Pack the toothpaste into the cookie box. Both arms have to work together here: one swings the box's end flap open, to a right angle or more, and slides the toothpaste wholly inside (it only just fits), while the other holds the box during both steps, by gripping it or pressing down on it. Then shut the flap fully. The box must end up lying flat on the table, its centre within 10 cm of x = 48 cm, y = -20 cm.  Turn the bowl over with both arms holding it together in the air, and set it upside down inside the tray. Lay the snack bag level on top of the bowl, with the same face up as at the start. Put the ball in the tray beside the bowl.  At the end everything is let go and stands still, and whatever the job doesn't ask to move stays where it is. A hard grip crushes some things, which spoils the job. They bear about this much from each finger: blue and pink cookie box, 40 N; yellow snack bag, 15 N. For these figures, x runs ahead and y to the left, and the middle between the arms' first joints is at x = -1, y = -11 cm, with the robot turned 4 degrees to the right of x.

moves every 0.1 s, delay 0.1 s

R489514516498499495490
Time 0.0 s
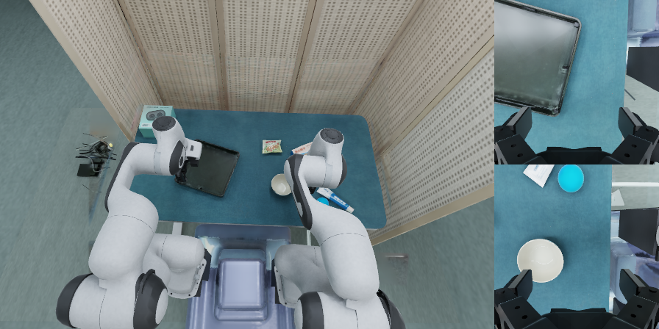C563 R566739350500600497492497400085e555653236 L442738363501600501492501400085e432654244

R477529533497497489490
R467543548495496484482
R461555557492496481490
R458560563490496481482
R459561567490496482490
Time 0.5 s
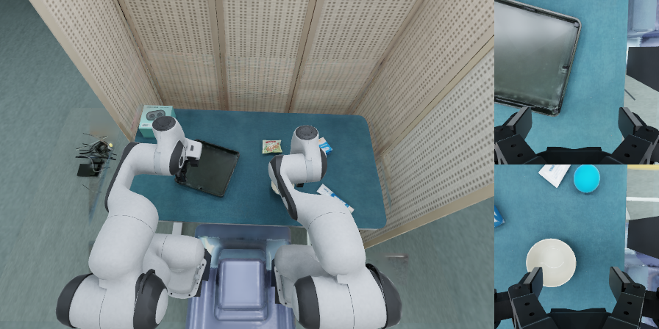C563 R555751364519598495497496400060e554649256 L442738363501600501492501400085e432654244

R460560568490497483480
R461558568491497483490
R467558561492498485484
R473557554492498486493
R489559536494500490494
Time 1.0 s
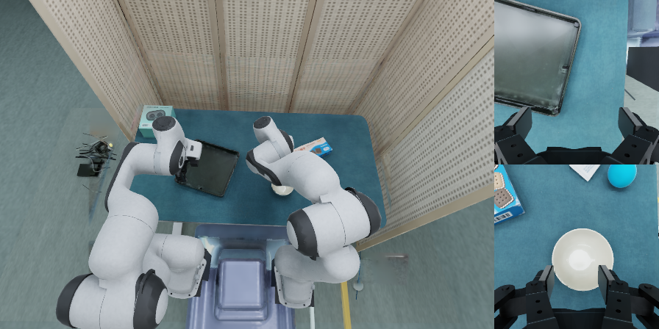C563 R545768383537592489500488401038e554648289 L442738363501600501492501400085e432654244

R502559522496501493500
R508543511498501496500
R507525506
R504510506
R502502506
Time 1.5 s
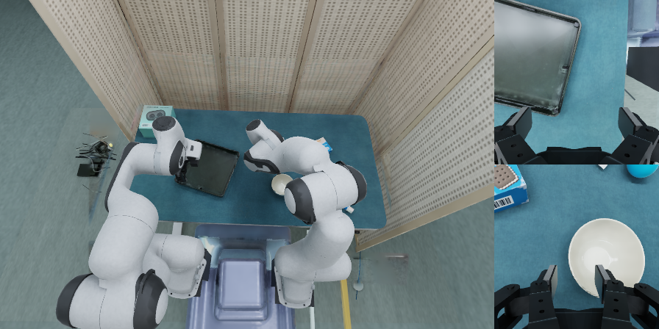C563 R545783387541590484499483401038e555654308 L442738363501600501492501400085e432654244

R501501506
R501501505
R501502503
R500503502
R499503501
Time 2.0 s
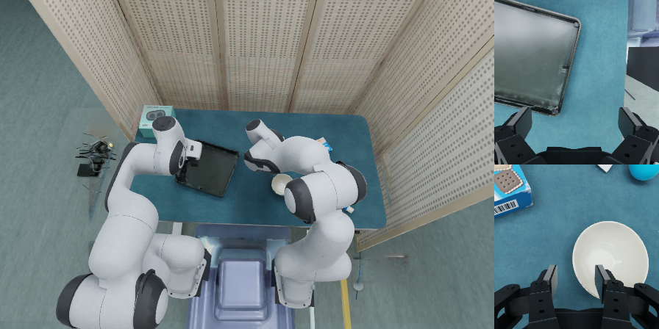C563 R546782388542590486499485401038e555654308 L442738363501600501492501400085e432654244

R499503500
R499504500
R499503500
R499503500
R499502500
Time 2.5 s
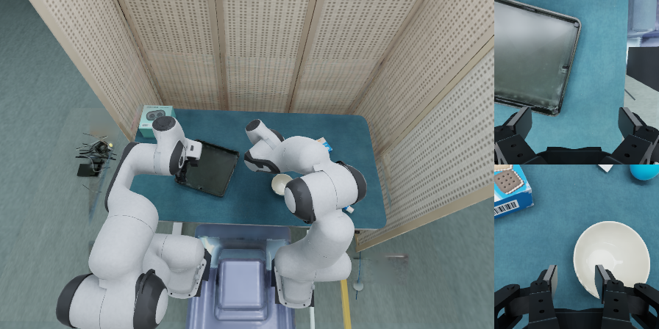C563 R546783388542590486499485401038e555654308 L442738363501600501492501400085e432654244

hold
hold
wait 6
R506512498
R511525496
R515537495
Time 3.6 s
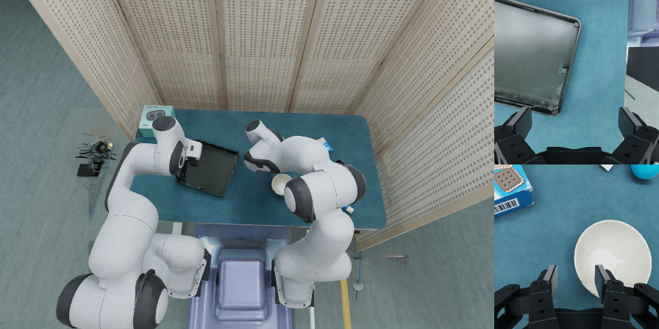C563 R546785389543589486499485401038e555655310 L442738363501600501492501400085e432654244

R519545493
R519540493
R517532493
R514523494
R512517495
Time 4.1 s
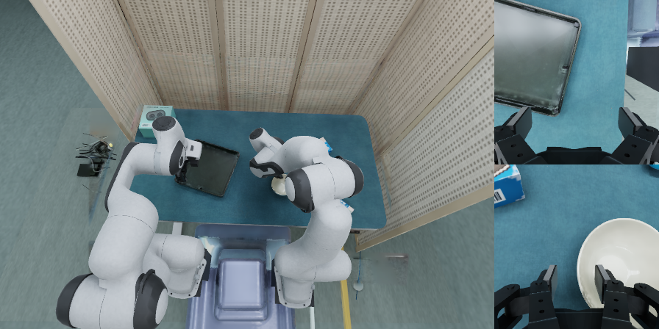C563 R551799387542589485499484401038e557659316 L442738363501600501492501400085e432654244

R509510496
R507505496
R506502497
R505500497
R505500497501500500462
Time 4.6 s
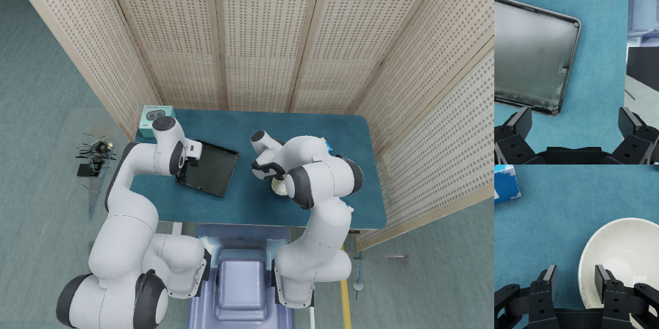C563 R552801387542589485499484401036e557660318 L442738363501600501492501400085e432654244

R505500497500500500462
R505500497500500500465
R504499497500500500481
R502499498500500501494
R502499497500500500494
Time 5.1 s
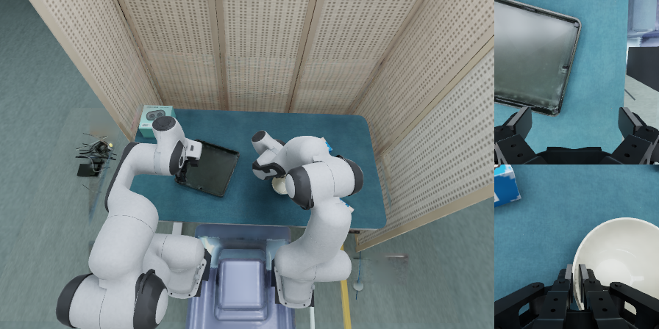C563 R553801387542589485499484401006e557660318 L442738363501600501492501400085e432654244

R501499496500500500494
R501499496
R501499496
R501499496
R501499496
R501499496
R501499496
R501499496
R501499497
R501499499
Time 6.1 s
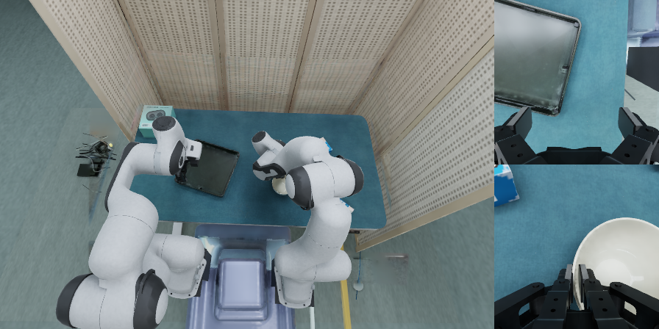C563 R553801386542589486499485401006e557660318 L442738363501600501492501400085e432654244

hold
hold
hold
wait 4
R499499501
R499499501
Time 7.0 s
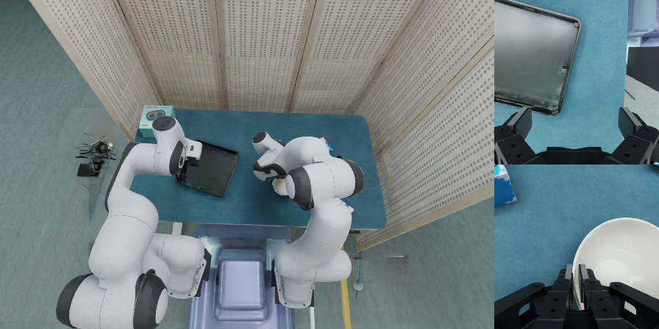C563 R553801386542589486499485401006e557659316 L442738363501600501492501400085e431653245

R498499501
R498499501
R498499501
R498499501
R498499501
R498499501
R499499501
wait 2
R499478500 L506493507500500486500
R499457500 L511486515500499471500
R498437499 L516479522499499459493
R499424497 L516476526499499454493
R495418497498499501494 L517477528497500453491
R492418496498498502494 L519478530497500453500
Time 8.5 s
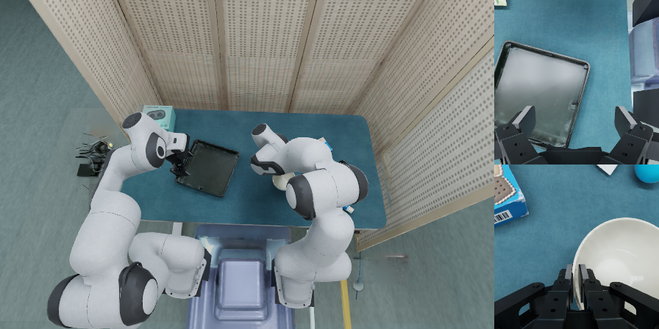C563 R552779388542590487498486401006e556653304 L447729369551586502496505400077e424652251

R484417498498498504494 L520479531496501453494
R478417500498498506494 L520479531497501453500
R472416502497499507494 L520480530497501454493
R468415504497499508494 L519482529498501454500
R466415506497499508494 L520484527498501454494
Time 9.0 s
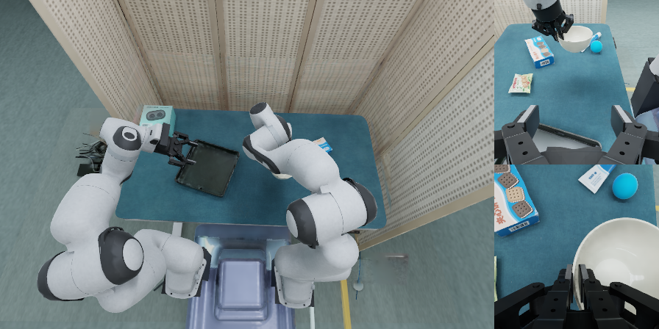C563 R544750389537592487498487401006e554648291 L455720376589545500499502400068e418649266

R464415508497498508494 L520486525499501455500
R464416508496498509494 L522489524499500456500
R464416509496498509494 L524492523500500457500
R464416510496498509494 L528495521501500458500
R464417511496498509494 L531499519501500458500
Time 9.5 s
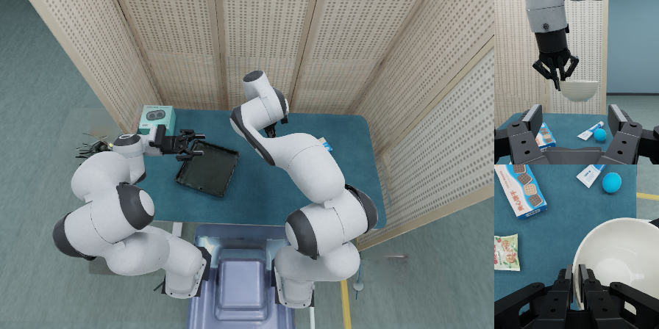C563 R530712391528595489500488401006e552647287 L465710381598479499499500400065e426649296

R462423513496498509494 L534504514501500458500
R460431515495498510494 L536508510501500458500
R453445517495499509494 L538510505501499458500
R446456518495499507494 L537509503501499457500
R436478516495500505494 L532506501500499456500
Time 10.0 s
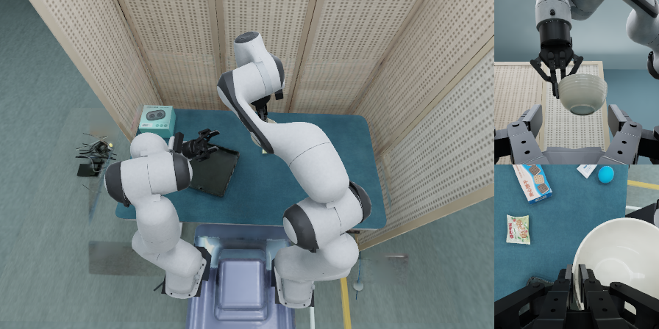C563 R517687392521597490503489401006e550649294 L479709383576435498498500400065e441657322

R429494513495501503494 L527504501500499455500
R448505512496501501494 L523499501500498461500
R471508512497502500494 L522495502501498467500
R492506512 L517488504502498475500
R504502511 L513481506502498479500
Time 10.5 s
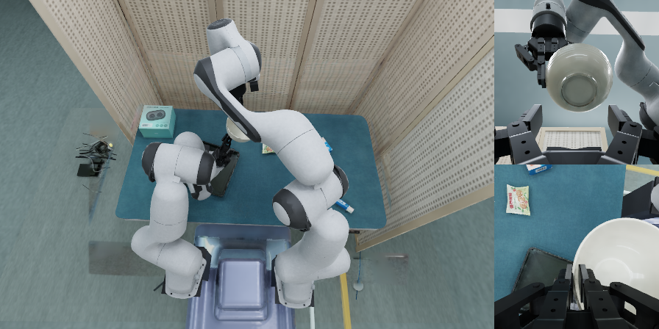C563 R498686394516598487505486401006e545655306 L493708381538407501498498400065e453669336

R507499508 L503485507502498486500
R506499506 L496491507501499491500
R503501506 L491497506500500495500
R500503505 L489500506499500497500
R499504503 L490501505
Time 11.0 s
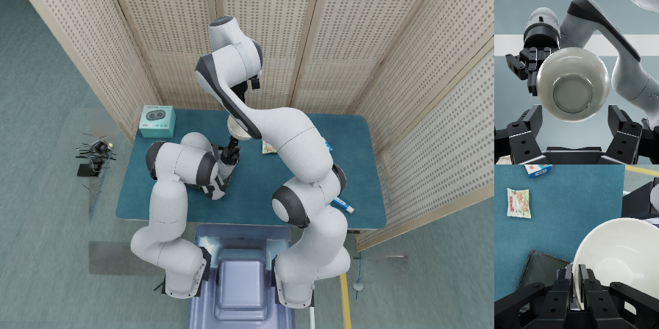C563 R500685396517598486503485401006e545656309 L496704382528404499499501400065e454670337

R498503501 L492501504
L495501503
R500499498 L497502502
R501498498 L499503501
R501498498 L500503501
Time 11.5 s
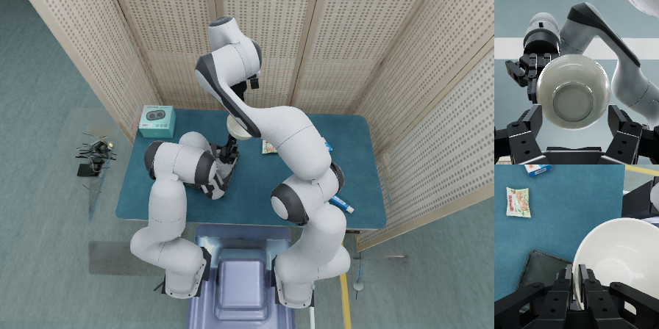C563 R499686397517597485503485401006e544657310 L494703383526403500499500400065e453671337

R502499499 L500502501
R502499499
R501499499
R501499498
R501499498
hold
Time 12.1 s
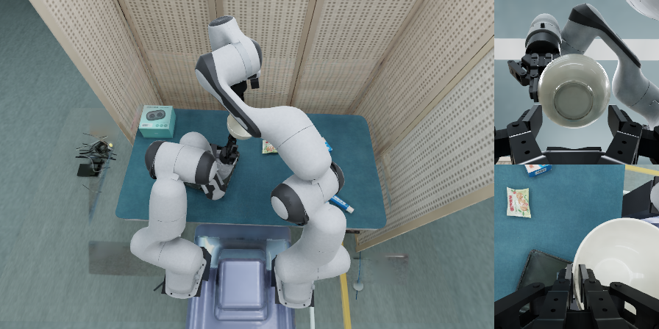C563 R500686397517597485502485401006e544657310 L494704383526403500499499400065e453671338

hold
hold
hold
hold
hold
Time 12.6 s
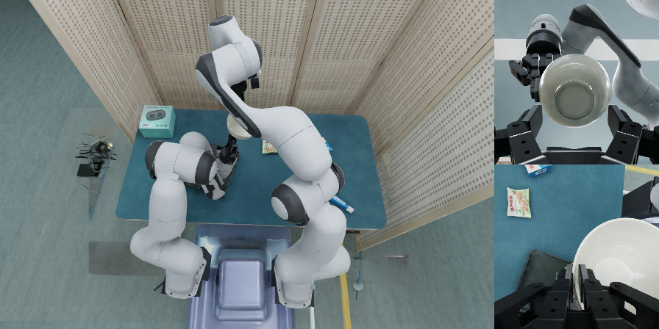C563 R500685396517597486502485401006e544657310 L494704383526403500499499400065e453671338

R500502500
R500502500
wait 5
L502492500
L504484500
L506477500
L508470500501500501500
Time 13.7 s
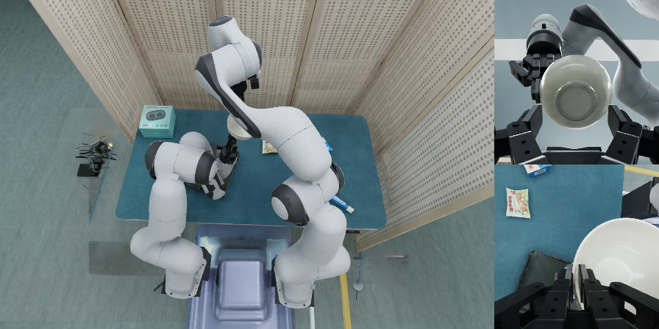C563 R500686396517597485502485401006e544657310 L494702383525403500499499400065e452670337

L508470499
L506474498
L504479497
L504484497
L503488497
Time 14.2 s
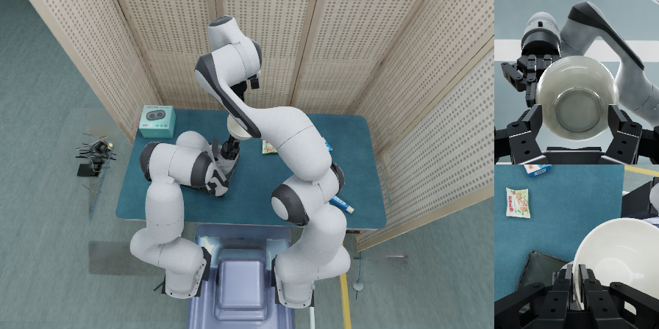C563 R500686396517597485502485401006e544657310 L496696384525403498498502400065e451667334

L502491496
L502492496
L501493496
L501493496
L501493496
L501493495
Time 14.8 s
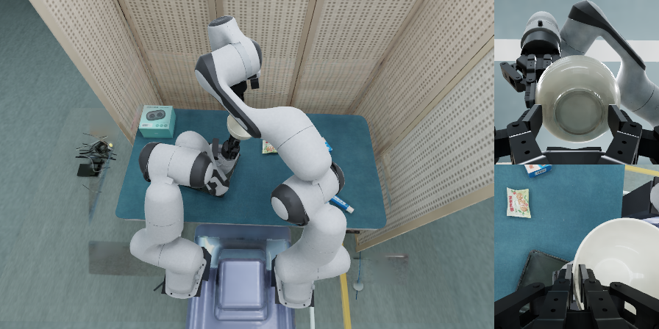C563 R500686396517597486502485401006e544657310 L496696384525403499498501400065e451666333

L501494496
L500496497499500501487
L500498499499500501487
L500501501500500500488
hold
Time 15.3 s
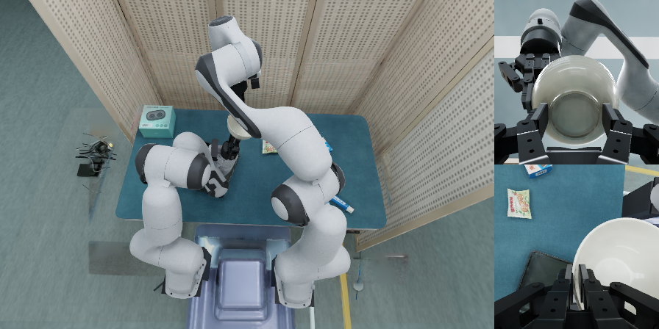C563 R500685396517597486502485401006e544657310 L496694383527404501499499400053e450664331

R500502500
R500502500
R500502500
R500502500
R500502500
R499502500
R500502500 L500499500501500499460
R500502500 L500499500501500499460
R499502500 L500499500501500499460
R499502500
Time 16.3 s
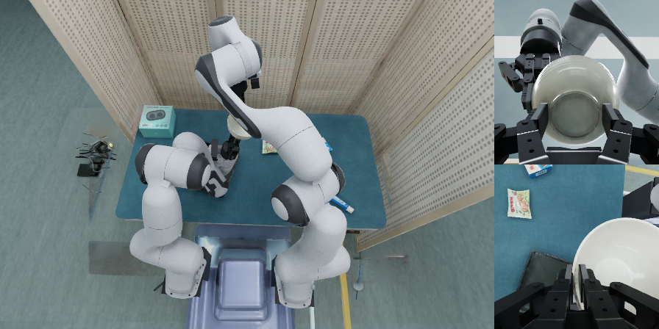C563 R500685396517598486502486401006e544656310 L496694383527404500499499400053e450664331

R499503500
R499503500
R499503500
R499503500
R499503500
R499503500
R499503500
R499503500
R499503500
R499503500
R499503500
R499503500
R499503500
R499504500499499501494 L499500500500500502490
R499504500499499503494 L499500500500500503490
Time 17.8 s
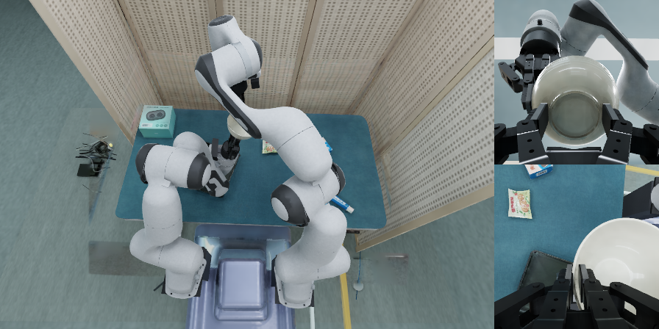C563 R500685396517598487503486401006e545656309 L496694383526404500499500400053e449664331

R500504500499499507494 L498500500500500507490
R500504500498499511494 L498500500500500511490
R501504499498500517494 L497499499499501518490
R503503498498500520494 L498497497499501523490
R504501495498500525494 L498494495499501529490
R503500492498499528494 L498492492498500533490
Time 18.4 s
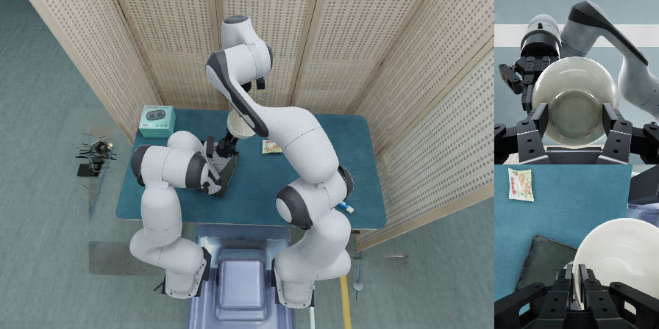C563 R500686399499599487505487401006e549653304 L494695386541409499499501400053e446661326

R502501490498499532494 L497491489498500537490
R501502489498499535494 L496491488497500539490
R500503488498500538494 L496491487497500542490
R499504488498500540494 L495491487497500545490
R497504488498500543494 L495491487497500547490
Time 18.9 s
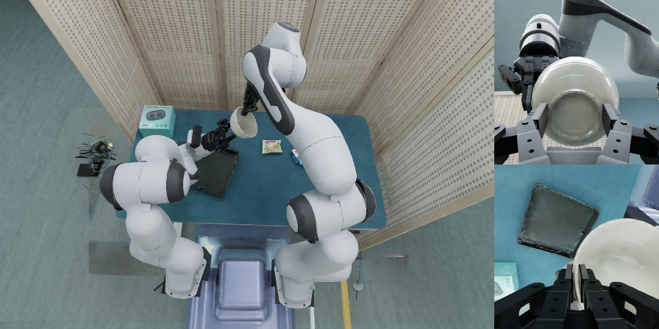C563 R501686399455588487511491401006e555648293 L493691386577437498498501400053e436650306

R495504488498499545494 L495490487497499549490
R493504489498499547494 L495490488497499551490
R492504491499499548494 L496490490498499552490
R492503492499499549494 L498490492498499553490
R492503494499499549494 L500490493498499553490
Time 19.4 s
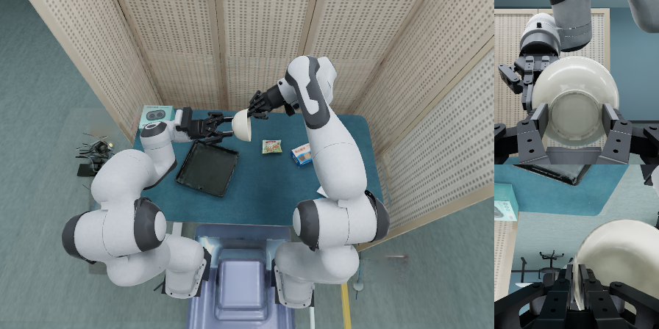C563 R501687397412546487514499401006e559647287 L491687384600494498498500400053e429645277

R492501495500499550494 L502491495498499553490
R491501498500499550494 L502492497499498552490
R490500501500498550494 L503493500499498551490
R489500504500498550494 L503494503499497550490
R489498506500498549494 L504495505499497548490
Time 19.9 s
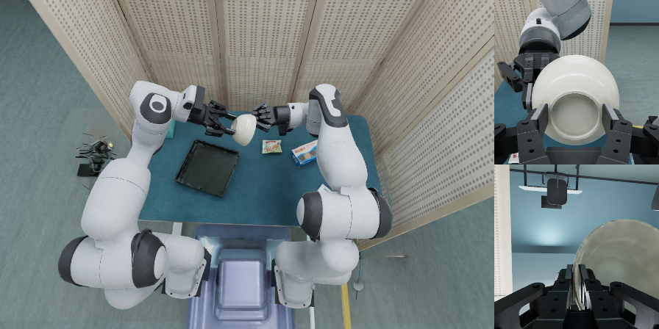C563 R501689394402486489510507401006e562649294 L493682381582557497496499400053e432647265

R489497507501498548494 L504496506500497546490
R489496509501498545494 L503497508500497543490
R489496511501498543494 L503498510499498540490
R490495513500499539494 L502499512498498537490
R492494513500499537494 L503500513498498534490
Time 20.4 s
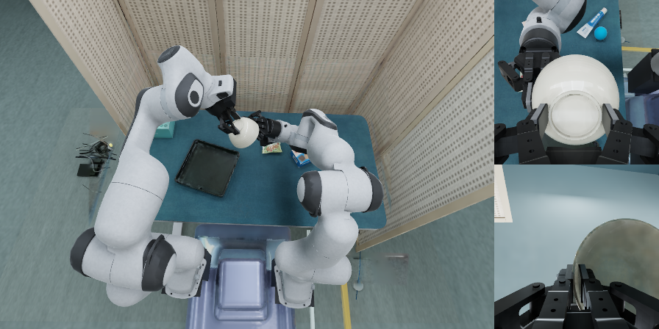C563 R499689393426434488505513401006e564657312 L496680380536593499498500400053e438646269

R494493514500499533494 L503500513499498530490
R496492514501499530494 L504500514499498527490
R496491514502499526494 L503500514500498522490
R497491514502500523494 L502499513500498519490
R498491514502500518494 L501500513501498514490
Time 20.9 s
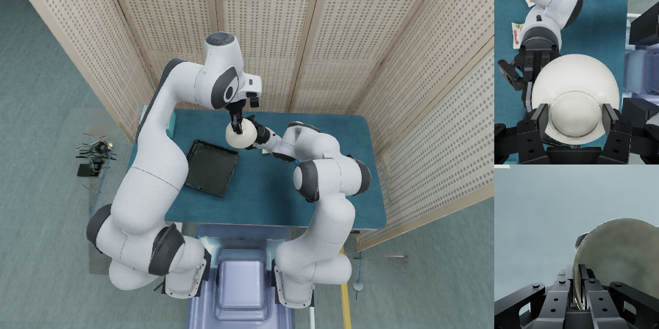C563 R497690393447416489501513401006e564664323 L498680380508600499498499400053e441645277

R499491513502500514494 L500500512501498510490
R499491512503500510494 L500500511501498506490
R500491511503500508494 L500500510501498504490
R500491510503500507526 L499500509501498503490
R500491509503500507526 L499500508501498502490
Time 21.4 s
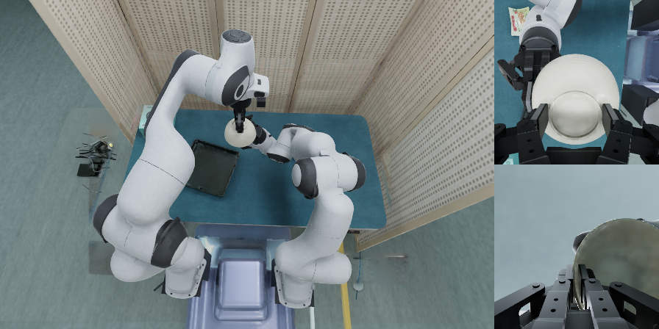C563 R497689394453413488500513401006e564667327 L498680381501600499498499400053e443645281

R500492508502500507526 L499501507
R502494506502499505513 L498501508
R504497504501500504500 L498501506
R505499502 L498500504
R504499500 L499500502
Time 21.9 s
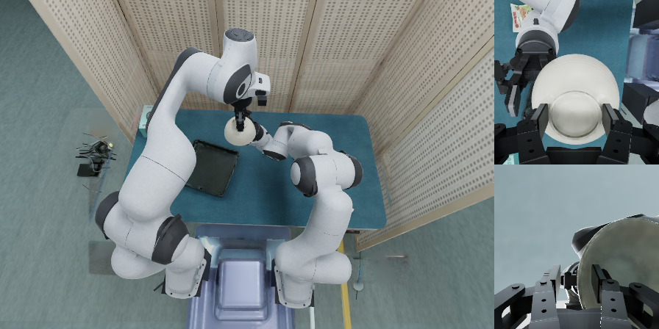C563 R497688397458410486499515401032e563670329 L498680383500600499500499400053e443645283

R502499498
R501499498
R501499498
R501499498
R501499498
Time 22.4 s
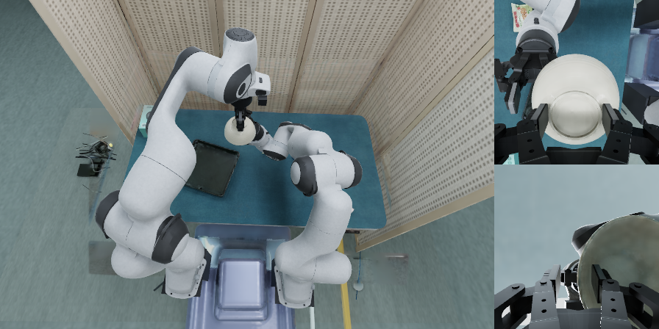C563 R497688397459410486499515401032e564670330 L498680383500600499500499400053e443645283

R500499498
R500499498
R505510499
R510522501
R516532502
R521541502
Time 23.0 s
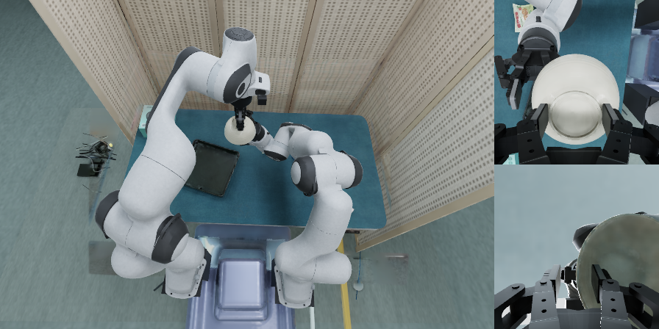C563 R499690397458410488498515401032e565671330 L498680383500600499500499400053e443645283

R534547498500499486511
R546551494499500474511
R559549489498501462521 L487522503
R566544486497503454511 L474543508
R567537481496503450521 L461561511
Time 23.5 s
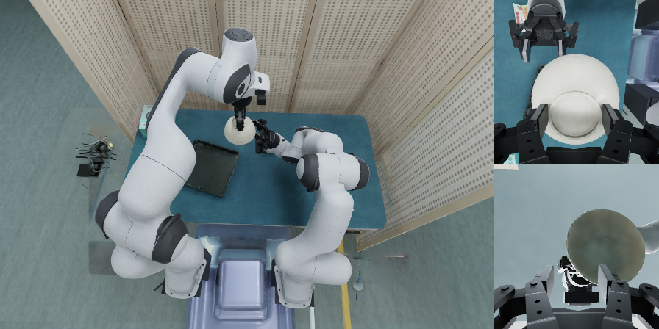C563 R516709396435425491500512401054e571670328 L497683385500600500501500400053e442645283

R564532477495503448512 L453571510
R555531480494503448522 L450573508
R549534485493503448512 L450571506
R539538496494502449517 L450569506
R532542505495501449508 L451567506
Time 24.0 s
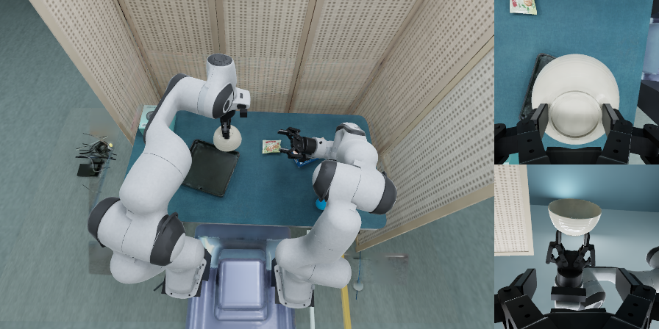C563 R542724390401484501498504400082e575657310 L480713392500600498501498400053e440645281

R522545517497500449506 L451566507502502501490
R517547526499498448500 L451566508
R508547538500497447500 L452566509
R503547547501497447500 L452566511
R498547554501497447500 L453568514
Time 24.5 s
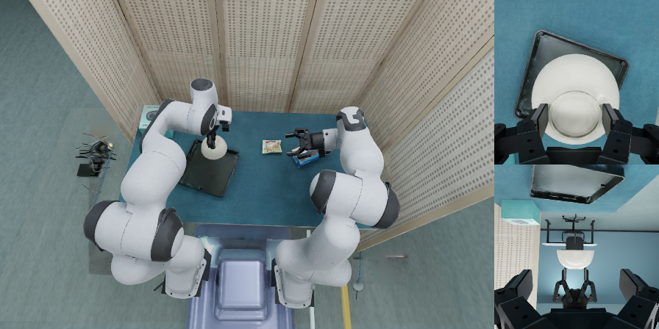C563 R547743400412547501500502400085e569652303 L463738396500600501500501400053e439645284

R496547558502498448500 L453570517
R496547560502498448500 L457571518
R498548563502498449500 L460571517
R500551566502499449500 L467568515
R501553569503499450500 L472566513
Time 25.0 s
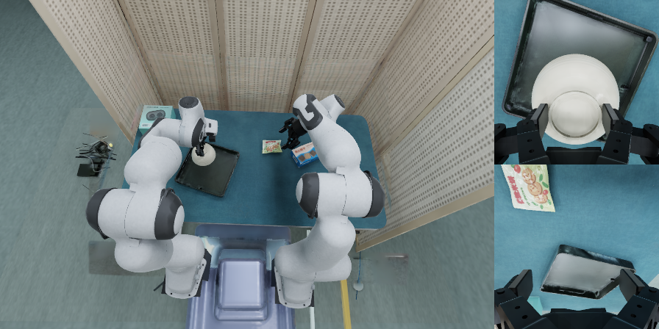C563 R545760417460591498505500400085e560656310 L449764401500600501499501400053e438647295

R502554565504500455500 L481562510
R502554560504500460500 L486560508
R505553548503500473500 L491558506
R508550539503501484500 L493557505
R511548530503501491500 L493541505
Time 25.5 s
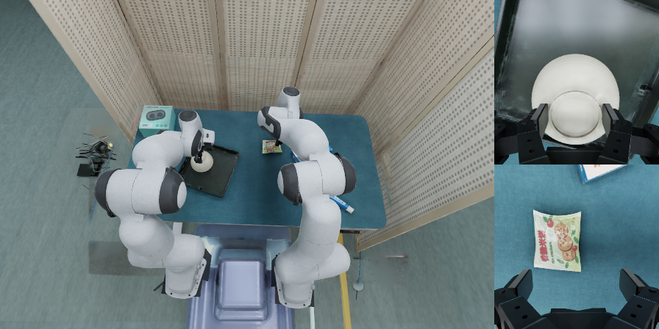C563 R542781430495600497507497400085e552665323 L447785402500600501498501400053e437650308

R514546524504502494500 L493525505
R512530520504502495500 L493511505
R508514517504501496500 L493502506
R505501516503501496500 L493499506
R504494516504501497500 L494500505
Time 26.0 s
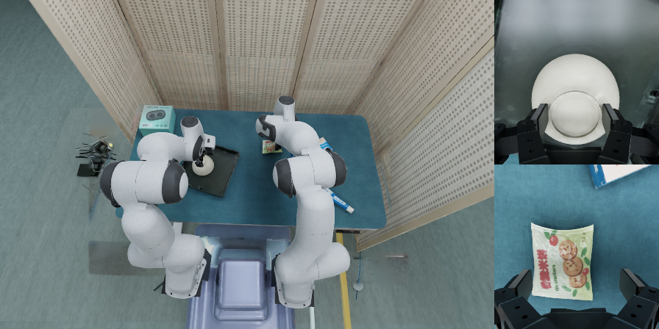C563 R544792431497600497506497400085e551670329 L446789403500600501498501400053e436652313

R504493516504501497500 L496501503
R504494515503501497500 L499502501
R504496512502501497500 L502503500
R503499509502500497500 L503503500
R502502505 L503503500
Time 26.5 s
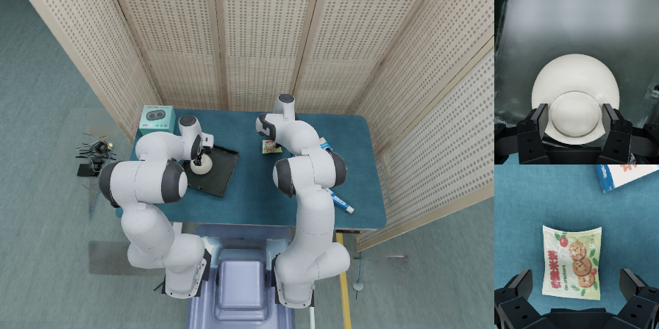C563 R546789435499600500505500400085e550671330 L445789404500600501499501400053e436652314

R500504502 L502502500
R499504501
R499503500
L499499500
L499498499
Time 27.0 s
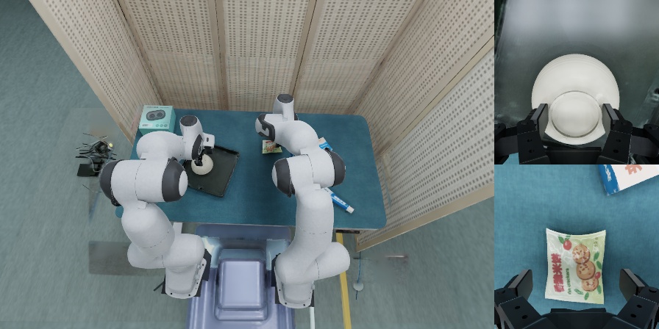C563 R546791435500600500505500400085e550672330 L445790404500600500499500400053e436652314

R500498500
R501498500
R500498499
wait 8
R502509499499501501500 L500503499
R503519499 L500507499
R504528499499502501500 L500512499
R505537500500503501500 L500516499
R505535501 L500520500
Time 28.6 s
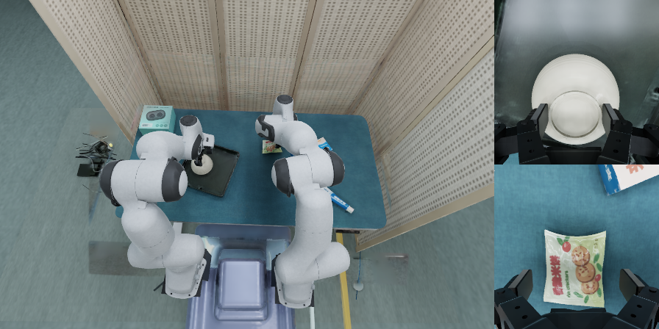C563 R546794435501600500505500400085e550673331 L445790403499600500499499400053e436652315

R503530502 L500522501
R502523502 L500519503
R500518503 L500516503
R500515503 L500511504
R499516503 L500509504
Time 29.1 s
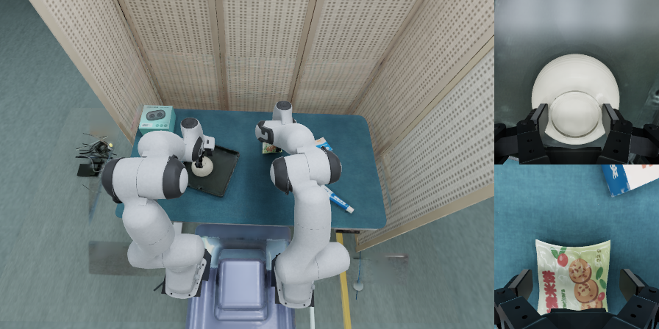C563 R547802434502600500504500400085e549677334 L445794403499600499498499400053e436653317

R499517503 L499507504501499500523
R499518503 L499507504501499500523
R499519503 L499507503501499499523
R498520504 L499506503501500500515
R498516504 L499485501500500500507
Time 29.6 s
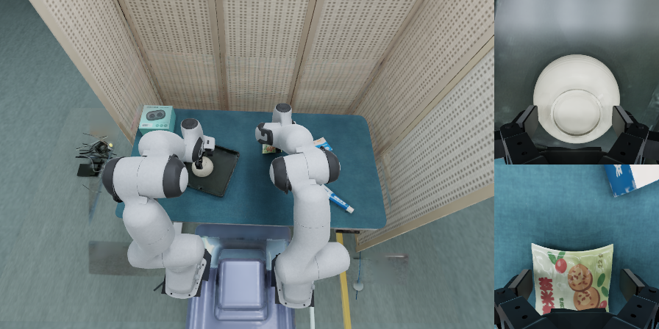C563 R548806434502600500504500400085e549678335 L445795403500600500499500400076e436653317

R498512504500501503500 L499464500
R497509504500501503500 L496445499500500500508
R497507504500501503500 L493430496
R497507504500501503500 L481426490
R497507504500501503500 L470429484
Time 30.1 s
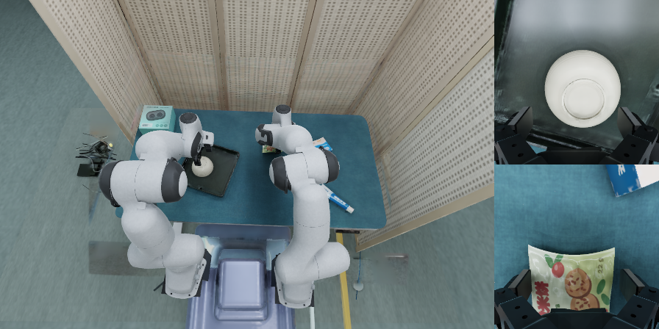C563 R548807434503600500504500400085e549679336 L443782406498600501500501400084e436651311

R497507504500501503500 L454439477
R497506504 L444447473499501497500
R498505503 L438454470499501496500
R499502502 L437457468499501495500
L439458468500501495500
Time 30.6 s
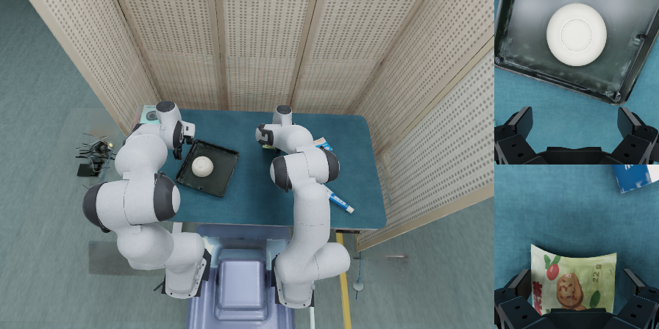C563 R547809435500600500502500400085e550680337 L419764401495600500500500400084e433647296

R499497500 L441457469500502495500
R500497500 L442456471500502495500
R500497499 L442455473500502495500
R501497498 L464466481500502496500
R501498498 L485477488501503496500
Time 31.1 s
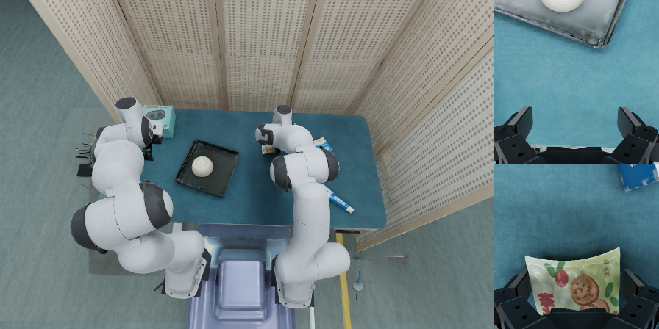C563 R547809436500600500503500400085e550681338 L391751393497600500502500400084e431645288

R501498498 L504487494500503496500
R501498498 L514492496500504496500
R501498498 L515493496500504496500
R501498498 L514493496500504497500
R501498498 L513493497500503497500
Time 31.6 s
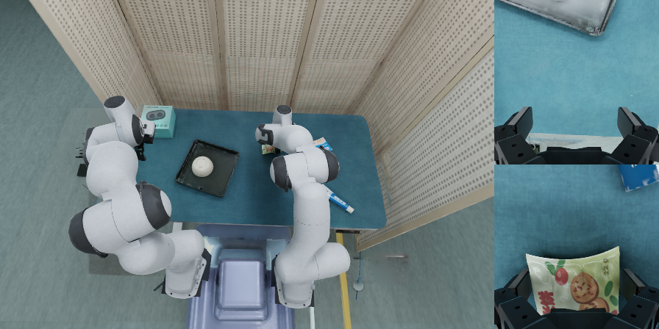C563 R547809436500600500503500400085e550681338 L390749392497600499500499400084e431645287

R501498498 L511493498501501497500
R501498498 L507495498
R501498498 L503498499
R501499498
R501499497 L500503498
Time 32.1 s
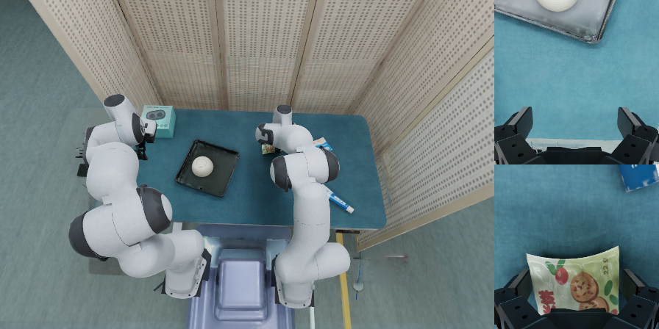C563 R547809436500600500503500400085e550681337 L393747392500600500499500400084e431645285

R501500497 L500504498
R500500498 L499503499
L499502500
L498501501
L498500501
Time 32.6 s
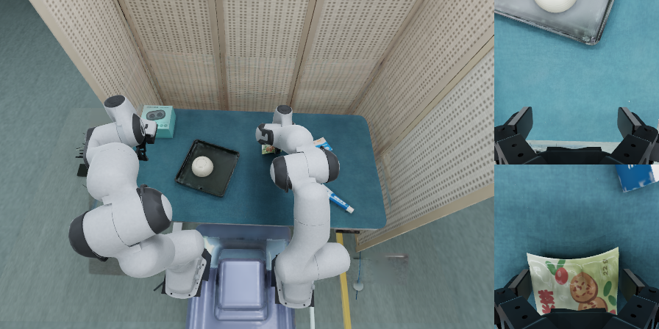C563 R547809435500600500503500400085e550680337 L393747391500600500499500400084e431645285

L498500501
L499500502
hold
hold
hold
hold
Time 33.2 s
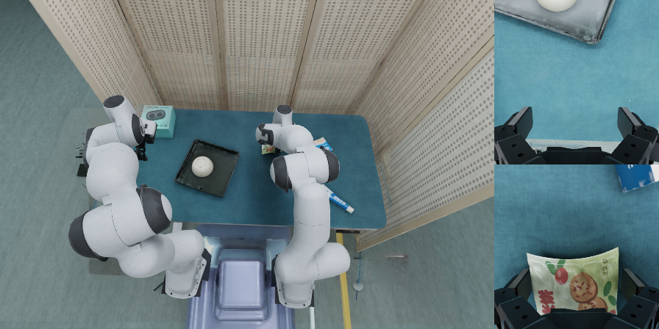C563 R547809435500600500503500400084e550680337 L392747392500600500499500400084e431645285

hold
R500500500500500500492
R500500500500500500492
R500500500500500500493
hold
R500502499
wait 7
R500484500
R500467500
R499450500
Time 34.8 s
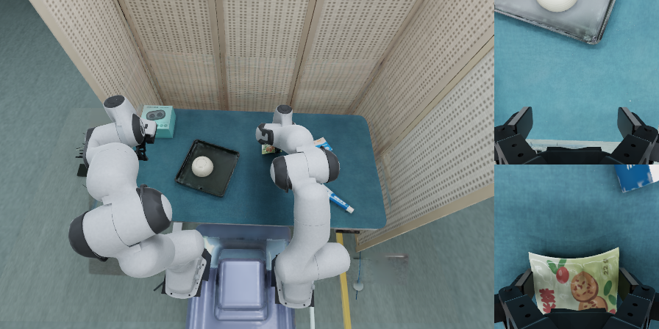C563 R547808435500600500503500400076e550678336 L393747392500600500499500400084e431645285

R499437500
R493436497
R487440493
R475452487500503499500
R464461482500506498500
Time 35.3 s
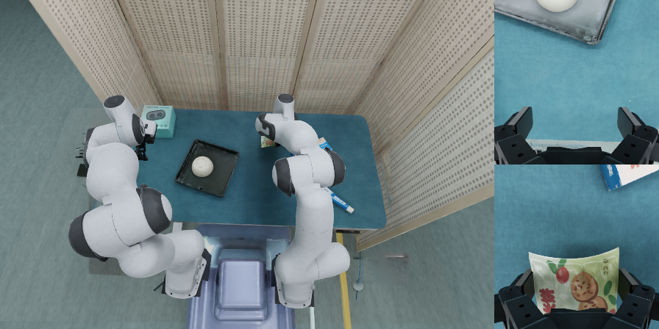C563 R543787435498600500504500400076e549671329 L393747392500600500499500400084e431645285

R449473476500509497500
R439480471500510497500
R431485468501510497500
R428488466501511496500
R427488467501511496500
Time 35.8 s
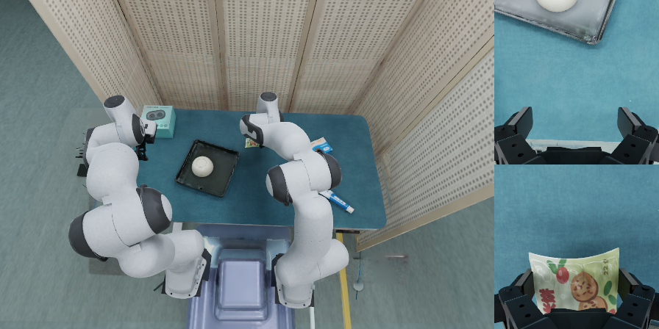C563 R514781424497600498493498400076e542666322 L393747392500600500499500400084e431645285

R427487469502511496500
R428487470502511497500
R429487471502511497500
R429487471502511497500
R428486473502511496500
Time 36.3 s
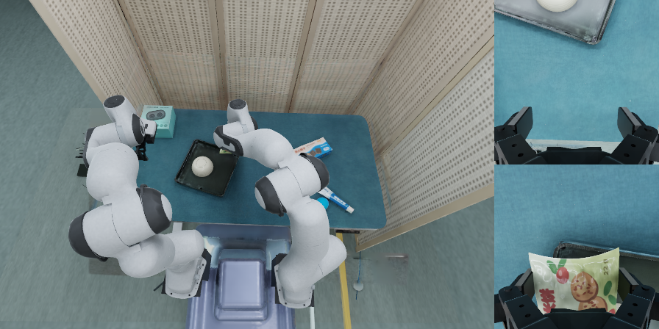C563 R486779413497600498482498402076e534664317 L393747392500600500499500400084e431645285

R427486475502511496500
R425486478502511497500
R432493484503510497500
R440502491503510497500
R459517500503507496500
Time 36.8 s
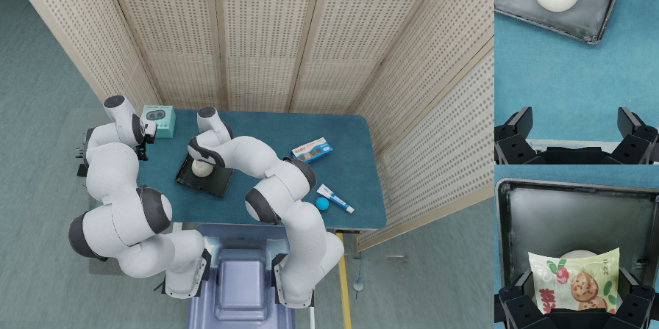C563 R458775400497600498471497404076e526666313 L393747392500600500499500400084e431645285

R474527507502505496500
R487536513502504497500
R494540516503503497500
R496529517504503498500
R496516516504503499500
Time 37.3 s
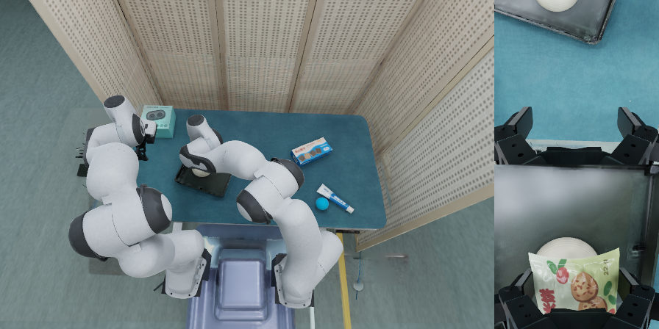C563 R452787397499600496469496405076e520671315 L393748392500600500499500400084e431645285

R495504516504502499500
R495496516504502499500
R495494516504502499500
R496496514504502499500
R497498511503502499500
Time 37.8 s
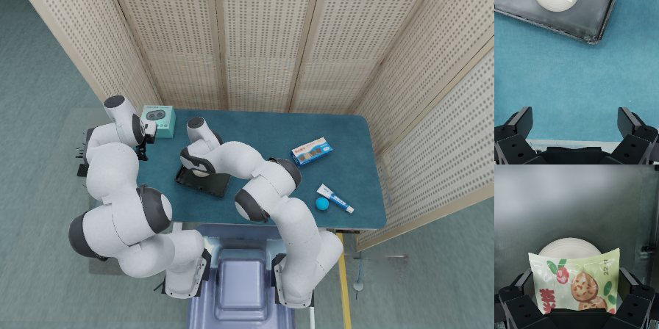C563 R452788400500600499468499405076e519673317 L393748392500600500499500400084e431645285

R498501507
R498503504
R499503501
R499502500
hold
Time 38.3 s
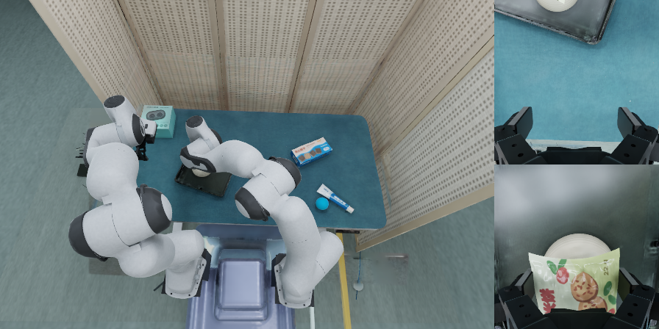C563 R451788402500600500467500406076e519674318 L393748392500600500499500400084e431645285

hold
R501498499
R501498499
R501498499
R501498499
R501499499
R501499499
R501499499
R501499499
R501499499
R501499499
R501499499
R501499499
R501502498
R500505497
R500509497
R499512496
R498515496
R497517497
R496515498
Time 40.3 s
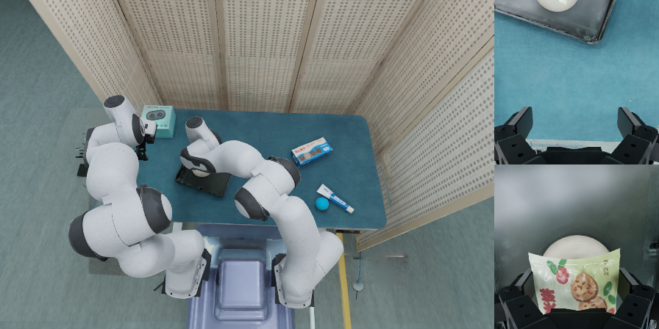C563 R451790401501600499467500405076e519674318 L393747392500600500499500400084e431645285

R496512500
R496510500
R496508501
R496507501501500501509
R496507501501500501509
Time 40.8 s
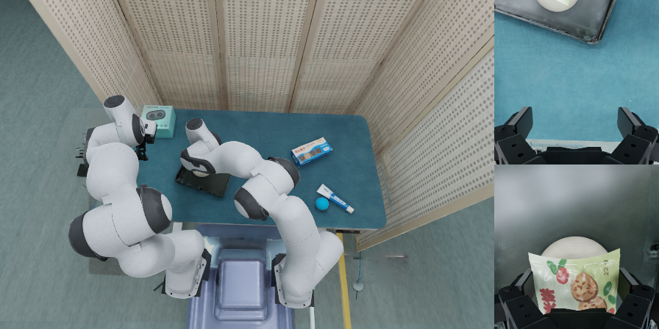C563 R451791401501600499467500405078e518675319 L393747392500600500499500400084e431645285

R497507500500500501507
R498506500
R499504500
hold
hold
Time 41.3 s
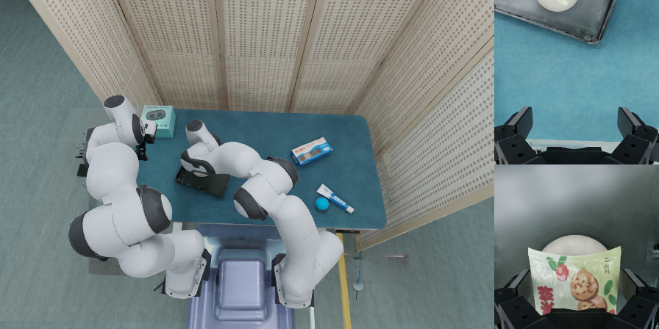C563 R451794401500600500468500405085e518676319 L393747392500600500499500400084e431645285

R499498501
R499498501
R500498501
R500498501
R500498500
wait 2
R505490498
R509480497
R518467493
R528456489
R542450482
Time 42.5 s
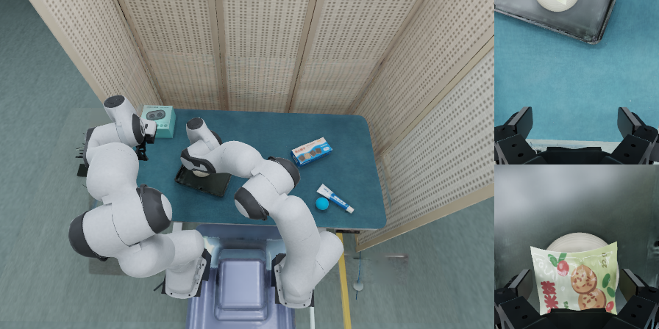C563 R452788402499600501466501406085e521672317 L393747392500600500499500400084e431645285

R553448476
R569459470499495499500
R580471465499491499500
R592485461498488499500
R599495460499487500500
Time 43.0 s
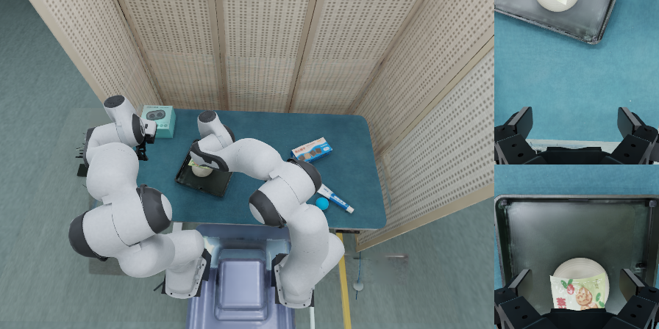C563 R471773396500600500470500405085e533659307 L393747392500600500499500400084e431645285

R601500459499487501500
R601501459500487501500
R598500458500487502500
R596498457500486502500
R594498457500486502500
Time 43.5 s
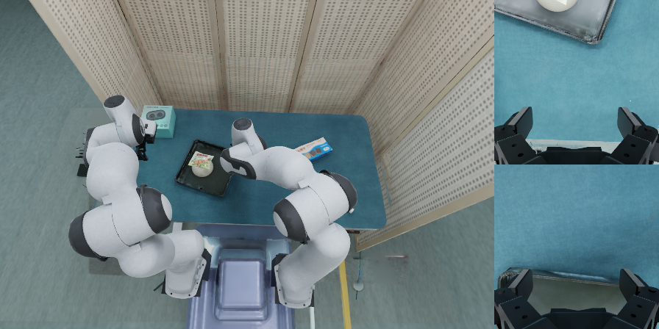C563 R507774385500600498483498401085e548650294 L393747392500600500499500400084e431645285

R593498458500486502500
R593498459500486502500
R593499460501486502500
R593499461501486501500
R591500460501486501500
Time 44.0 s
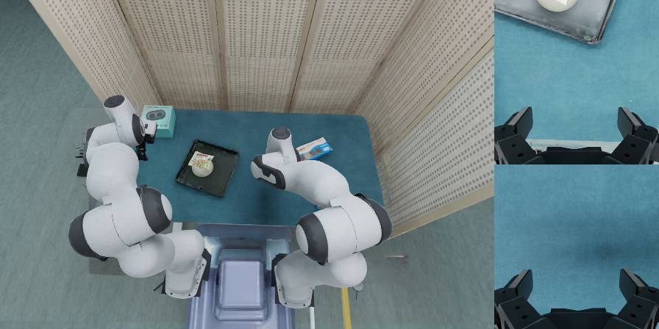C563 R541773373499600496497496400085e560646278 L393747392500600500499500400084e431645285

R589500460501486502500
R588500460501485502500
R587501460500485502500
R586501460500485502500
R581502460499486502500
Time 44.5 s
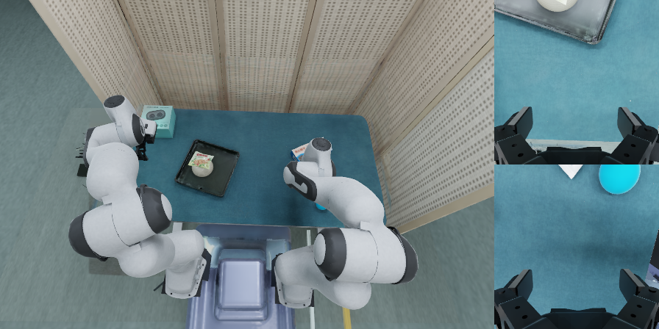C563 R580773360499600497513497401085e569646265 L393747392500600500499500400084e431645285

R577504462499486502500
R563512466499487501500
R551521471499489501500
R528535479499491501500
R512548487499493500500
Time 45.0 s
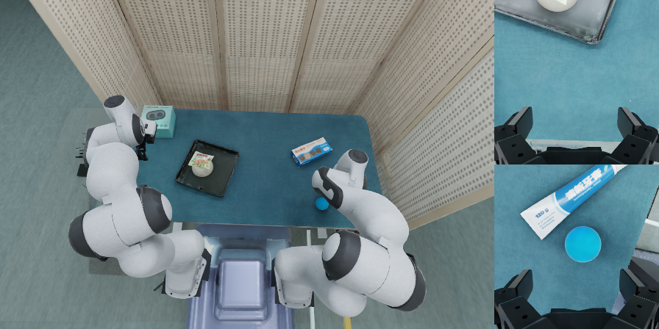C563 R602775351497600498522498402085e571646261 L393747392500600500499500400084e431645285

R503544491498495499500
R498535493497495499500
R497522495497496500500
R497513497498496501500
R497508498499497501500
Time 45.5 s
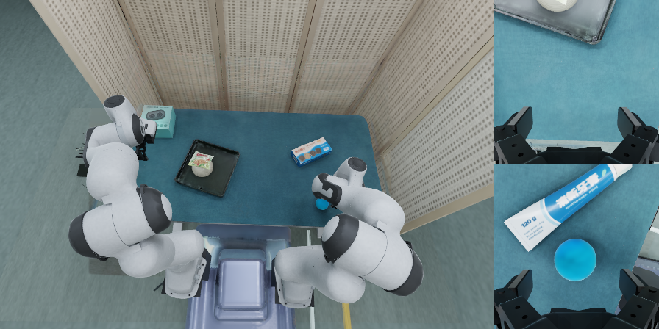C563 R603785349499600496524497403085e572646268 L393747392500600500499500400084e431645285

R497506498499497502500
R497506498
R497505498
R498505499
R499503500
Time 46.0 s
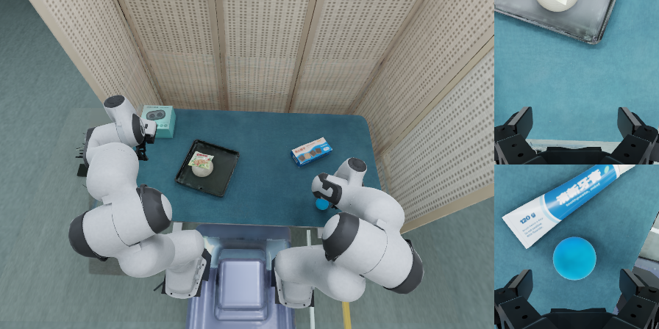C563 R602786349497600496527497404085e572646269 L393747392500600500499500400084e431645285

hold
hold
hold
hold
hold
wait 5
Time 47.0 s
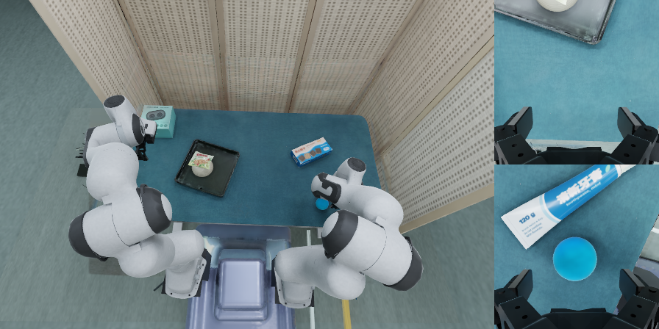C563 R602786349497600496527496404085e572646272 L393747392500600500499500400084e431645285

R499512499
R498524499
R498533498
R498539496
R499540495
R500537495498500497500
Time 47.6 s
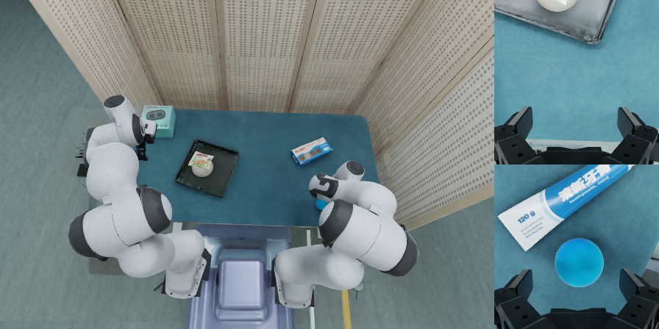C563 R601796349496600497526498403085e570647282 L393747392500600500499500400084e431645285

R501534495498499497500
R501532495
R500523496
R499514498
R498507500
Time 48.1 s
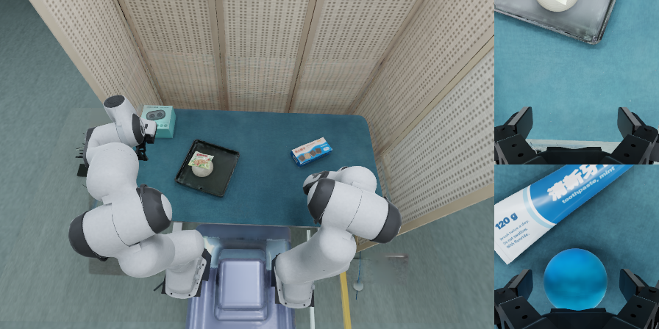C563 R602805348498600495526496404085e568649294 L393747392500600500499500400084e431645285

R497502503
R497500503501500500468
R497500503501500500468
R497500501501500500472
R498500500500500500487
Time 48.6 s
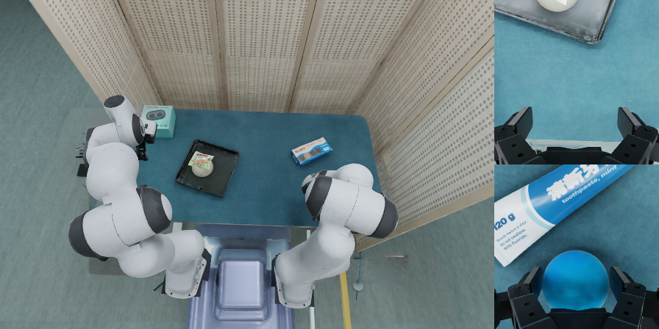C563 R602805348498600496527496404053e567649296 L393747392500600500499500400084e431645285

hold
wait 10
R499479499
R499458499
R496439501
R491424505504501504500
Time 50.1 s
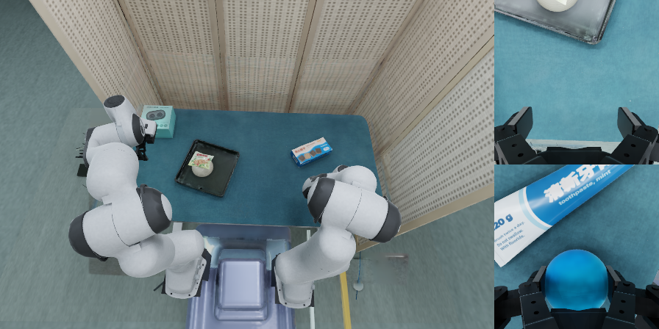C563 R603801347502600491527491404053e569648288 L393747392500600500499500400084e431645285

R479425509505502505500
R471432510505503504500
R454449514504505502500
R442464517503508500500
R427480520501509499500
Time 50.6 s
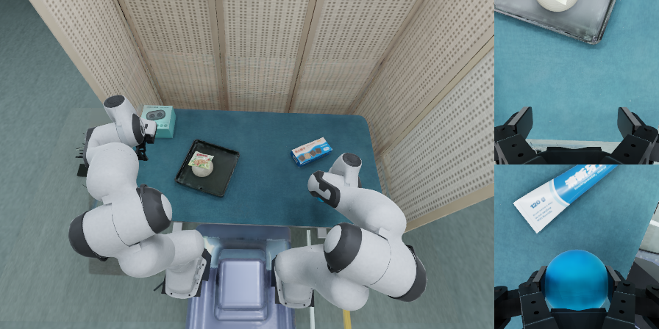C563 R590777354498600497521497402053e572646264 L393747392500600500499500400084e431645285

R415491522500511499500
R407497523500511501500
R405499525499512501500
R408501528499512501500
R411502533500512500500
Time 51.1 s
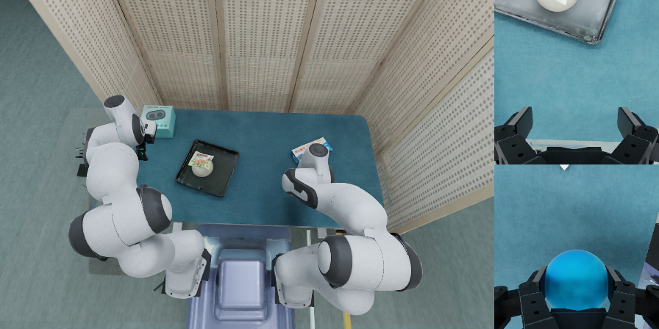C563 R560775361499600498508498400053e568646266 L393747392500600500499500400084e431645285

R411503537500512500500
R410503539500513500500
R409503539499513500500
R408503540499513500500
R407503540499513500500
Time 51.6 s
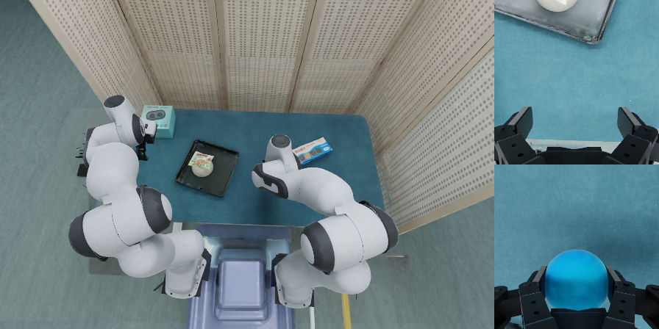C563 R527775372500600500493500400053e558646280 L393747392500600500499500400084e431645285

R407502539499513500500
R407502538499513501500
R406501538498513501500
R409502537498513500500
R412503536498513500500
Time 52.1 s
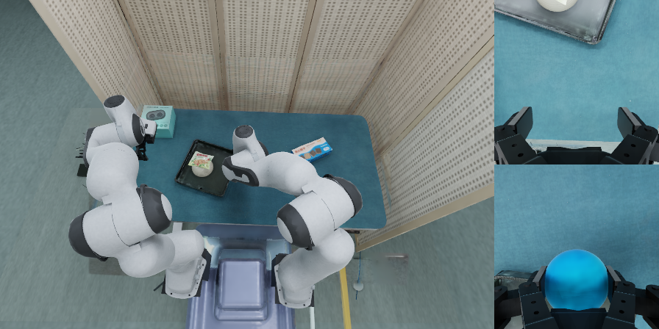C563 R491776385500600501476501403053e543652297 L393747392500600500499500400084e431645285

R425512532499511500500
R438521528499509500500
R459535522499505499500
R475545517499503499500
R486550514
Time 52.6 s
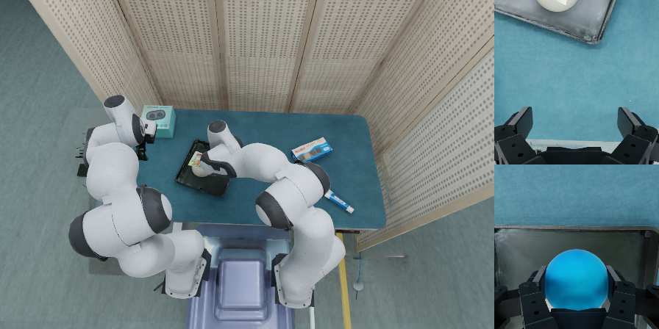C563 R474785391500600499468499405053e533660309 L393747392500600500499500400084e431645285

R491551512
R493539510
R493526510
R493515511
R492509511
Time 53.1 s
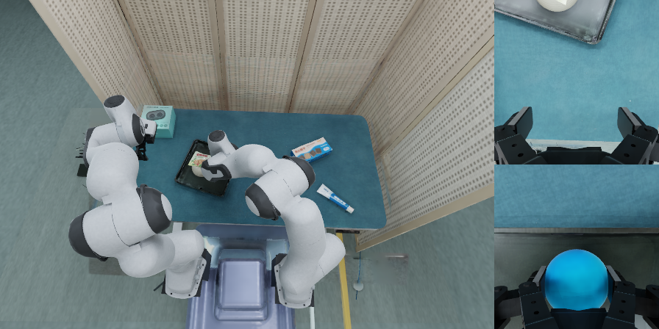C563 R473803392501600498468498405053e527668317 L393747392500600500499500400084e431645285

R493503511
R493499510
R493498510502501501525
R493498510502501501525
R493498510502501501523
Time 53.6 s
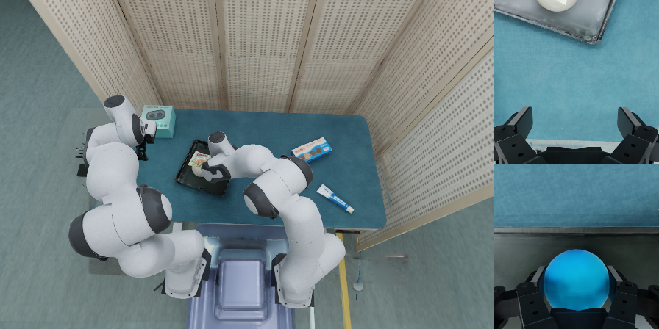C563 R473804392501600498468498405073e526669318 L393747392500600500499500400084e431645285

R494497510502501501510
R494497508
R496497506
R499498503
hold
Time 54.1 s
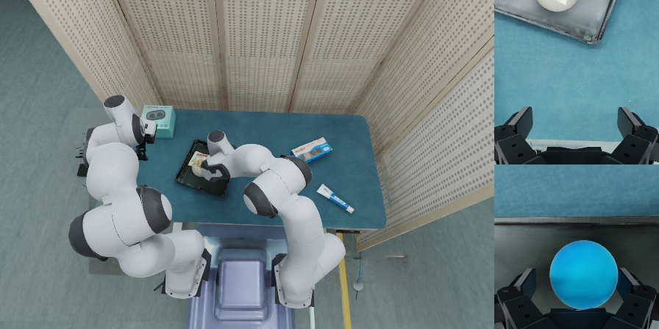C563 R471804395500600500467500406078e526670319 L393747392500600500499500400084e431645285

hold
hold
hold
hold
hold
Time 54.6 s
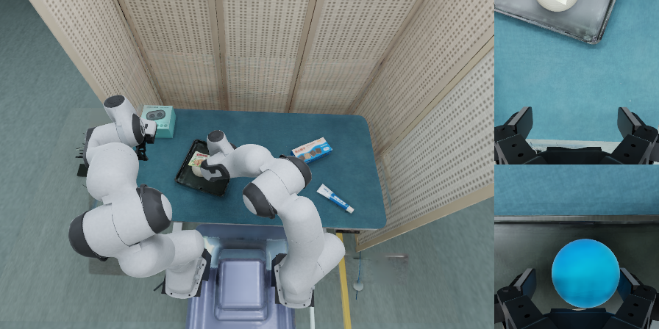C563 R471804395500600500467500406078e526669318 L393747392500600500499500400084e431645285

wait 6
R501479499
R500457499
R502438500
R504424500
R516426502500498500500
R527435505500497501500
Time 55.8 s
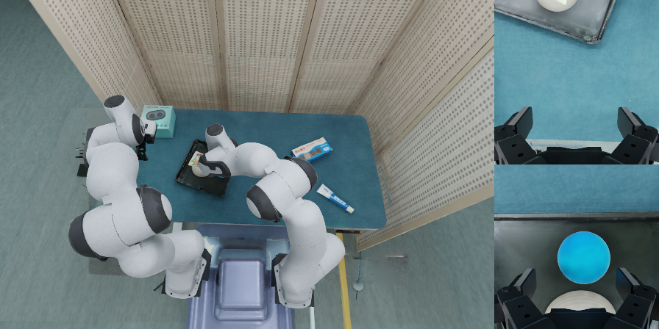C563 R472785396500600500466500406078e531663313 L393747392500600500499500400084e431645285

R549455510500492502500
R567472514499488503500
R585487518499485503500
R594494520499484503500
R596497521499484504494
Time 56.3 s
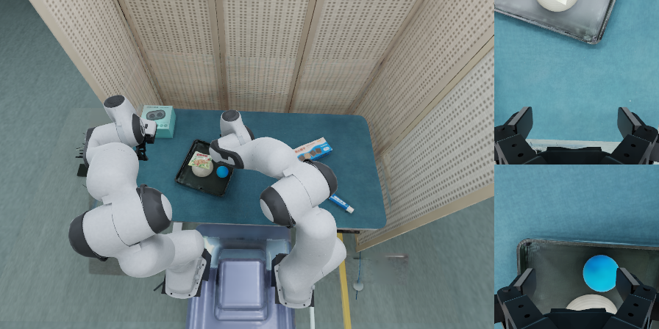C563 R494777402498600499478499403078e540657309 L393747392500600500499500400084e431645285

R593497521500484505494
R590496522501484505494
R588496522501483505500
R587495522501483505500
R587495522501483505500
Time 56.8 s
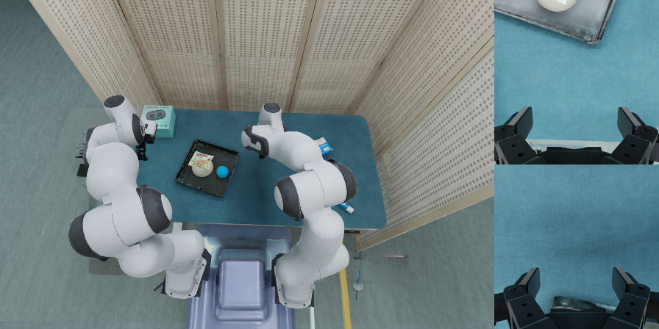C563 R530777411493600498496497400071e551656310 L393747392500600500499500400084e431645285

R587496523500483505500
R586497525500483505500
R586498529499483505495
R586501533499483505495
R586504535499483505493
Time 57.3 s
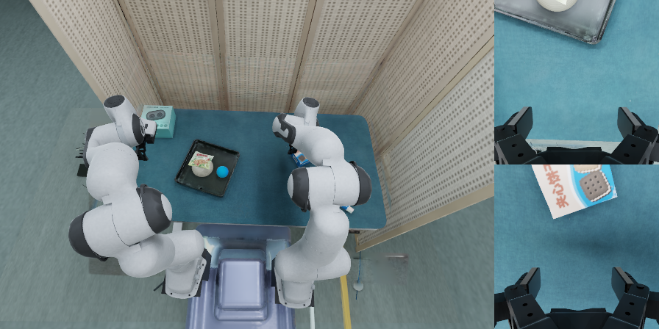C563 R565776417488599497515498401066e561658315 L393747392500600500499500400084e431645285

R586505537499483505500
R587506538499483505500
R588506538499483505500
R587507539499483505500
R585508540499483505500
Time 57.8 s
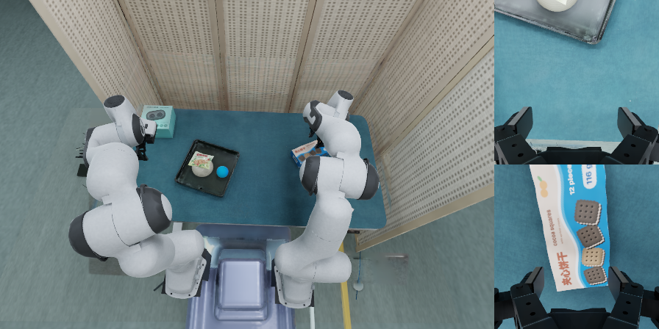C563 R599777425484598493534499406063e572668325 L393747392500600500499500400084e431645285

R577512540499487504500
R569516540500492503500
R561522540500495502500
R556525539500496501500
R538518531500497501500
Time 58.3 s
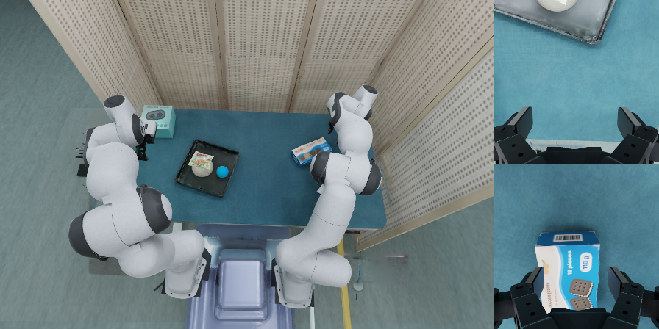C563 R625783435482598490542499409063e584686336 L393747392500600500499500400084e431645285

R524510522501497501500
R512502514501497501500
R506495508501498501500
R504491505
R504491503
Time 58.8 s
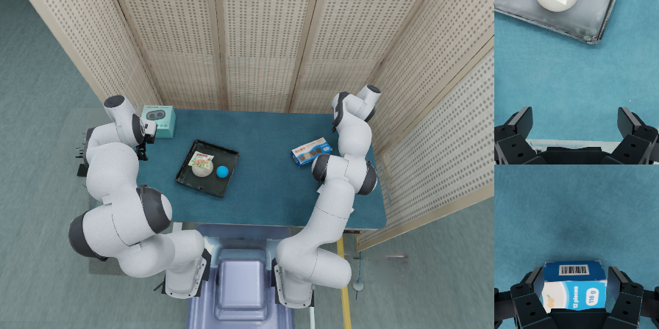C563 R630787440482598490543498410063e589698341 L393747392500600500499500400084e431645285

R504494502
R504499500
R504503499
R502504499
R501504500
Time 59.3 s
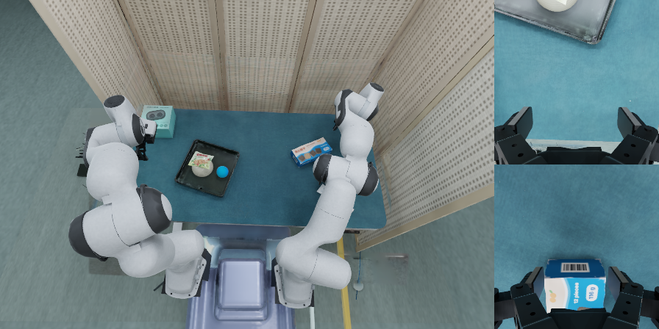C563 R631785440481598491543500410063e590699341 L393747392500600500499500400084e431645285

hold
hold
hold
R501498499
R501498498
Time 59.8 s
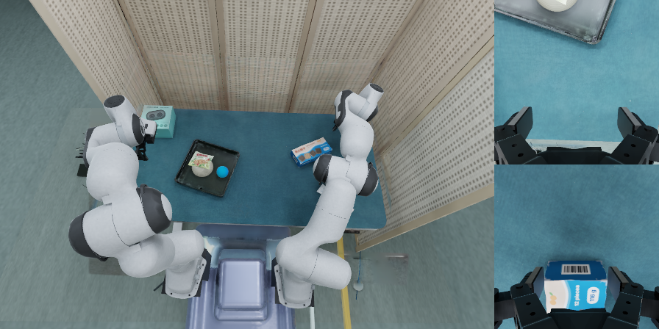C563 R631786441481598491543500410063e590700341 L393747392500600500499500400084e431645285

R500499498
R500499498
R500499498
hold
hold
hold
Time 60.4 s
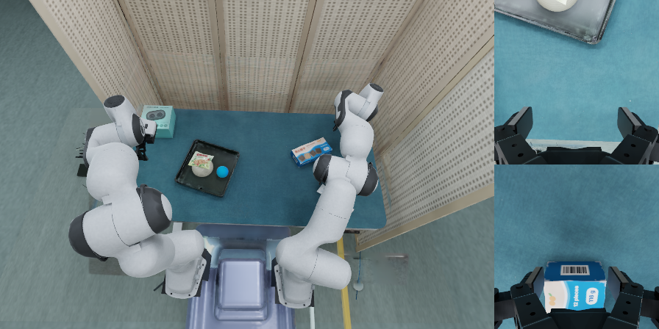C563 R631786441481598490544500410063e590700341 L393747392500600500499500400084e431645285

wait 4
R498515497499500502500
R496530496499501503500
R494545496498501504500
R493555498498501505500
R493554502500501504500
R494548505502501503500
R493537507504501503500
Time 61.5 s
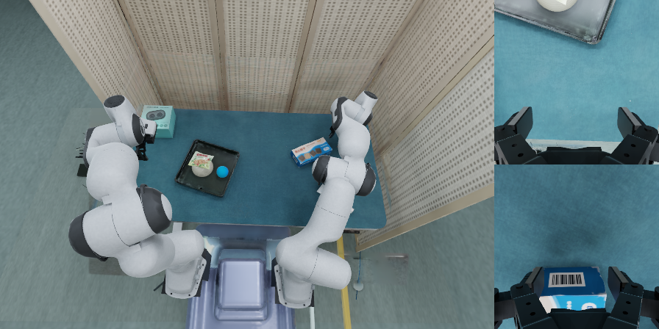C563 R628801437479597485544496410063e591704343 L393747392500600500499500400084e431645285

R492529506504501502500
R489518503504501502500
R486512500503501502500
R485507499503501502500
R485502498503501503500
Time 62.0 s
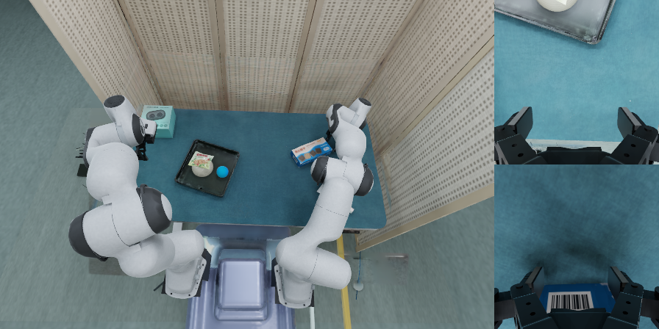C563 R626809436479597486544496410063e590706343 L393747392500600500499500400084e431645285

R483499495503502503500
R482497493503503503500
R477498489503504502500
R471498486502505503500
R463499481502506503500
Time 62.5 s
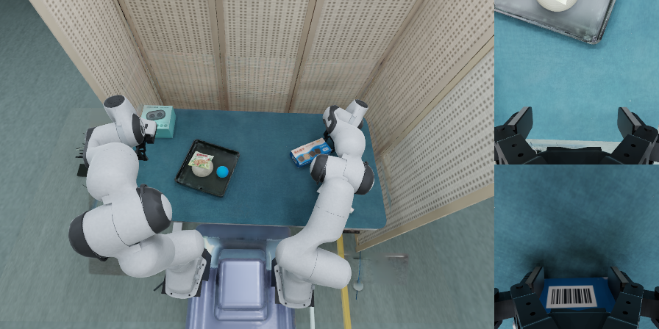C563 R621809434479597487544497410063e587699342 L393747392500600500499500400084e431645285

R458499478502507503500
R454499475502508503500
R450499472502509503500
R447499471502510503500
R446498470502510503500
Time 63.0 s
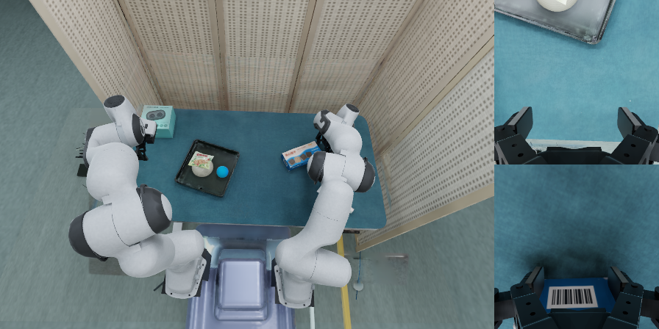C563 R606809427478597488539497408063e581688339 L393747392500600500499500400084e431645285

R445497470502510503500
R445497470502510502500
R446497471502510502500
R447497472502510502500
R449497474502510502500
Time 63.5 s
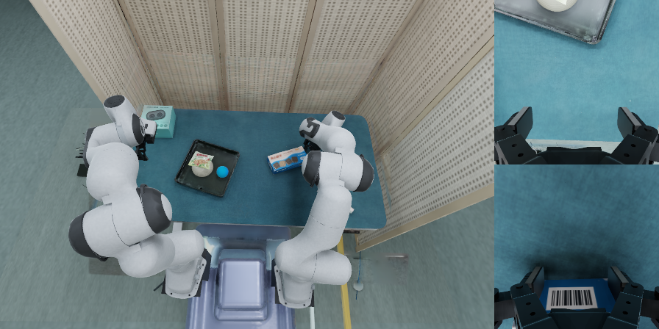C563 R587809418477597489533497406063e574677334 L393747392500600500499500400084e431645285

R451497476502510502500
R454498479502510502500
R457498481502510502500
R462498484502509502500
R465498487502509502500
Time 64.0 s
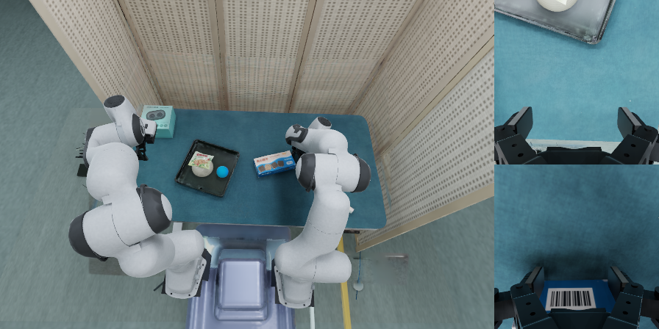C563 R569808411477597491527497404063e568670329 L393747392500600500499500400084e431645285

R471499490502508502500
R475499492502508502500
R482499495502507502500 L527505502501499495491
R487499497502507501500 L554510504501498490491
R492499500502506501500 L579515506502496485482
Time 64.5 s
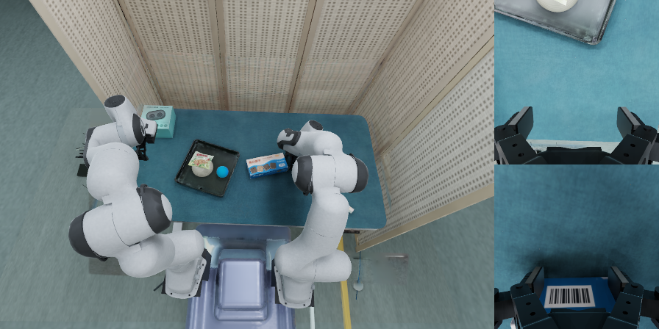C563 R561808407476597492524498403063e565668327 L396748392501600500500500400075e432645285

R495500501502506502500 L595518506503496482490
R501495503502505502500 L598518504503495481480
R505489504502505502500 L596517504504495481489
R509484505502505502500 L593516504505494481480
R513480505502505502500 L591516504505493482490
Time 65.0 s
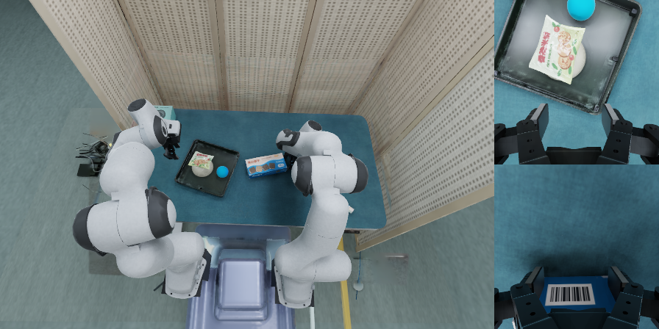C563 R561807408476597493523498403063e564666325 L431755394523597500504499400052e434645286

R512462503501505502500 L590516504505493482481
R509446501500504502500 L590516504504493482489
R504442501500498501500 L589517505504493482480
R500443502499492500500 L588518506504494482489
R499458502497477499500 L587519507504494483481
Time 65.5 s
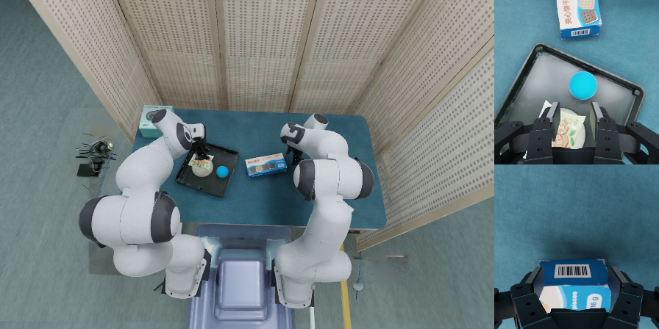C563 R562789408476597491528498404063e564661319 L469760395546588506512500401022e437646290

R498474504496465498500 L586520508504495483490
R496488508495456499500 L580524509504495483481
R494497512494452499500 L576527510504495483489
R493502515493450499500 L562532512503496488489
R492505518493449499500 L550536514503497493500
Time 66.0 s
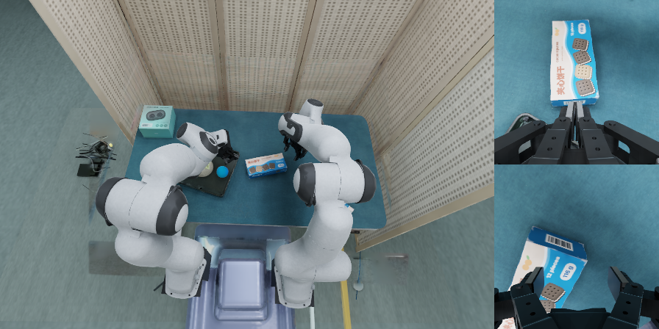C563 R561780406490596474575490435063e562660318 L500769394563577509517498401002e442648300

R492506519493448499500 L537542515503497497500
R492505519493448499500 L529545516503498498500
R494505516495464500500 L524550515503498499499
R496506514497480501500 L521552515502498500499
R500506511498491502500 L513538513502498501499
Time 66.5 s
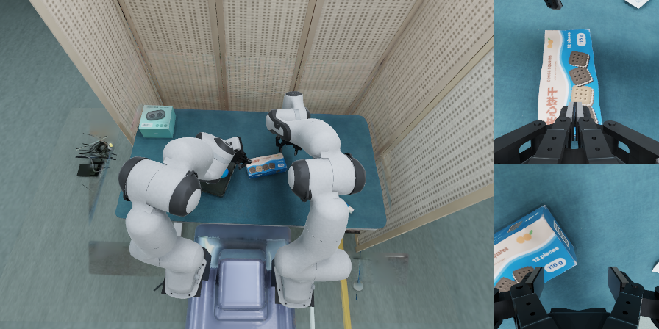C563 R558780409507594467596485478063e560664323 L510783396565575510517498402002e447653313

R503506509498496502500 L507524511502498501499
R503506509499498502500 L502510510503498501499
R503506509 L498500508504498500499
R503506508 L497497506504498500499
R502505506 L496498504504498500499
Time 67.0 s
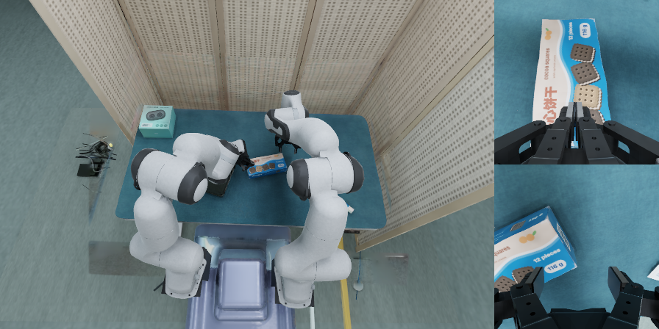C563 R559780410508594467597486481063e560665325 L513789398565575509517497402002e450657320

R500503503 L496499502503498501499
R498501501 L497499500
R497498500 L498499499
R497497499 L499499498
R497497498 L498499498
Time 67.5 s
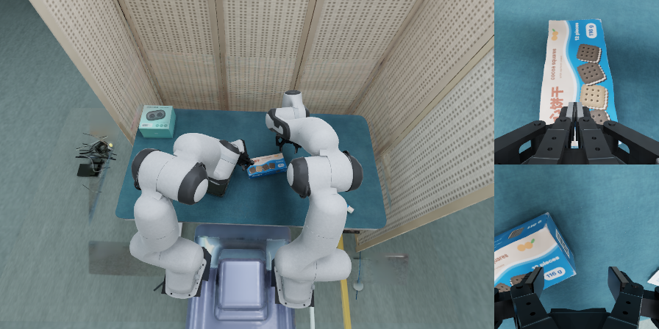C563 R559782412507594466597486481063e561667326 L513789399564576513519500402002e450657320

R499498498 L498498498
R500498497 L498498498
R500498497 L499498498
R500498497 L499498497
R500498497 L500498497
R499498497 L500498498
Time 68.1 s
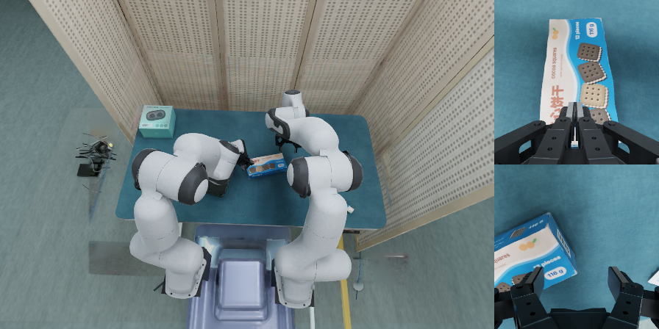C563 R559782412507594466597486481063e561667326 L512789399564576513519500402002e450657320

R499498497
R499499497
R499499497
R499500498
hold
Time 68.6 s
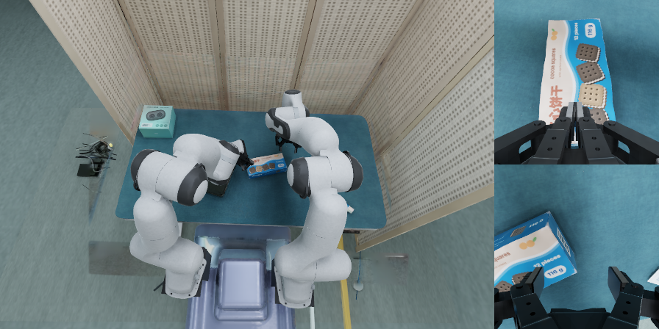C563 R559781411507594466597486481063e561667326 L512789399564576513519500402002e450656319

hold
hold
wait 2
R497508513492501498500 L503508498500498500499
R495515524485501495500 L505516497500495500499
R493523537479501493500 L505520497500496500499
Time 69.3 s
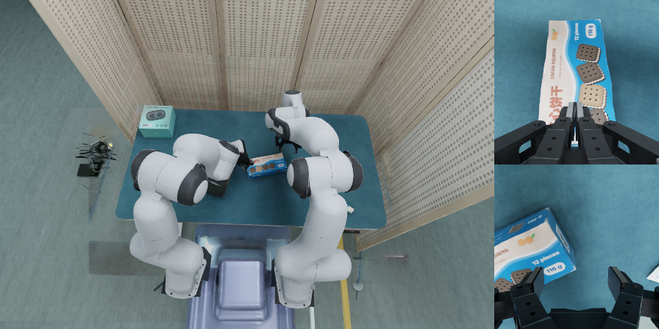C563 R559780410507592461597485482063e560671329 L513789398565575514522500402002e451656319

R492533548479500492500 L503523498
R495536545484500492500 L502519500
R498542540490499492500 L501519503
R501542534495499493500 L502519505
R504529525498498494500 L502516506
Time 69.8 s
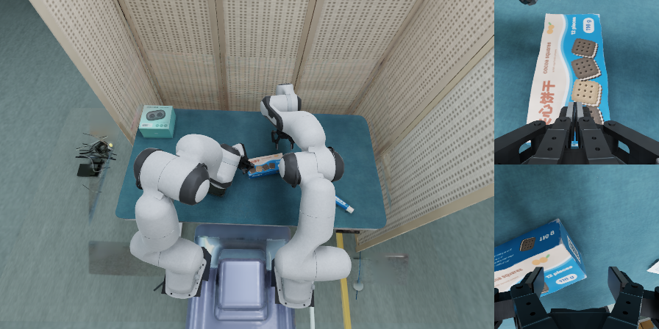C563 R555790420508583444597480484063e558692344 L513793396565575515523499403002e452657320

R505515518500498494500 L503514507
R505505512500498494500 L503511508
R505499509500498494500 L503509508
R505499507500498494500 L503509509
R505501506500497494500 L503509509
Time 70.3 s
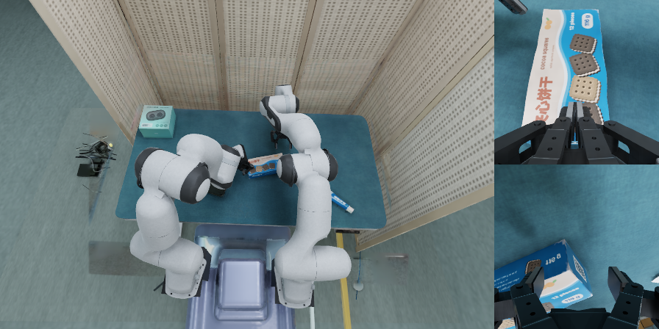C563 R556792423509582444596478484063e557701348 L513794396564575515523500403002e452658322

R504504506501498495500 L503509508
R502505505501499496500 L503507505
R501503504 L501507503
R501501503 L500507502
R502498501 L500507501
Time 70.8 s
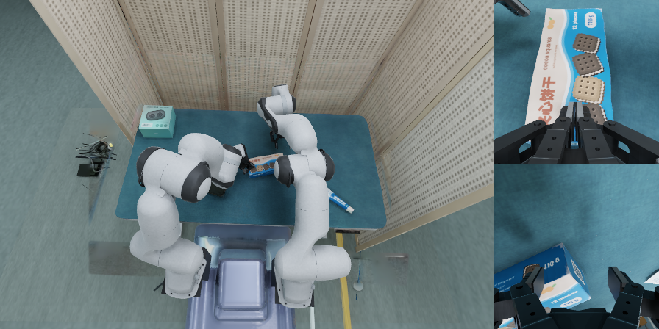C563 R556794425514582444595474486063e556703349 L514795397564575516523500403002e452659323

R502497500 L500506501
R501497499 L500506501
R500498498 L500506501
R500498498 L500506501
R500498498 L500506501
R500498498 L500506501
R499498498 L500506501
R499498498 L500506501
R498498498 L500506501
R498499498 L500506501
R498499498 L500506501
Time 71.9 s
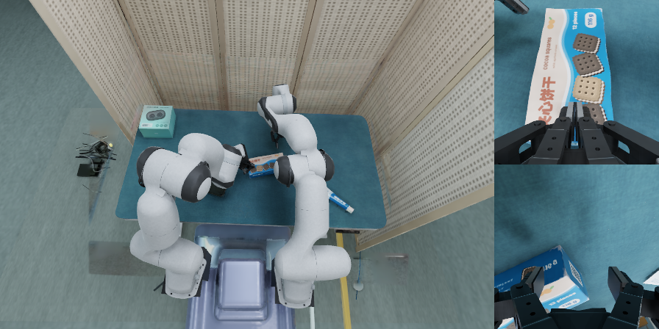C563 R557794425514582444595473485063e556704349 L514795397564575516523500403002e452659323

R498500498 L500506501
R499500498 L500506501
L500506501
L500506501
L500506501
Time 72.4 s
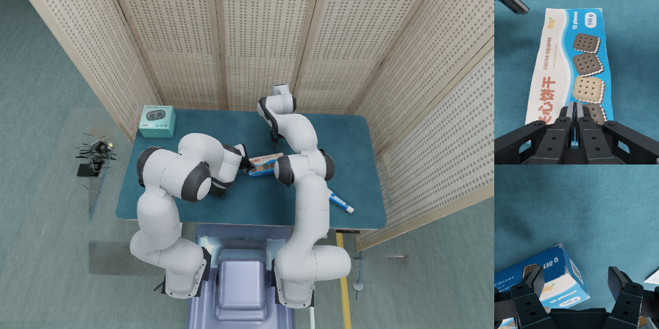C563 R557793425514582444595474485063e556703349 L514795397564575516523500403002e452659323

L500506501
L500506501
L500506501
R501510500 L500506501
R503520499 L500506501
R504529499 L500506501
R505535499 L500506501
R506532497 L500506501
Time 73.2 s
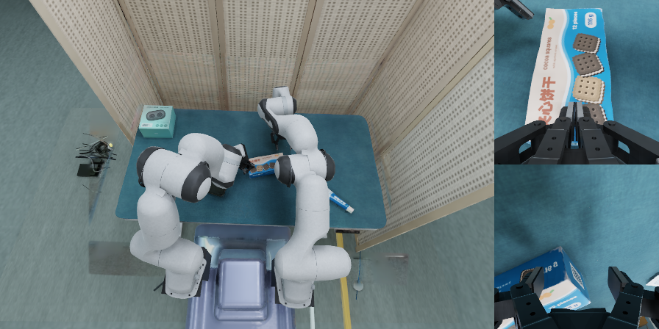C563 R557798423513582444595474485063e557703349 L514795397564575516523500403002e452659323

R506529496 L500506501
R507521495 L500506501
R508513494 L500506501
R509507495 L500506501
R510502496 L500506501
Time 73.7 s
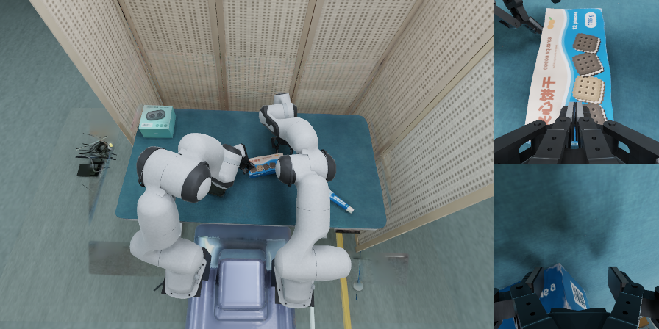C563 R559806421513582443596475485063e558703349 L514795397564575516523500403002e452659323

R511499497 L500506501
R513499496 L499506501
R514500497 L499506501
R515501497 L498506500
R516501497 L498506500
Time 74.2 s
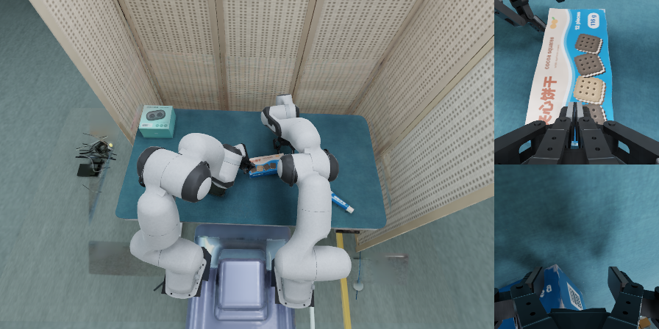C563 R561805419512582444595475484063e559701348 L514795398564575516523501403002e452659323

R517501498 L497506500
R519501499 L497506500
R521500499 L497506500
R523499500500497499500 L497506500
R525498500500496499500 L497506500
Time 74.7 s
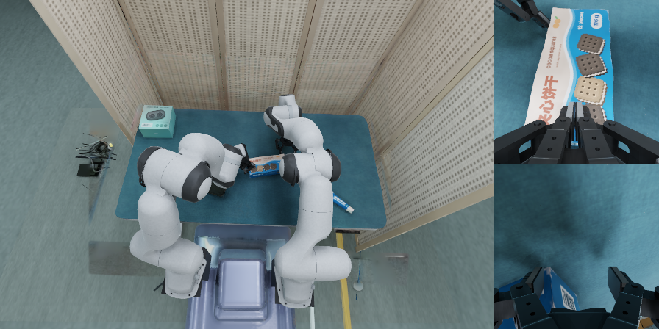C563 R565805419511582444595475482063e561699348 L514795398564575516523501403002e453659323

R525495501500496499500 L497506499
R525492501500497499500 L496506499
R521490502500497499500 L496506499
R518489502500497499500 L496506499
R513496498499497499500 L496506499
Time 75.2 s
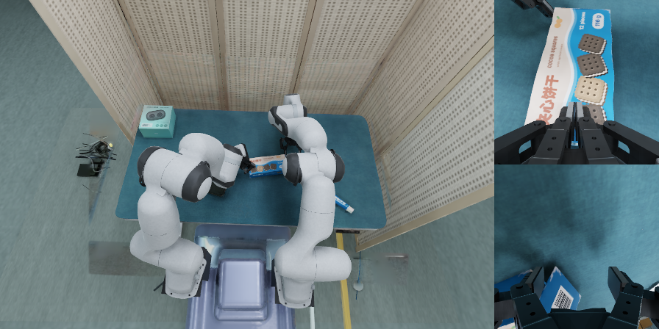C563 R570803419511582444595475482063e563698347 L514795398564575516523500403002e453659323

R509503493499496499500 L496506499
R507508489499496499500 L496506499
R506512487499496499500 L496506499
R507508490500497499500 L496506499
R507502494500497499500 L496506499
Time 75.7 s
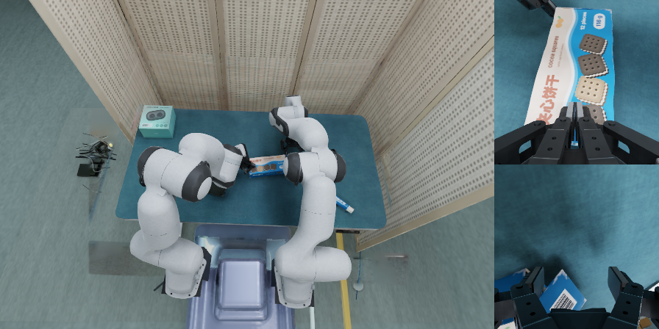C563 R570805415511582443596476483063e563696346 L514795398564575516523500403002e453659323

R508489498500497499500 L496506499
R508477501501497499500 L496506499
R510464501501497499500 L496506499
R511454501500497499500 L496506499
R514446500499497499500 L496506499
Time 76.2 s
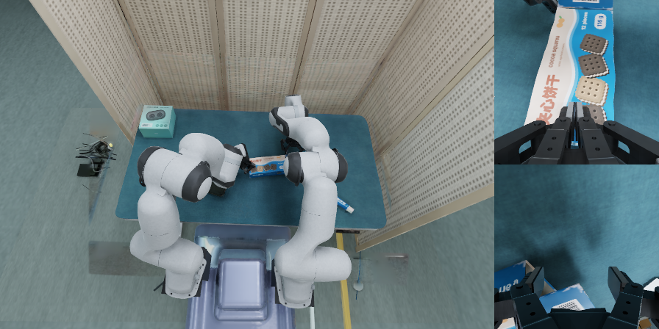C563 R571798416511582445595476483063e563692344 L515795398564575516523501403002e453659323

R517444500499497499500 L496506499
R515460501 L496506499
R512478501 L496506499
R510494501 L496506499
R508503500498498499500 L496506499
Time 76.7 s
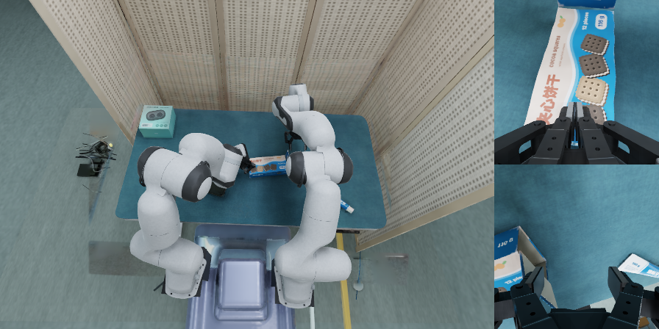C563 R573783416512583445595475483063e564685341 L515795398564575516523501403002e453659323

R507505500498498499500 L496506499
R507504501 L496506499
R507504502 L496506499
R505503503 L496506499
R502502504 L496506499
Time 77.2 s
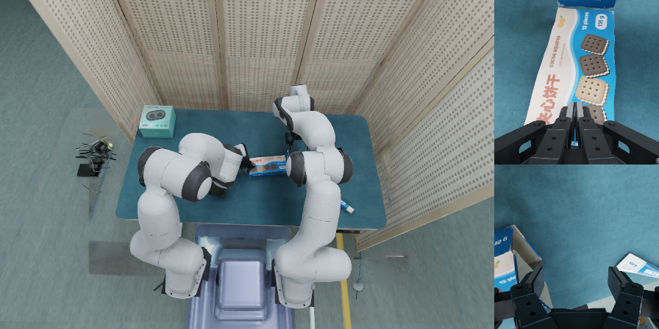C563 R575784414513582444596475485063e564685341 L515795398564575516523501403002e453659323

R500501504 L496506499
R499499505 L496506499
R498499504 L496506499
R499499502 L496506499
L496506499
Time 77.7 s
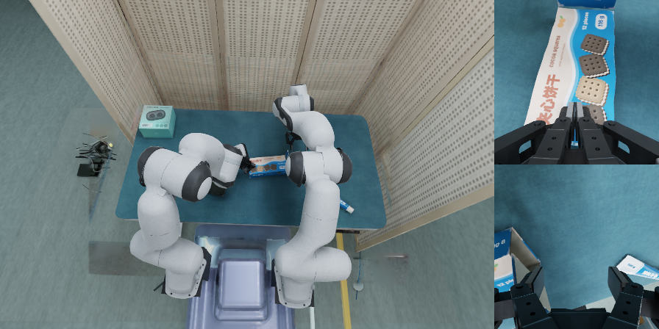C563 R575784416513582444596474485063e563686342 L515795398564575516523501403002e453659323

L496506499
L496506499
L496506499
L496506499
L496506499
L496506499
R501486499 L496506499
R501473498 L496506499
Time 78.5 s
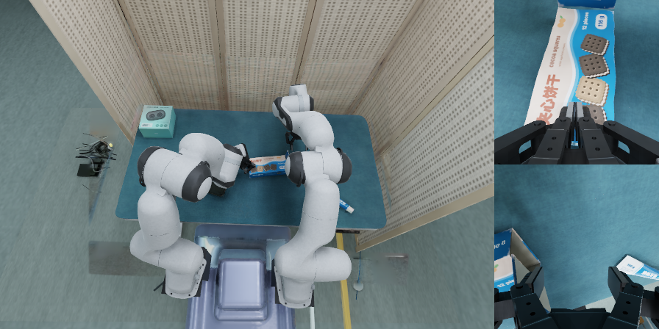C563 R575784416513582444595474485063e564685341 L515795398564575516523501403002e453659323

R513469484504513499500 L496506499
R525470470509526498500 L496506499
R538477451513542497500 L496506499
R545485435517552498500 L496506499
R548490423518557498500 L496506499
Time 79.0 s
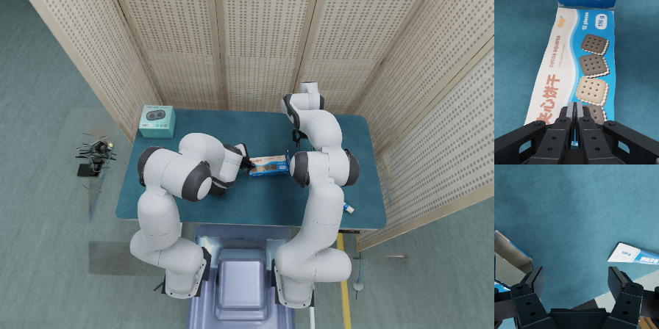C563 R586777410503586449586472457063e567676332 L515795398564575516523501403002e453659323

R545493417519560498500 L496506499
R540494415518560497500 L496506499
R535495417518560495500 L496506499
R534495420515560491500 L496506499
R533495423513560488500 L496506499
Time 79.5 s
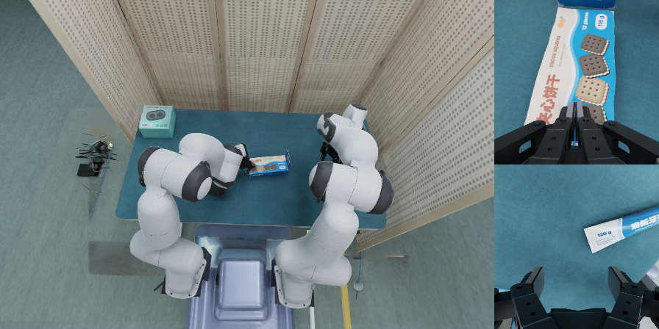C563 R609776384483595474534481408063e573656308 L515795398564575516523501403002e453659323

R534495426511561486500 L496506499
R535496429511561486500 L496506499
R537497430510560485500 L496506499
R539498430508559484500 L496506499
R530507441507549487500 L496506499
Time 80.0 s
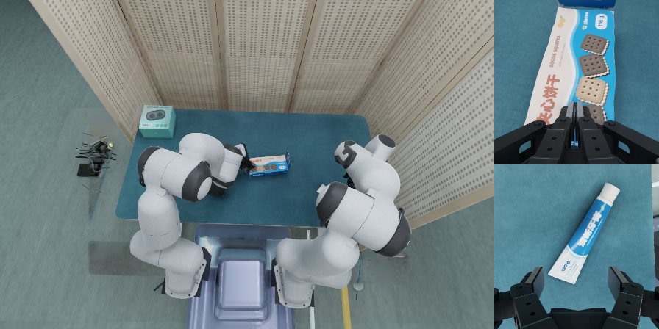C563 R627775359492599493460490409063e572648287 L515795398564575516523501403002e453659323

R521516452506539490500 L496506499
R508531469505524494500 L496506499
R500542482503514496500 L496506499
R495535491502508498500 L496506499
R495526495501506499500 L496506499
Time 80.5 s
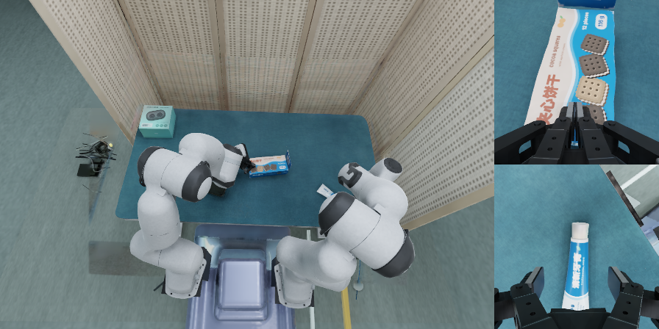C563 R633783347499600499436499423063e571646280 L515795398564575516523501403002e453659323

R496516498501506499500 L496506499
R496508500502506500500 L496506499
R496505500502506500500 L496506499
R496504500502506500500 L496506499
R495504500502505500500 L496506499
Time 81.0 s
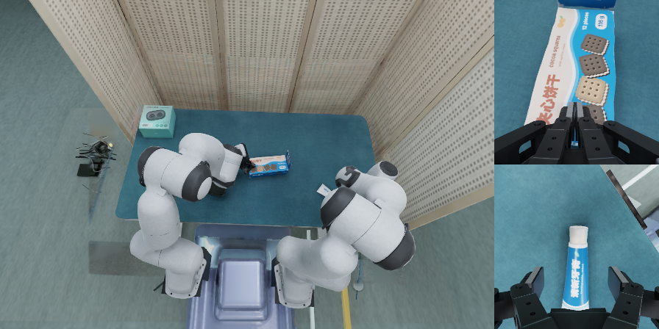C563 R633786347500600499434499425063e573647283 L515795398564575516523501403002e453659323

R495504499501504500500 L496506499
R495503499 L496506499
R496501500 L496506499
R498500501 L496506499
L496506499
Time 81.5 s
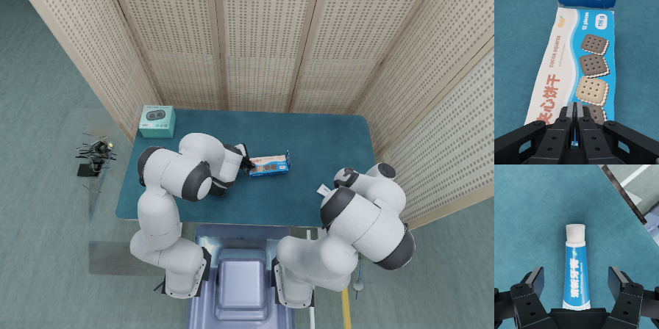C563 R632787347500600500432500427063e573647283 L515795398564575516523501403002e453659323

L496506499
L496506499
L496506499
L496506499
L496506499
L496506499
L496506499
L496506499
L496506499
L496506499
L496506499
R501512499 L496506499
R501524499 L496506499
R500537499500499500500 L496506499
R499547497 L496506499
R500547496499497501500 L496506499
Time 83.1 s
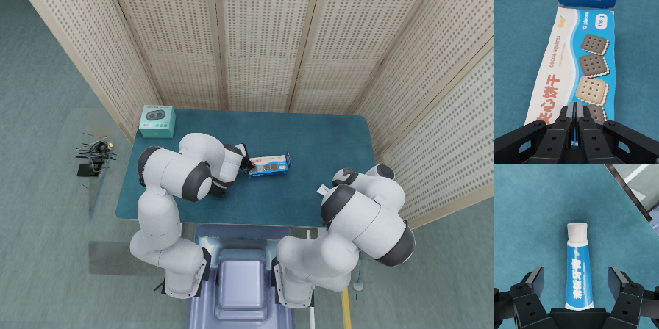C563 R631792347501600501430501428063e574648287 L515795398564575516523501403002e453659323

R501542497498497501500 L496506499
R502534497498497500500 L496506499
R503527499499497500500 L496506499
R504523501 L496506499
R505521502 L496506499
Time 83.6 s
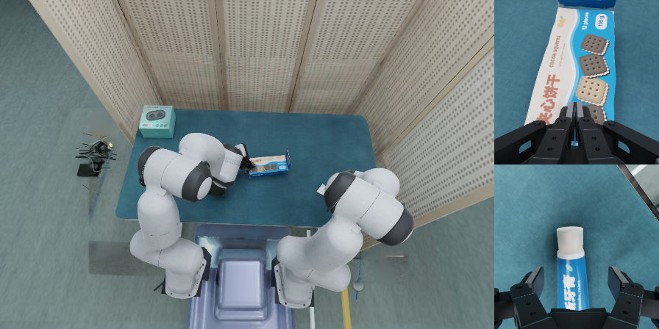C563 R630804346500600500431500428063e579652297 L515795398564575516523501403002e453659323

R506517502 L496506499
R506513502 L496506499
R505509502 L496506499
R505506502 L496506499
R504505502500497500460 L496506499
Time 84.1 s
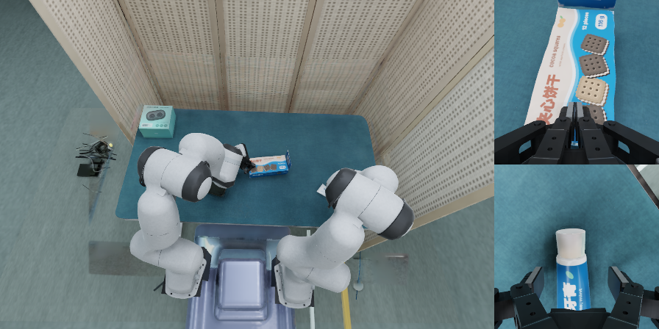C563 R631807346500600500431500428063e581654300 L515795398564575516523501403002e453659323

R504504501500498500460 L496506499
R503504500499499500460 L496506499
R501503500499499500460 L496506499
R500502500499500500470 L496506499
R499502499499500500471 L496506499
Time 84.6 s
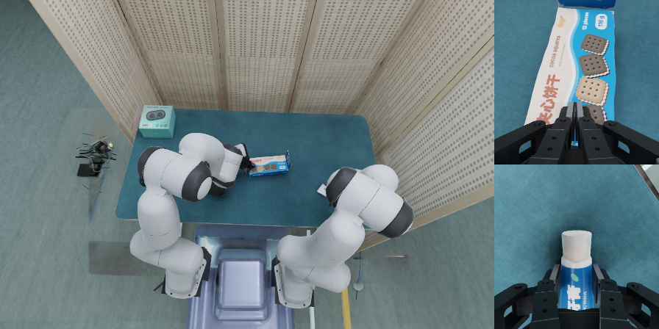C563 R632808347500600500432500426029e581654301 L515795398564575516523501403002e453659323

R499502499499500500471 L496506499
R499502499499500500471 L496506499
R499502499 L496506499
R499502499 L496506499
R499502499 L496506499
R499502499 L496506499
R499502499 L496506499
R499502499 L496506499
R499502499 L496506499
R499502499 L496506499
R499502499 L496506499
R499502499 L496506499
R499502499 L496506499
R499502499 L496506499
R499484501 L496506499
R498467502 L496506499
R493460517500494500490 L496506499
R487455532501490500490 L496506499
R479460548501483501490 L496506499
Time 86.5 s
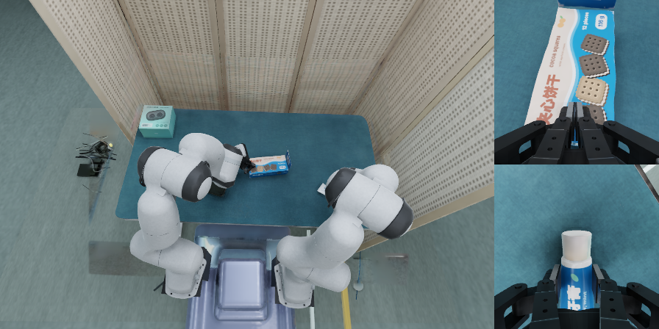C563 R632803350499600499436499423029e580653301 L515795398564575516523501403002e453659323

R474469557501478501490 L496506499
R472478564501473501490 L496506499
R473485567500471501490 L496506499
R475491569499471501490 L496506499
R478496572499471501490 L496506499
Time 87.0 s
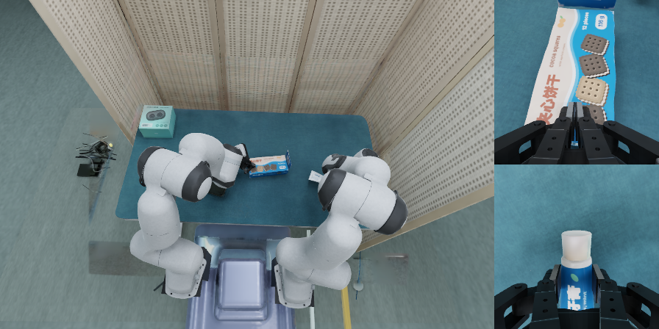C563 R622796374497600502463500407029e577654304 L515795398564575516523501403002e453659323

R480497574499471501490 L496506499
R481497575499471501490 L496506499
R482496571499471501490 L496506499
R483494568499471501490 L496506499
R483498553499478500490 L496506499
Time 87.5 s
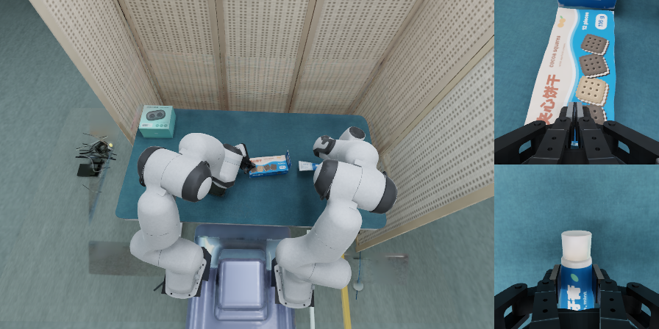C563 R611798404493600501503501400029e578662317 L515795398564575516523501403002e453659323

R482502539499485499490 L496506499
R485504520499491498490 L496506499
R487503507499495497490 L496506499
R489500500499497497490 L496506499
R491497498500498497490 L496506499
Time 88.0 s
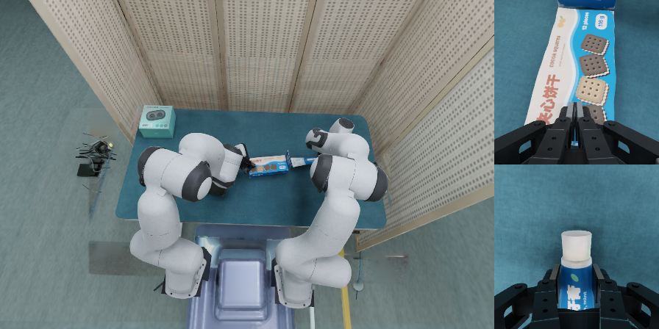C563 R604804411492600499512500401029e578668325 L515795398564575516523501403002e453659323

R495492499501499496490 L496506499
R499489499501499496490 L496506499
R502487498501500496490 L496506499
R504486497501500496490 L496506499
R505485497501501496490 L496506499
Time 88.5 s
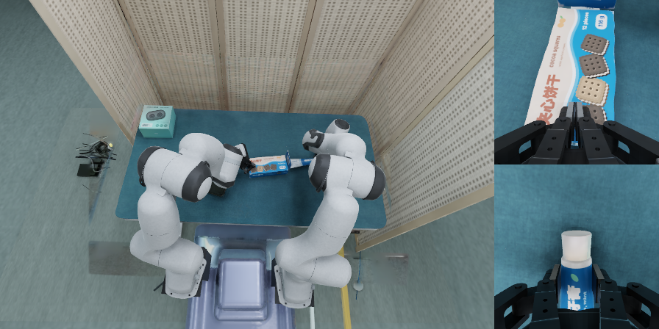C563 R602805411492600499513500401029e577669325 L515795398564575516523501403002e453659323

R505485497501501496490 L496506499
R503486497500501497490 L496506499
R502487496 L496506499
R501489495 L496506499
R500493495 L496506499
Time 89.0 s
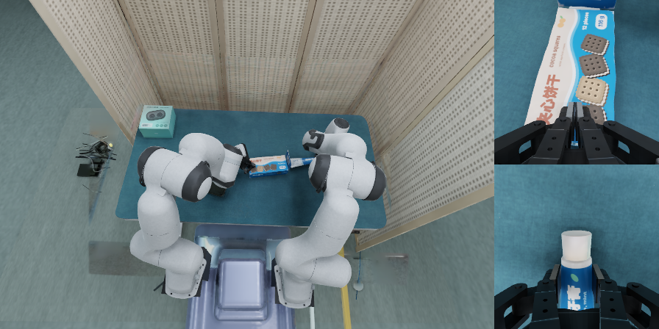C563 R603803412495600500513500401029e577668324 L515795398564575516523501403002e453659323

R500497495 L496506499
R500500497 L496506499
R500502499 L496506499
R500503501 L496506499
R500502502 L496506499
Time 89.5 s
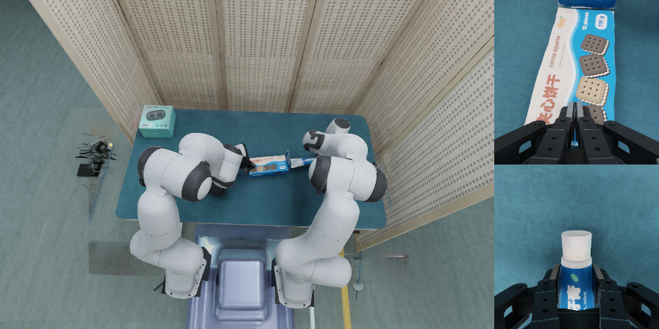C563 R603801410495600499513500401029e577666323 L515795398564575516523501403002e453659323

R500502503 L496506499
R500502503 L496506499
R501502503 L496506499
R501502503 L496506499
R501502503 L496506499
R501502503 L496506499
R501502503 L496506499
R501502503 L496506499
R501502502 L496506499
R500502501 L496506499
L496506499
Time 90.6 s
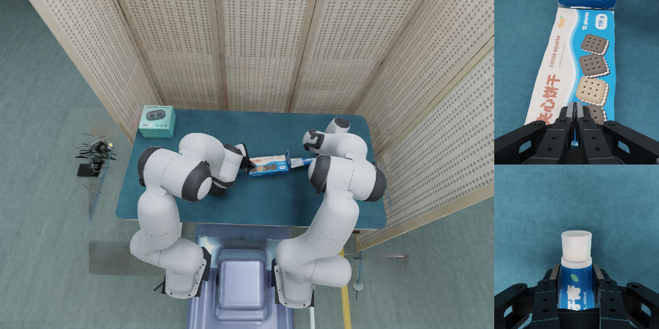C563 R603802411495600499513499401029e576667323 L515795398564575516523501403002e453659323

L496506499
L496506499
L496506499
L496506499
R492501499 L496506499
R484503497 L496506499
R477505496 L496506499
R472507494 L496506499
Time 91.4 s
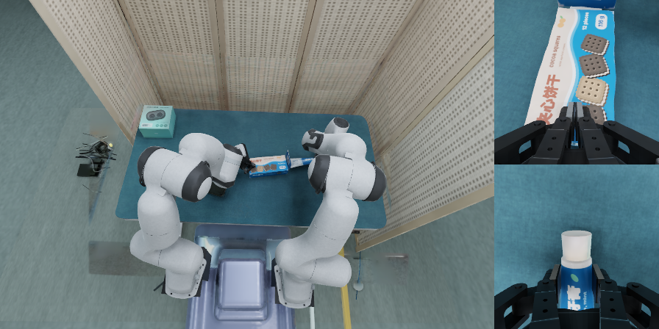C563 R601802411495600498513499401029e576667324 L515795398564575516523501403002e453659323

R467506492 L496506499
R464505491 L496506499
R461502490 L496506499
R460500489 L496506499
R460498488 L496506499
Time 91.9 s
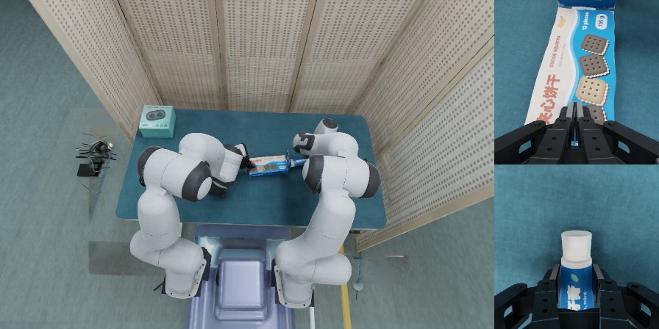C563 R588805410495600497513498401029e572667325 L515795398564575516523501403002e453659323

R461495486 L496506499
R470496487 L496506499
R478497488503500499490 L496506499
R485499489503500498490 L496506499
R489501489503500498490 L496506499
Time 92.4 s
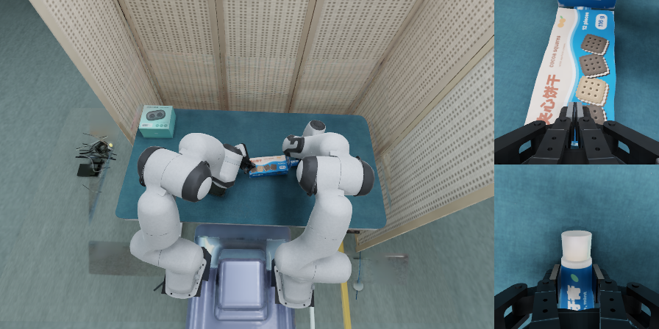C563 R577807409496600498513498401029e568666325 L515795398564575516523501403002e453659323

R492500489 L496506499
R493499489 L496506499
R494499489501500500517 L496506499
R495499490501500500517 L496506499
R495499490501500500517 L496506499
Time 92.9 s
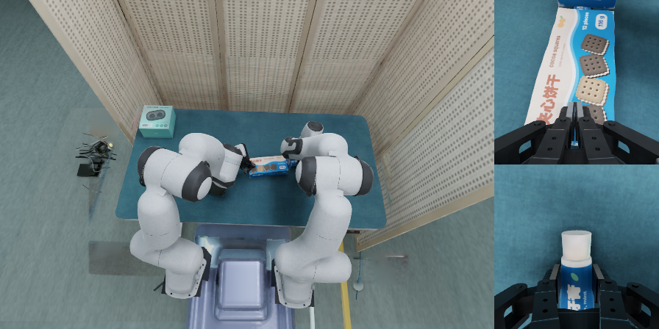C563 R576807409496600499513499401036e567666325 L515795398564575516523501403002e453659323

R495499490501500500510 L496506499
R496498492 L496506499
R498496494 L496506499
R500495497 L496506499
R501496499 L496506499
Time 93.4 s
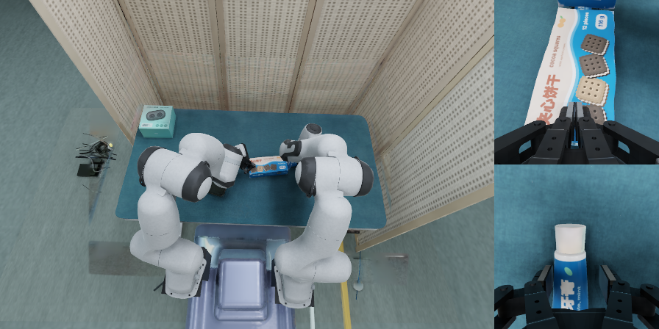C563 R574807407496600499513500401046e567665324 L515795398564575516523501403002e453659323

L496506499
L496506499
R501503501 L496506499
R501503501 L496506499
R501503501 L496506499
R508503503498500507500 L496506499
R516502504497500514500 L496506499
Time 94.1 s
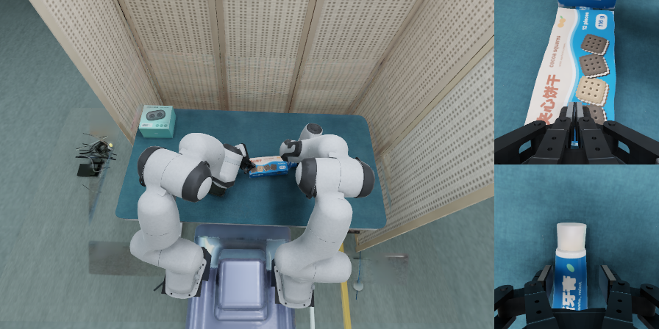C563 R575806406496600500513500401046e569664322 L515795398564575516523501403002e453659323

R522502506496499521500 L496506499
R527502509496499525500 L496506499
R527503513496499526500 L496506499
R523505516497499527500 L496506499
R517506518497499528500 L496506499
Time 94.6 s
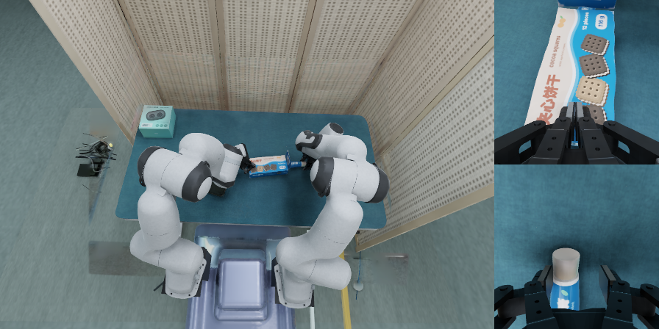C563 R587804404469595494511497401046e582668322 L515795398564575516523501403002e453659323

R514507519498498529500 L496506499
R514507520498498529500 L496506499
R515506521499499529500 L496506499
R509505521501499522500 L496506499
R501505520502499515500 L496506499
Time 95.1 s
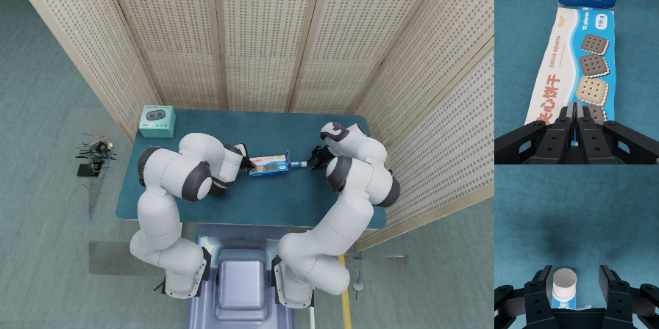C563 R595805405446583490512496401046e593675325 L515795398564575516523501403002e453659323

R493504518503499510500 L496506499
R487501515503498507500 L496506499
R486498513503498506500 L496506499
R489498511503498506500 L496506499
R493500509503499505500 L496506499
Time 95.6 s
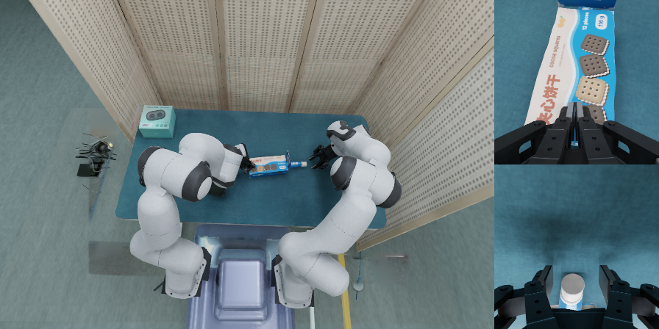C563 R594805408441580491512498401046e597680326 L515795398564575516523501403002e453659323

R497502506502499503500 L496506499
R500504503 L496506499
R502504500 L496506499
R502502499 L496506499
L496506499
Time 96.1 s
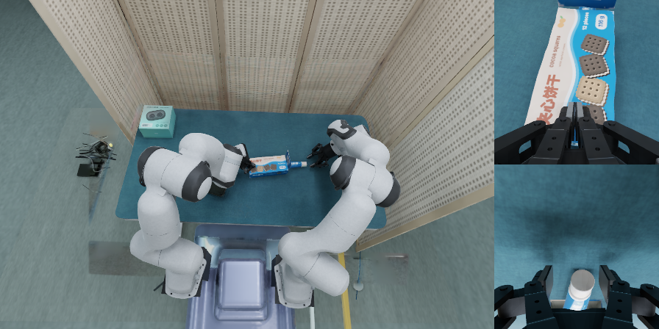C563 R593806410438578492513500401046e597682327 L515795398564575516523501403002e453659323

R501498499 L496506499
R500498499 L496506499
R500498499 L496506499
R500498499 L496506499
R500498499 L496506499
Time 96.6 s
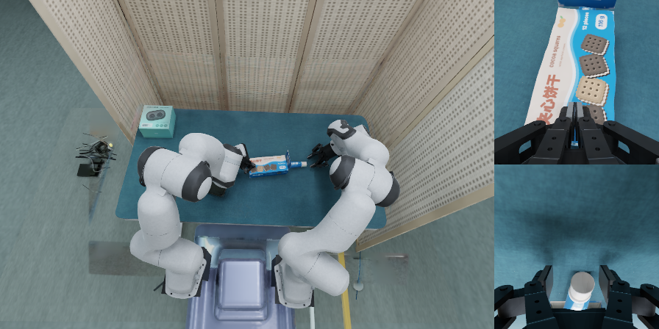C563 R593806410439579492513500401046e597682328 L515795398564575516523501403002e453659323

R500498499 L496506499
R500498499 L496506499
R500498499 L496506499
R500498499 L496506499
R500498499 L496506499
R500498499 L496506499
R500498498 L496506499
R499499498 L496506499
R499500498 L496506499
R499500498 L496506499
R499501498 L496506499
R499501498500501500460 L496506499
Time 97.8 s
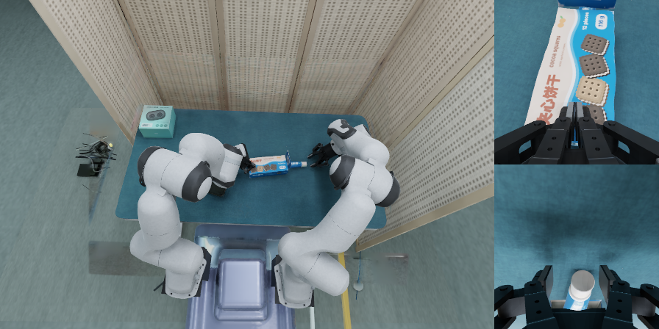C563 R593806410439579492514500401044e597681327 L515795398564575516523501403002e453659323

R499500498500501500460 L496506499
R500500499500500500461 L496506499
R501500500500500499476 L496506499
R501500501500500499492 L496506499
L496506499
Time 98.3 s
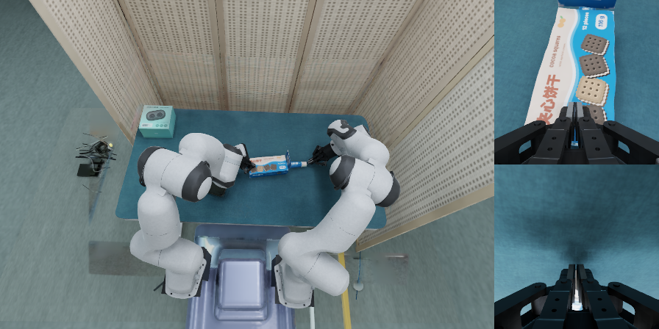C563 R593806409439578492513500401004e597681327 L515795398564575516523501403002e453659323

L496506499
L496506499
L496506499
L496506499
L496506499
L496506499
R497501496 L496506499
R494501492 L496506499
R489500491 L496506499
R486499492 L496506499
R481497494 L496506499
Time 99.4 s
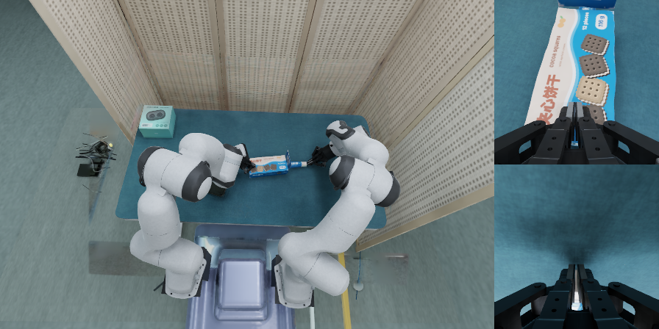C563 R591807407440579491514499401004e595680327 L515795398564575516523501403002e453659323

R476496496 L496506499
R471495496 L496506499
R466494496 L496506499
R464494495 L496506499
R463493495 L496506499
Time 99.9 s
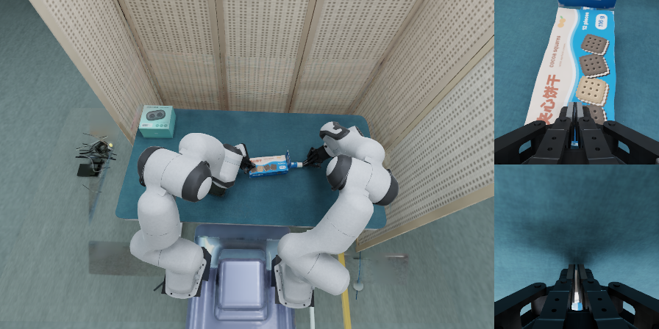C563 R582806406440580491514499401004e592677326 L515795398564575516523500403002e453659323

R463493495 L496506499
R464494496 L496506499
R466495496 L496506499
R468496497 L496506499
R472497498 L496506499
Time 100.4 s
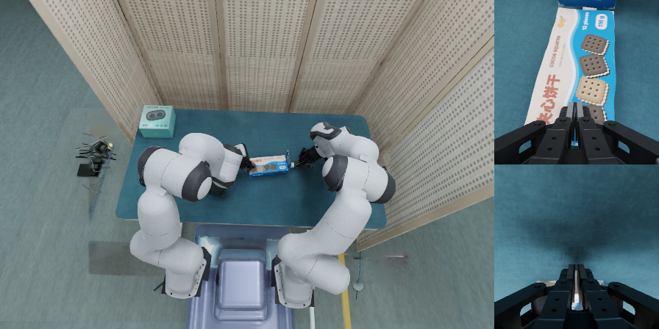C563 R572805405441580490515499401004e588674326 L515795398564575516523500403002e453659323

R476496499 L496506499
R479497500 L496506499
R481496500 L496506499
R483496500 L496506499
R484497501 L496506499
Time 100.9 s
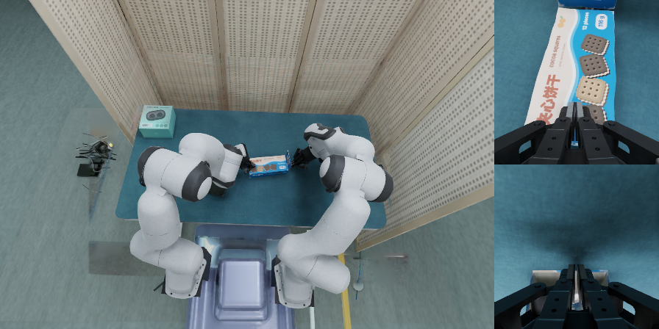C563 R566805404441580490514499401004e586672326 L515795398564575516523500403002e453659323

R486497501 L496506499
R487497501 L496506499
R489497502 L496506499
R491497502 L496506499
R492497502 L496506499
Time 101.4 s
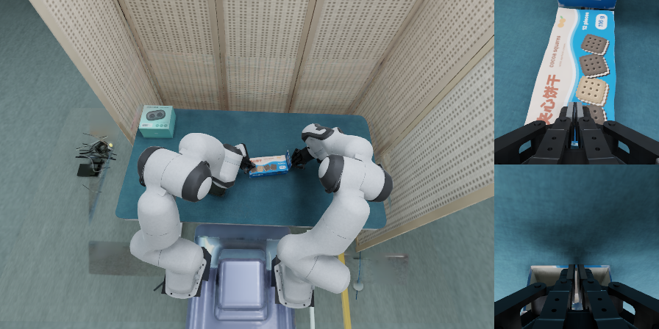C563 R564805404441580490514499401004e585672326 L515795398564575516523500403002e453659323

R493496502 L496506499
R493496502 L496506499
R494497502 L496506499
R496497501 L496506499
R497498500 L496506499
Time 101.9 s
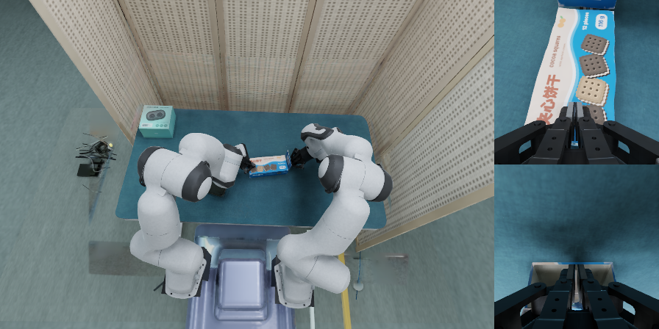C563 R562805404440580491514499401004e585672325 L515795398564575516523500403002e453659323

R498498500 L496506499
R498498500 L496506499
R498499500 L496506499
R498499500 L496506499
R498500499 L496506499
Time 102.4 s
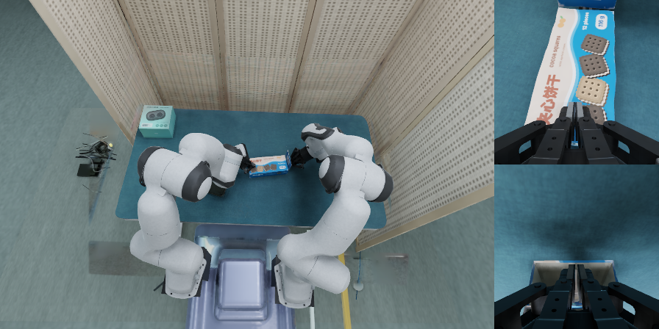C563 R562805405439579492513500401004e586672325 L515795398564575516523501403002e453659323

R498500499 L496506499
L496506499
L496506499
L496506499
L496506499
L496506499
R507498502500500499496 L496506499
R515496505500500497514 L496506499
R524487507501500494500 L496506499
R534478509501500492500 L496506499
R542469509502499489489 L496506499
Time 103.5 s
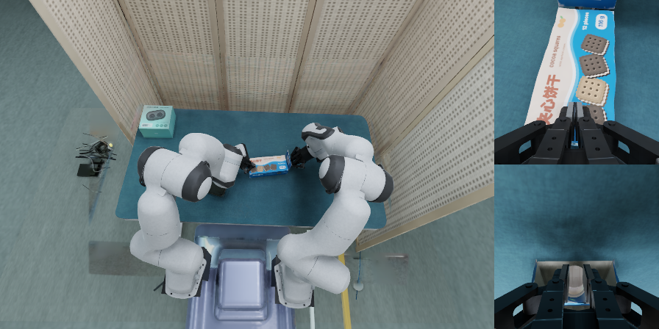C563 R563802406440580493512501401018e585670323 L515795398564575516523500403002e453659323

R548463507501499486486 L496506499
R533458502500498488516 L496506499
R515455498499498491527 L496506499
R498457495499498493540 L496506499
R489460492499498494540 L496506499
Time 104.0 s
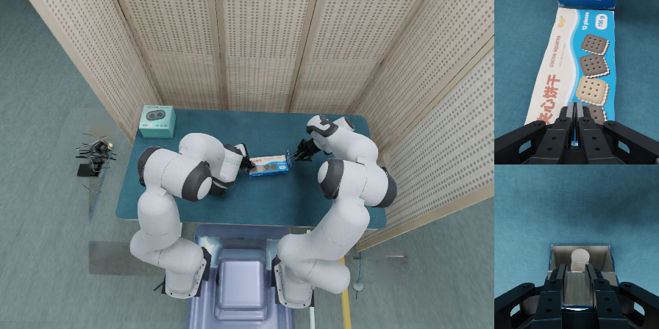C563 R569786408446584495511501401031e580663317 L515795398564575516523500403002e453659323

R481473490499498494529 L496506499
R476484489499498495517 L496506499
R478500490499499496505 L496506499
R482511492500500497500 L496506499
R495523497 L496506499
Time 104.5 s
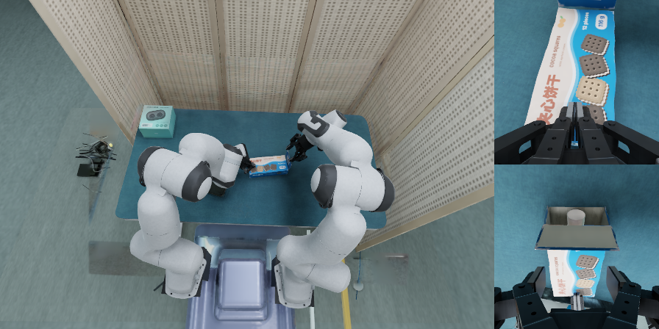C563 R555779404449585492514499401060e574658312 L515795398564575516523500403002e453659323

R506530501501501497500 L496506499
R522526506 L496506499
R533522512 L496506499
R540523515 L496506499
R543526516 L496506499
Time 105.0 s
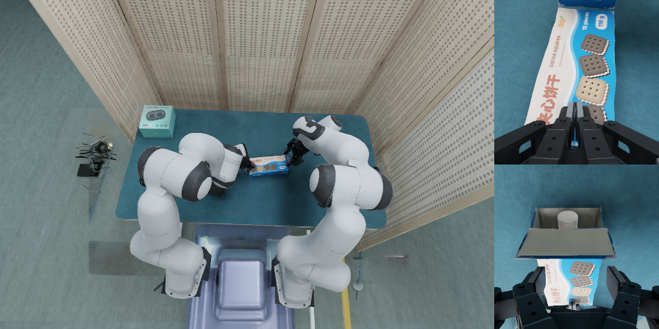C563 R557785402449586492512498401060e575659313 L515795398564575516523500403002e453659323

R540532516502498499500 L496506499
R535537516502497499500 L496506499
R532544515502497495500 L496506499
R532549515503497492500 L496506499
R524548513503496488500 L496506499
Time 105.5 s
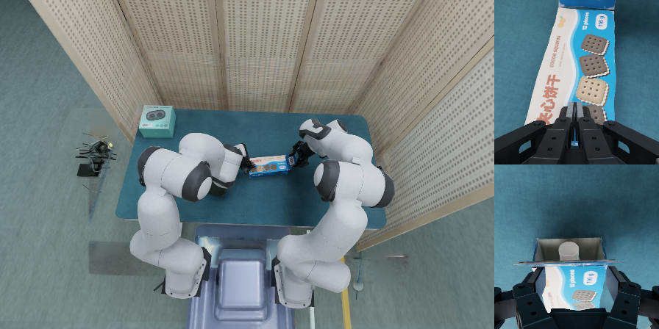C563 R565794404450586494509499400060e578663318 L515795398564575516523500403002e453659323

R516546511503495485500 L496506499
R508538509503495484500 L496506499
R502531507503497483500 L496506499
R501522504503498482500 L496506499
R503516503503498481500 L496506499
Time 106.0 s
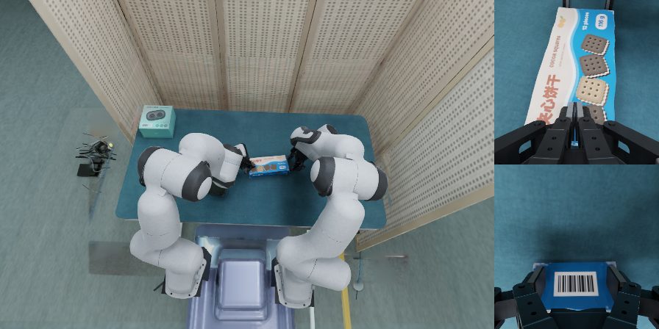C563 R563806405462592496511500401060e577666323 L515795398564575516523500403002e453659323

R507510502502498485500 L496506499
R507506501501498490500 L496506499
R505503500500498494500 L496506499
R504503499500499495500 L496506499
R502501499500499495500 L496506499
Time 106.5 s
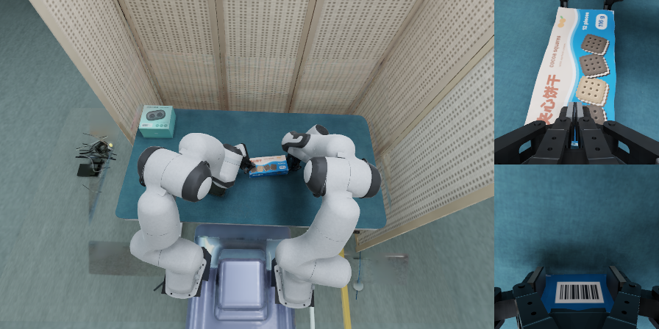C563 R563807406470595497512501401060e573666324 L515795398564575516523501403002e453659323

R500499499500499495500 L496506499
R498497498500498495500 L496506499
R497495498499498496500 L496506499
R496494499499498496500 L496506498
R496493499499498496500 L497506498
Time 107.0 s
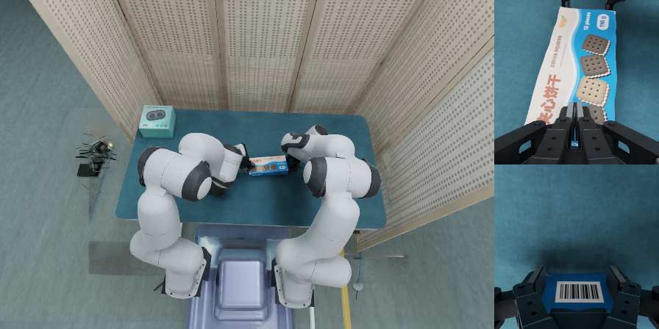C563 R562807405471596497512501401060e572666323 L514795398564575516524501403002e453659323

R496494500499498496500 L497506498
R496494500499498496500 L498506498
R497495499499498497500 L498506498
R497495499499498497500 L498506497
R497495499499498497500 L498506497
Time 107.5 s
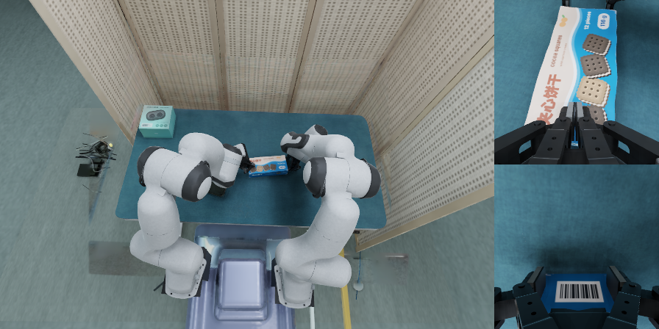C563 R562807405472596497511501401060e572665322 L514795398564575516524501403002e452659323

R497495499499498497500 L498506497
R497496499499498497500 L498506497
R497496499499498497500 L498506497
R497496499499498497500 L498506497
R497496499499498497500 L498506497
R508493501499498497500 L498506497
R519490503500498497500 L498506497
R526476504500498497506 L498493497
R533463505500498497506 L498481497
R537447505500498497514 L494467497499500500514
R538436506500498496509 L491453496499500501512
R536431506500497496517 L483438494499501500540
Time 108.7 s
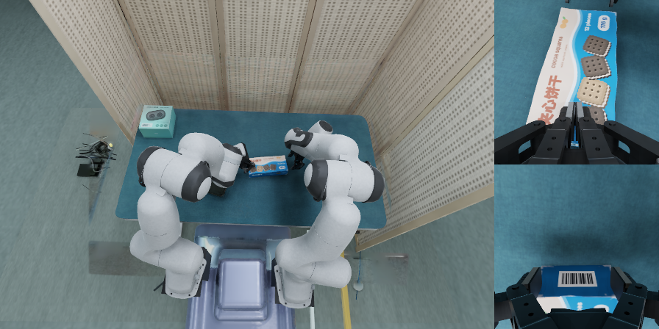C563 R567792406471596497511500401076e571660316 L514791400563576516524500403015e451657319

R535429505500497496510 L475428490500501500535
R529451504500497496508 L468425484499501500540
R525473503500498495500 L463425478499501499540
R521493502499498495500 L471444476498501500540
R518504502499498495500 L479463476498501500531
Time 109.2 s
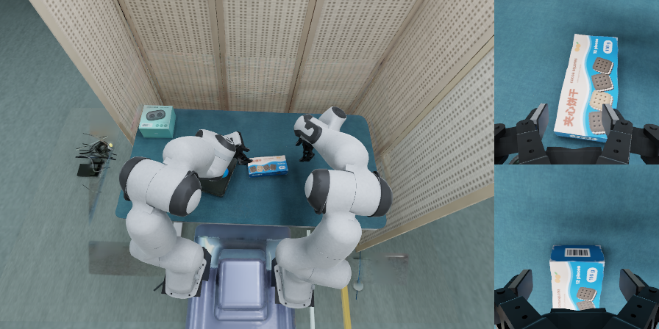C563 R571775406471596498512502401085e569654307 L507771402564575518524502403066e446651309

R518506502498498496500 L488480477497501500519
R518506503499498496500 L493491479496502501506
R515505504499499496500 L495494482496502501500
R510503505 L495492484497501501500
R505502506 L495490487
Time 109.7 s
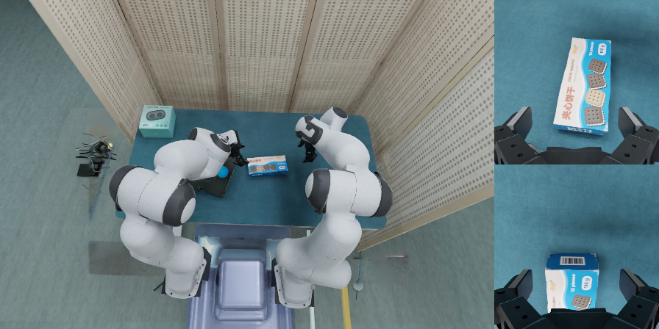C563 R575777405474597496513500401085e570654307 L505769399564575516524501403085e444648302

R500500506 L495489490
R498499504 L496491493
R498499502 L498494496
hold
L501502501
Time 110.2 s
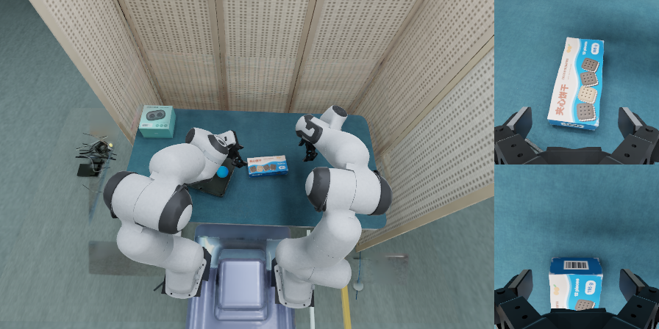C563 R575777407475597497513500401085e570655309 L503765396564576516524501403085e443647298

R501499498 L502504503
L502504503
L502504503
L502504503
L502504503
L502504503
L502503503
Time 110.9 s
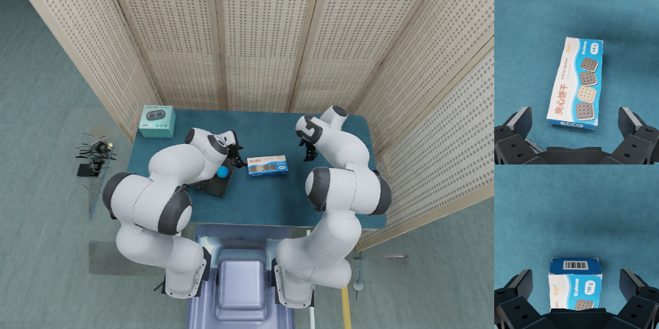C563 R576777407475597496513500401085e570655309 L503766396563576516524500403085e443647298

L502502504
L502501504
L502500504
L501500503
L500500502
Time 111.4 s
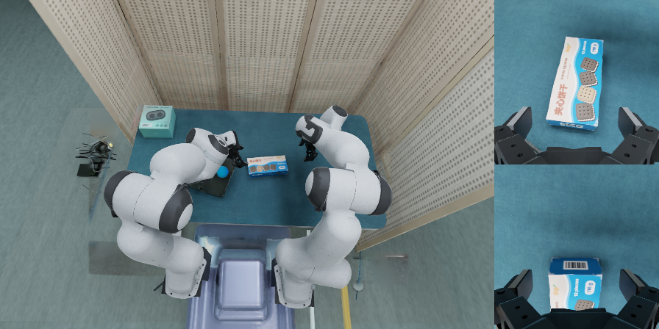C563 R576777407475597496513500401085e570655309 L504766396564576515524500403085e443647299

hold
hold
hold
hold
hold
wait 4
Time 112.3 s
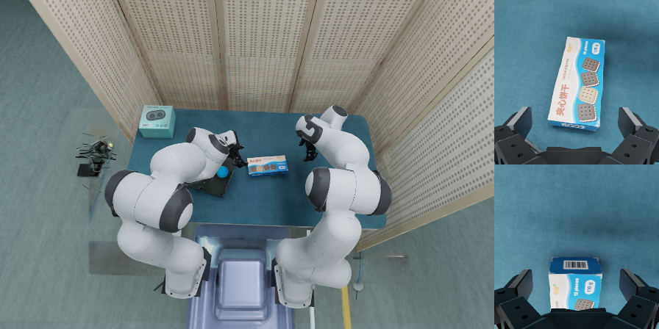C563 R576777407475597496513500401085e570655308 L504766397563576516524500403085e443648299

hold
hold
hold
hold
hold
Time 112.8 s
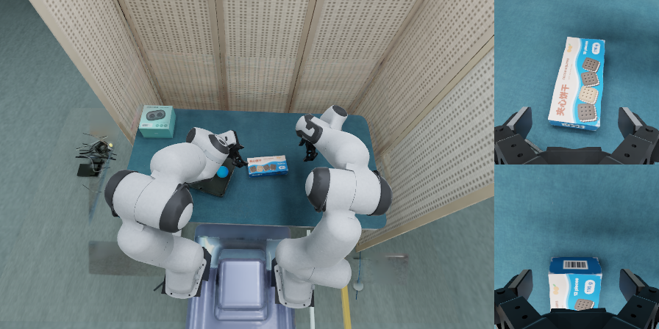C563 R575777406475597496513500401085e570655308 L504766397563576516524501403085e443648299

hold
hold
hold
hold
hold
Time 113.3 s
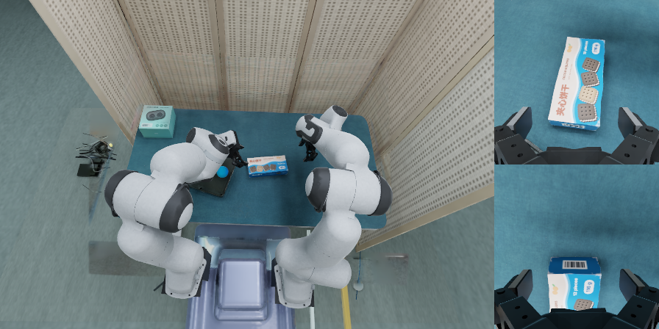C563 R575777406475597496513500401085e570655308 L504766397563576516524501403085e443648299

done
